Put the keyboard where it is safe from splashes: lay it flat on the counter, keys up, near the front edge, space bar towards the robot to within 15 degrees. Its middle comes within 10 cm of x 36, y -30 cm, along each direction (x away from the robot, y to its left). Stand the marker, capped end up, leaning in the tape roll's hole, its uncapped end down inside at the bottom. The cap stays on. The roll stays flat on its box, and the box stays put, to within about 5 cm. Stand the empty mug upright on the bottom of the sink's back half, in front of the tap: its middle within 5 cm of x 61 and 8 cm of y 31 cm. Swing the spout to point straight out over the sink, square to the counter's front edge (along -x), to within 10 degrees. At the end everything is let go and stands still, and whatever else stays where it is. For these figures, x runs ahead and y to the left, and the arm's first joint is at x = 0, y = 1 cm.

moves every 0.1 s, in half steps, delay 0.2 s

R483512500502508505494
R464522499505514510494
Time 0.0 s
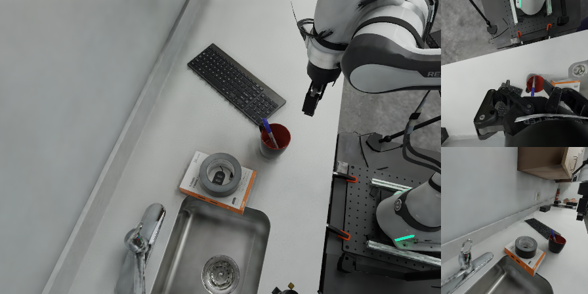C563 R559661368511599501454506411082e654573309

R431546496510530519481
R402564492513540527486
R387576488514548531475
R384580484513550533487
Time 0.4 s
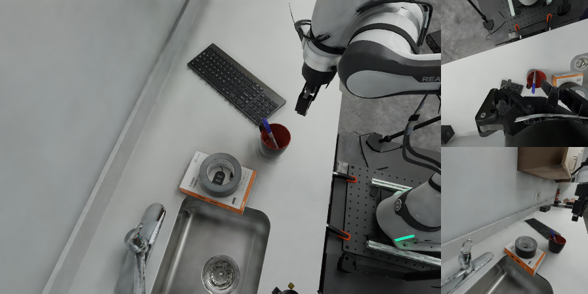C563 R552665369504600505445506417062e652572310

R406566487509542527484
R428550491506534522495
R458526498503522514495
R480508503501514509500
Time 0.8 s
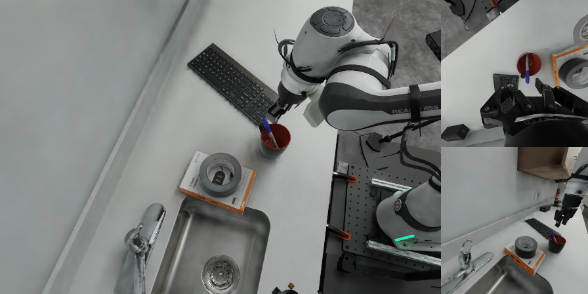C563 R536676367491599513428503430045e645572311

R493498506500510506500
R498492506500508504500
R499494504500506504500
R497494501500506504500
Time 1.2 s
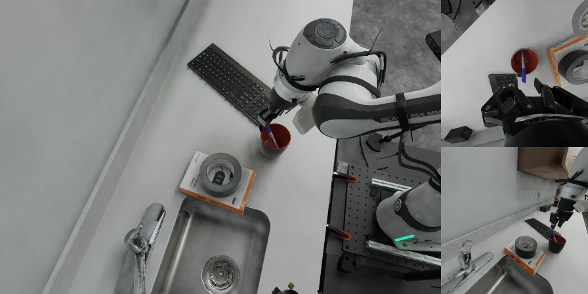C563 R534678367489599513426501433045e642572312

R498494499
R501496498
R501496496
R503496497
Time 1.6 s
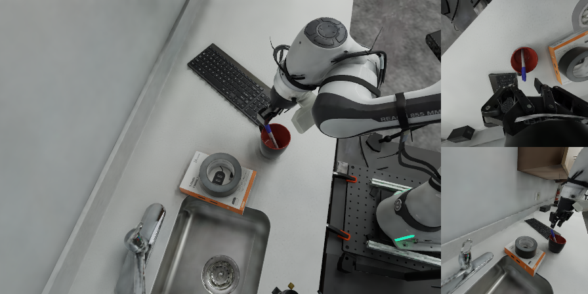C563 R533678367488598514424500435045e642572312

R504498495
R504498495
R503498497
R503498497
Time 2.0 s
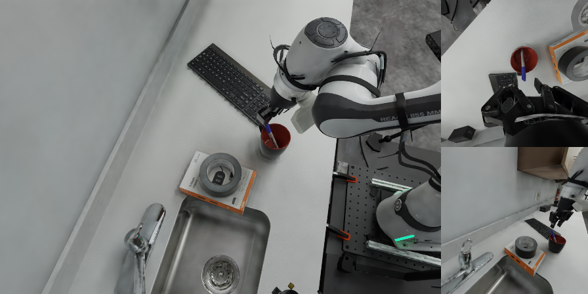C563 R533678367488598514424500435045e642572312

R503498497
hold
hold
hold
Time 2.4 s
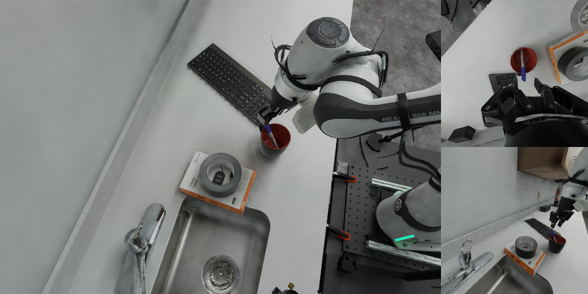C563 R534677367488598514424500435045e643572312

hold
hold
R496518505
R493534506500498500500
R490552509
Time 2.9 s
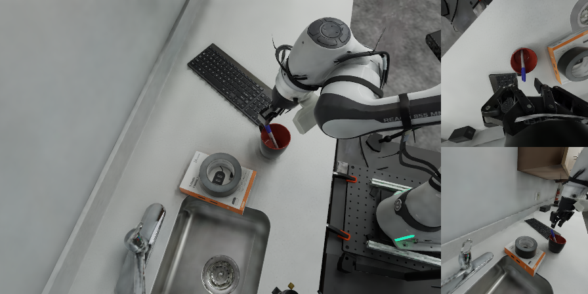C563 R534677367488598514424500435045e643572311

R486568514499496497500
R483572517
R479572520500496496500
R482554519500496496500
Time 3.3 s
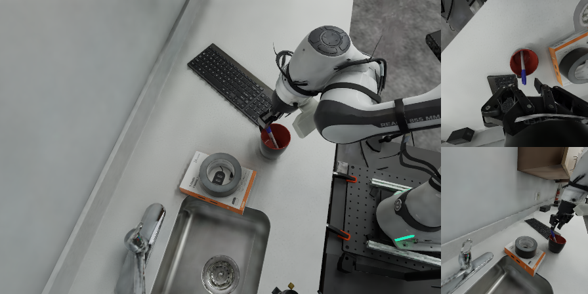C563 R534683367486598514424499435045e641572312

R487536516
R490520515
R490510513
R490506513
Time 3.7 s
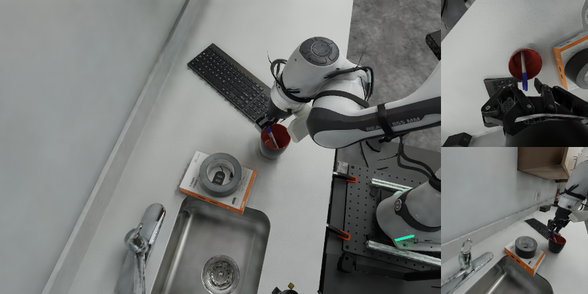C563 R533689367487598513424499435045e637572314

R490506513
R490506513
R491506512
R492506510
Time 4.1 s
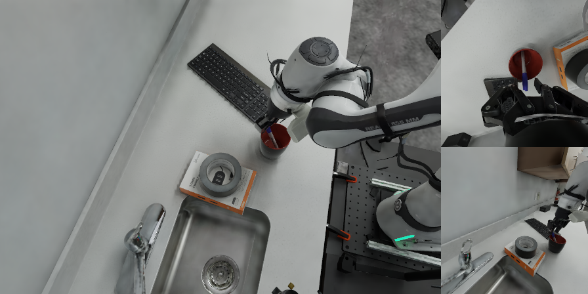C563 R532689368487598513425499434045e636572315

R494504504
R497502501
hold
R503498499
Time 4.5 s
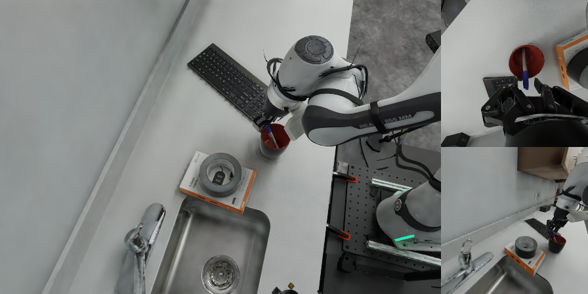C563 R531690369488598513425500434045e634572316

R503496497
R503496497
R503496497
R503496497
R504496500
R504496500
R504496500
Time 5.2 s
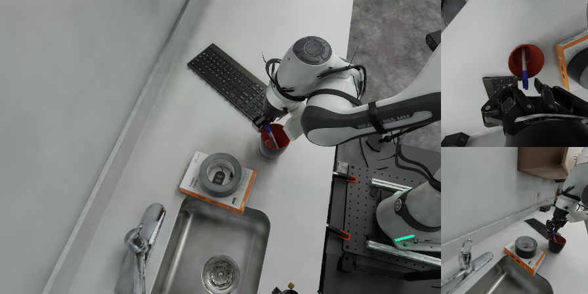C563 R531690369488598513425500433045e634572316

R504496500
R503496497
R503496497
R503498497500500500460
R503498497500500500460
R505500498500502500460
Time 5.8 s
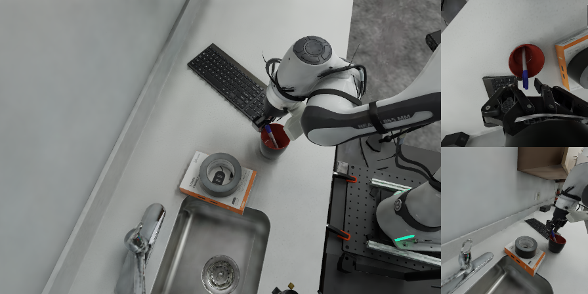C563 R531690369488598514426500433043e634572316

R505500498500502500472
R505502498500502500486
R505502498500500500487
R505502498500500500487
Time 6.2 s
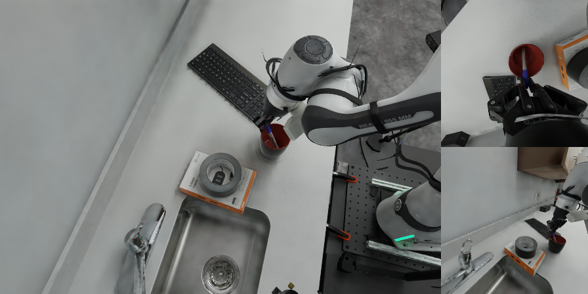C563 R531690369488598514425500433013e634572316

R503502497
hold
hold
hold
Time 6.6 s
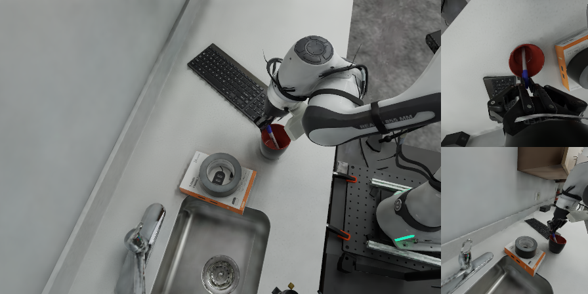C563 R531690369488598514425500433013e635572316

R497484503
R493464508
R485428516
R479396522
R466374525
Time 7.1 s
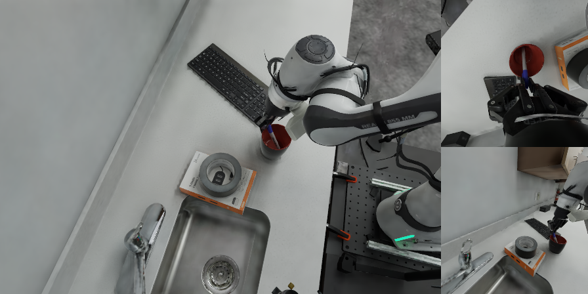C563 R532687369488598514425500434013e636572315

R458366524498498499490
R427390499493498497490
R399416473490496494490
R366462441484496492490
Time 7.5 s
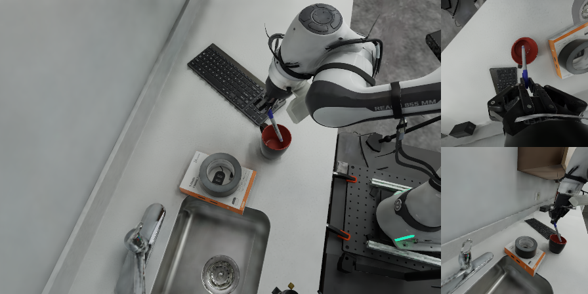C563 R529668372489598515424501435013e639572313

R339500417479498487490
R320528405475500486490
R312542404474500483490
R320542412474500485490
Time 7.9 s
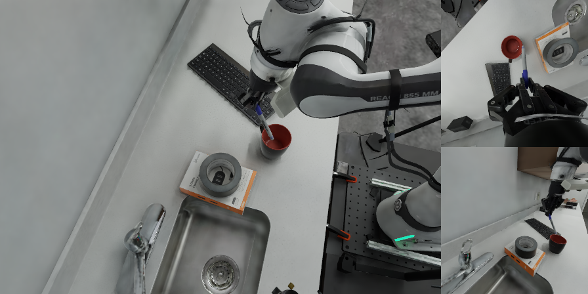C563 R517660364492599513425503434013e633572315

R332536419473500487490
R363528438476500490490
R391522450479500494490
R423516467482500497490
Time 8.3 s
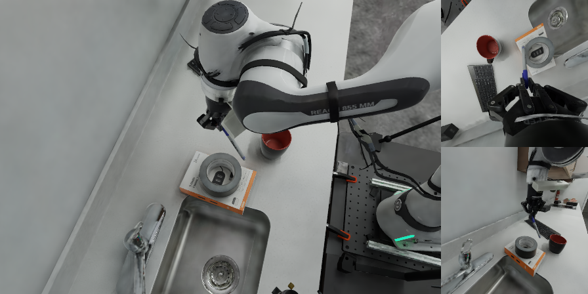C563 R495665350500600505425504434013e612577319

R448512475486500499490
R463510479485500500490
R471510480487500501490
R471512480487500501490
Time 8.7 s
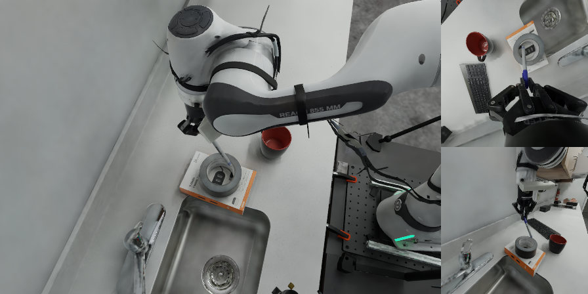C563 R489665349502600504425504434013e604581321

R474514479487500501490
R474514483487500499490
R480514492492498499490
R486508499
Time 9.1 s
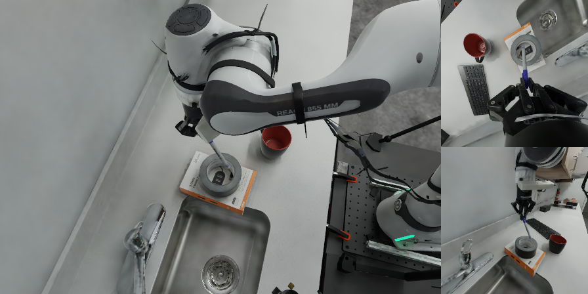C563 R487665347502600501425502434013e603582321

R493504502
hold
R506494502
R508494501
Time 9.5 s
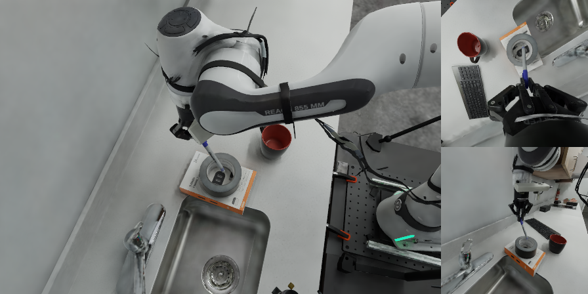C563 R485667346502600498425500434013e599584322

R507496498
R507496498
R507496498
R507496498
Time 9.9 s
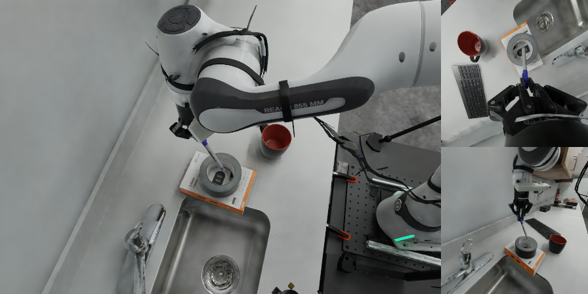C563 R484667346502600498425500433013e599584323

R507496498
R507498498
R507500498
R506502500
R504504500
R504504500
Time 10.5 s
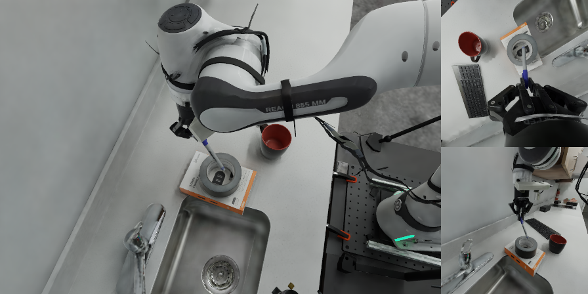C563 R485666346502600498425500433013e600583322

hold
hold
hold
R497500503
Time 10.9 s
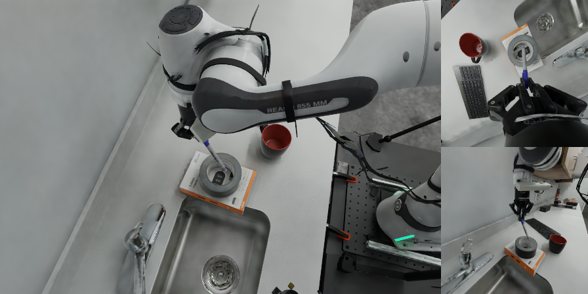C563 R486667346503600498426501433013e600583322

R495500502
R495500502
R495500502
R497500501
R497502501
hold
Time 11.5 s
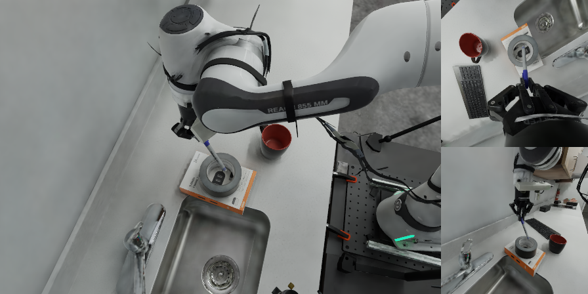C563 R486667346502600498426500433013e600583322

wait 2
R503516497
R505532493
R509556488
R513572484
R514576482
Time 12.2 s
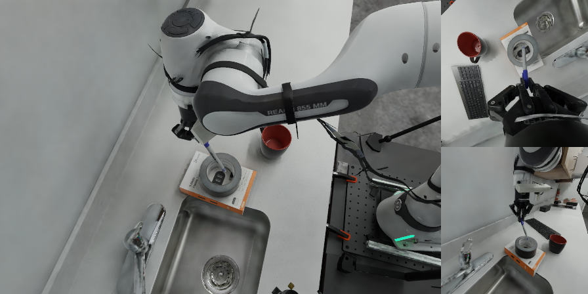C563 R486670346502600498426500433013e600583322

R513572479
R510556480
R505542481
R502532484
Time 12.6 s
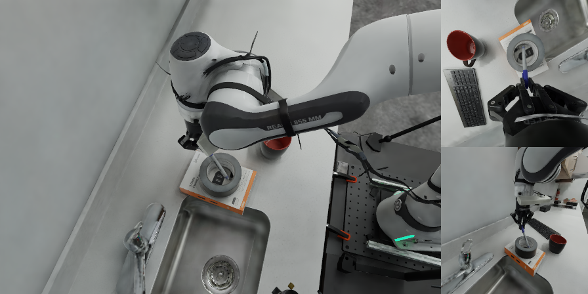C563 R488681344502600498426500433013e600583322

R500526485
R498518488
R495510490
R495506491500502500528
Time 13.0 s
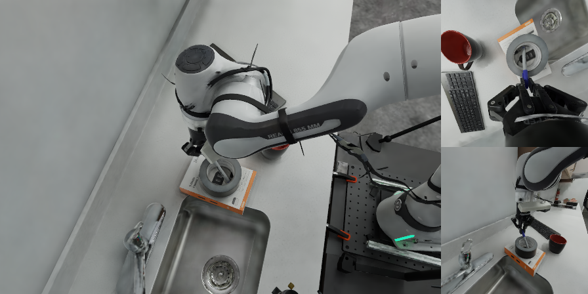C563 R489686343502600498426500433013e600583322

R495502491500502500528
R495502491500502500528
R495502491500502500518
R495502491500502500506
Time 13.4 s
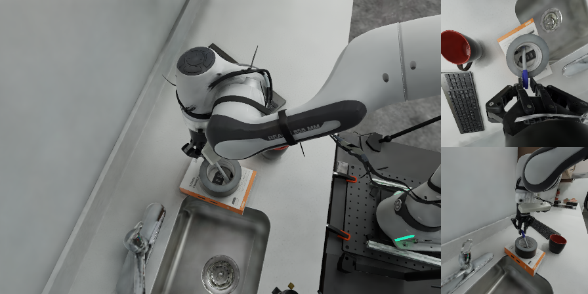C563 R489686343502600498426500433034e600583322

R495502491
R495502496
R496502499
R497502501
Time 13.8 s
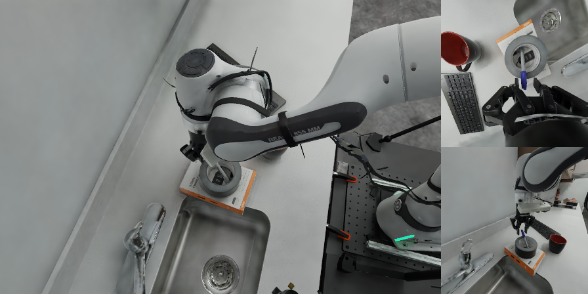C563 R489686342502600498426500433041e600583322

R499502504
R499502504
R499502504
R499502504
R499502504
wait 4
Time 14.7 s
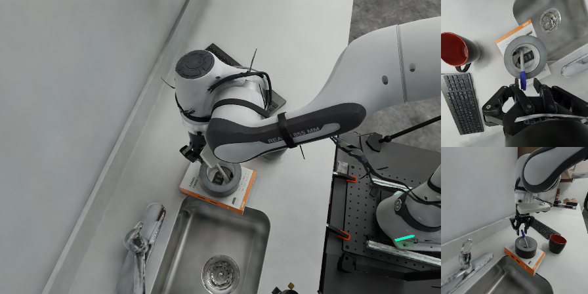C563 R489686342502600498425500433041e600583322

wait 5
R499482502
R503464503
R517436511
R535414516499496497500
R581426534498484499500
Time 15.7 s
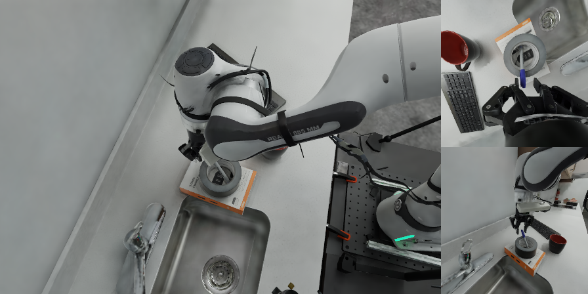C563 R488684343501600498425499434041e601582322

R621448552497472501500
R659478565495462502500
R685502566494458504500
R692512563493456506500
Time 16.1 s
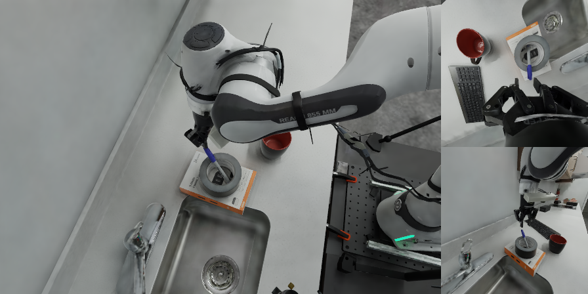C563 R497675351501600498432499426041e609579321

R690514558494456509500
R686514552494456509500
R680514550494456510500
R648524535494464510500
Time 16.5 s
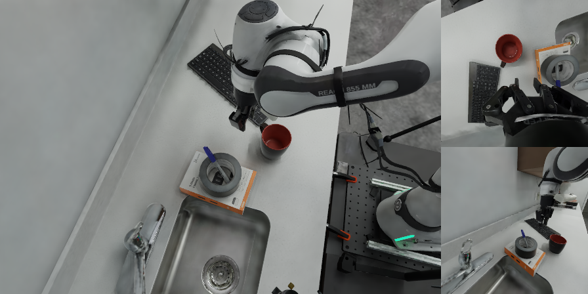C563 R522678365500600496450496413041e624574320

R615536519496472509500
R572544496497480507500
R540546481498488506500
R520532478499492504500
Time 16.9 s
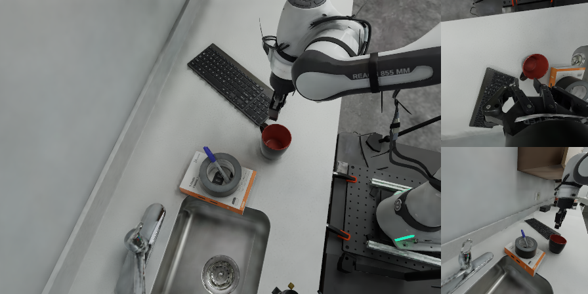C563 R540682373498600494463493407041e634572318

R513516479499494504500
R509506482499494504500
R507500483499494504500
R507500483499496504500
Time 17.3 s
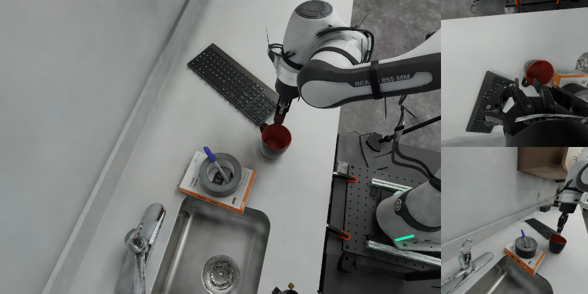C563 R542686373498600494465493407041e635572317

R507500483
R508500484
R508498486
R506494490
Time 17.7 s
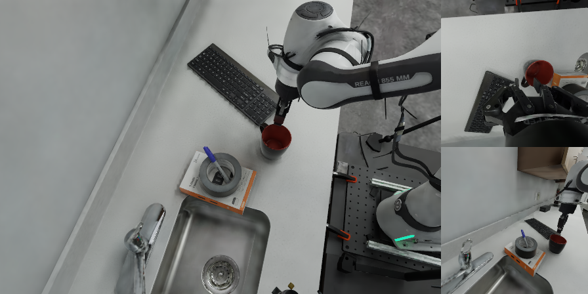C563 R542687372497600493466492406041e635572317

R505494493
R501494496
hold
hold
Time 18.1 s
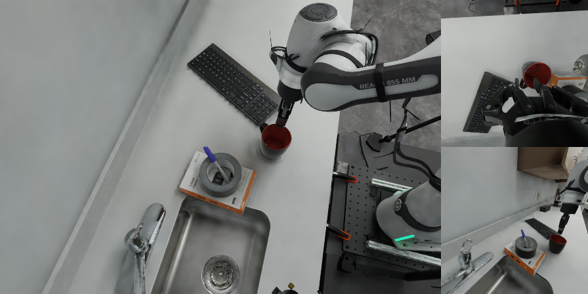C563 R543686370496600493467492406041e637572316

R499504502
R499504504
R499504504
R497504503
R497504503
R497504503
R497504503
R497516501
R497530501
R496546499
R496558499
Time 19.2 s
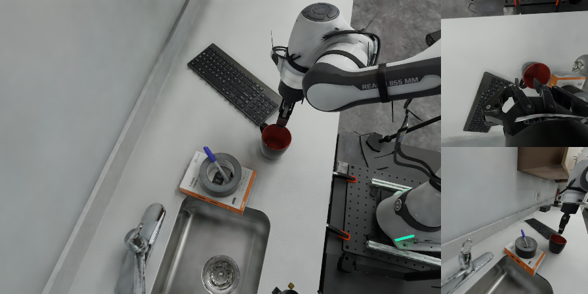C563 R543687370496600493467492406041e637572316

R497556497
R497552497
R496534499
R496518499
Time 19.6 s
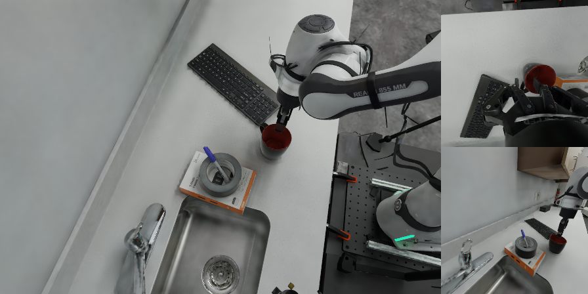C563 R543694370496600493466492406041e634572318

R497506501
hold
hold
hold
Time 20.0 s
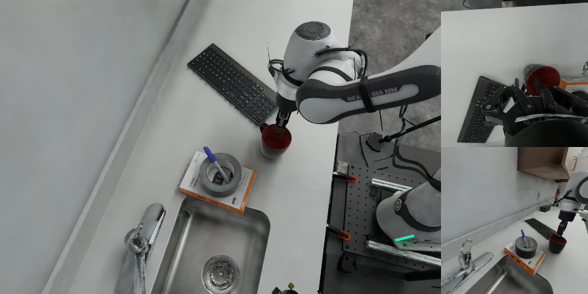C563 R543697370497600493466492406041e632572319

R498500499500498500460
R498500499500498500460
R498500499500500500461
R498500499500500500476
R497500501500500500491
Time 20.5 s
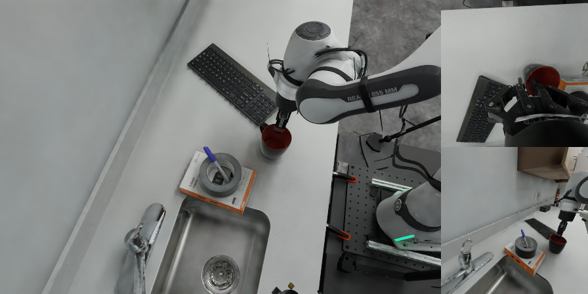C563 R543697370496600493467492406009e632572319

R499500502500500500494
R499500502500500500494
R499500502500500500494
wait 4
R498480499
R497460497
R493422491
R493384484
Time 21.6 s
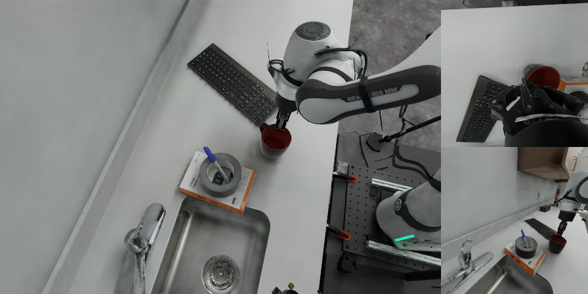C563 R542696370496600493467492406005e632572319

R485360462
R479348444
R462366405
R447388374
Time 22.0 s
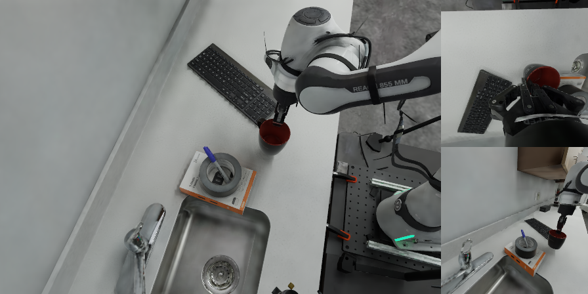C563 R538683367496600492469491405005e636572316

R431416353
R423434345
R414450348497506497494
R406460356495506496494
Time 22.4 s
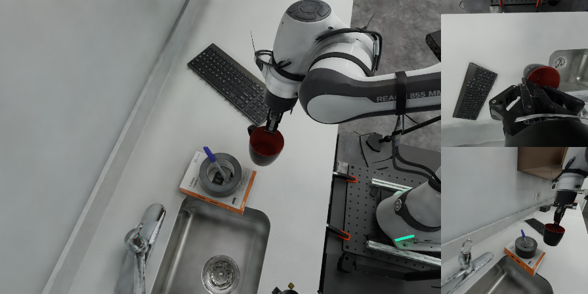C563 R527669346495600493470491405005e639572312

R394476366493506497494
R383490370493506497494
R376500372491506496494
R370504371491506496494
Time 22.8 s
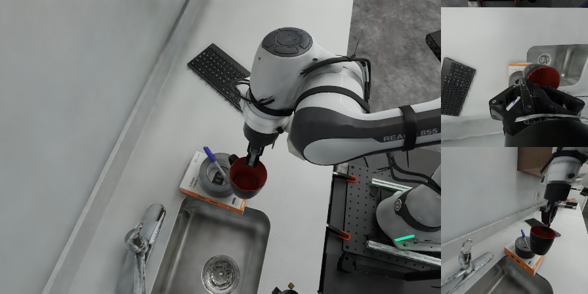C563 R515665325494599490470489405005e634572311

R374516379492506499494
R377526387494506500494
R395546407496506500494
R412560424496506499494
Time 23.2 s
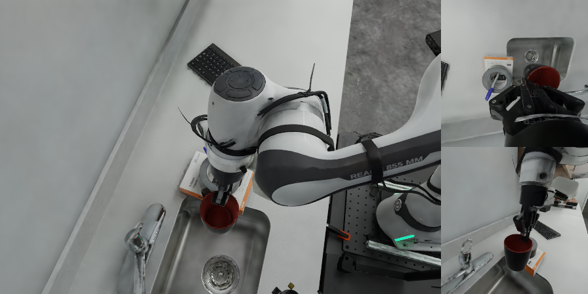C563 R497669303495599486470485406005e617575312

R427574445498506499494
R439580459503506499494
R453566473504506500494
R462550481504506500494
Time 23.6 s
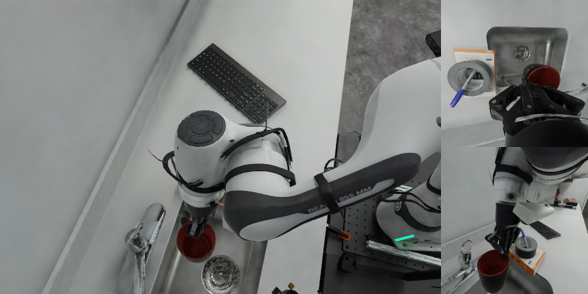C563 R486682291495598482470481406005e604580312

R472520493506506500494
R480496503507504503494
R486482507507504503494
R490476509507504503494
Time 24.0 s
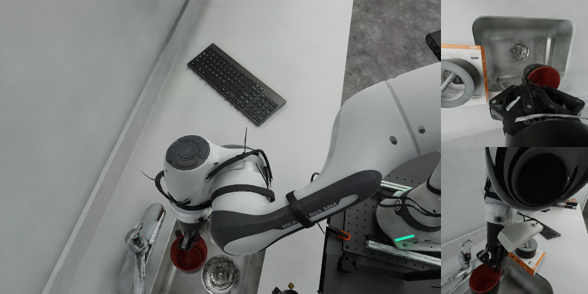C563 R483690287496598481469480407005e597584312

R494478510508504501494
R496480511508504501494
R499484508508504501494
R502488507
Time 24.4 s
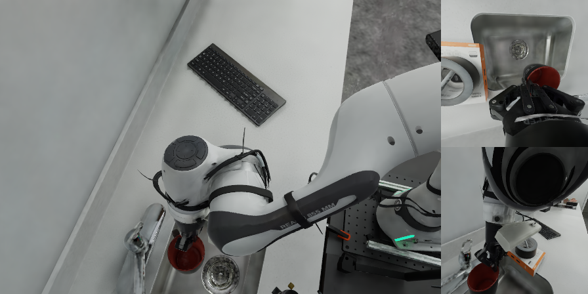C563 R481689288495598482469481407005e596585312

R506492507
R509494506
R509496506
R509496506
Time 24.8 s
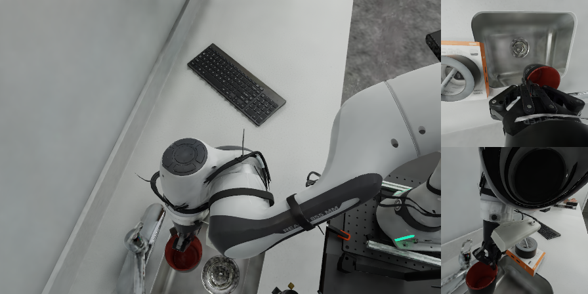C563 R480688288494599484468483407005e596584312

R506498502
R504500500
R504502500
R504504500
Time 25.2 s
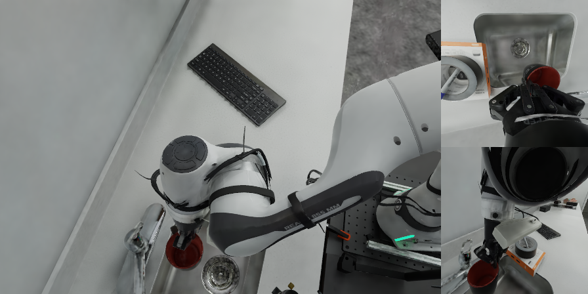C563 R481688289494599485467484407005e597584312

R504504500
R503502499
R502502501
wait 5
R496522499
R494544498
R493584497
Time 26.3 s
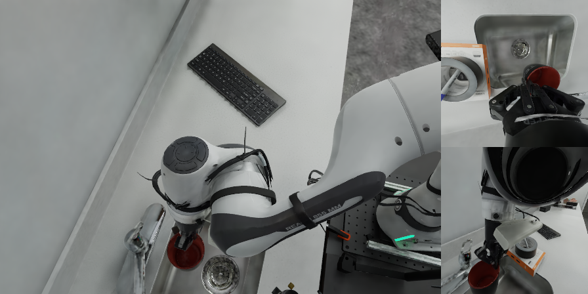C563 R482688289495599485467484407005e597584312

R488618493
R482646491
R478660489503498499494
R478660489507498498494
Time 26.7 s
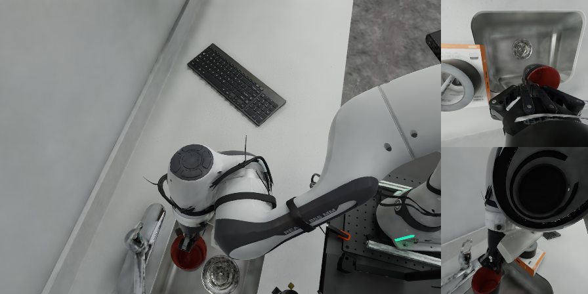C563 R483697289494599485467484407005e595586313

R478654489510498497494
R480632492512500496494
R479612494512500498494
R474582494509502499494
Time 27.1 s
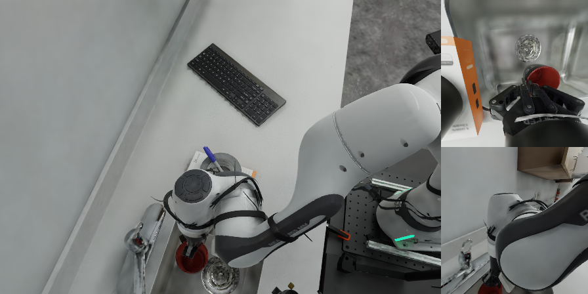C563 R483722288496599489468488406005e585593312

R474560496
R473548498
R474542500
R476534501
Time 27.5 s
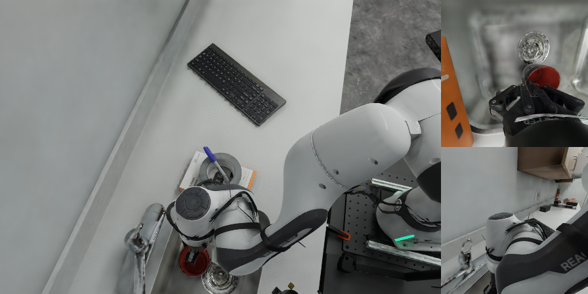C563 R483731288497600491468491406005e580598311

R478528500
R479524498502500501529
R480520496502500501529
R480520496502500501528
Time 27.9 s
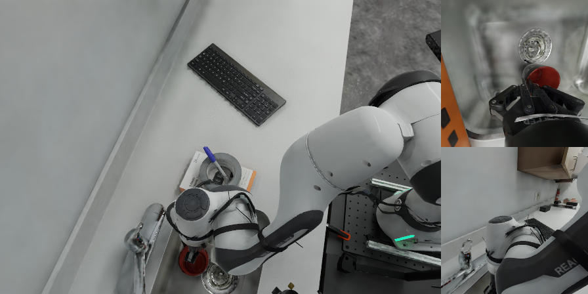C563 R482733288497600492467491406005e579600311

R484522498503500499517
R488526497503500499505
R494524500
R496518500
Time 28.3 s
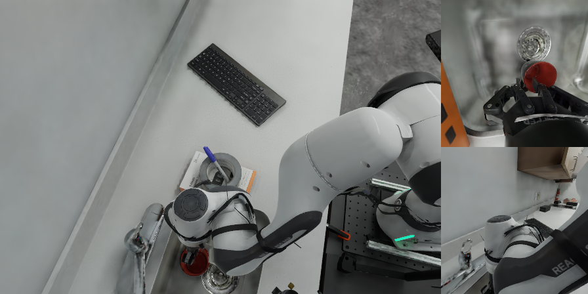C563 R480733288496600492468491406034e578601310

R497508501
hold
R501492503
R504492501
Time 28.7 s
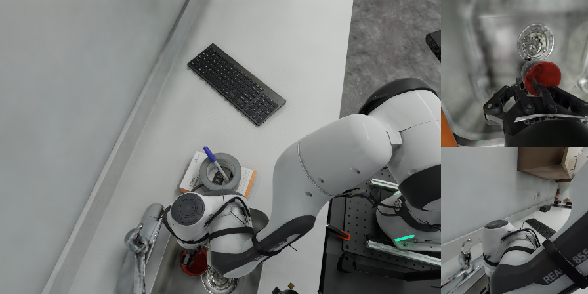C563 R480736287497600493467492406034e576603309

R504494500
R506494500
R506494500
R506494500
R506494500
R506494500
R506496500
R508496501
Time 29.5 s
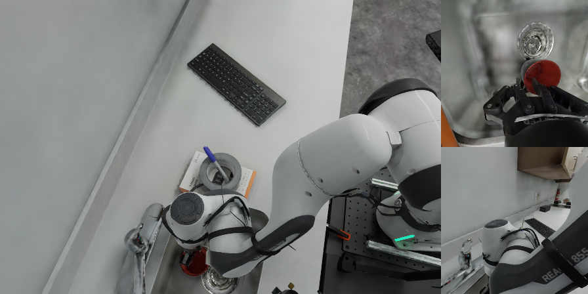C563 R479736288496600493467492406034e576603309

R508498501
R508500501
R506500500
hold
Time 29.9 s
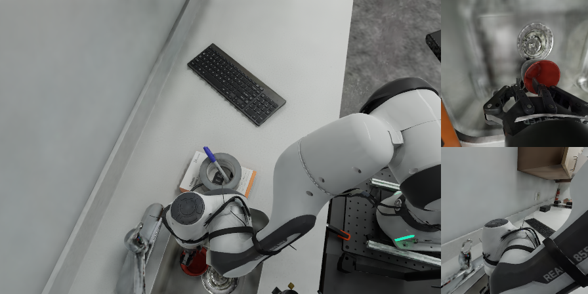C563 R480735288496600493467492406034e576602309

hold
hold
hold
hold
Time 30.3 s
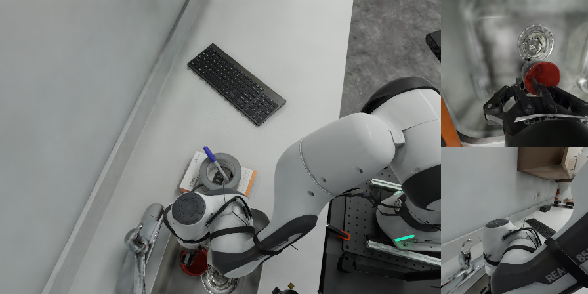C563 R480735288497600493467492406034e577602309

R497478501
R497458501
R499418502
R504386501
R505354498
R506334496496502499500
R505328487481514499511
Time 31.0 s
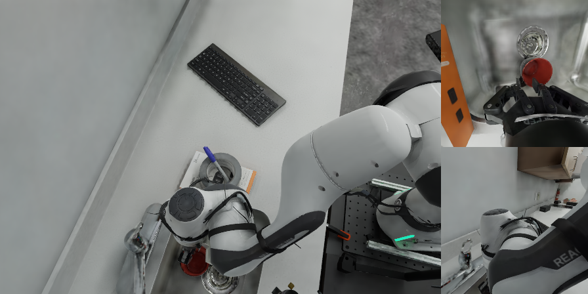C563 R479722288496600494468493406034e583596310

R501332477468524498511
R496350466451536498525
R491368462442542501514
R485384456435546500528
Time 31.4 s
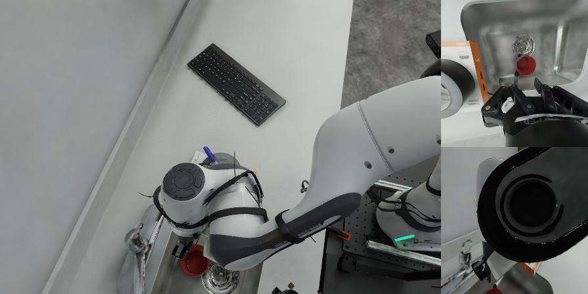C563 R480696287494599485458484410046e593587311

R482392452435548500516
R473414438434546498522
R465428426435546496510
R446464403438542493507
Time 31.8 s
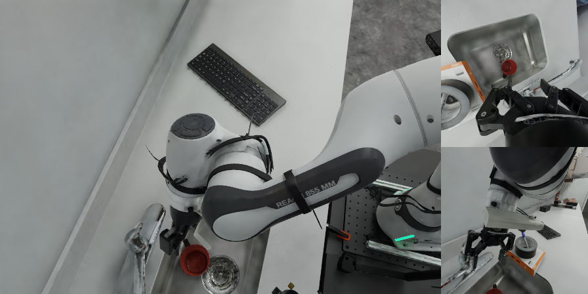C563 R477679281486590458438459432074e599583314

R427494390441538492500
R411518383444534491500
R396536382445534491500
R397534401454528492500
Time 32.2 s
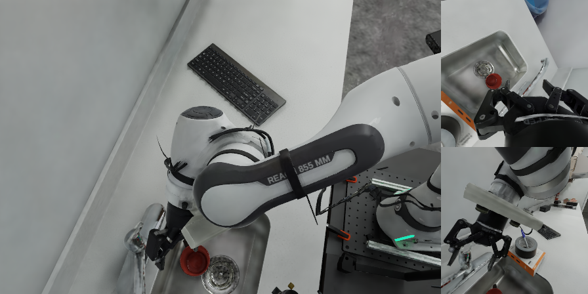C563 R474674270481578441427449456082e598583314

R403526423459522495500
R423510450471516497500
R438496471480512501500
R451488483486508503500
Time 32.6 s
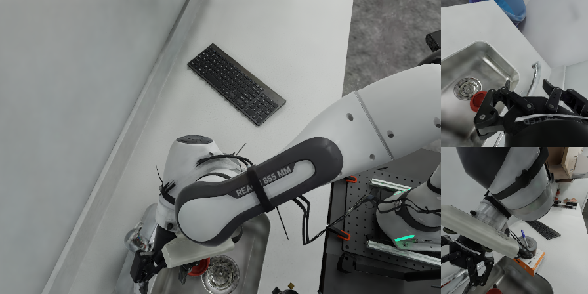C563 R465681256477567429419447475082e589590315

R458484486488508504500
R463486485488506504500
R465490486488506504500
R468496489490504503500
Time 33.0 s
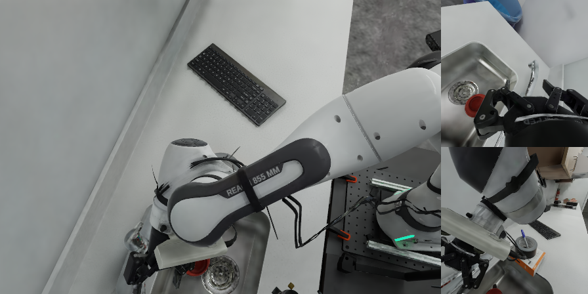C563 R463680255476565428418446478082e587592315

R475502492494502504500
R484504496
R492504499
hold
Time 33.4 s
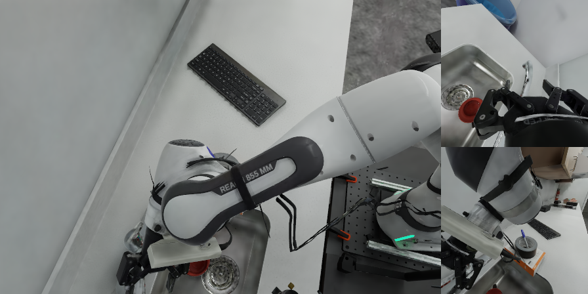C563 R459679253474562426418445483082e585593315

R504496501
R506494502
R506496502
R506496502
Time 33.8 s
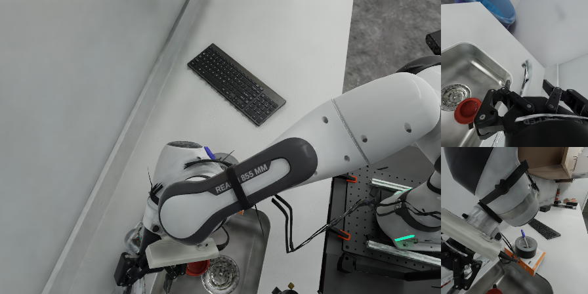C563 R458679253474562426419444482082e584594315

R506496502
R506496502
R506496502
R506498502
R506498502
R508500501
R508502501
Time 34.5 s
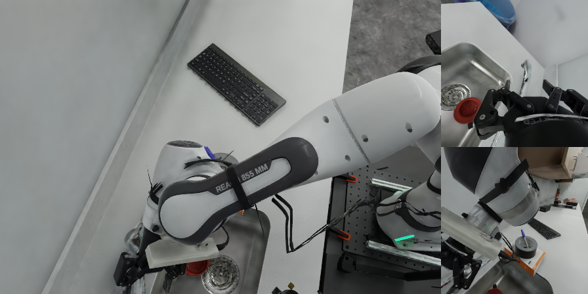C563 R458679253473561426419444482082e584594315

R508502501
R506504500
R506502502
hold
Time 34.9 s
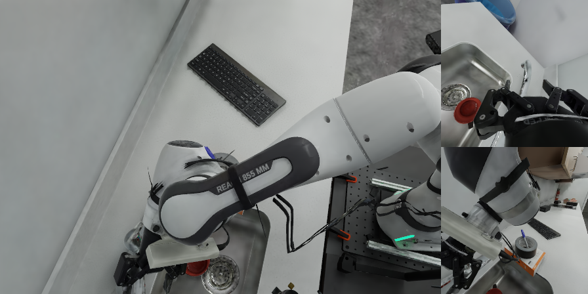C563 R459679253474562426419444482082e584594315

hold
hold
hold
hold
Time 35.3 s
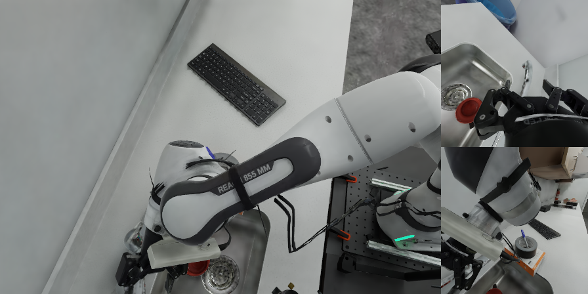C563 R459679254474562426419444482082e585594315

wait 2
R493514486
R486526475
R478542459
R469556447
R461566440
R454566437
R459552452
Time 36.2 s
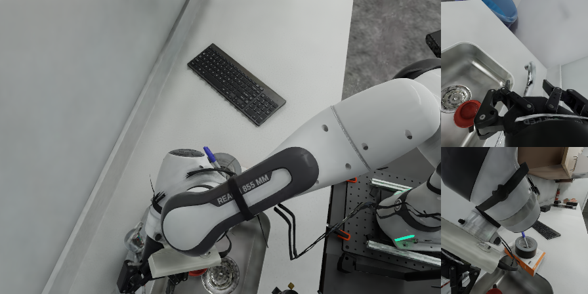C563 R460683249474563427419445481082e583595313

R466536467
R492522488499498502500
R516510502499496502500
R536506512503494503500
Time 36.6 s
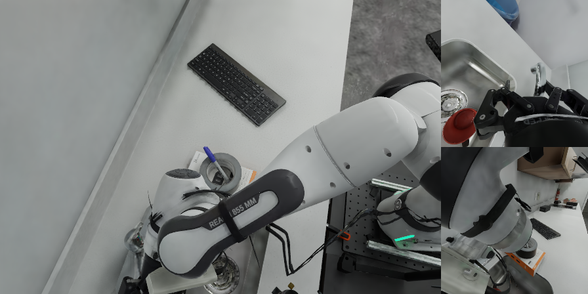C563 R458691243475564427418445481082e579599311

R556506522506492502500
R574506531509488499500
R582506539512486498500
R583506546513482499500
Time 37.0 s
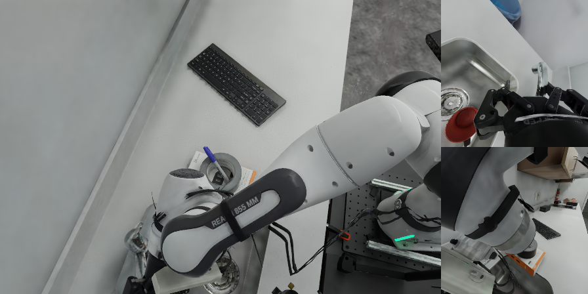C563 R461691244475564427420444478082e581598311

R583506550516480498500
R581506558516478498500
R576506562519476497500
R572506567520476497500
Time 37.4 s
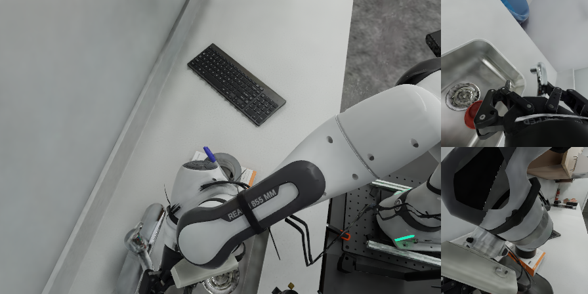C563 R470691250478567429421445472082e586592313

R567506569520476497500
R561506574520476497500
R559508575520476497500
R553508579520478497500
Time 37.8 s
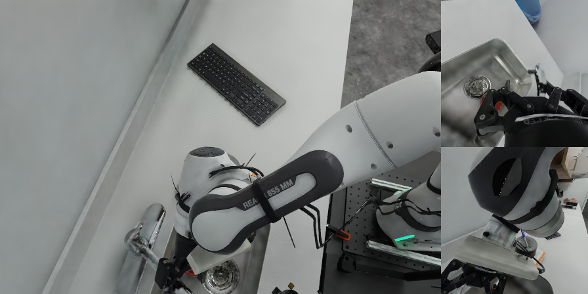C563 R479691259485573433425448460082e592587314

R549508582520478497500
R543506577518478498500
R539506571516480498500
R530506550514484497500
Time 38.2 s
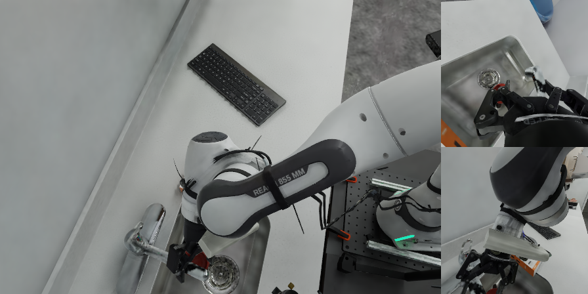C563 R485691269490578438428451450082e596585315

R522508532510488495500
R516492526508490497500
R512478529508490497500
R509450542508490497500
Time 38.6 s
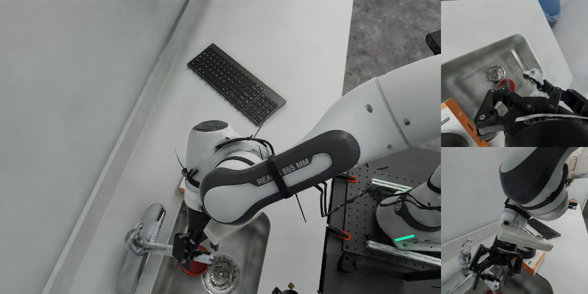C563 R486691274492579439430452447082e598584316

R505426553508492497500
R493412566511492500500
R487408572516492502500
R480420578528492507500
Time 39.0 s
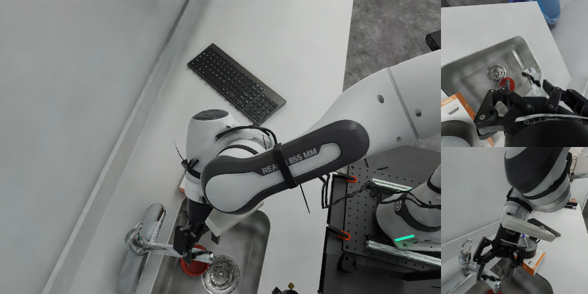C563 R487683279492579440432452445082e601582316

R475434578535490509500
R478454567536492508500
R481470555532492506500
R485486537523494502500
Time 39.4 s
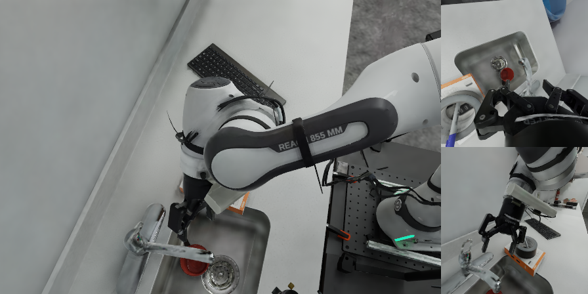C563 R484671290488585449437454437082e606579316

R489498523516496498500
R491504518512498496500
R490506513510500495500
R490506513510500495500
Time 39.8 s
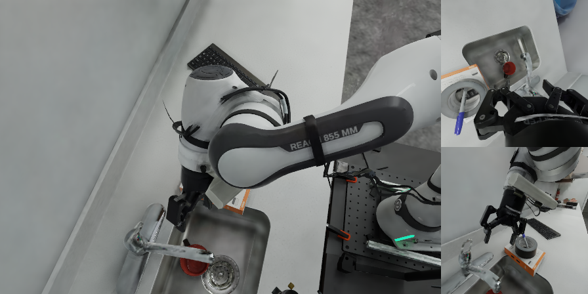C563 R483668293487588454440456433082e607579316

R490506513510500495500
R490504509508500497500
R490504505
R493506502
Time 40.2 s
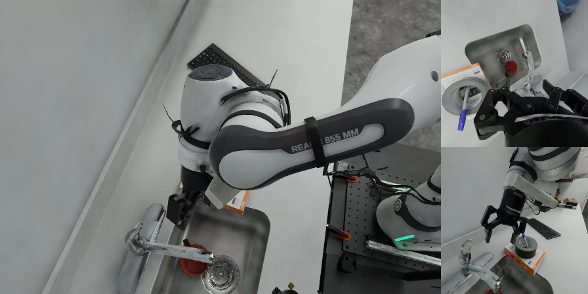C563 R483668294487590457439459432082e607579316

R495508502
R496506500
R497504501
hold
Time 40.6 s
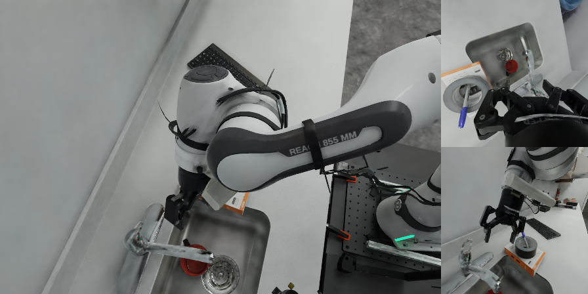C563 R482669294488590458439460432082e606579316

hold
R503496499
R503496499
R504498500
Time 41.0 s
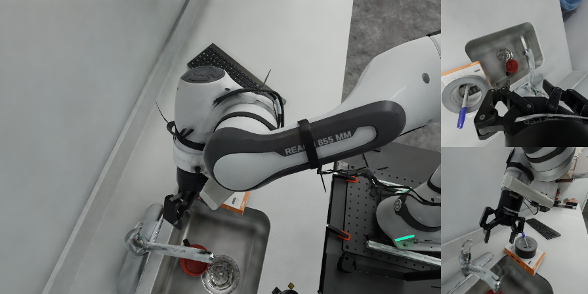C563 R482669294489590458439460432082e605580316

R504498500
R504498500
R504498500
R504498500
R512498520503500499495
R519498538507500498495
R534498578514502497484
R547496609520504497489
R563496639525506497476
R578496657527508496486
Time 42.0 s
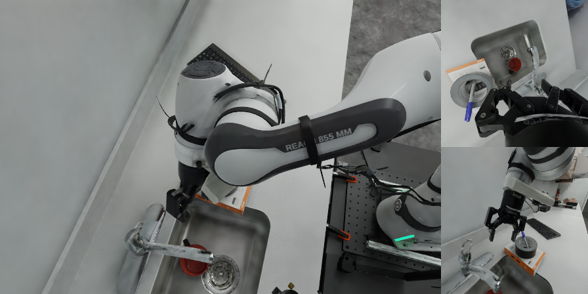C563 R484670303490593464438465429065e607579317

R585504667528508494472
R585512667528506494483
R577528664524506494476
R570544661519504495489
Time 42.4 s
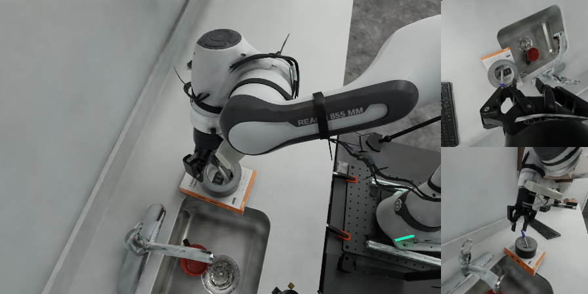C563 R493670329492597479434479428038e612577319

R561560657517502496481
R552572658514502497491
R542582656513502499482
R533590657512502498490
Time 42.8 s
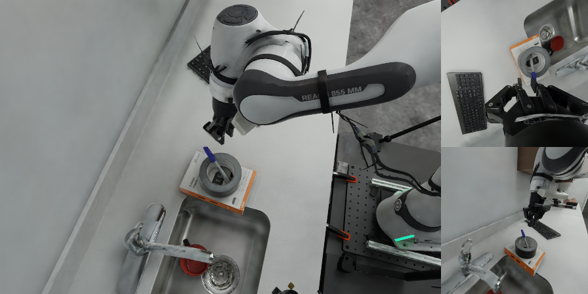C563 R503675355496599489430489430018e614577322

R526598648512500498482
R520602639510500497491
R514606613507498498492
R507604591506498500500
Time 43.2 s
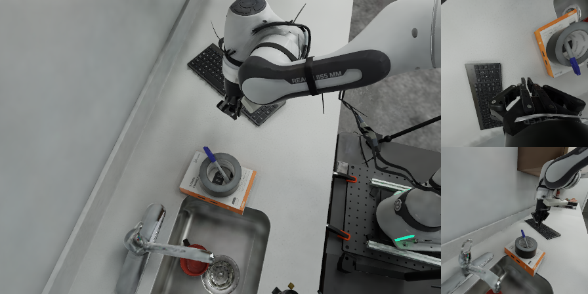C563 R510687378498600495427495432000e610579327

R498588564504496501500
R493574545503494503500
R490546526501494503500
R489524517500494504500
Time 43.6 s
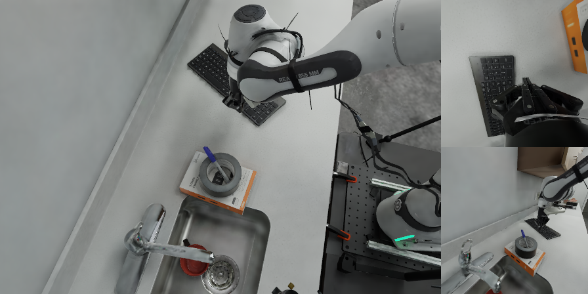C563 R513701389499600497426498432000e605583332

R489510513500496504500
R489504511500496504500
R490506509500496504500
R492508510
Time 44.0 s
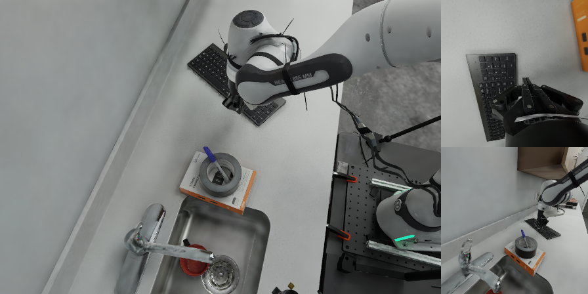C563 R513703390499600497427498432000e603584334

R493508508
R494508504
R494508500
R495504496
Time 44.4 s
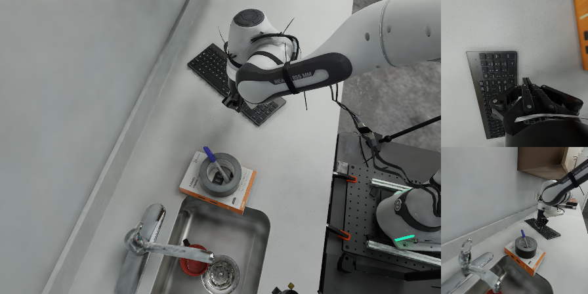C563 R512704391498600498428497431000e603584334

R495500496
R497498497
R497498497
hold
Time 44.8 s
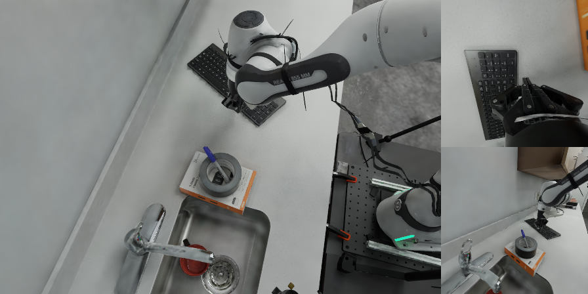C563 R512704391498600498428497430000e602585334

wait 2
R504514495500500500500
R507528494503500499500
R507532492
R510536491503500497500
R511532489
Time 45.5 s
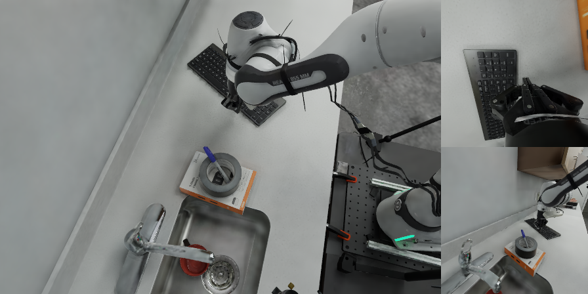C563 R512706391498600498428497430000e602585335

R512528492
R511520494505500498500
R511518494505500498500
R509516493505500498500
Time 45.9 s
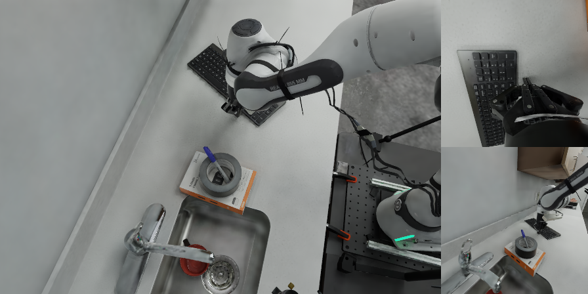C563 R512711390498600498428497430000e600587336

R509518493
R509520493
R509516495
R509510495
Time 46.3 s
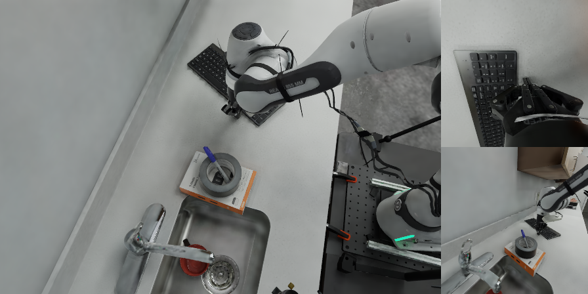C563 R512713390498600498428498430000e599587336

R509506495
R509504495
R509504495
R509504495
R510504495
R512504496
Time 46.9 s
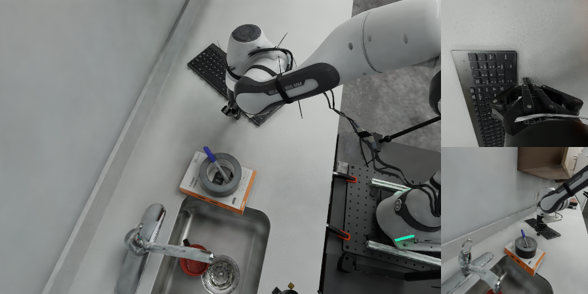C563 R512713390498600498429498430000e599587336

R512504496
R512504496
R512504496
R512504496
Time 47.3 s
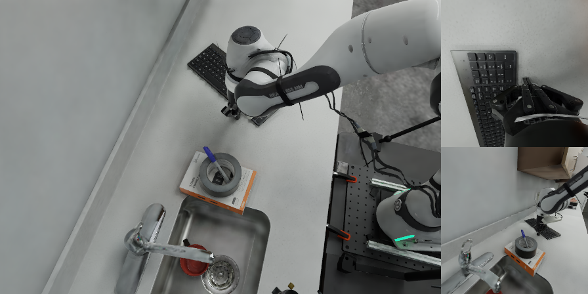C563 R512713390498600500429499430000e599587335

R512504496
R512504496
R508502497
R503500499
R504498501
R504496506
R508498512
R513498520
R519498527499496497500
R525498536499494497500
R531498542499490497500
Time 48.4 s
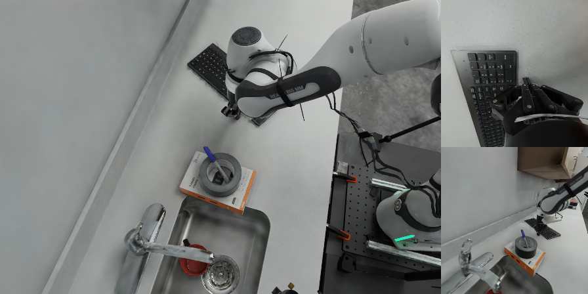C563 R512713391498600501428499430000e599587335

R533498547499486497500
R535498548499484497500
R536498551499484497500
R543498560499484497500
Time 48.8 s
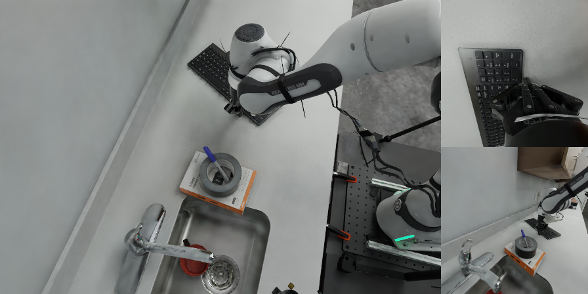C563 R514713393498600501431500428000e600587336

R551500567499484497500
R500500500500500500500
R500500500500500500500
hold
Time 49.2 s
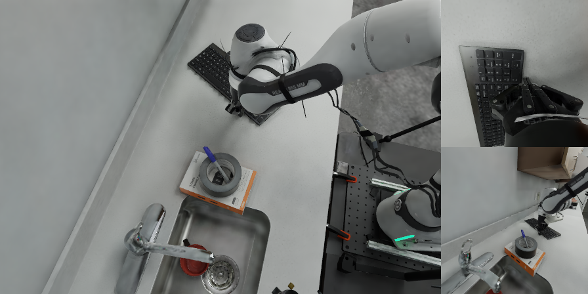C563 R515713393499600501434500425000e600587336

hold
hold
R496498499498506499500
R494494498496512499500
R494494498496510499500
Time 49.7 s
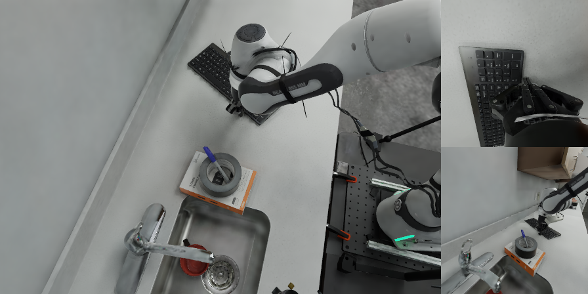C563 R515713393499600501433500426000e600587336

R494494498496506499500
R494494498
R494494498
R494494498
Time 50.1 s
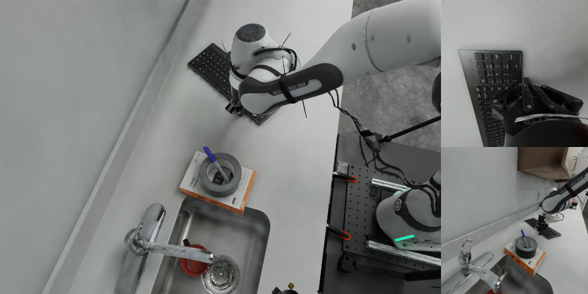C563 R515713393499600501430500429000e600587336

R494494498
R494494500
R494494500
R493494502
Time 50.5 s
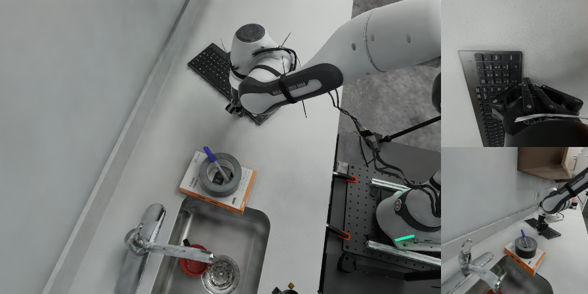C563 R515713393499600501430500429000e600587336

R490494505
R490496505
R491498505
R495500502
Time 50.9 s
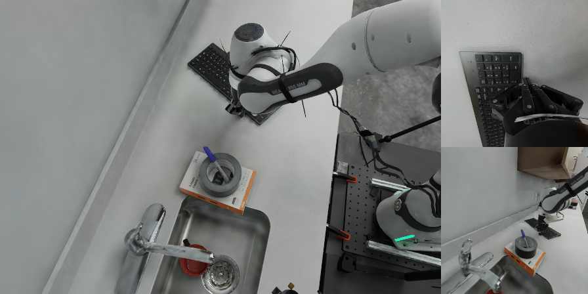C563 R515713392500600500430500429000e600587336

R497502503
hold
hold
hold
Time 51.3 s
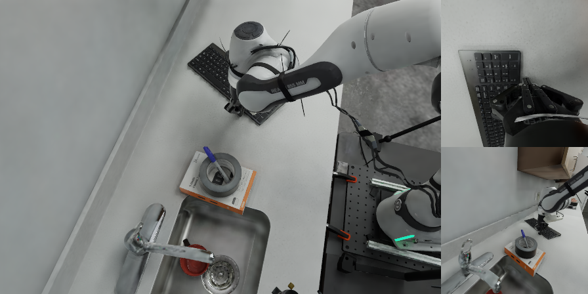C563 R514712393500600500429500429000e600587336

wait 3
R505500504
R509502510
R512502513
R515502517500496500500
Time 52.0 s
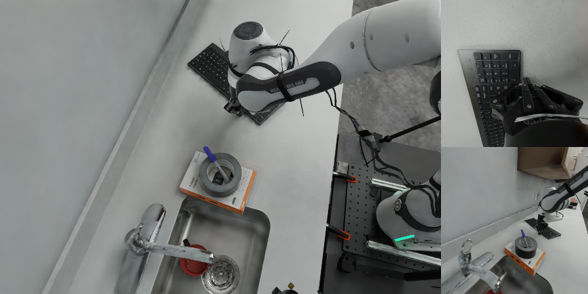C563 R514713393500600500429500430000e599587336

R514502519
R517502522
R522502526502494501500
R526502532502494501500
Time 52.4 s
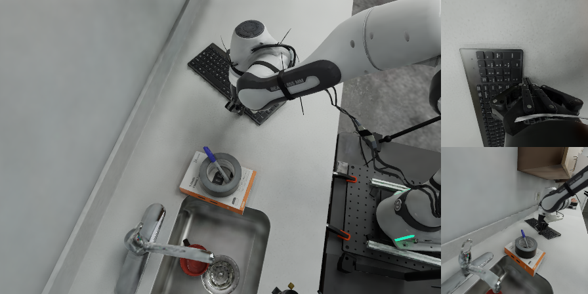C563 R515713394499600499430499429000e600587336

R531502540503492499500
R537502547503492499500
R543502554503490499500
R548504558503488499500
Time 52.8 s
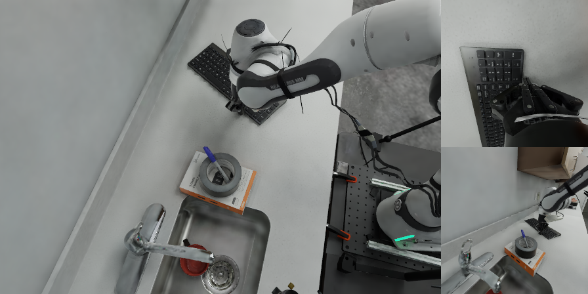C563 R515712395499600499432498427000e600587337

R552506559505486498500
R556510561505486498500
R556512559506486496500
R560516560506486496500
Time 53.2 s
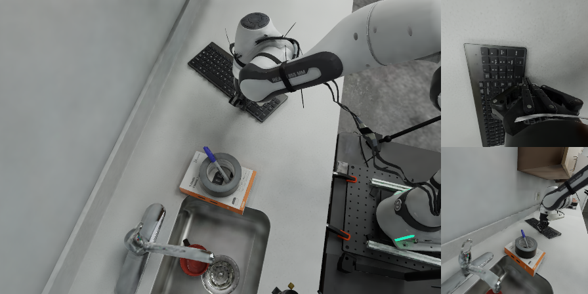C563 R517711399497600498436497423000e601587337

R500500500500500500500
R500500500500500500500
R493502491
R493502491
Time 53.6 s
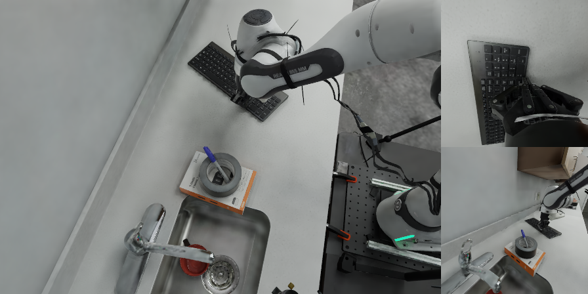C563 R517711400497600498438496422000e601587338

R486496481
R481490473
R495490459501506498500
R512492449503510497500
R533494444503512497500
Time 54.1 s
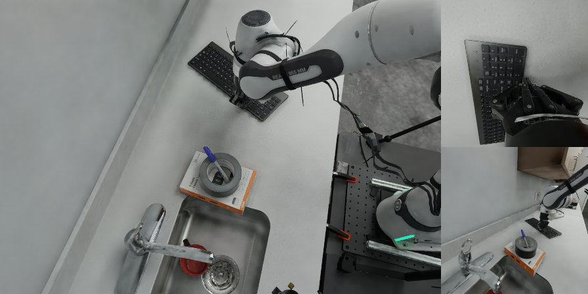C563 R516710397497600497438496422000e601587337

R548494444506512496500
R557490449508510497500
R548486465509508499500
R544486475509506499500
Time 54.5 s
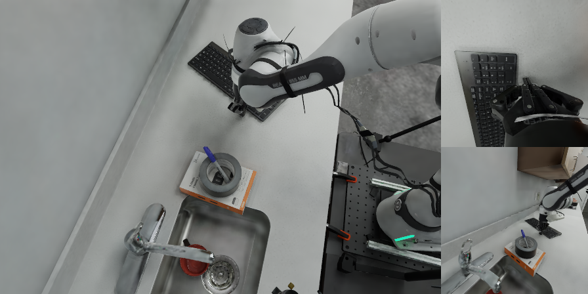C563 R517712390499600496434496425000e602585335

R542490480509504499500
R539494483512504498500
R534496483512504498500
R531498486512502498500
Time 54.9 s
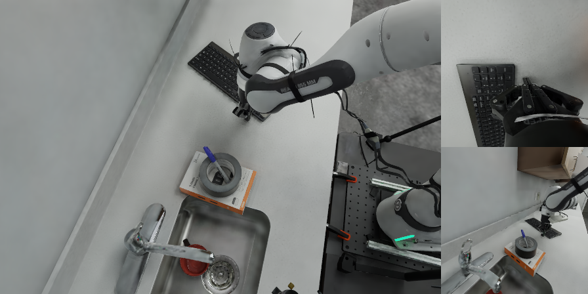C563 R521711387499600496432496427000e604583333

R528500489511502500500
R526504495511500500500
R524506499511500500500
R522500498509500499500
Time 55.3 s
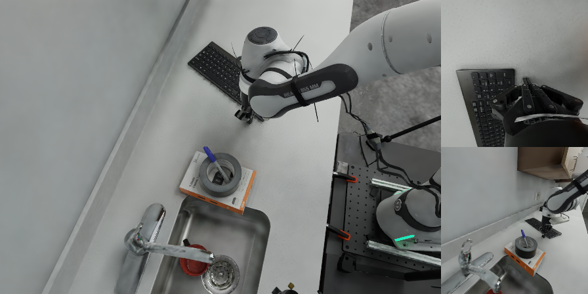C563 R522713385499600496431497427000e605583332

R520498499509500499500
R520498499509500499500
R520498499509500499500
R520498499509500499500
R520498499509500499500
R520498497507500498500
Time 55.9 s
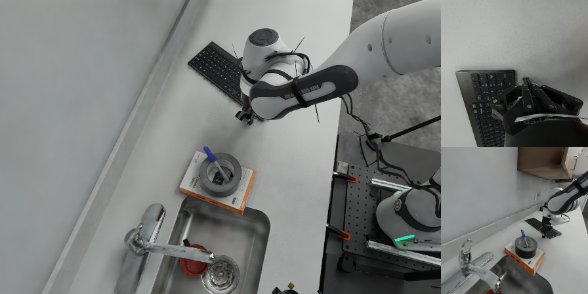C563 R522713386499600497431497428000e605583332

R519498497
R512498496
R507498498
hold
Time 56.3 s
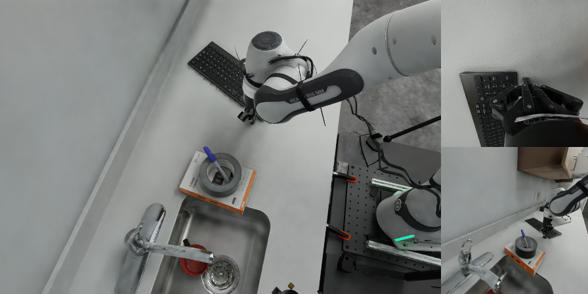C563 R525713385499600500431500427000e607582331

R496496500
R493496502
R493496502
R495498502
R494498504
R494498504
R494498504
R495498502
R497498503
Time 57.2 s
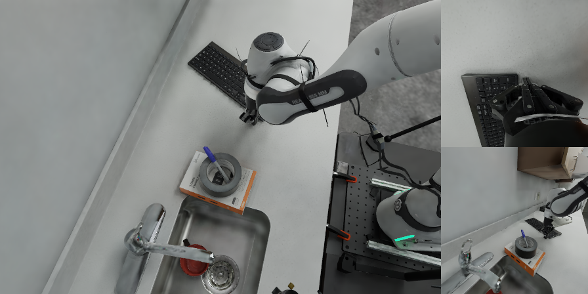C563 R525713385499600500431500427000e607581331

hold
hold
hold
hold
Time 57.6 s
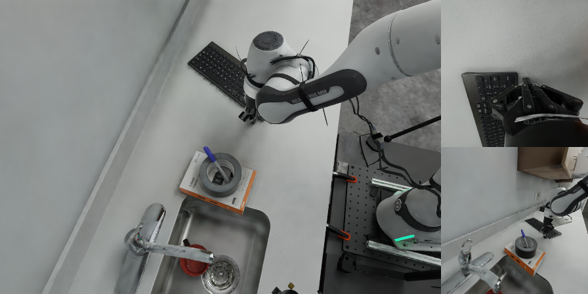C563 R525713385499600500431500427000e607581331

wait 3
R505504504
R508506507501498498500
R511506511
R512508513
R514508514500494500500
R516508513500492500500
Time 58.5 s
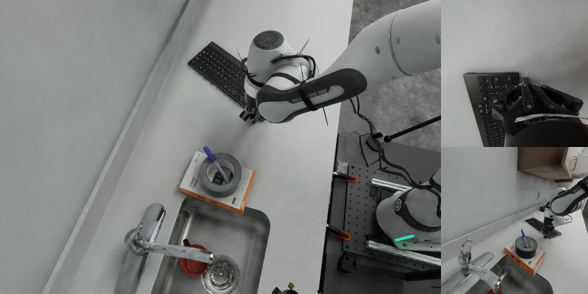C563 R526713386500600501431500428000e607581331

R518508514500490500500
R520508514500490500500
R523508513500490500500
R528508517500490500500
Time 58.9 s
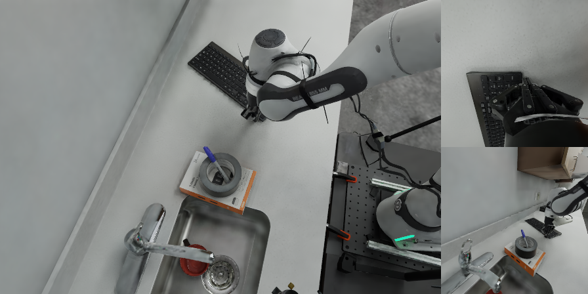C563 R527713388500600501432500427000e608581331

R534508522500490500500
R541508527500488500500
R545508533500488500500
R551510535500488500500
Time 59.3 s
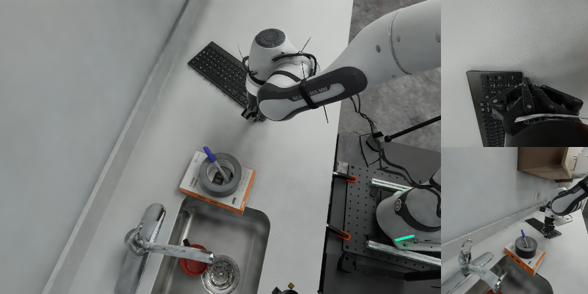C563 R527712388500600501434500425000e608581331

R554512537500488500500
R559516536500488500500
R561518537500488500500
R561520535501488498500
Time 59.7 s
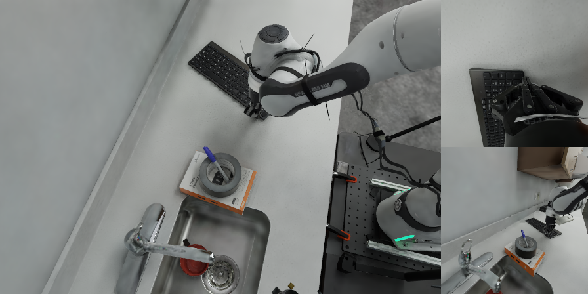C563 R529711391499600501438500422000e609581332

R563522536499488497500
R565526536499488497500
R565526536499488497500
R560528528499488497500
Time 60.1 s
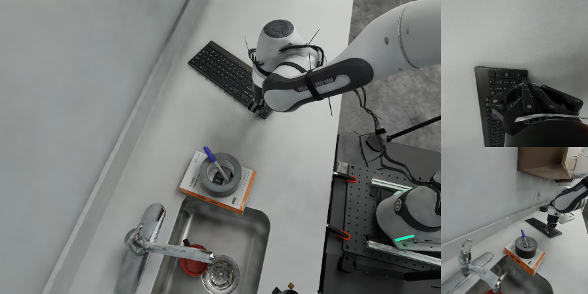C563 R532710394499600501441500419000e610580332

R500500500500500500500
R500500500
R498500495
R498502495
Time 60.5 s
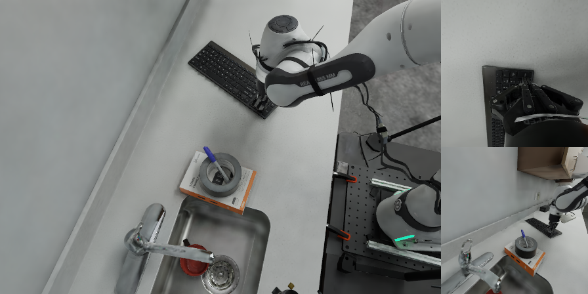C563 R533710396499600501442500419000e611580332

R498502495
R498502495
R507488498500496500500
R516474502
R542474519500482500519
R566474535500470500519
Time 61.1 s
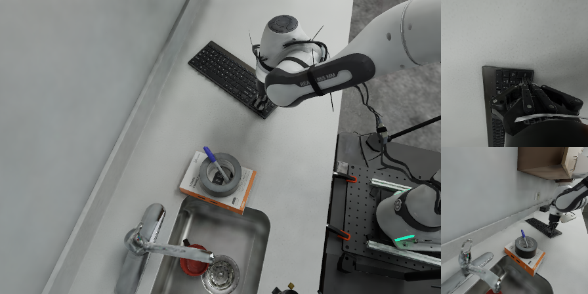C563 R533710396499600501441500419000e611580332

R585482546500460500535
R599488550498456499523
R577494528497466501517
R571494522499466502524
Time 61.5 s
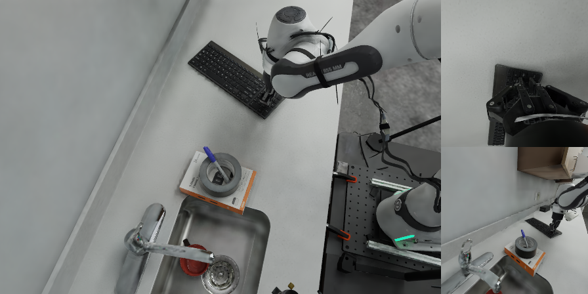C563 R540707402500600501452501412024e614579333

R564494517499466502517
R557494514499468502516
R554498515499472502512
R549502513499476502508
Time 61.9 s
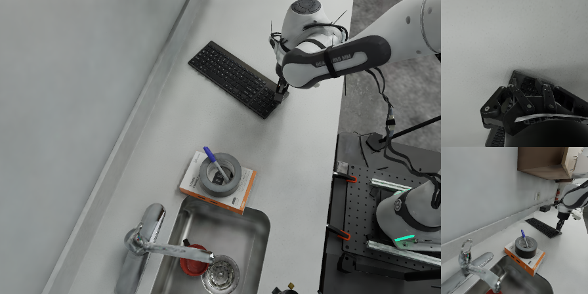C563 R551707408500600500468500405053e617578334

R540504507499480502508
R528510500501486503500
R517514494501490503500
R511518494500492504500
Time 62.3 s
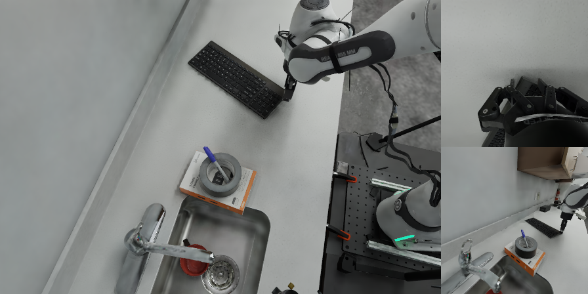C563 R556708411501600499476499403061e618578335

R508516497502494505500
R505518498502494505500
R504522500502496505500
R504526501502496505500
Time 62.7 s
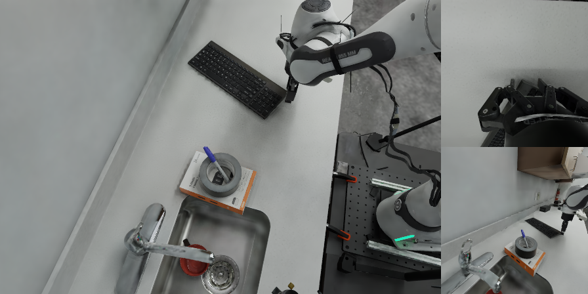C563 R557710410501600499477499403061e618578335

R502524501502496505500
R501520503500496504500
R501516503500496504500
R499514504500496504500
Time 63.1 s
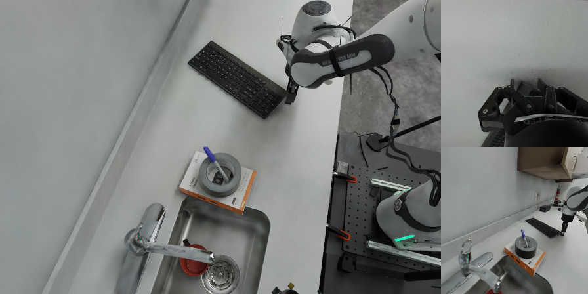C563 R558711410501600499477500403061e618578335

R499512504500496504500
R499512504500496504500
R499510502
R498508499
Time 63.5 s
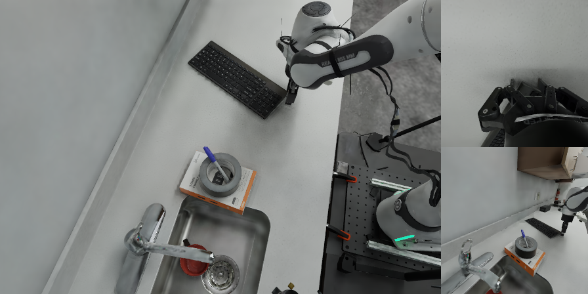C563 R558712410501600500478500402061e618579335

R497504497
R495500496
R495498496
R497498497
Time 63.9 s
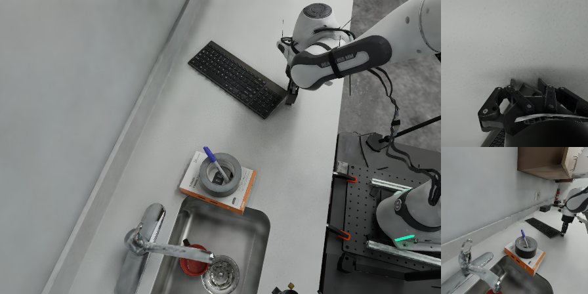C563 R558713411500600500479500402061e617579336

hold
hold
hold
hold
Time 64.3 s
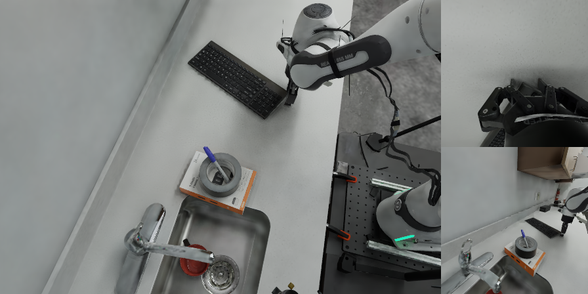C563 R557713410499600499479499402061e617579336

R496496505
R491494507
R487494512
R483492517
R480492522500498500500
R482494525
R486500529501496498500
R490502531499494497500
R492504538501494498500
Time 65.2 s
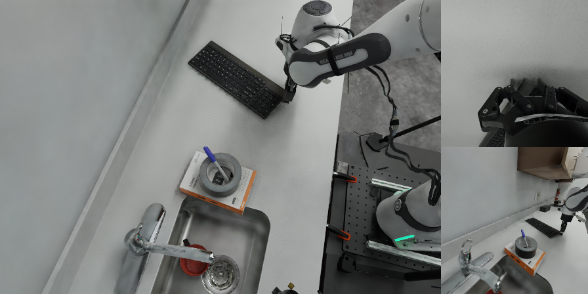C563 R556712412498600500480500402061e617579336

R491504544501494498500
R492504548501494498500
R493504551501494498500
R490506552
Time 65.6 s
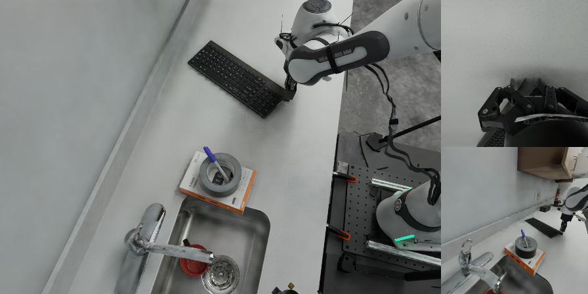C563 R556711414498600500484500401061e617580337

R490506552501494498500
R489506545
R488506542
R486506542501496498500
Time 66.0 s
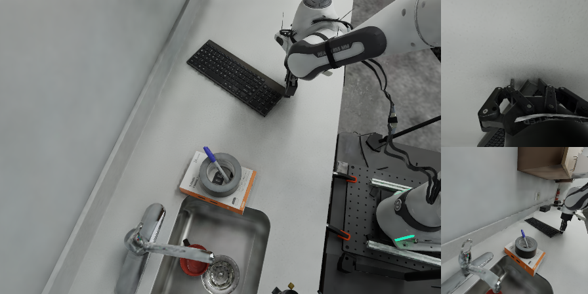C563 R557711418498600500487500401061e616580339

R486506542
R486506542
R487506544501496498500
R486506540
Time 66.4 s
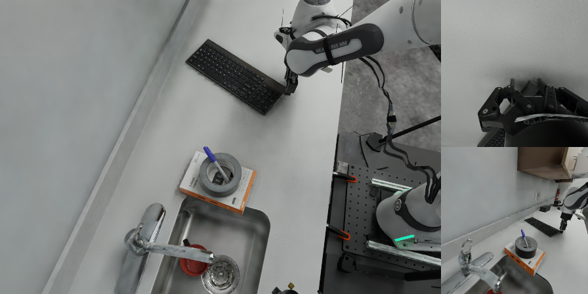C563 R557711420498600500489500401061e615581340

R486506535
R486506529
R486506525
R485506522
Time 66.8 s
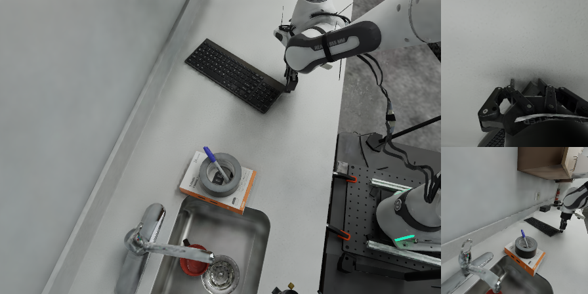C563 R557711422499600500491500400061e614582341

R485506522
R485506522
R486506520
R487506516
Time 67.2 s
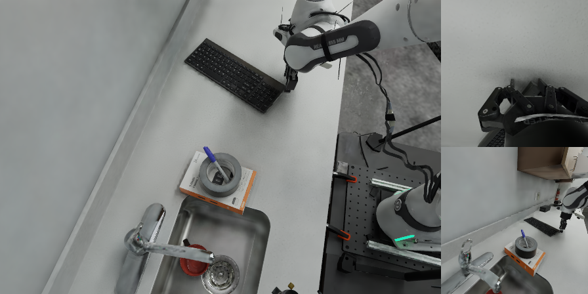C563 R556711423499600500491499400061e614582341

R489504513
R489504511
R489504511
R489504511
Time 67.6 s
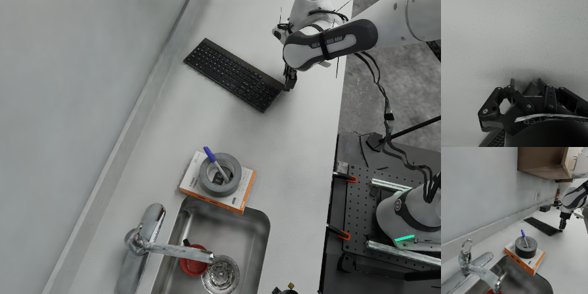C563 R556712424499600499491499400061e613583342

R489504511
R489504511
R489504511
R489504511
R489504511
R489504511
R489504511
R489506517
R487508523502498501500
R486508531
R484508535502496501500
R483508536
R500500500500500500500
R500500500
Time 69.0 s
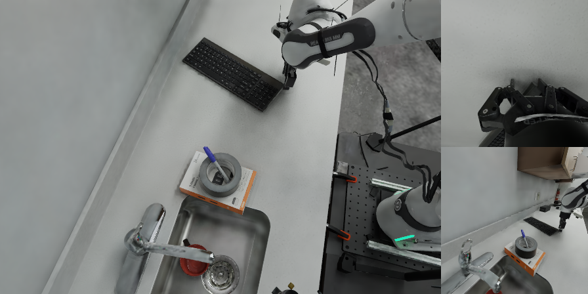C563 R556712426499600499493499400061e613584343

R503500486
R503500486
R502500490
R498500493
R497502497
R494502500
R492502503
R491502507502500501500
R491502512502498501500
R490502515
R488502519502496501500
R487502523
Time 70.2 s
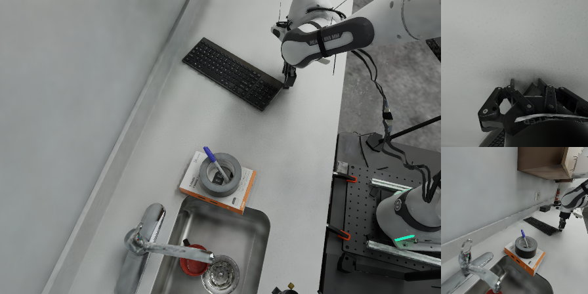C563 R556712427499600499494499400061e612584344

R485502526500496500500
R485504528
R485502528500496500500
R485502528
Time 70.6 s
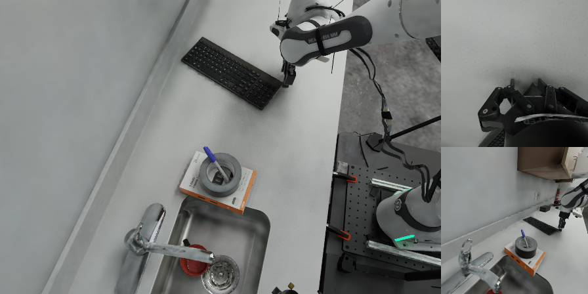C563 R555712429499600499496499400061e612585345

R485502526502496501500
R485502526
R487502521
R488504515
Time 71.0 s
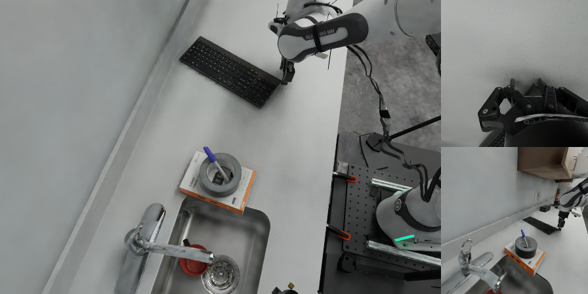C563 R554712432499600499498499400061e611586346

R489504511
R490504509
R490504509
R490504509
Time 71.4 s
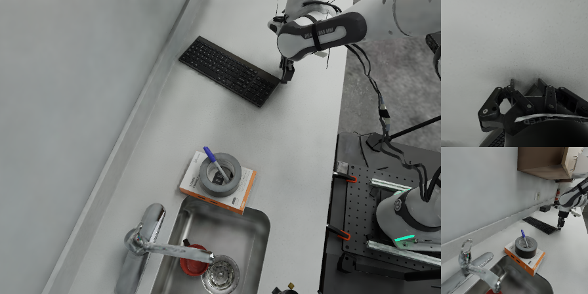C563 R554712433499600499498499400061e610587347

R490502509
R490504509
R491504507
R491502505
R492502503
R492502503
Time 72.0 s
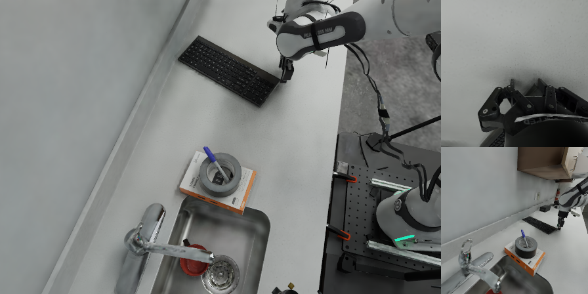C563 R554712433499600499498499400061e610587347

R495502502
R495502502
R496502500
R496502500
R496502500
R496502500
R496502500
R496502500
R496502500
R496502500
R507496494
R517488485
R517460485
R517432485
R496412494503512503500
R478396502506522507500
R451412509506538511500
R436438509505548515500
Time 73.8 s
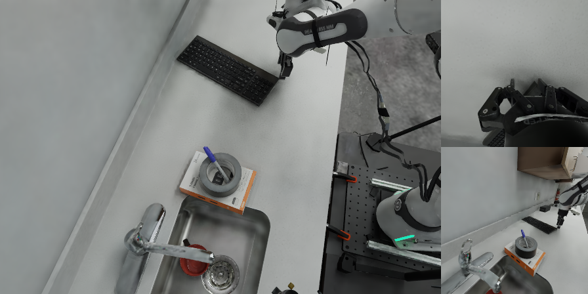C563 R550705437496600503495503400061e610586346

R425466511507554516500
R417482521509556516500
R411494529510556517500
R408498537510556519500
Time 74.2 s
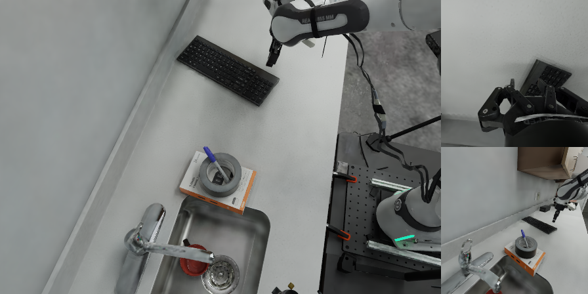C563 R540697440488599509473506404061e610586346

R405500544512556520500
R400500551513554520500
R397500554515550521500
R392502556517546522500
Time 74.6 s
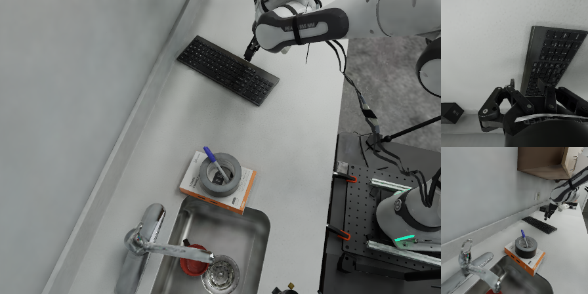C563 R521697447480595522443507418061e602592348

R391504558519542523500
R390506560522538521500
R390508562522536521500
R389506564522536521500
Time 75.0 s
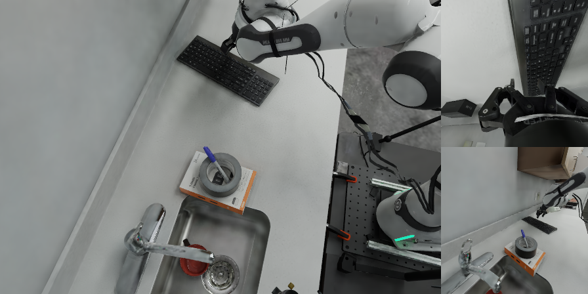C563 R503699455473590535426505433061e591601350

R390504566522534520500
R390500566524534520500
R411496557522528515500
R427490549519522512500
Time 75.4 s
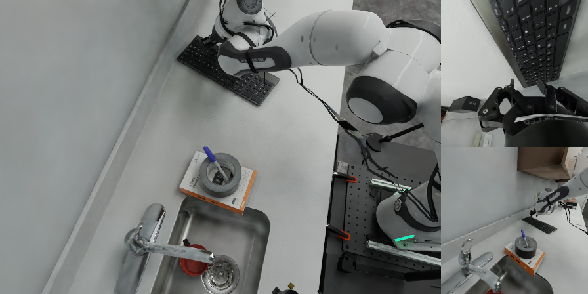C563 R486703463470582549415500447061e581615351

R458484535513514505500
R483476526509508504500
R501470520506506500500
R511468515503506499500
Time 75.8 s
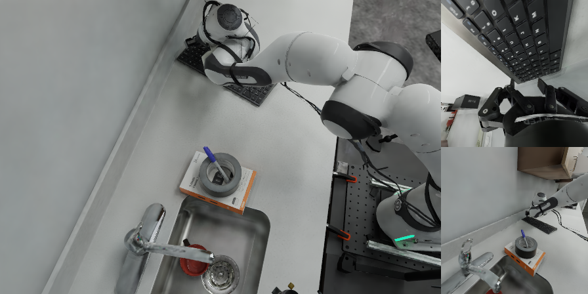C563 R476706468469577556412499453061e575627352

R513468511
R513472510
R513478505
R512486498
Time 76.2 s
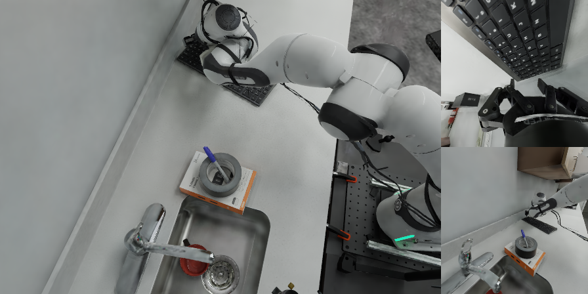C563 R476703470469576558411499454061e574629352

R507492492
R506496491
R506498491
R507500494
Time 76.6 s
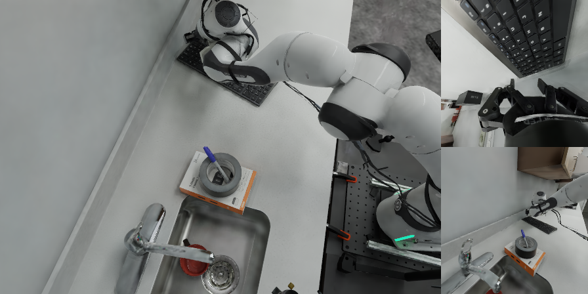C563 R477702470470576558411500455061e574629352

R508502497
R507504498
R505502498
hold
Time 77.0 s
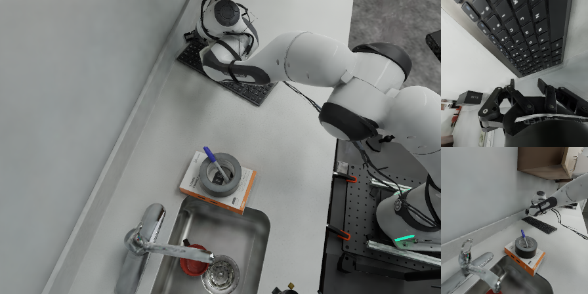C563 R477702470471576558410500456061e574628351

hold
hold
hold
hold
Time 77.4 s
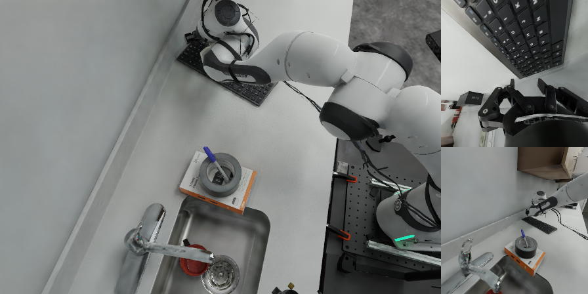C563 R477702469471577557410500456061e574627351

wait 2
R496508511
R494516521
R487528538503498499500
R481540553
R475548559
R469550561504496501500
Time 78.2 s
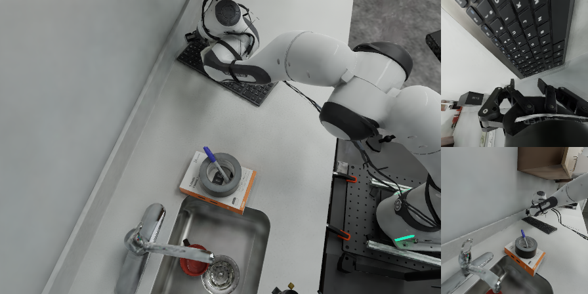C563 R478702470472577557410500456061e574629352

R468550554506494502500
R466548547506494502500
R470540533504496501500
R476534523
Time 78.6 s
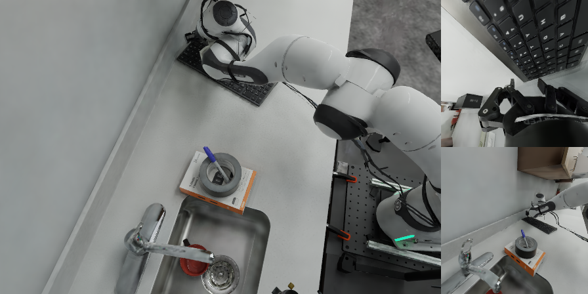C563 R476708477472576558410501456061e575640358

R482530508
R484524498
R487518489499498502500
R489516485
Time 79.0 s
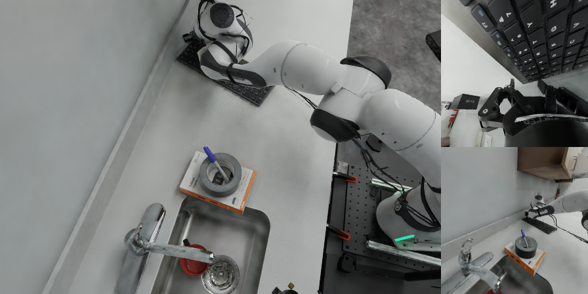C563 R474711479471576558411501455061e576648361

R488516480497496501500
R489514479497494501500
R492514477496494499500
R489514472494492498500
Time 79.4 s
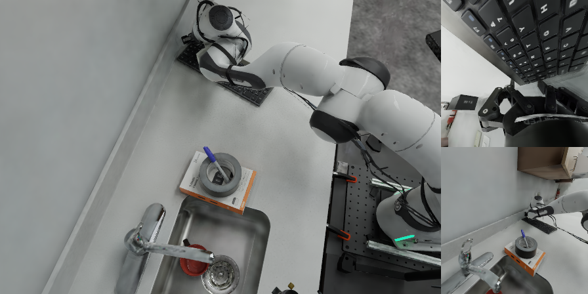C563 R473711478470576558411501454061e576648360

R486514464493490497500
R484516459493490497500
R482516452491488496500
R481518450489488496500
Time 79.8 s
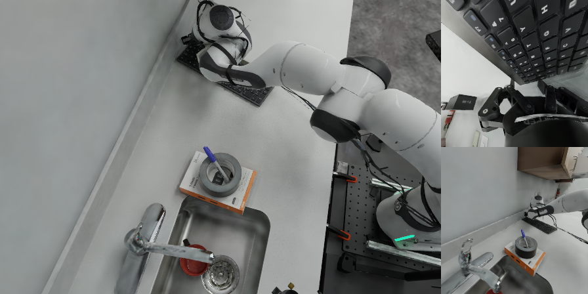C563 R472711476469576557412501452061e575646360

R478520442489486496500
R477522437488486493500
R476526430486484492500
R474528425484484492500
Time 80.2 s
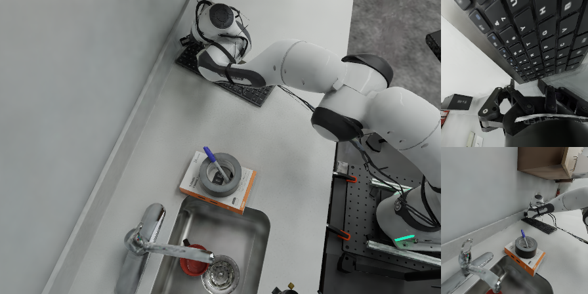C563 R470710473468578554415501447061e575643359

R473530421484482492500
R475532417482482491500
R476536413482482491500
R475538411480484490500
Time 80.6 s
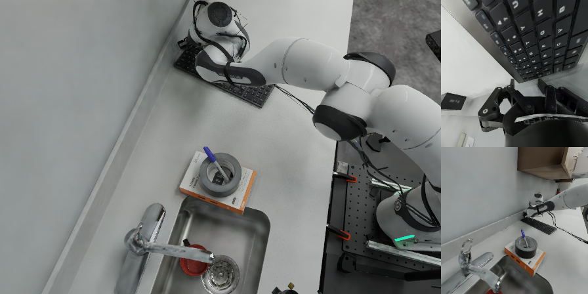C563 R468709467466580550419502441061e575640358

R476540409480484490500
R477542407480484490500
R500500500500500500500
R500500500500500500500
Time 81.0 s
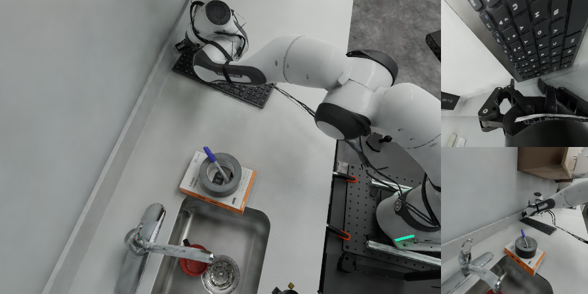C563 R466708464465581547422503438061e575637357

R507502516
R507502516
R507502516
R505502515
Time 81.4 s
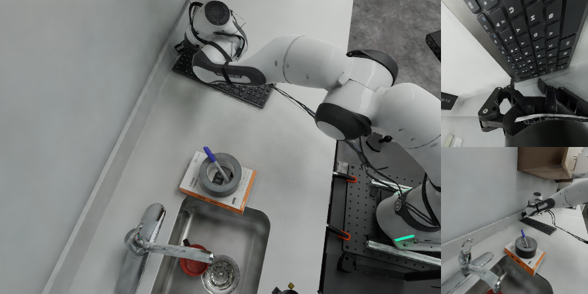C563 R466708463465581547422503437061e575637356

R505502515
R506502513
R504502512
R501502509
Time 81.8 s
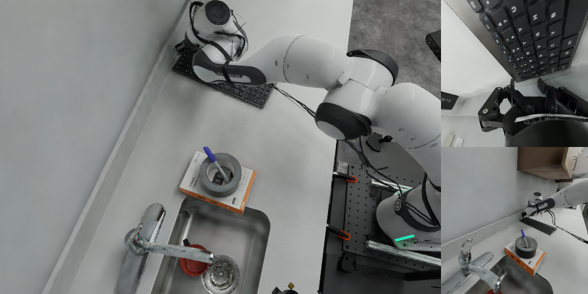C563 R466708463465581547422503437061e575637357

R496502505
R493502502
R492502499
R494504500
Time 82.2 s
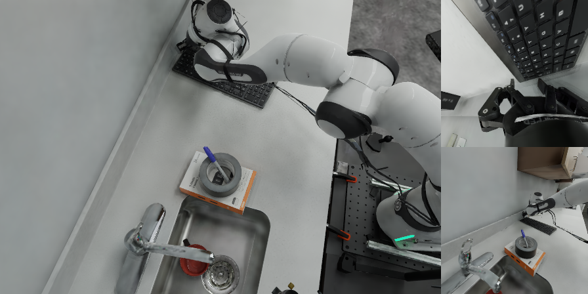C563 R467708465466581547422503438061e575637357

R496504500
R497502501
hold
hold
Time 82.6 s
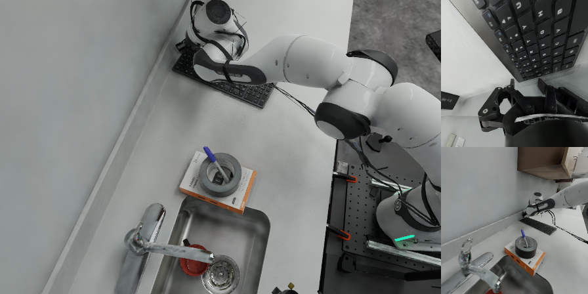C563 R466708465466581547422503437061e575638357

hold
hold
hold
hold
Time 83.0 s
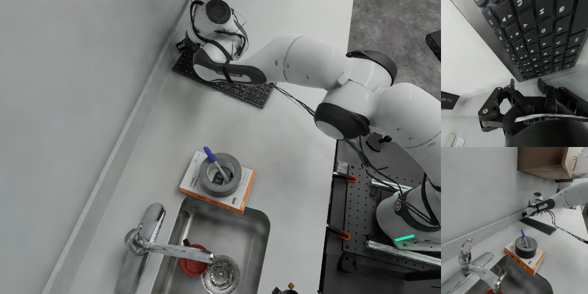C563 R466708465465581547422503438061e575638357

R506488502500500500485
R512474507500500500485
R526468515500500500460
R539466520498500499471
R548474519497488497460
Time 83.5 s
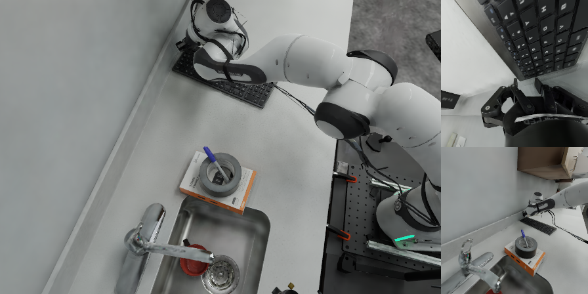C563 R467706467465581548421503438045e576638358

R555482518493478495470
R554490511488462491483
R550492505487448490495
R544494498485442490500
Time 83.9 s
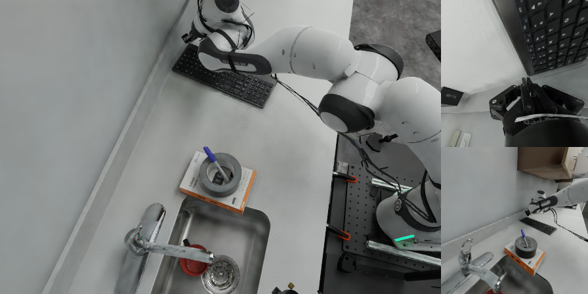C563 R473704472463582545426503433000e579636362

R536492497485440490500
R517500494490454494500
R498510493494468498500
R480528490500482500500
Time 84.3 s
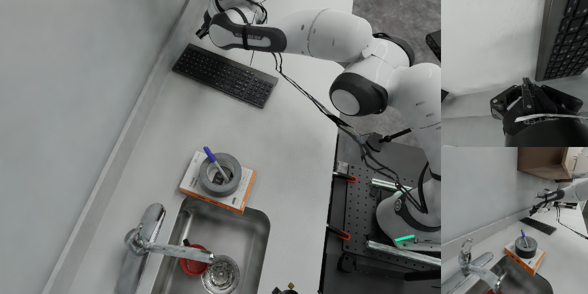C563 R481704474459587527446500416000e585635368

R471542486502488501500
R471546486502492501500
R474542490502492501500
R479526494504494501500
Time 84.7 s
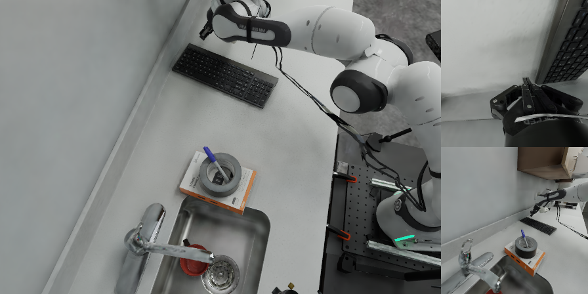C563 R480708473458588523450499413000e586638370

R483512495504494501500
R484502496504494501500
R485496494504494501500
R488496493504494501500
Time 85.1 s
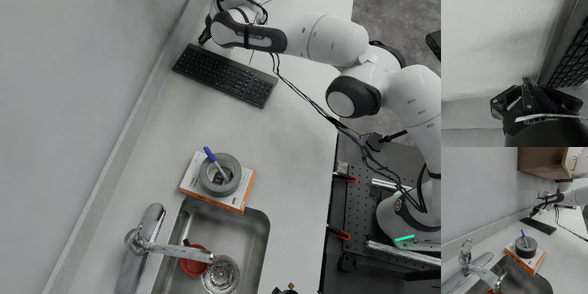C563 R479712473458588523451499413000e586642370

R488498493502494501500
R490500494
R491500494
R497502497
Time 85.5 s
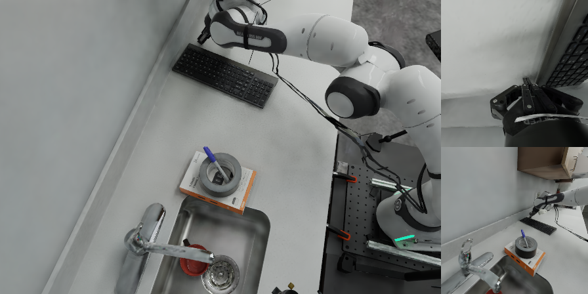C563 R478711473457587523452500412000e585643370

hold
hold
hold
hold
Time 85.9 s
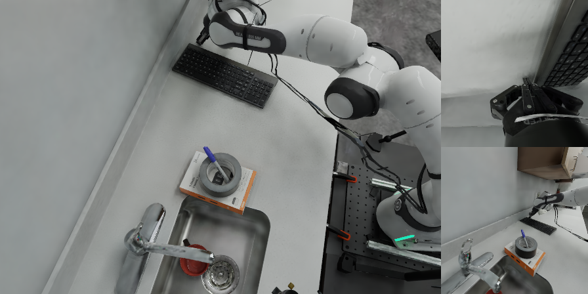C563 R477711472456587523453500412000e585643370

R499504497
R495508490501498498500
R493510484
R490512481
R491510479
R493508480501498498500
R495506481499496497500
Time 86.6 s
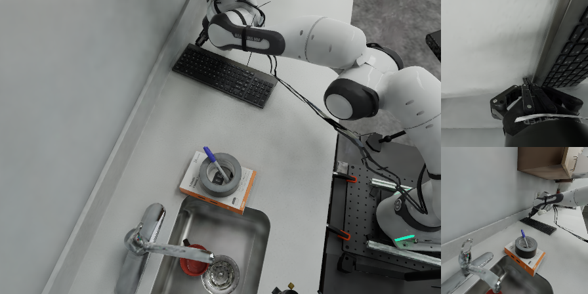C563 R476712471456587522454500411000e585643370

R494504476498496495500
R492504471498494495500
R487506467498492495500
R485506462496492494500
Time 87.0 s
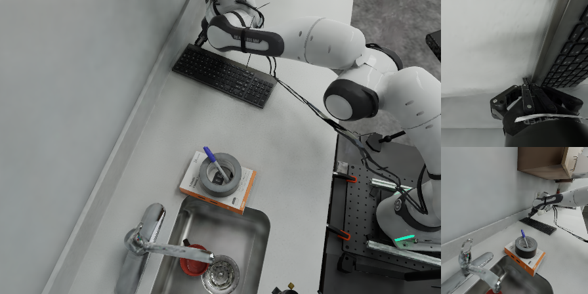C563 R476712470456587523455500411000e584643369

R483506457496490494500
R479506449494490493500
R478508446494488493500
R479508440492488493500
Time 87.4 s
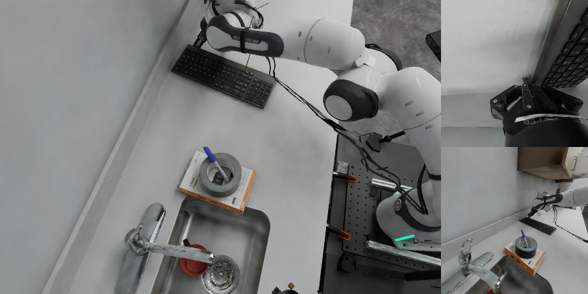C563 R474712469456587522458501409000e584643369

R477508437493486491500
R476510430493484491500
R476510424492482488500
R500500500500500500500
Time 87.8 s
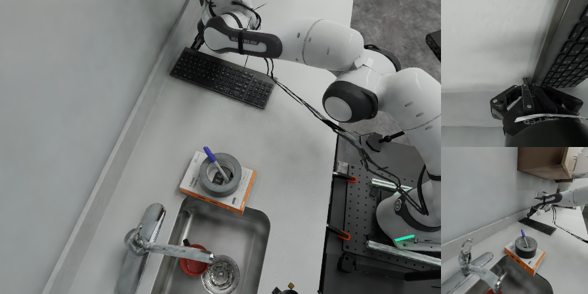C563 R472712465456588520462502408000e583643368

R500500500500500500500
R505502509
R503500508
R503500508
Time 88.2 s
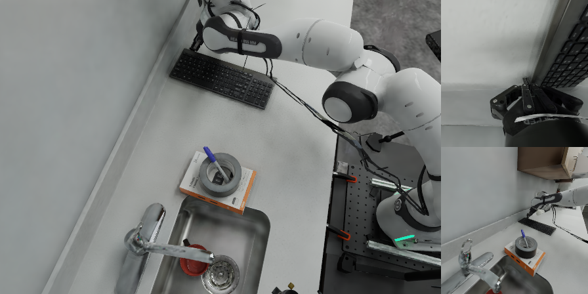C563 R471712465456588519464502407000e583643368

R504500506
R503500503
R503500503
hold
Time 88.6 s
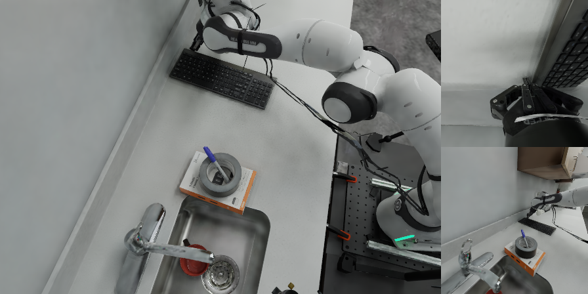C563 R471712465455587519463502407000e583644368

hold
hold
hold
hold
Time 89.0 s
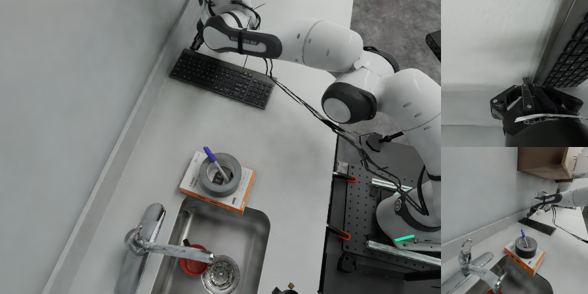C563 R472712466456587519463502407000e583645368

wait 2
R496500494
R491502490498500499500
R487502484496502499500e493522495
R481502482
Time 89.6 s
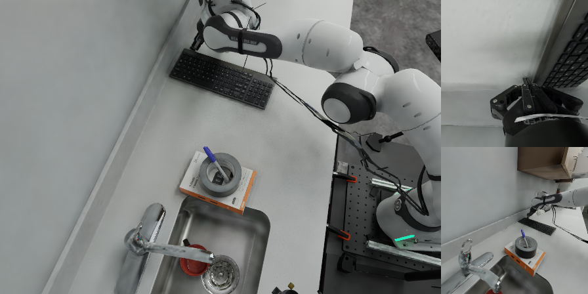C563 R472712466456588519463502407000e583645368

R479502481496502499500
R481502482e491516494
R482504480497502501500e494502493
R481506477499500502500
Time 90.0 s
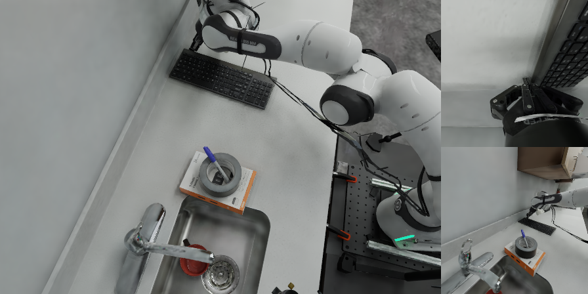C563 R471711464456588517465501406000e583647368

R481506473
R480506469499498502500
R478506463499496502500
R478508459498494499500
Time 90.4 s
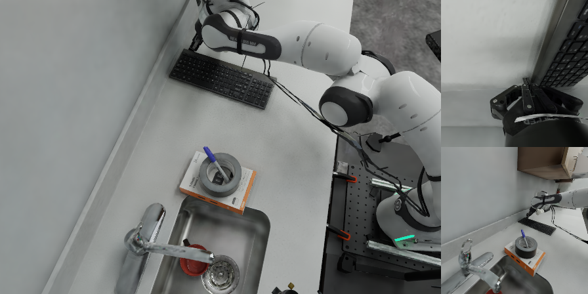C563 R470711464456588517465501406000e582648368

R479510455496494499500
R479510451497492497500
R479512449495492496500
R479512444495492496500
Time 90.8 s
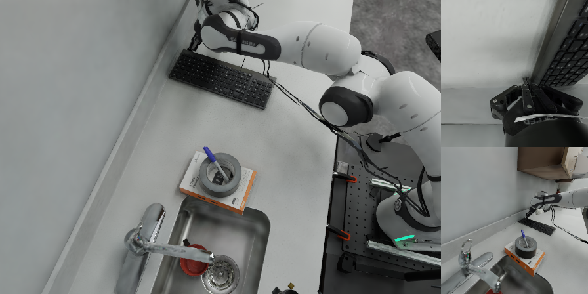C563 R469711463455588517467501406000e582648368

R480514443493492495500
R480516441493492495500
R482518437494492493500
R483520435494490493500
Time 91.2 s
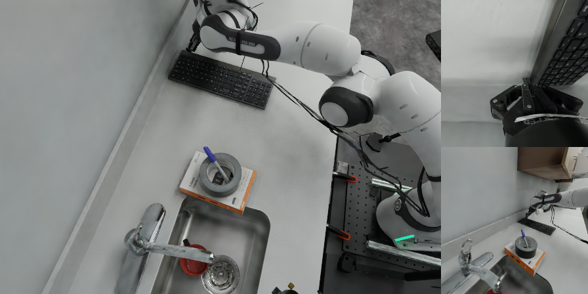C563 R468710462455588517469502405000e582647368

R481522432492490493500
R482522431492490493500
R483524429493490491500
R482526426491490490500
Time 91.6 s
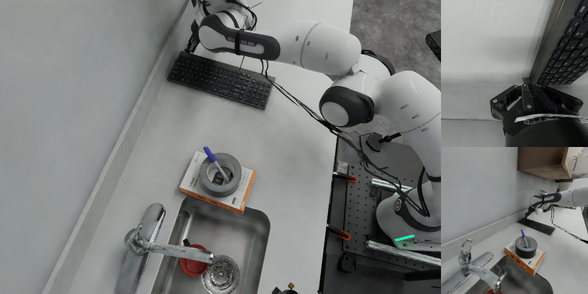C563 R467709460455588515472502404000e581646367

R483528424491488490500
R483530422491488490500
R484530421492488488500
R485532419492488488500
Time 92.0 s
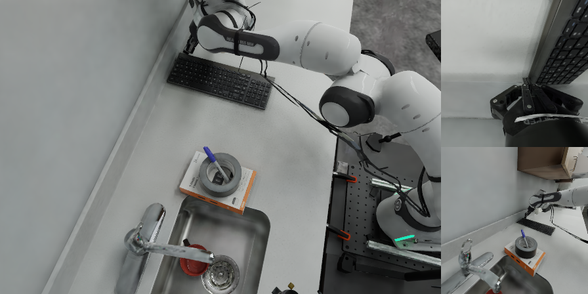C563 R466708458455588514475503403000e581645366

R500500500500500500500
R500500500
hold
hold
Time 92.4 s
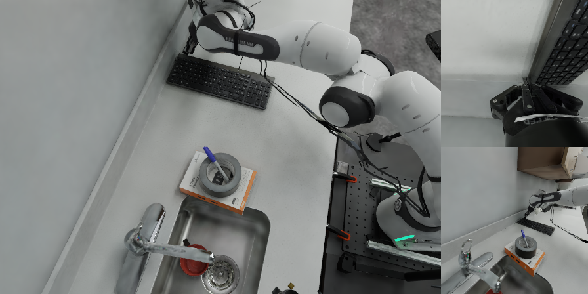C563 R465708457455588514476503403000e581645366

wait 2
R499504504498506506500
R497508507498510510500
R497514512499512514500
R498518510499512514500
R501518503496510509500
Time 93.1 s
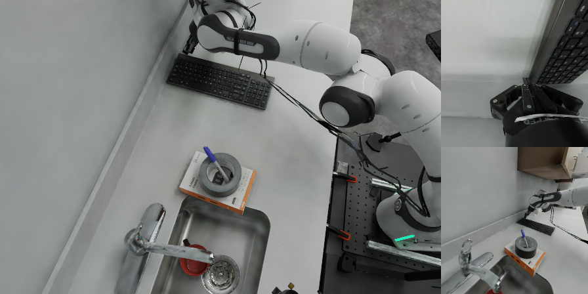C563 R465709459453587515474502403000e581645367

R502514494496506505500
R501504492
R499498491
R494496478
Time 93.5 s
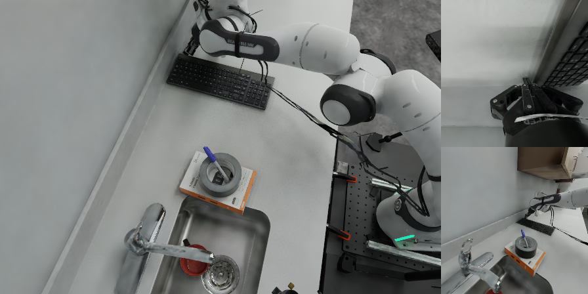C563 R465713460449585516470500405000e582645367

R490496466500500500500
R487496445497494497500
R487498428497488490500
R487500413494482487500
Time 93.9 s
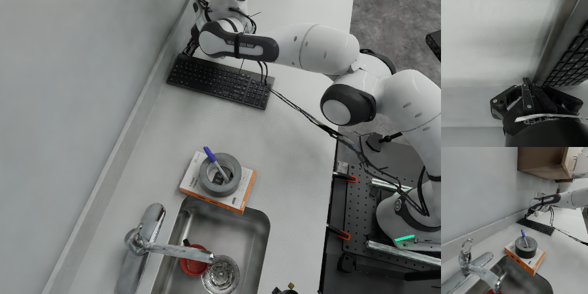C563 R464712459448584516470500405000e582644367

R487504402494476483500
R490508395494474478500
R493512392494472476500
R496518389495472474500
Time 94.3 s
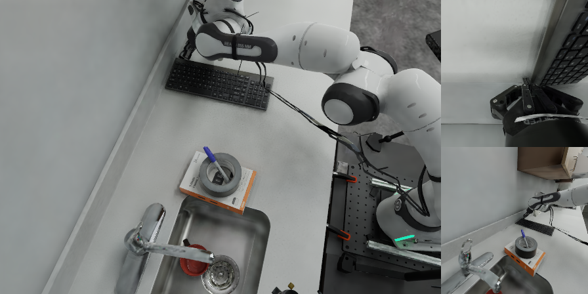C563 R461711453449585513475500403000e581641365

R500524386496472473500
R503528383497472471500
R500500500500500500500
R500500500500500500500
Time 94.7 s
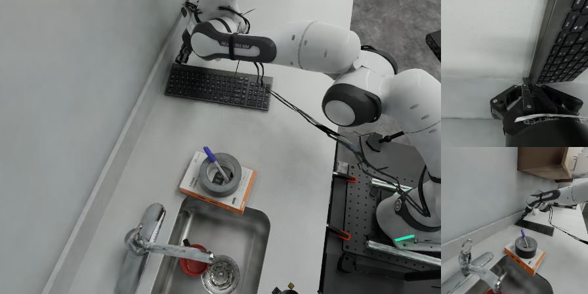C563 R459709447452587508484500401000e580639364

R505504521
R505504519
R499502513e500518504
R496500505
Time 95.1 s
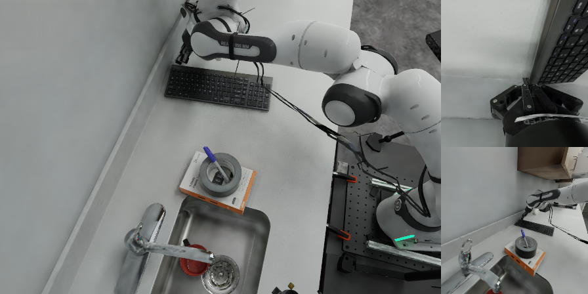C563 R460709447453588508484501401000e580639364

R494498498
R495496496
R495496496
R495498496
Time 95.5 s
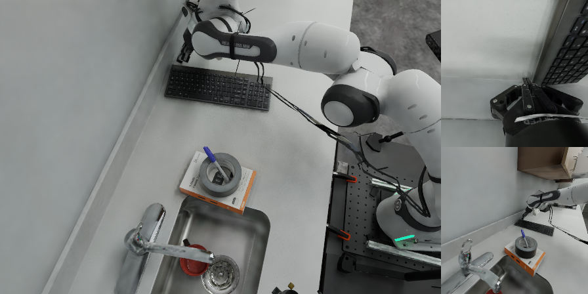C563 R460709448452587509484501401000e580641364

R497498497
hold
hold
hold
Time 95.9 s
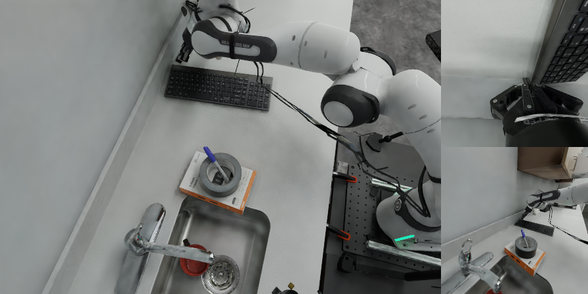C563 R459709448452587508484500401000e580641364

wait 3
R501508496500498496500
R502514494499498491500
R502516494499498491500
R501518498502498490500
R501520503504498491500
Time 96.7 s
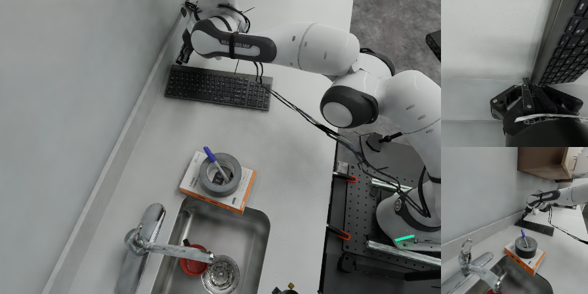C563 R460710446454588505485498401000e579643364

R503522503506500491500
R501526503507500494500e493526495
R502524501507500494500
R503518499507500494500
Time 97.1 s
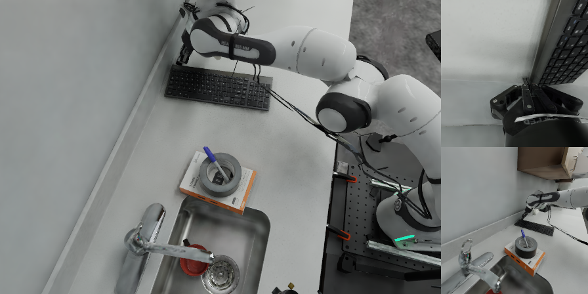C563 R460711446455589504485497401000e579648364

R501514498504500495500
R501514498e497504497
R501514498
R501514498
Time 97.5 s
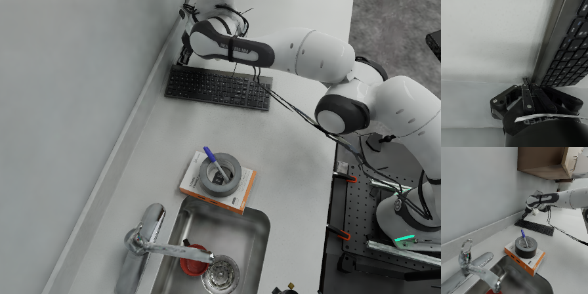C563 R460712446456590505485498401000e579649364

R499512497
R499508497
R501506498e499498497
R501506498
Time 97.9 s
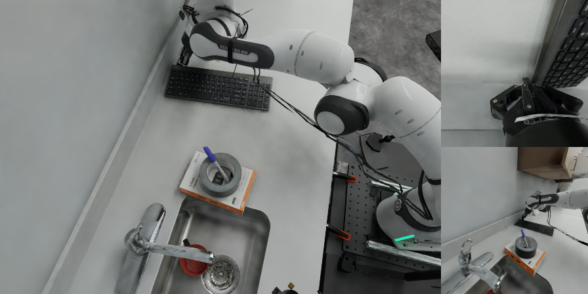C563 R460713446456590506485499401000e578650364

R501506498
R501506498
R501506498
R501506498
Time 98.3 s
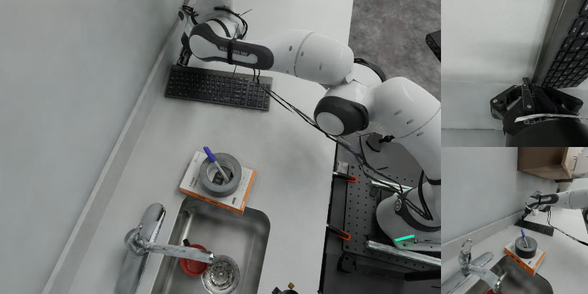C563 R460713446457590506485500401000e578650364

R501506498
R501506498
R501506498
R501506487499498497500
R500506478500496496500
R500508468498494495500
R500508457498492493500
R502508445497488490500
R505508433496486488500
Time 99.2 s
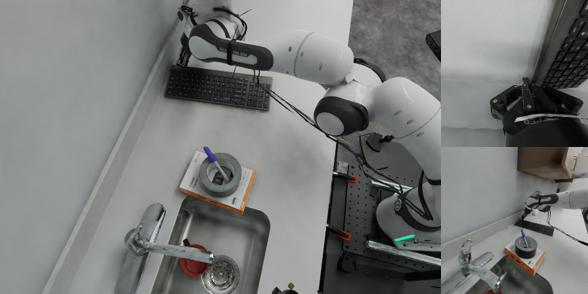C563 R460713446458590507486501401000e578650363

R509508424495482485500
R500500500500500500500
R500500500
R499500513
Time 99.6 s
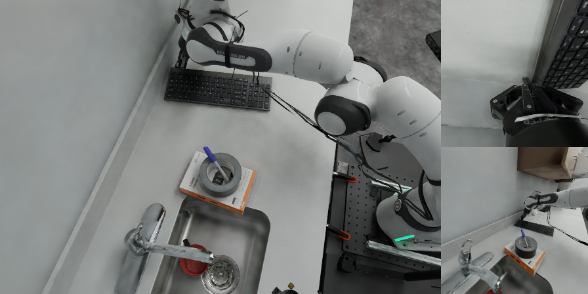C563 R459713443459591508488503401000e577648362

R499500513
R499500513e499554502
R499500513
R502500512
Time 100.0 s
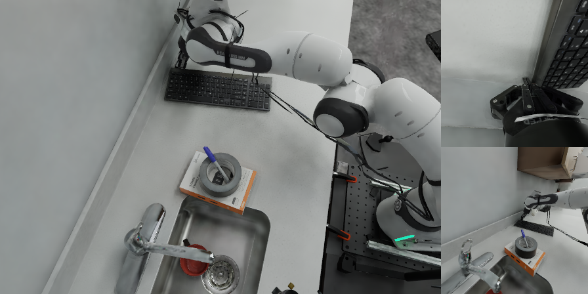C563 R459713443460591507488502401000e577650362

R503500510
R503500508
R503500508
R503500508
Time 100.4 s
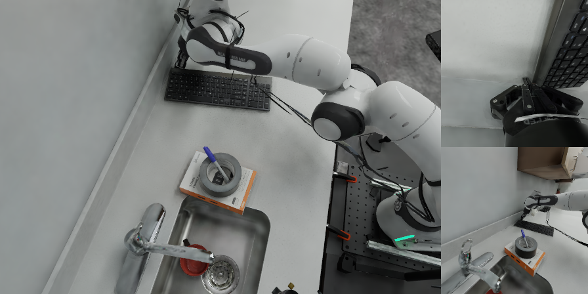C563 R458713444459591507488502401000e577654362

R503500508
R504500506
R504500506
R506500507
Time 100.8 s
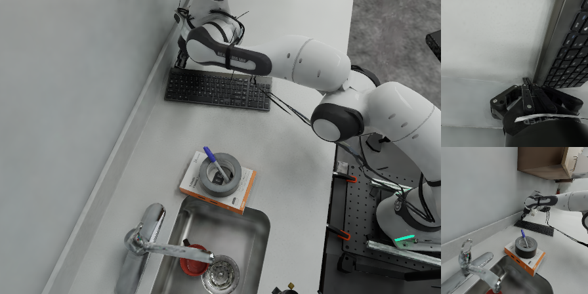C563 R458713444459591507487502401000e577655362

R504500506
R504500506
R504500506
R511488511
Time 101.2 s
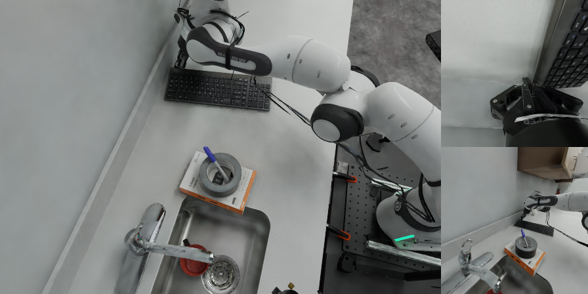C563 R458713444459591507487502401000e577655362

R517476517498502499500
R519476516488524502500
R519476516477544504500
R517476511467564506500
R517476505460576508500e510408506
R517476500456582508500
R520478497453586510500
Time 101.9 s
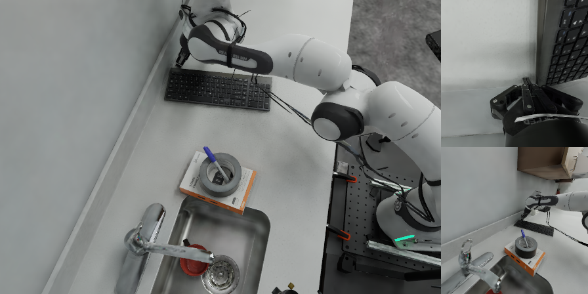C563 R459713446458591508460489409000e578654363

R523478496451588511500
R526478495451588511500
R526478493451588511500
R527478491451588511500
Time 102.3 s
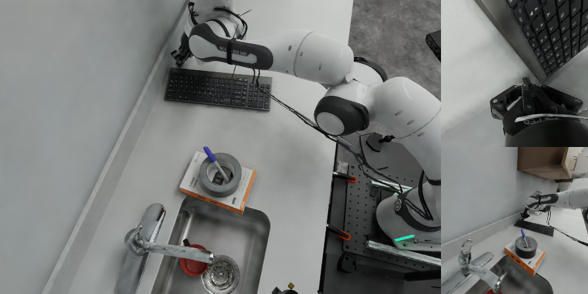C563 R460713447456590507426469440000e578647363

R528478489453586510500
R528478489456582508500
R525482486465564506500
R524488484474546505500
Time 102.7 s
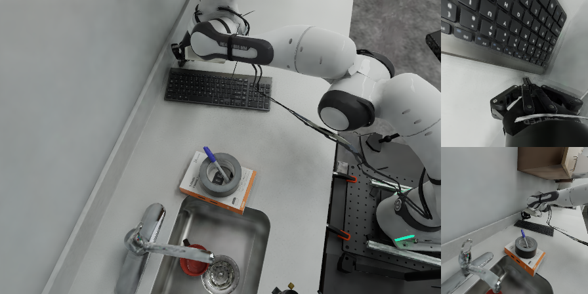C563 R461713447454589506412456486000e579641363

R522492483483528504500
R520498482488516502500
R520502482491508501500
R518506481493504502500
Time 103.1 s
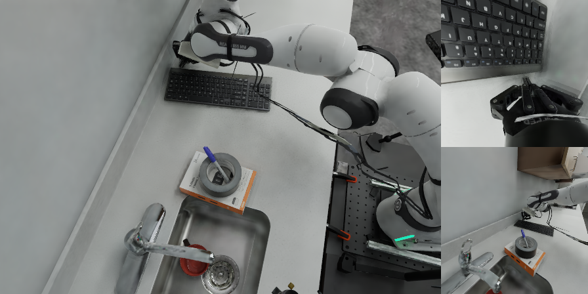C563 R462713446454588507412453506000e579638362

R518506481494504500500
R518506481494504500500
R518506481494502500500
R518506481494502500500
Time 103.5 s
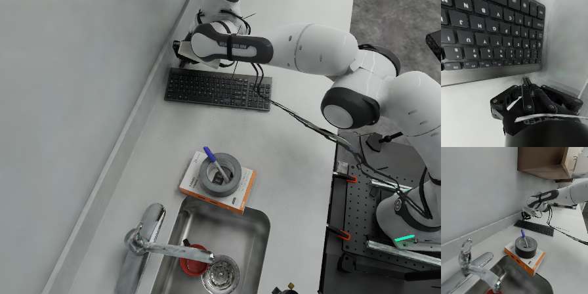C563 R462713446453588507412453507000e579637362

R518506481494502500500
R518506481494502500500
R518506481494502500500
R518506481494502500500
R518506481494502500500
R518506481494502500500
R518506481494502500500
R518506481494502500500
R518506481494502500500
R519502479494502500500
R518496475494502500500
R519494473494502500500
R518490471494502500500
R517490472494502500500
R518490477494502500500
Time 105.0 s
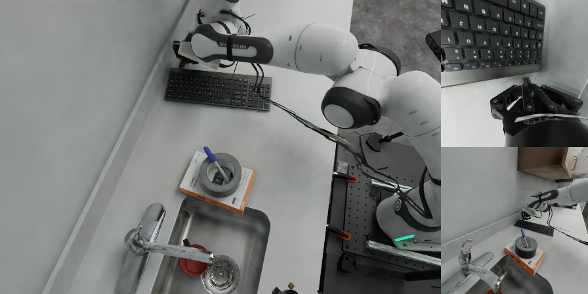C563 R462713446453588507412453507000e579636362

R518490481494502500500
R519490484494502500500
R519490484494502500500
R519490484494502500500
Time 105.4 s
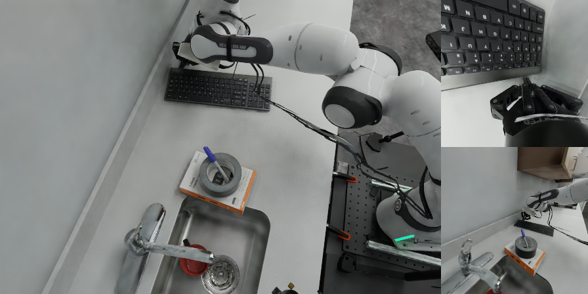C563 R462713445454588507412453507000e579635361

R519490486
R519490490
R517492496
R514502497
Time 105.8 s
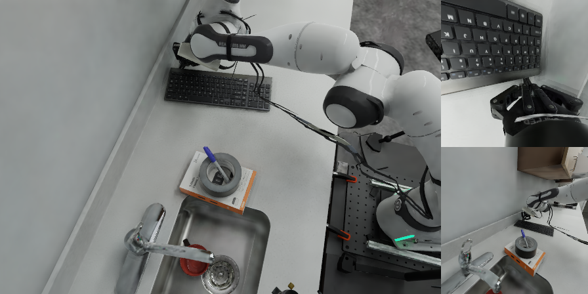C563 R462711443453588506412453509000e579633360

R509510499
R504512500
R499510502
R497504503
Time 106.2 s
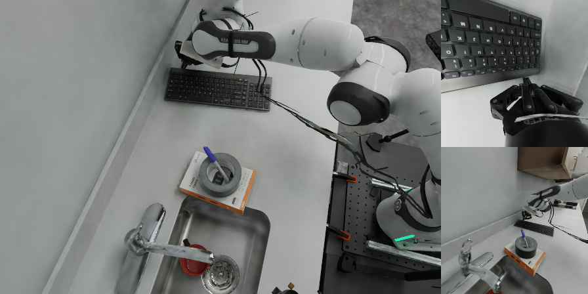C563 R464711442454589505412454509000e579629360

R493500506
R493500506
R494500504
R494500504
R494500504
R495500502
R495500502
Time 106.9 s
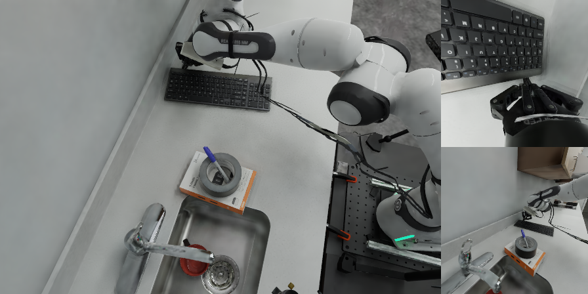C563 R465711442454589505412454509000e579629360

R495500502
R495502502
R495502502
R495504502
R497502501
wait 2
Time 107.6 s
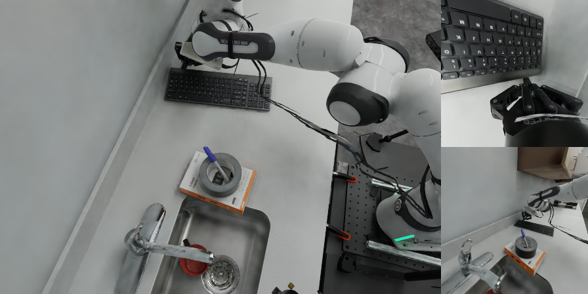C563 R464712443454588505412453508000e579630360

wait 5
R503504499500502500500
R502508501499504502500
R502510494500502500500
R501510487
R499508480501498498500
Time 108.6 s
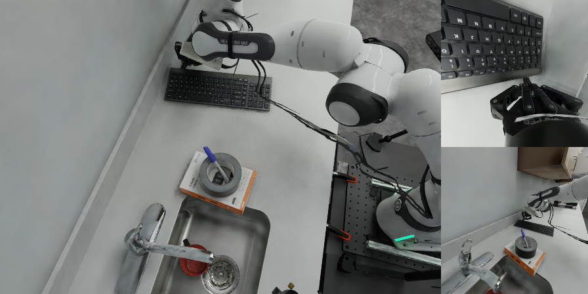C563 R464712443453588505412453509000e579631360

R500506474501496498500
R499506470501492496500
R498506461500490494500
R497506447499488491500
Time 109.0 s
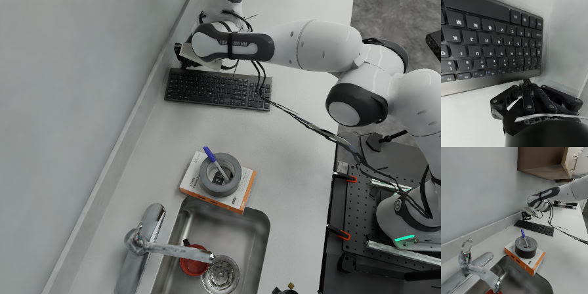C563 R463712442453588505412453508000e579631360

R496508438499486491500
R499508431498484488500
R503508428499484487500
R508508426500482485500
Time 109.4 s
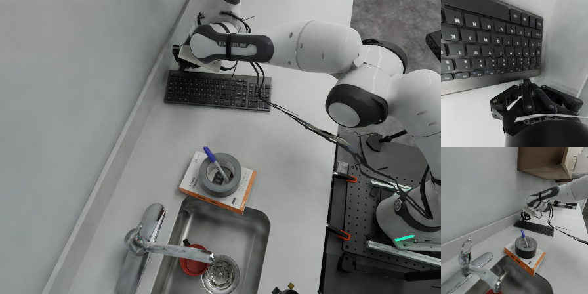C563 R461712439453588504412453504000e579631359

R512510425498482484500
R517512425498482482500
R520514426499482480500
R523516436500486483500
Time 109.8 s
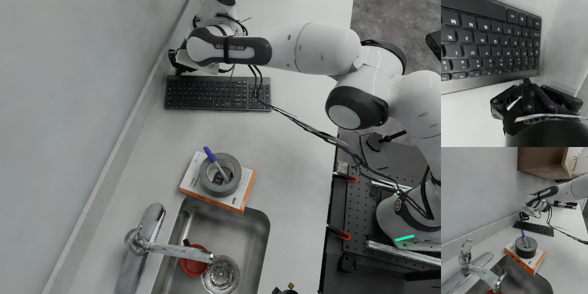C563 R459711433454589500411454498000e578630358

R526518439498486482500
R527518442500488483500
R527518442500488483500
R526518444500488483500
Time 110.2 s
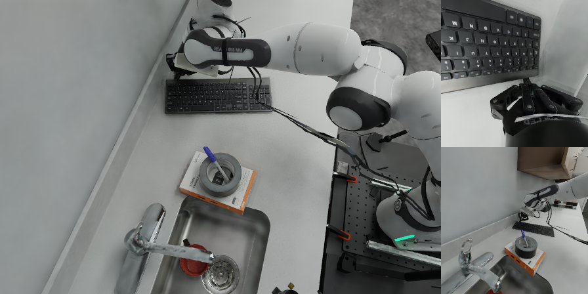C563 R458711429456590499411456494000e577628356

R527518442500488483500
R527518442498488482500
R526518444498488482500
R527518448500490485500
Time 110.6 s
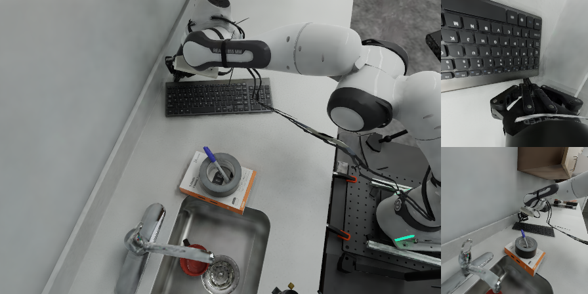C563 R458711427457590498410457491000e577627355

R528518455500492485500
R529518460499494487500
R528518462499494487500
R527518463499494487500
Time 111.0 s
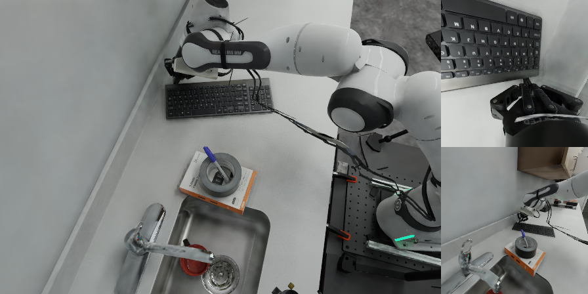C563 R458711424458591497410458489000e577626355

R527518463499494487500
R528518466499496487500
R527520474498498488500
R525520486498500493500
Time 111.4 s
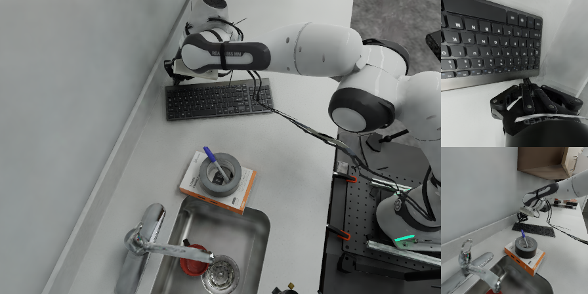C563 R458711422460592496409460487000e577625354

R521520495498502495500
R516520502
R511518504
R508512507
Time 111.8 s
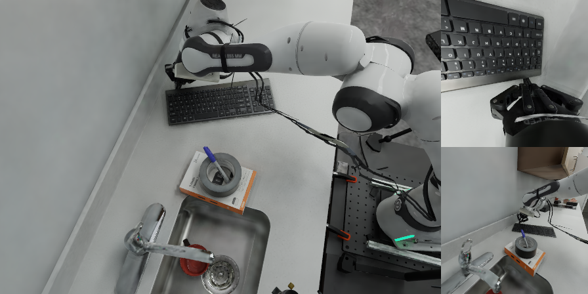C563 R460711419463593495408463485000e577623353

R501504509
R500502511
R500502511
R500502511
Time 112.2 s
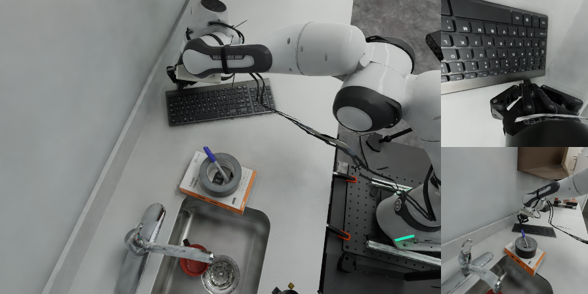C563 R462713419464593495408464486000e578622353

R500502511
R500502511
R498502510
R497502507
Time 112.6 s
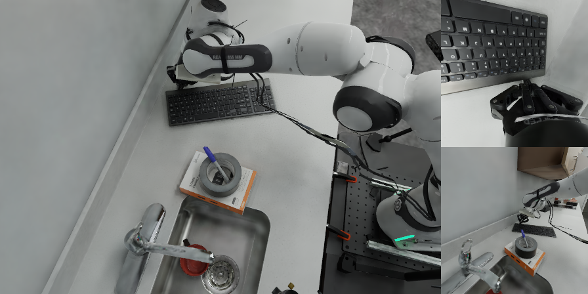C563 R462713419464593495408464487000e578622353

R496502505
R495502502
R495502502
R495502502
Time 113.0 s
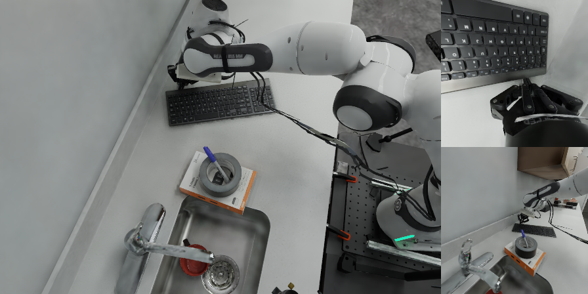C563 R462713420464593495408464487000e578622353

R495502502
R495502502
R495502502
R495502502
R495502502
R495502502
R496502494501496498500
R497502486501492496500
R496502477501488496500
R497502469500484494500
R500502457498482493500
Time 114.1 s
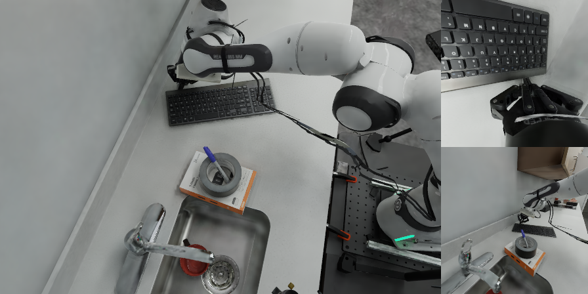C563 R462713420465593496408464485000e578623353

R502502445499480491500
R503502437497480490500
R506502431498478488500
R508502419496478488500
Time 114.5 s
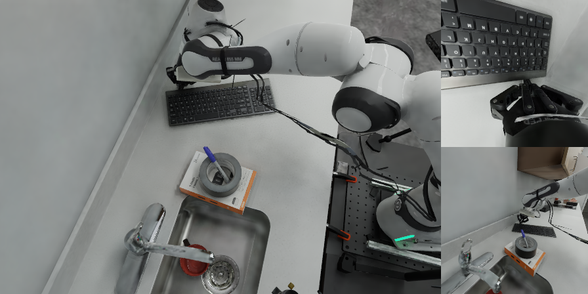C563 R462713418467594496408467479000e577623352

R511502412494476487500
R515502407495476485500
R519502409495478485500
R522502416494482487500
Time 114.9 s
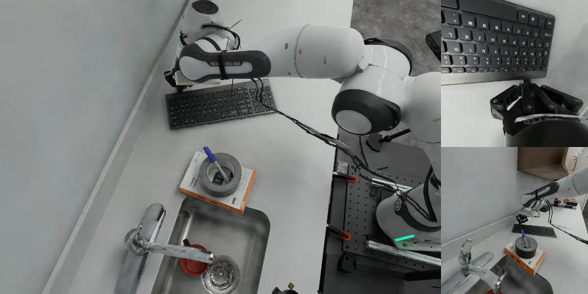C563 R461713414471596496409471472000e576622351

R525502422494484489500
R529502426494484489500
R531502426494484489500
R532502429494486489500
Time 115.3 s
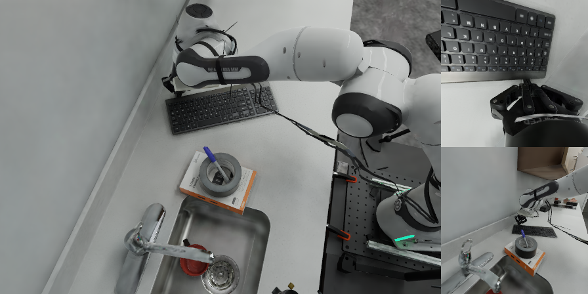C563 R461713410473596496409474467000e576622349

R533502427494486489500
R533502427494486489500
R535502428494486489500
R533502433494488489500
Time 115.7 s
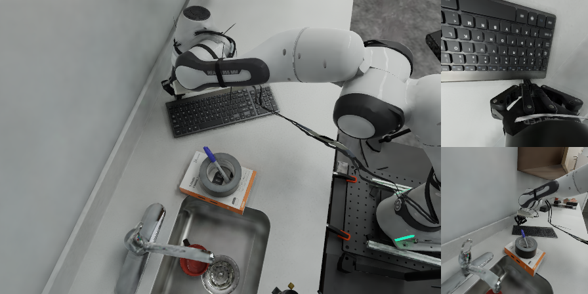C563 R461713407475597496410475463000e576621348

R532502440493488491500
R531502443493490491500
R531502448492492493500
R531502448492492493500
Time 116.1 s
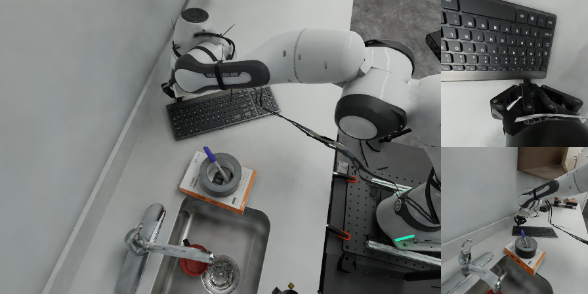C563 R461713405477597496411477461000e575620347

R531502448492492493500
R531502448492492493500
R531502448492492493500
R531502448492492493500
R531502448492492493500
R531502448492492493500
R531502448492492493500
R531502448492492493500
R500500500500500500500
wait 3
R498486506
R496470511500498500500
R489464500507476498527
R481458482512456498527
R475454466516436498540
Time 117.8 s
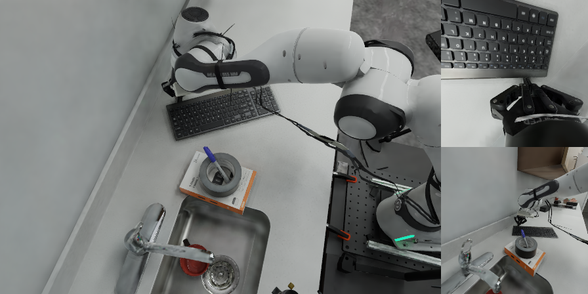C563 R462713407477597497411478460001e575620347

R471454454518426498540
R470462451519424497540
R472472452517424496530
R473482453517426496524
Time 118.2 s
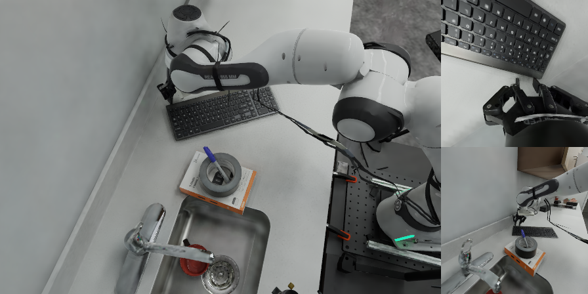C563 R459709404480598499429485431049e574621346

R474488457516428498513
R475490460516428498513
R477490461516430498507
R481492467513444499509
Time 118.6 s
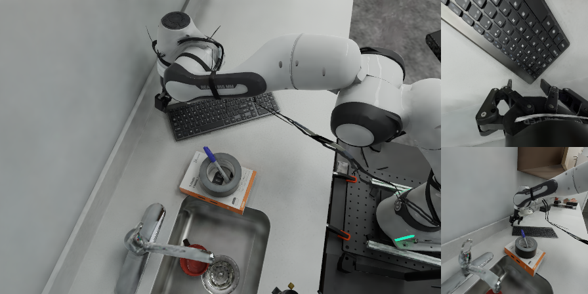C563 R455710398482598501458494409073e573623345

R483496472509458499500
R489504479504474501500
R491510486503484503500
R492512488500490504500
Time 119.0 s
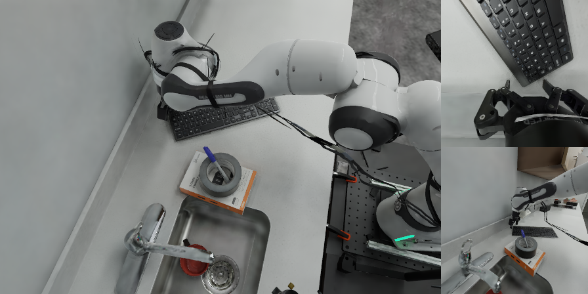C563 R454712395484599503479499402082e571625344

R494514489500492504500
R494502487501494503500
R496490488499494502500
R500500500500500500500
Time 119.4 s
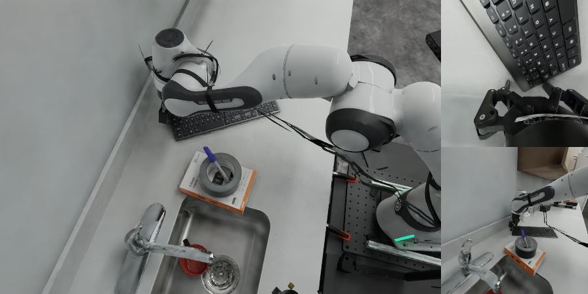C563 R454716395483599503481500402082e571626344

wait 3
R501494496
R502490490
R504490484500496500500
R504490478498492499500
R504490478498492499500
R504490478498492499500
R504490478498492499500
R504490478498492499500
R504490478498494499500
R507490483
R509490488
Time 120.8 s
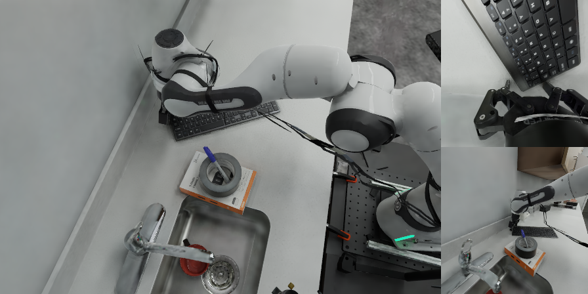C563 R453716394483599503484500401082e571626344

R509490495
R504490500
R500490504
R498492506
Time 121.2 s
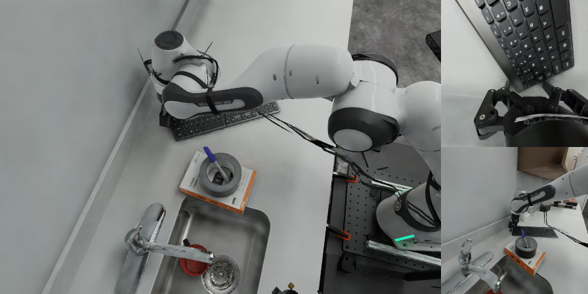C563 R454716392484599502485499401082e571625343

R498496506
R498498506
R498500506
R498502506
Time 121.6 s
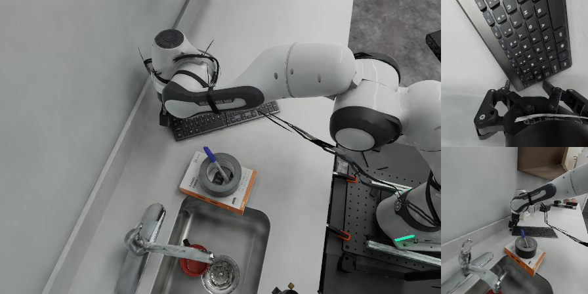C563 R454715392484599502485499401082e572624343

R498500506
R499500504
R497500503
hold
hold
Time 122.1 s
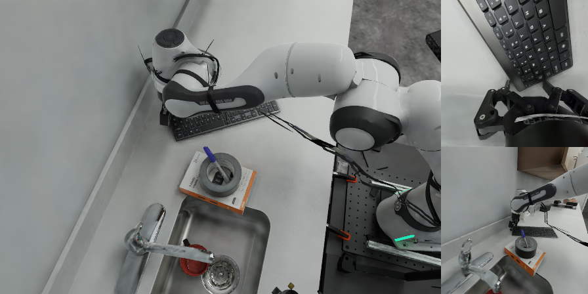C563 R455715392484599502485499401082e572624344

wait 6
R499506497
R502508494
R510510491501498498500
R519510486500496496500
R526510482500494494500
R530506478501494492500
R540502475500492489500
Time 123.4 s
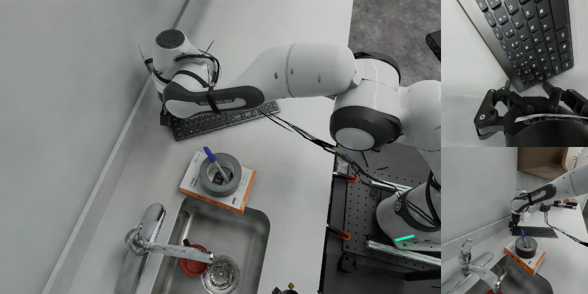C563 R455716392484599502485499401082e572623343

R550502470501490487500
R563502467500488485500
R570504463498486482500
R577506464499486480500
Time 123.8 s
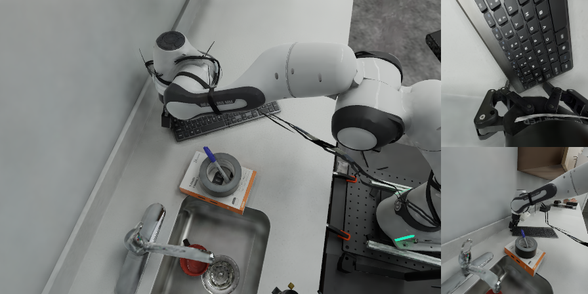C563 R456716390485599502488500401082e572621343

R578506466499486480500
R580506467499488480500
R582508468499488480500
R582508468499488480500
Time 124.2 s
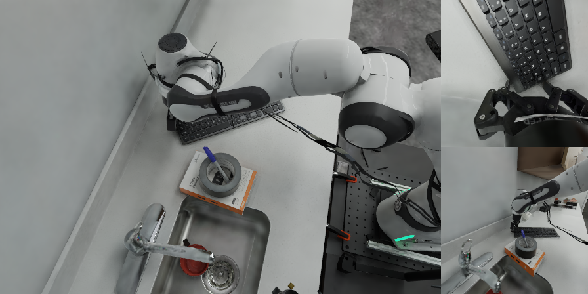C563 R461716387489599501493500400082e574617342

R581508470500488483500
R581510470500488483500
R580508471500488483500
R568506475501490486500
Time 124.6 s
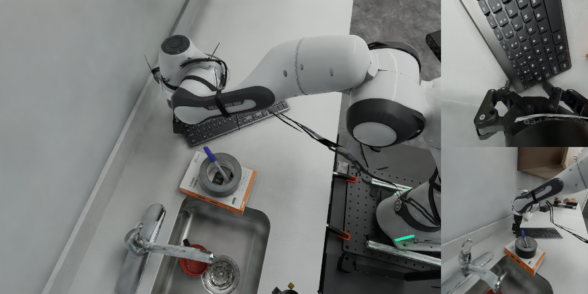C563 R466716385492600500497500400082e576613341

R565508476501490487500
R564508480501490487500
R561510481501490487500
R549508485501492487500
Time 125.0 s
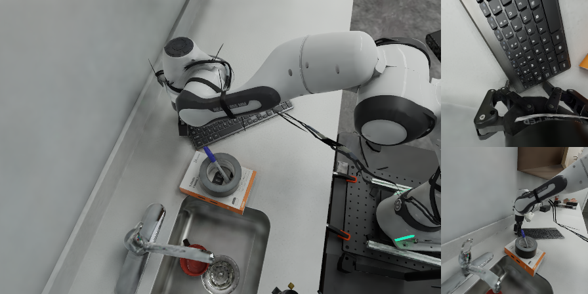C563 R470716383494600500500500400082e578610340

R538508491500494489500
R530508495500494489500
R525506497500494489500
R525506497500494489500
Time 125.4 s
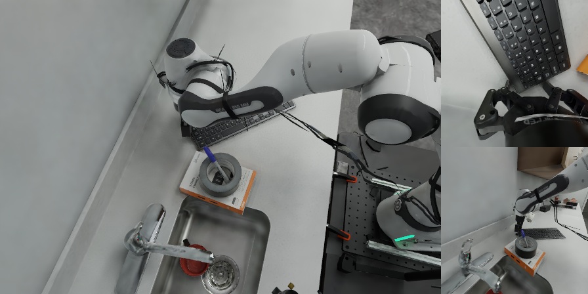C563 R471716382495600500501500400082e578609339

R525506497500494489500
R525506497500496489500
R525506497500496489500
R520506497501496492500
R518506498501496492500
R515506500500498494500
R513506501
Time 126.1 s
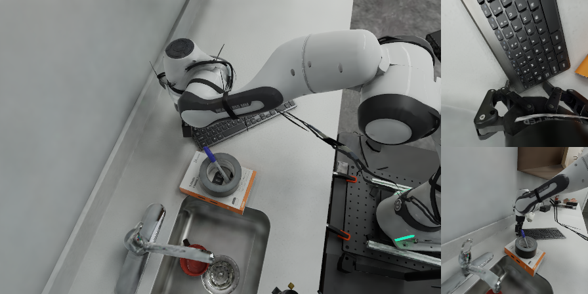C563 R473716382497600500502500400082e578609339

R508506501
R508506501
R506506500
R506506500
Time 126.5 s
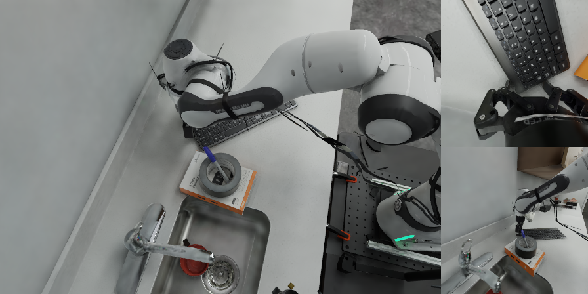C563 R474716382499600500503500400082e578608339

R506506500
R506506500
R506506500
R506506500
R506506500
R506506500
R506506500
R514506497500498500500
R521508491
R529508486500494500500
R540508481500492500500
R552508477500490500500
R558506473500490500500
R565502472499488502500
R500500500500500500500
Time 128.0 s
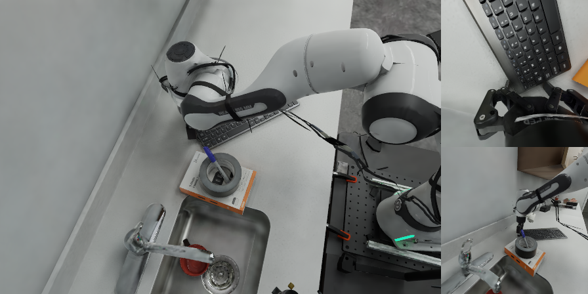C563 R476717381500600500507500400082e579607339

R500500500
R495500502
R495500502
R495500502
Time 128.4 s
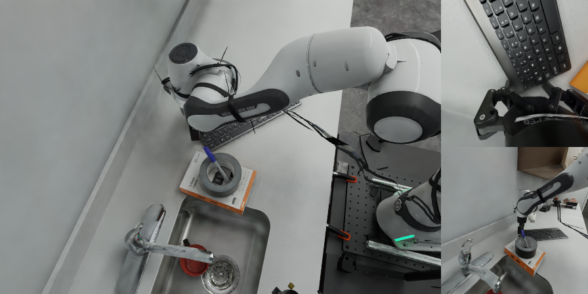C563 R478717380501600500509500400082e580606338

R492498503
R490496503499504502500
R488494504499506504500
R485492505498508506500
R485492505498508506500
R485492505498508506500
R485492505498508506500
R485492505498508506500
R485492505498508506500
R485492505498506506500
R484492502498504506500
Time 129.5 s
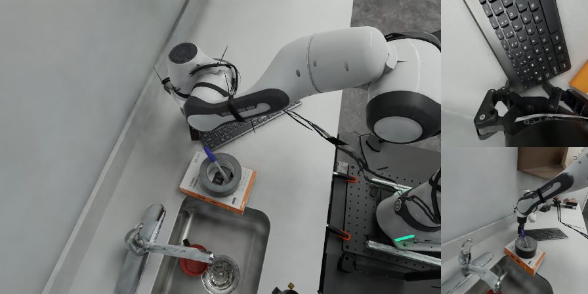C563 R478717380501600500507500400082e580606339

R485494500
R486496497
R488500493
R489502489
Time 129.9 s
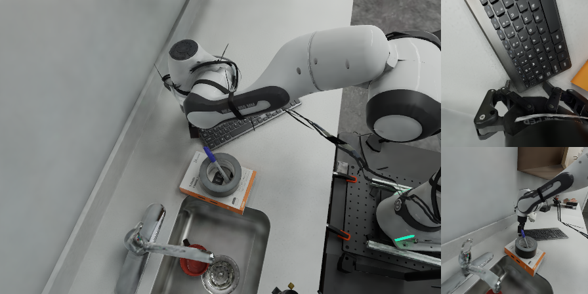C563 R478715382500600500506500400082e580606339

R491504490
R494504493
R494504498
R496504500
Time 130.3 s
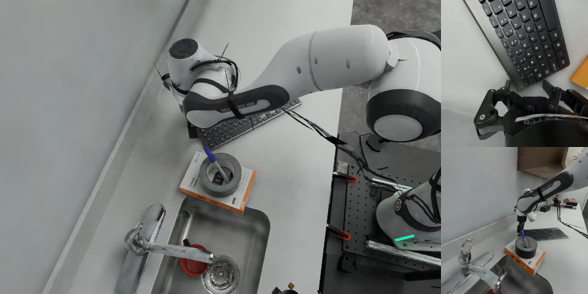C563 R477715381499600499505499400082e580606339

hold
hold
hold
hold
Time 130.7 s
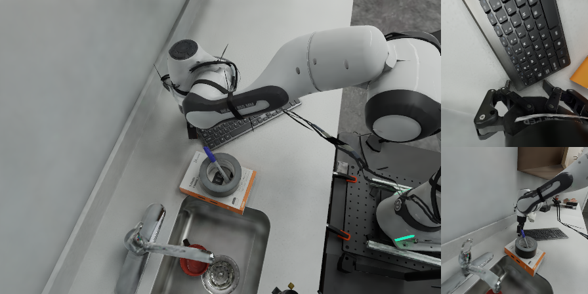C563 R476716381499600499505499400082e580606339

hold
R510498497
R517500494501496498500
R525500491501494498500
R535500488503492499500
R543498485503490499500
R550494483503490499500
R562492479501488496500
R572492477501488496500
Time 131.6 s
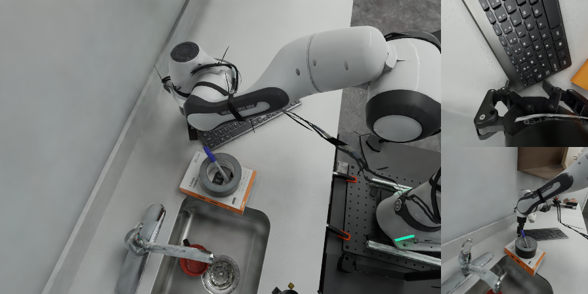C563 R477717380498600500508500400082e581605339

R581494474500486494500
R588494472500486494500
R593494470500486494500
R595496471500486494500
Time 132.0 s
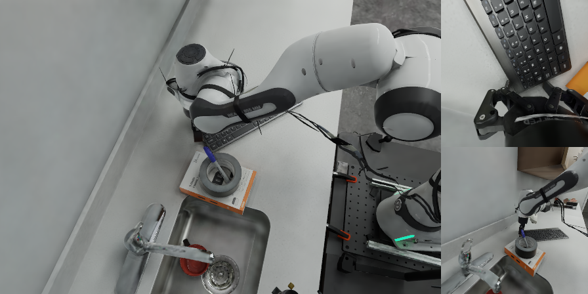C563 R480716378497600500512500401082e583601338

R597496472500484494500
R597496472500484494500
R596494474500484494500
R596496474500484494500
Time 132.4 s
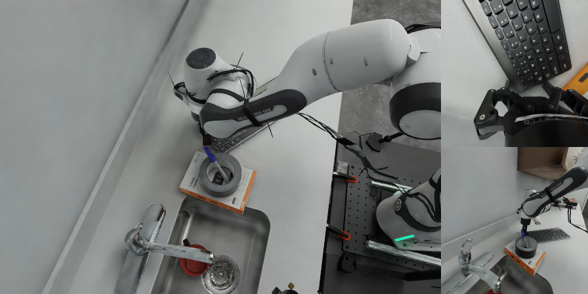C563 R486716375497600500518500402082e587597336

R598498474500484494500
R596496474500482494500
R598498474500482494500
R598498474502482494500
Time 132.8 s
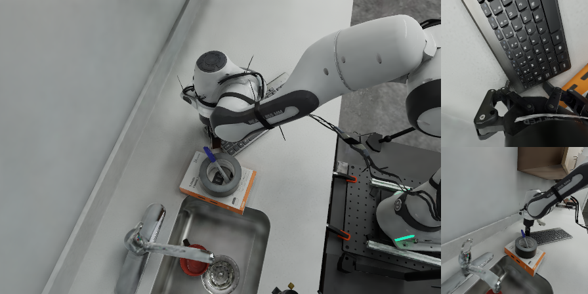C563 R493716372497600499523500403082e591593334

R596498475502484494500
R596498475503484493500
R596498475501482492500
R596498475503482493500
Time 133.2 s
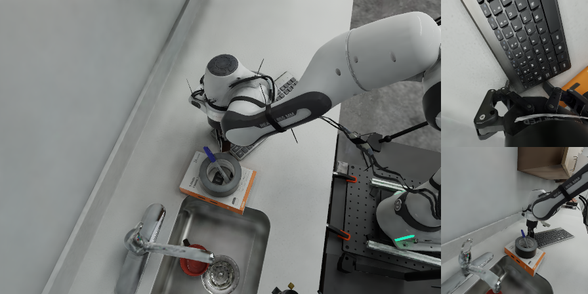C563 R498716369496600499529500404082e595589333

R593500477503484493500
R592500478502484494500
R592500478503484493500
R590500480503484493500
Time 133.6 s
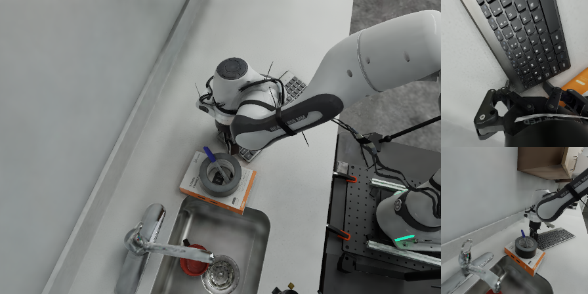C563 R503715366496600499534500406082e598586332

R592502478501484492500
R591502478503484493500
R582502483503486493500
R579502484503488493500
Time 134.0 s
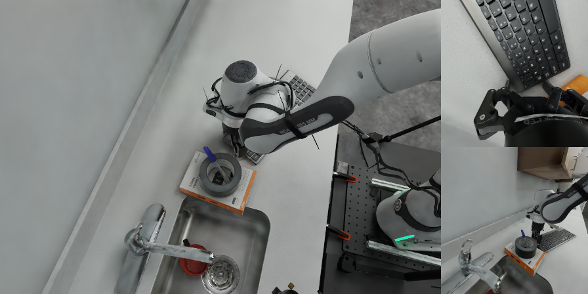C563 R508715364496600499539501408082e602584330

R575502484502488494500
R572502486502490494500
R561502492500490494500
R551502496501492492500
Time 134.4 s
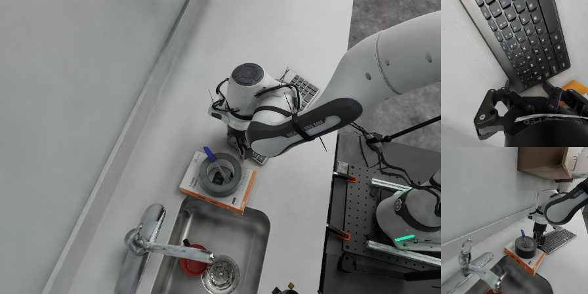C563 R511715362496600499542501409082e604583329

R543502500501494492500
R538502502501494492500
R538502502501494492500
R538502502501494492500
R538502502501494492500
R538502502501494492500
R538502502501494492500
R535502503502496494500
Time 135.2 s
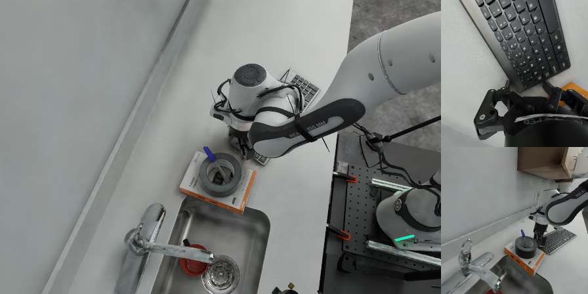C563 R512715362497600499543501410082e604582329

R533502504502496494500
R531500504504498495500
R525500503
R514498501
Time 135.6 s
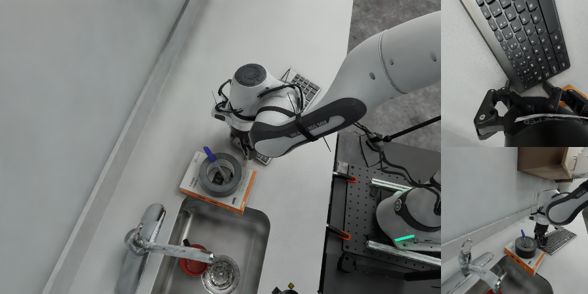C563 R515716362499600499545500411082e605582329

R506498502
hold
R497498501
R495498502
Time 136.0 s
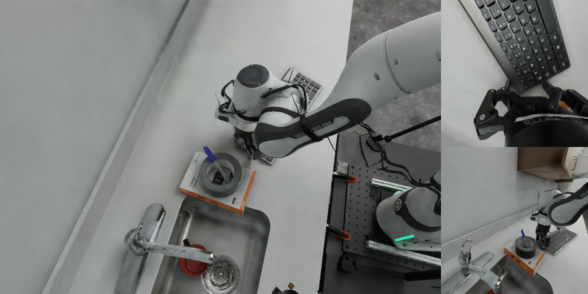C563 R517716362500600500546500411082e606581329

R495498502
R495498502
R495498502
R495498502
R495498502
R495498502
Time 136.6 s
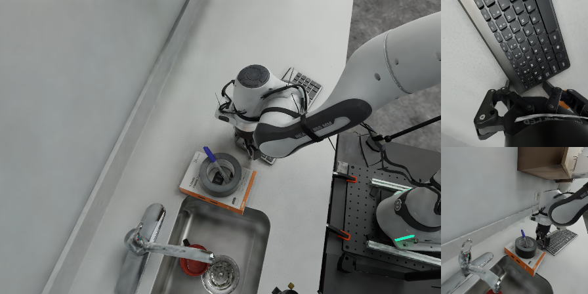C563 R517716362500600500546500411082e606581329

R503498499499496502500
R512498496499492502500
R519498495499490502500
R527498491499486502500
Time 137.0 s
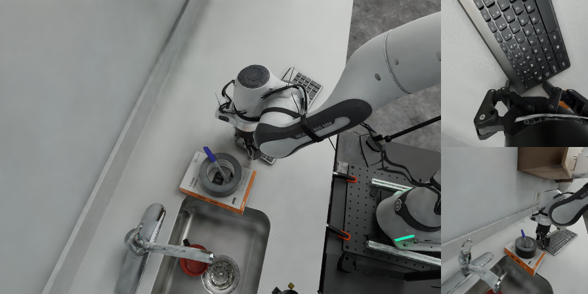C563 R517716362500600500545500411082e607581328

R535498492499484502500
R542500491498482499500
R552502493498482499500
R557502492498482499500
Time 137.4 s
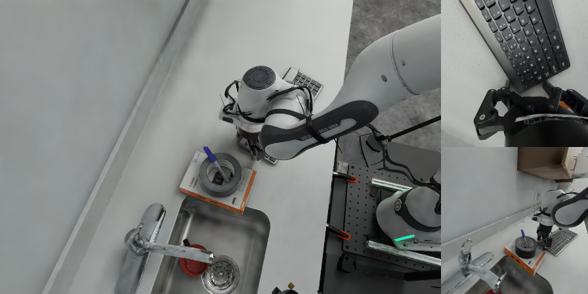C563 R521715362499600501549501413082e609580327

R561504494498482499500
R561502494498482499500
R562502494496482499500
R561502494496482500500
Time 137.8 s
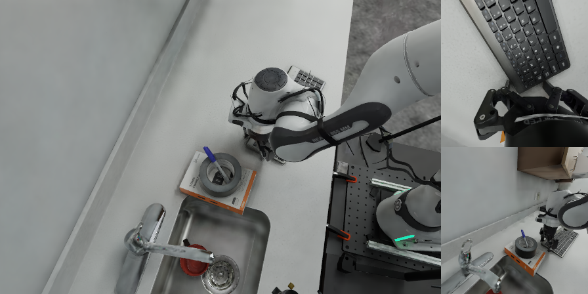C563 R527715361499600501554502416082e613578325

R560502496496482500500
R558500495496484500500
R553498497496484500500
R551500496496486500500
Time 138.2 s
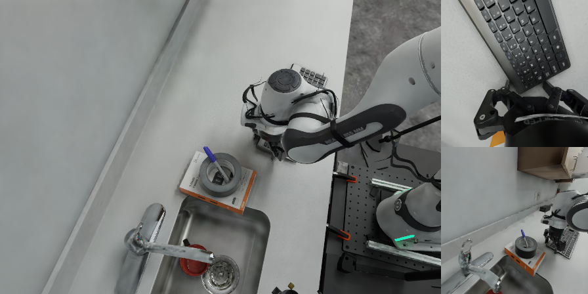C563 R535715361500600502561501421082e618576323

R546498499495486502500
R541496499495488502500
R541498499495488502500
R543498500495488502500
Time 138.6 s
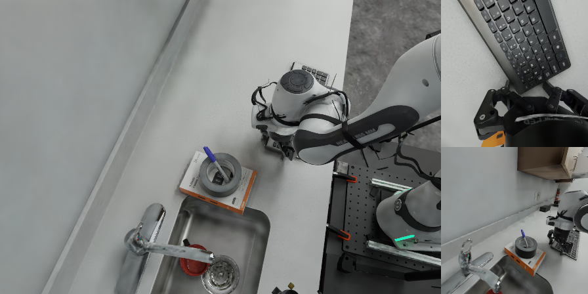C563 R542716361500600502566501425082e622574321

R540498501495488502500
R536496501495490502500
R528496500495492502500
R525496501495494502500
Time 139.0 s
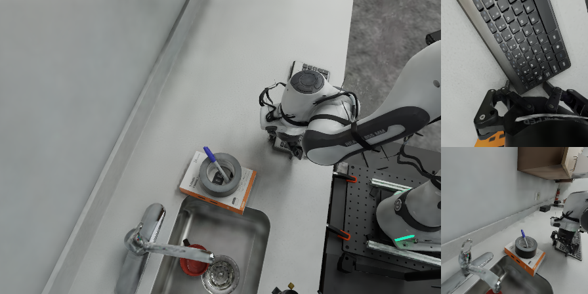C563 R548716361501600502570501428082e625573320

R523498502495494502500
R519496501494494504500
R508496501494494504500
R496496500494496504500
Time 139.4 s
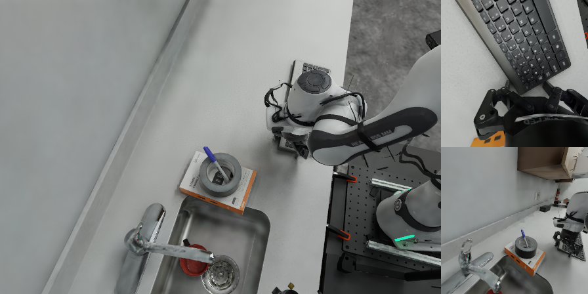C563 R551716361501600502571501430082e627573319

R487496499495498502500
R487496499495498502500
R487496499495498502500
R487496499495498502500
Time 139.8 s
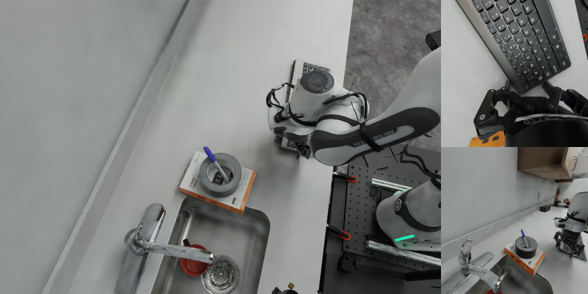C563 R552716361501600502572501431082e628573318

R487496499495498502500
R487496499495498502500
R487496499495498502500
R487496499
R487496501
R487496501
R489498500
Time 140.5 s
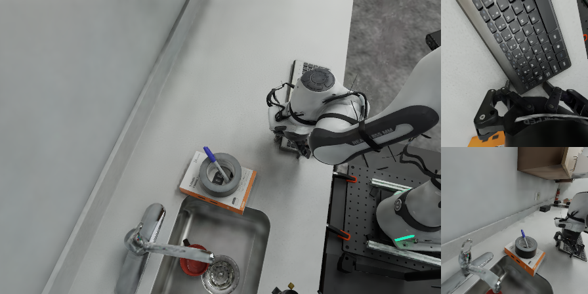C563 R552716361500600500573500431082e628573318

R491500501
R494502500
R494502500
R496504499
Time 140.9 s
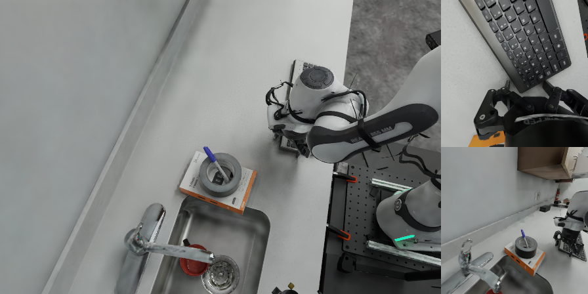C563 R551715361500600500572500431082e628573318

R498504499
R501506498
R501506498
R501504498
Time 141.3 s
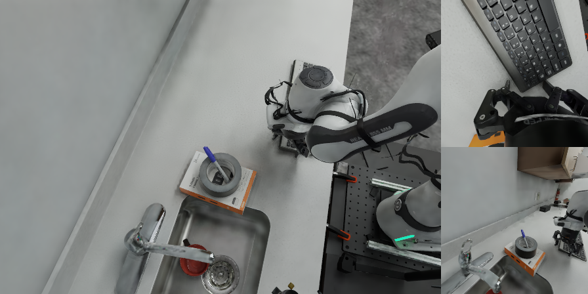C563 R550715362500600500573500431082e627573318

hold
hold
hold
hold
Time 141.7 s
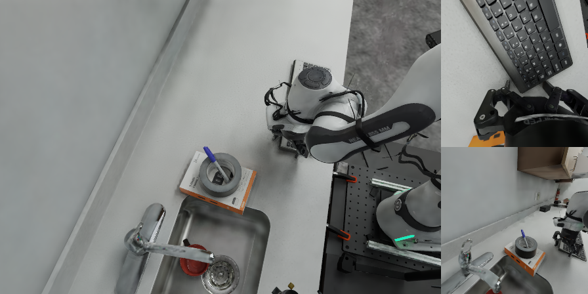C563 R550715361500600500573500431082e627573318

R496480494
R489462489
R489422485
R492384482
R498346484
R504322484
R510318485
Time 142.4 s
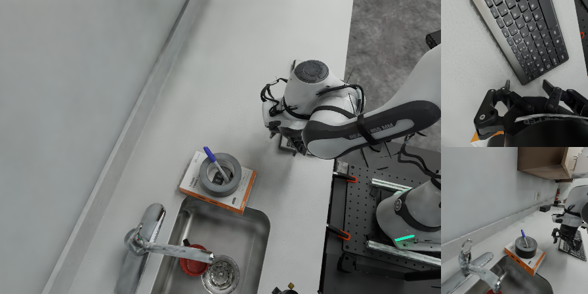C563 R547705360501600499573498432082e632572315

R514326486
R513364488
R513400490
R511446494
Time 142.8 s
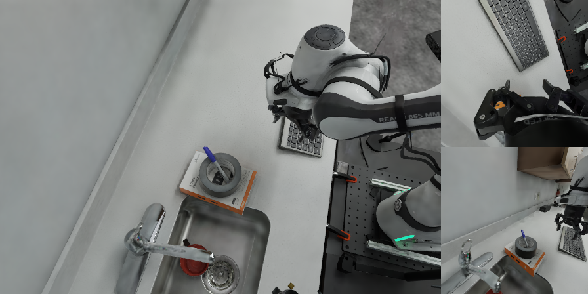C563 R546680359500600500573500431082e644572307

R510476495
R512492496
R512496496
R512496496
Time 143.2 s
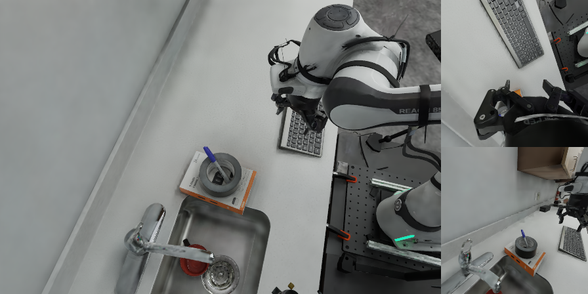C563 R546673359499600501573501431082e648572304

R510494497
R508494497
R505494498
R505494498
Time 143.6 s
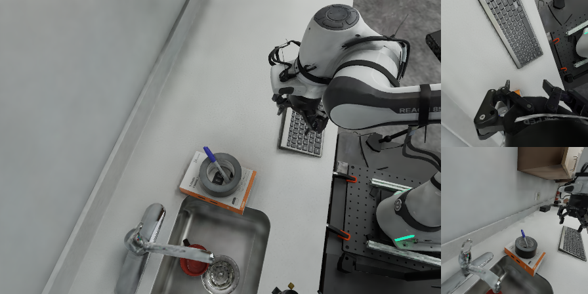C563 R547674359500600500573500431082e648572304

R505496498
R503498499
R503502499
R503504499
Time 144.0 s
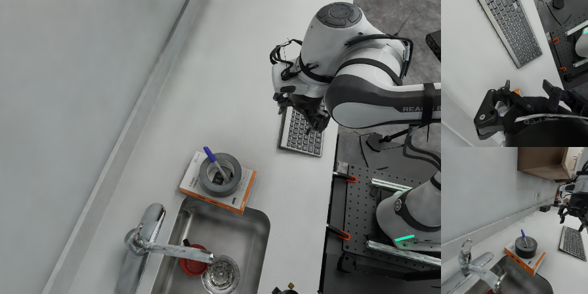C563 R548672359500600500573500431082e649572304

R503506499
R502504501
hold
hold
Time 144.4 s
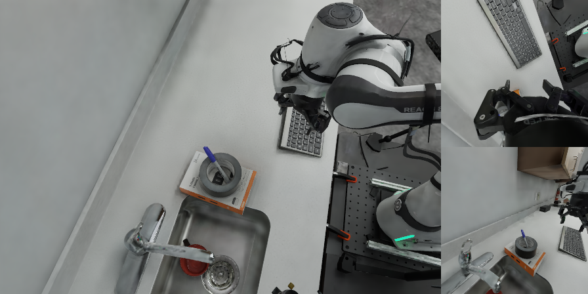C563 R548673358500600500573500431082e649572304

hold
hold
hold
hold
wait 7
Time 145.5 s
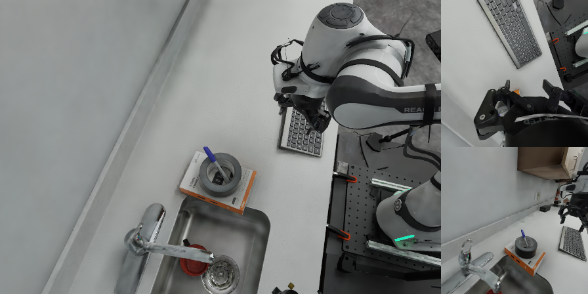C563 R548673358500600500573500431082e649572304

hold
hold
hold
hold
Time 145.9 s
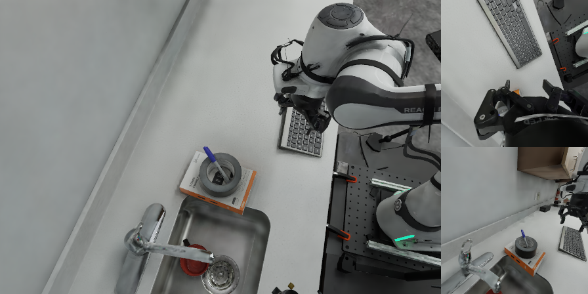C563 R548673358500600500573500431082e649572304

done
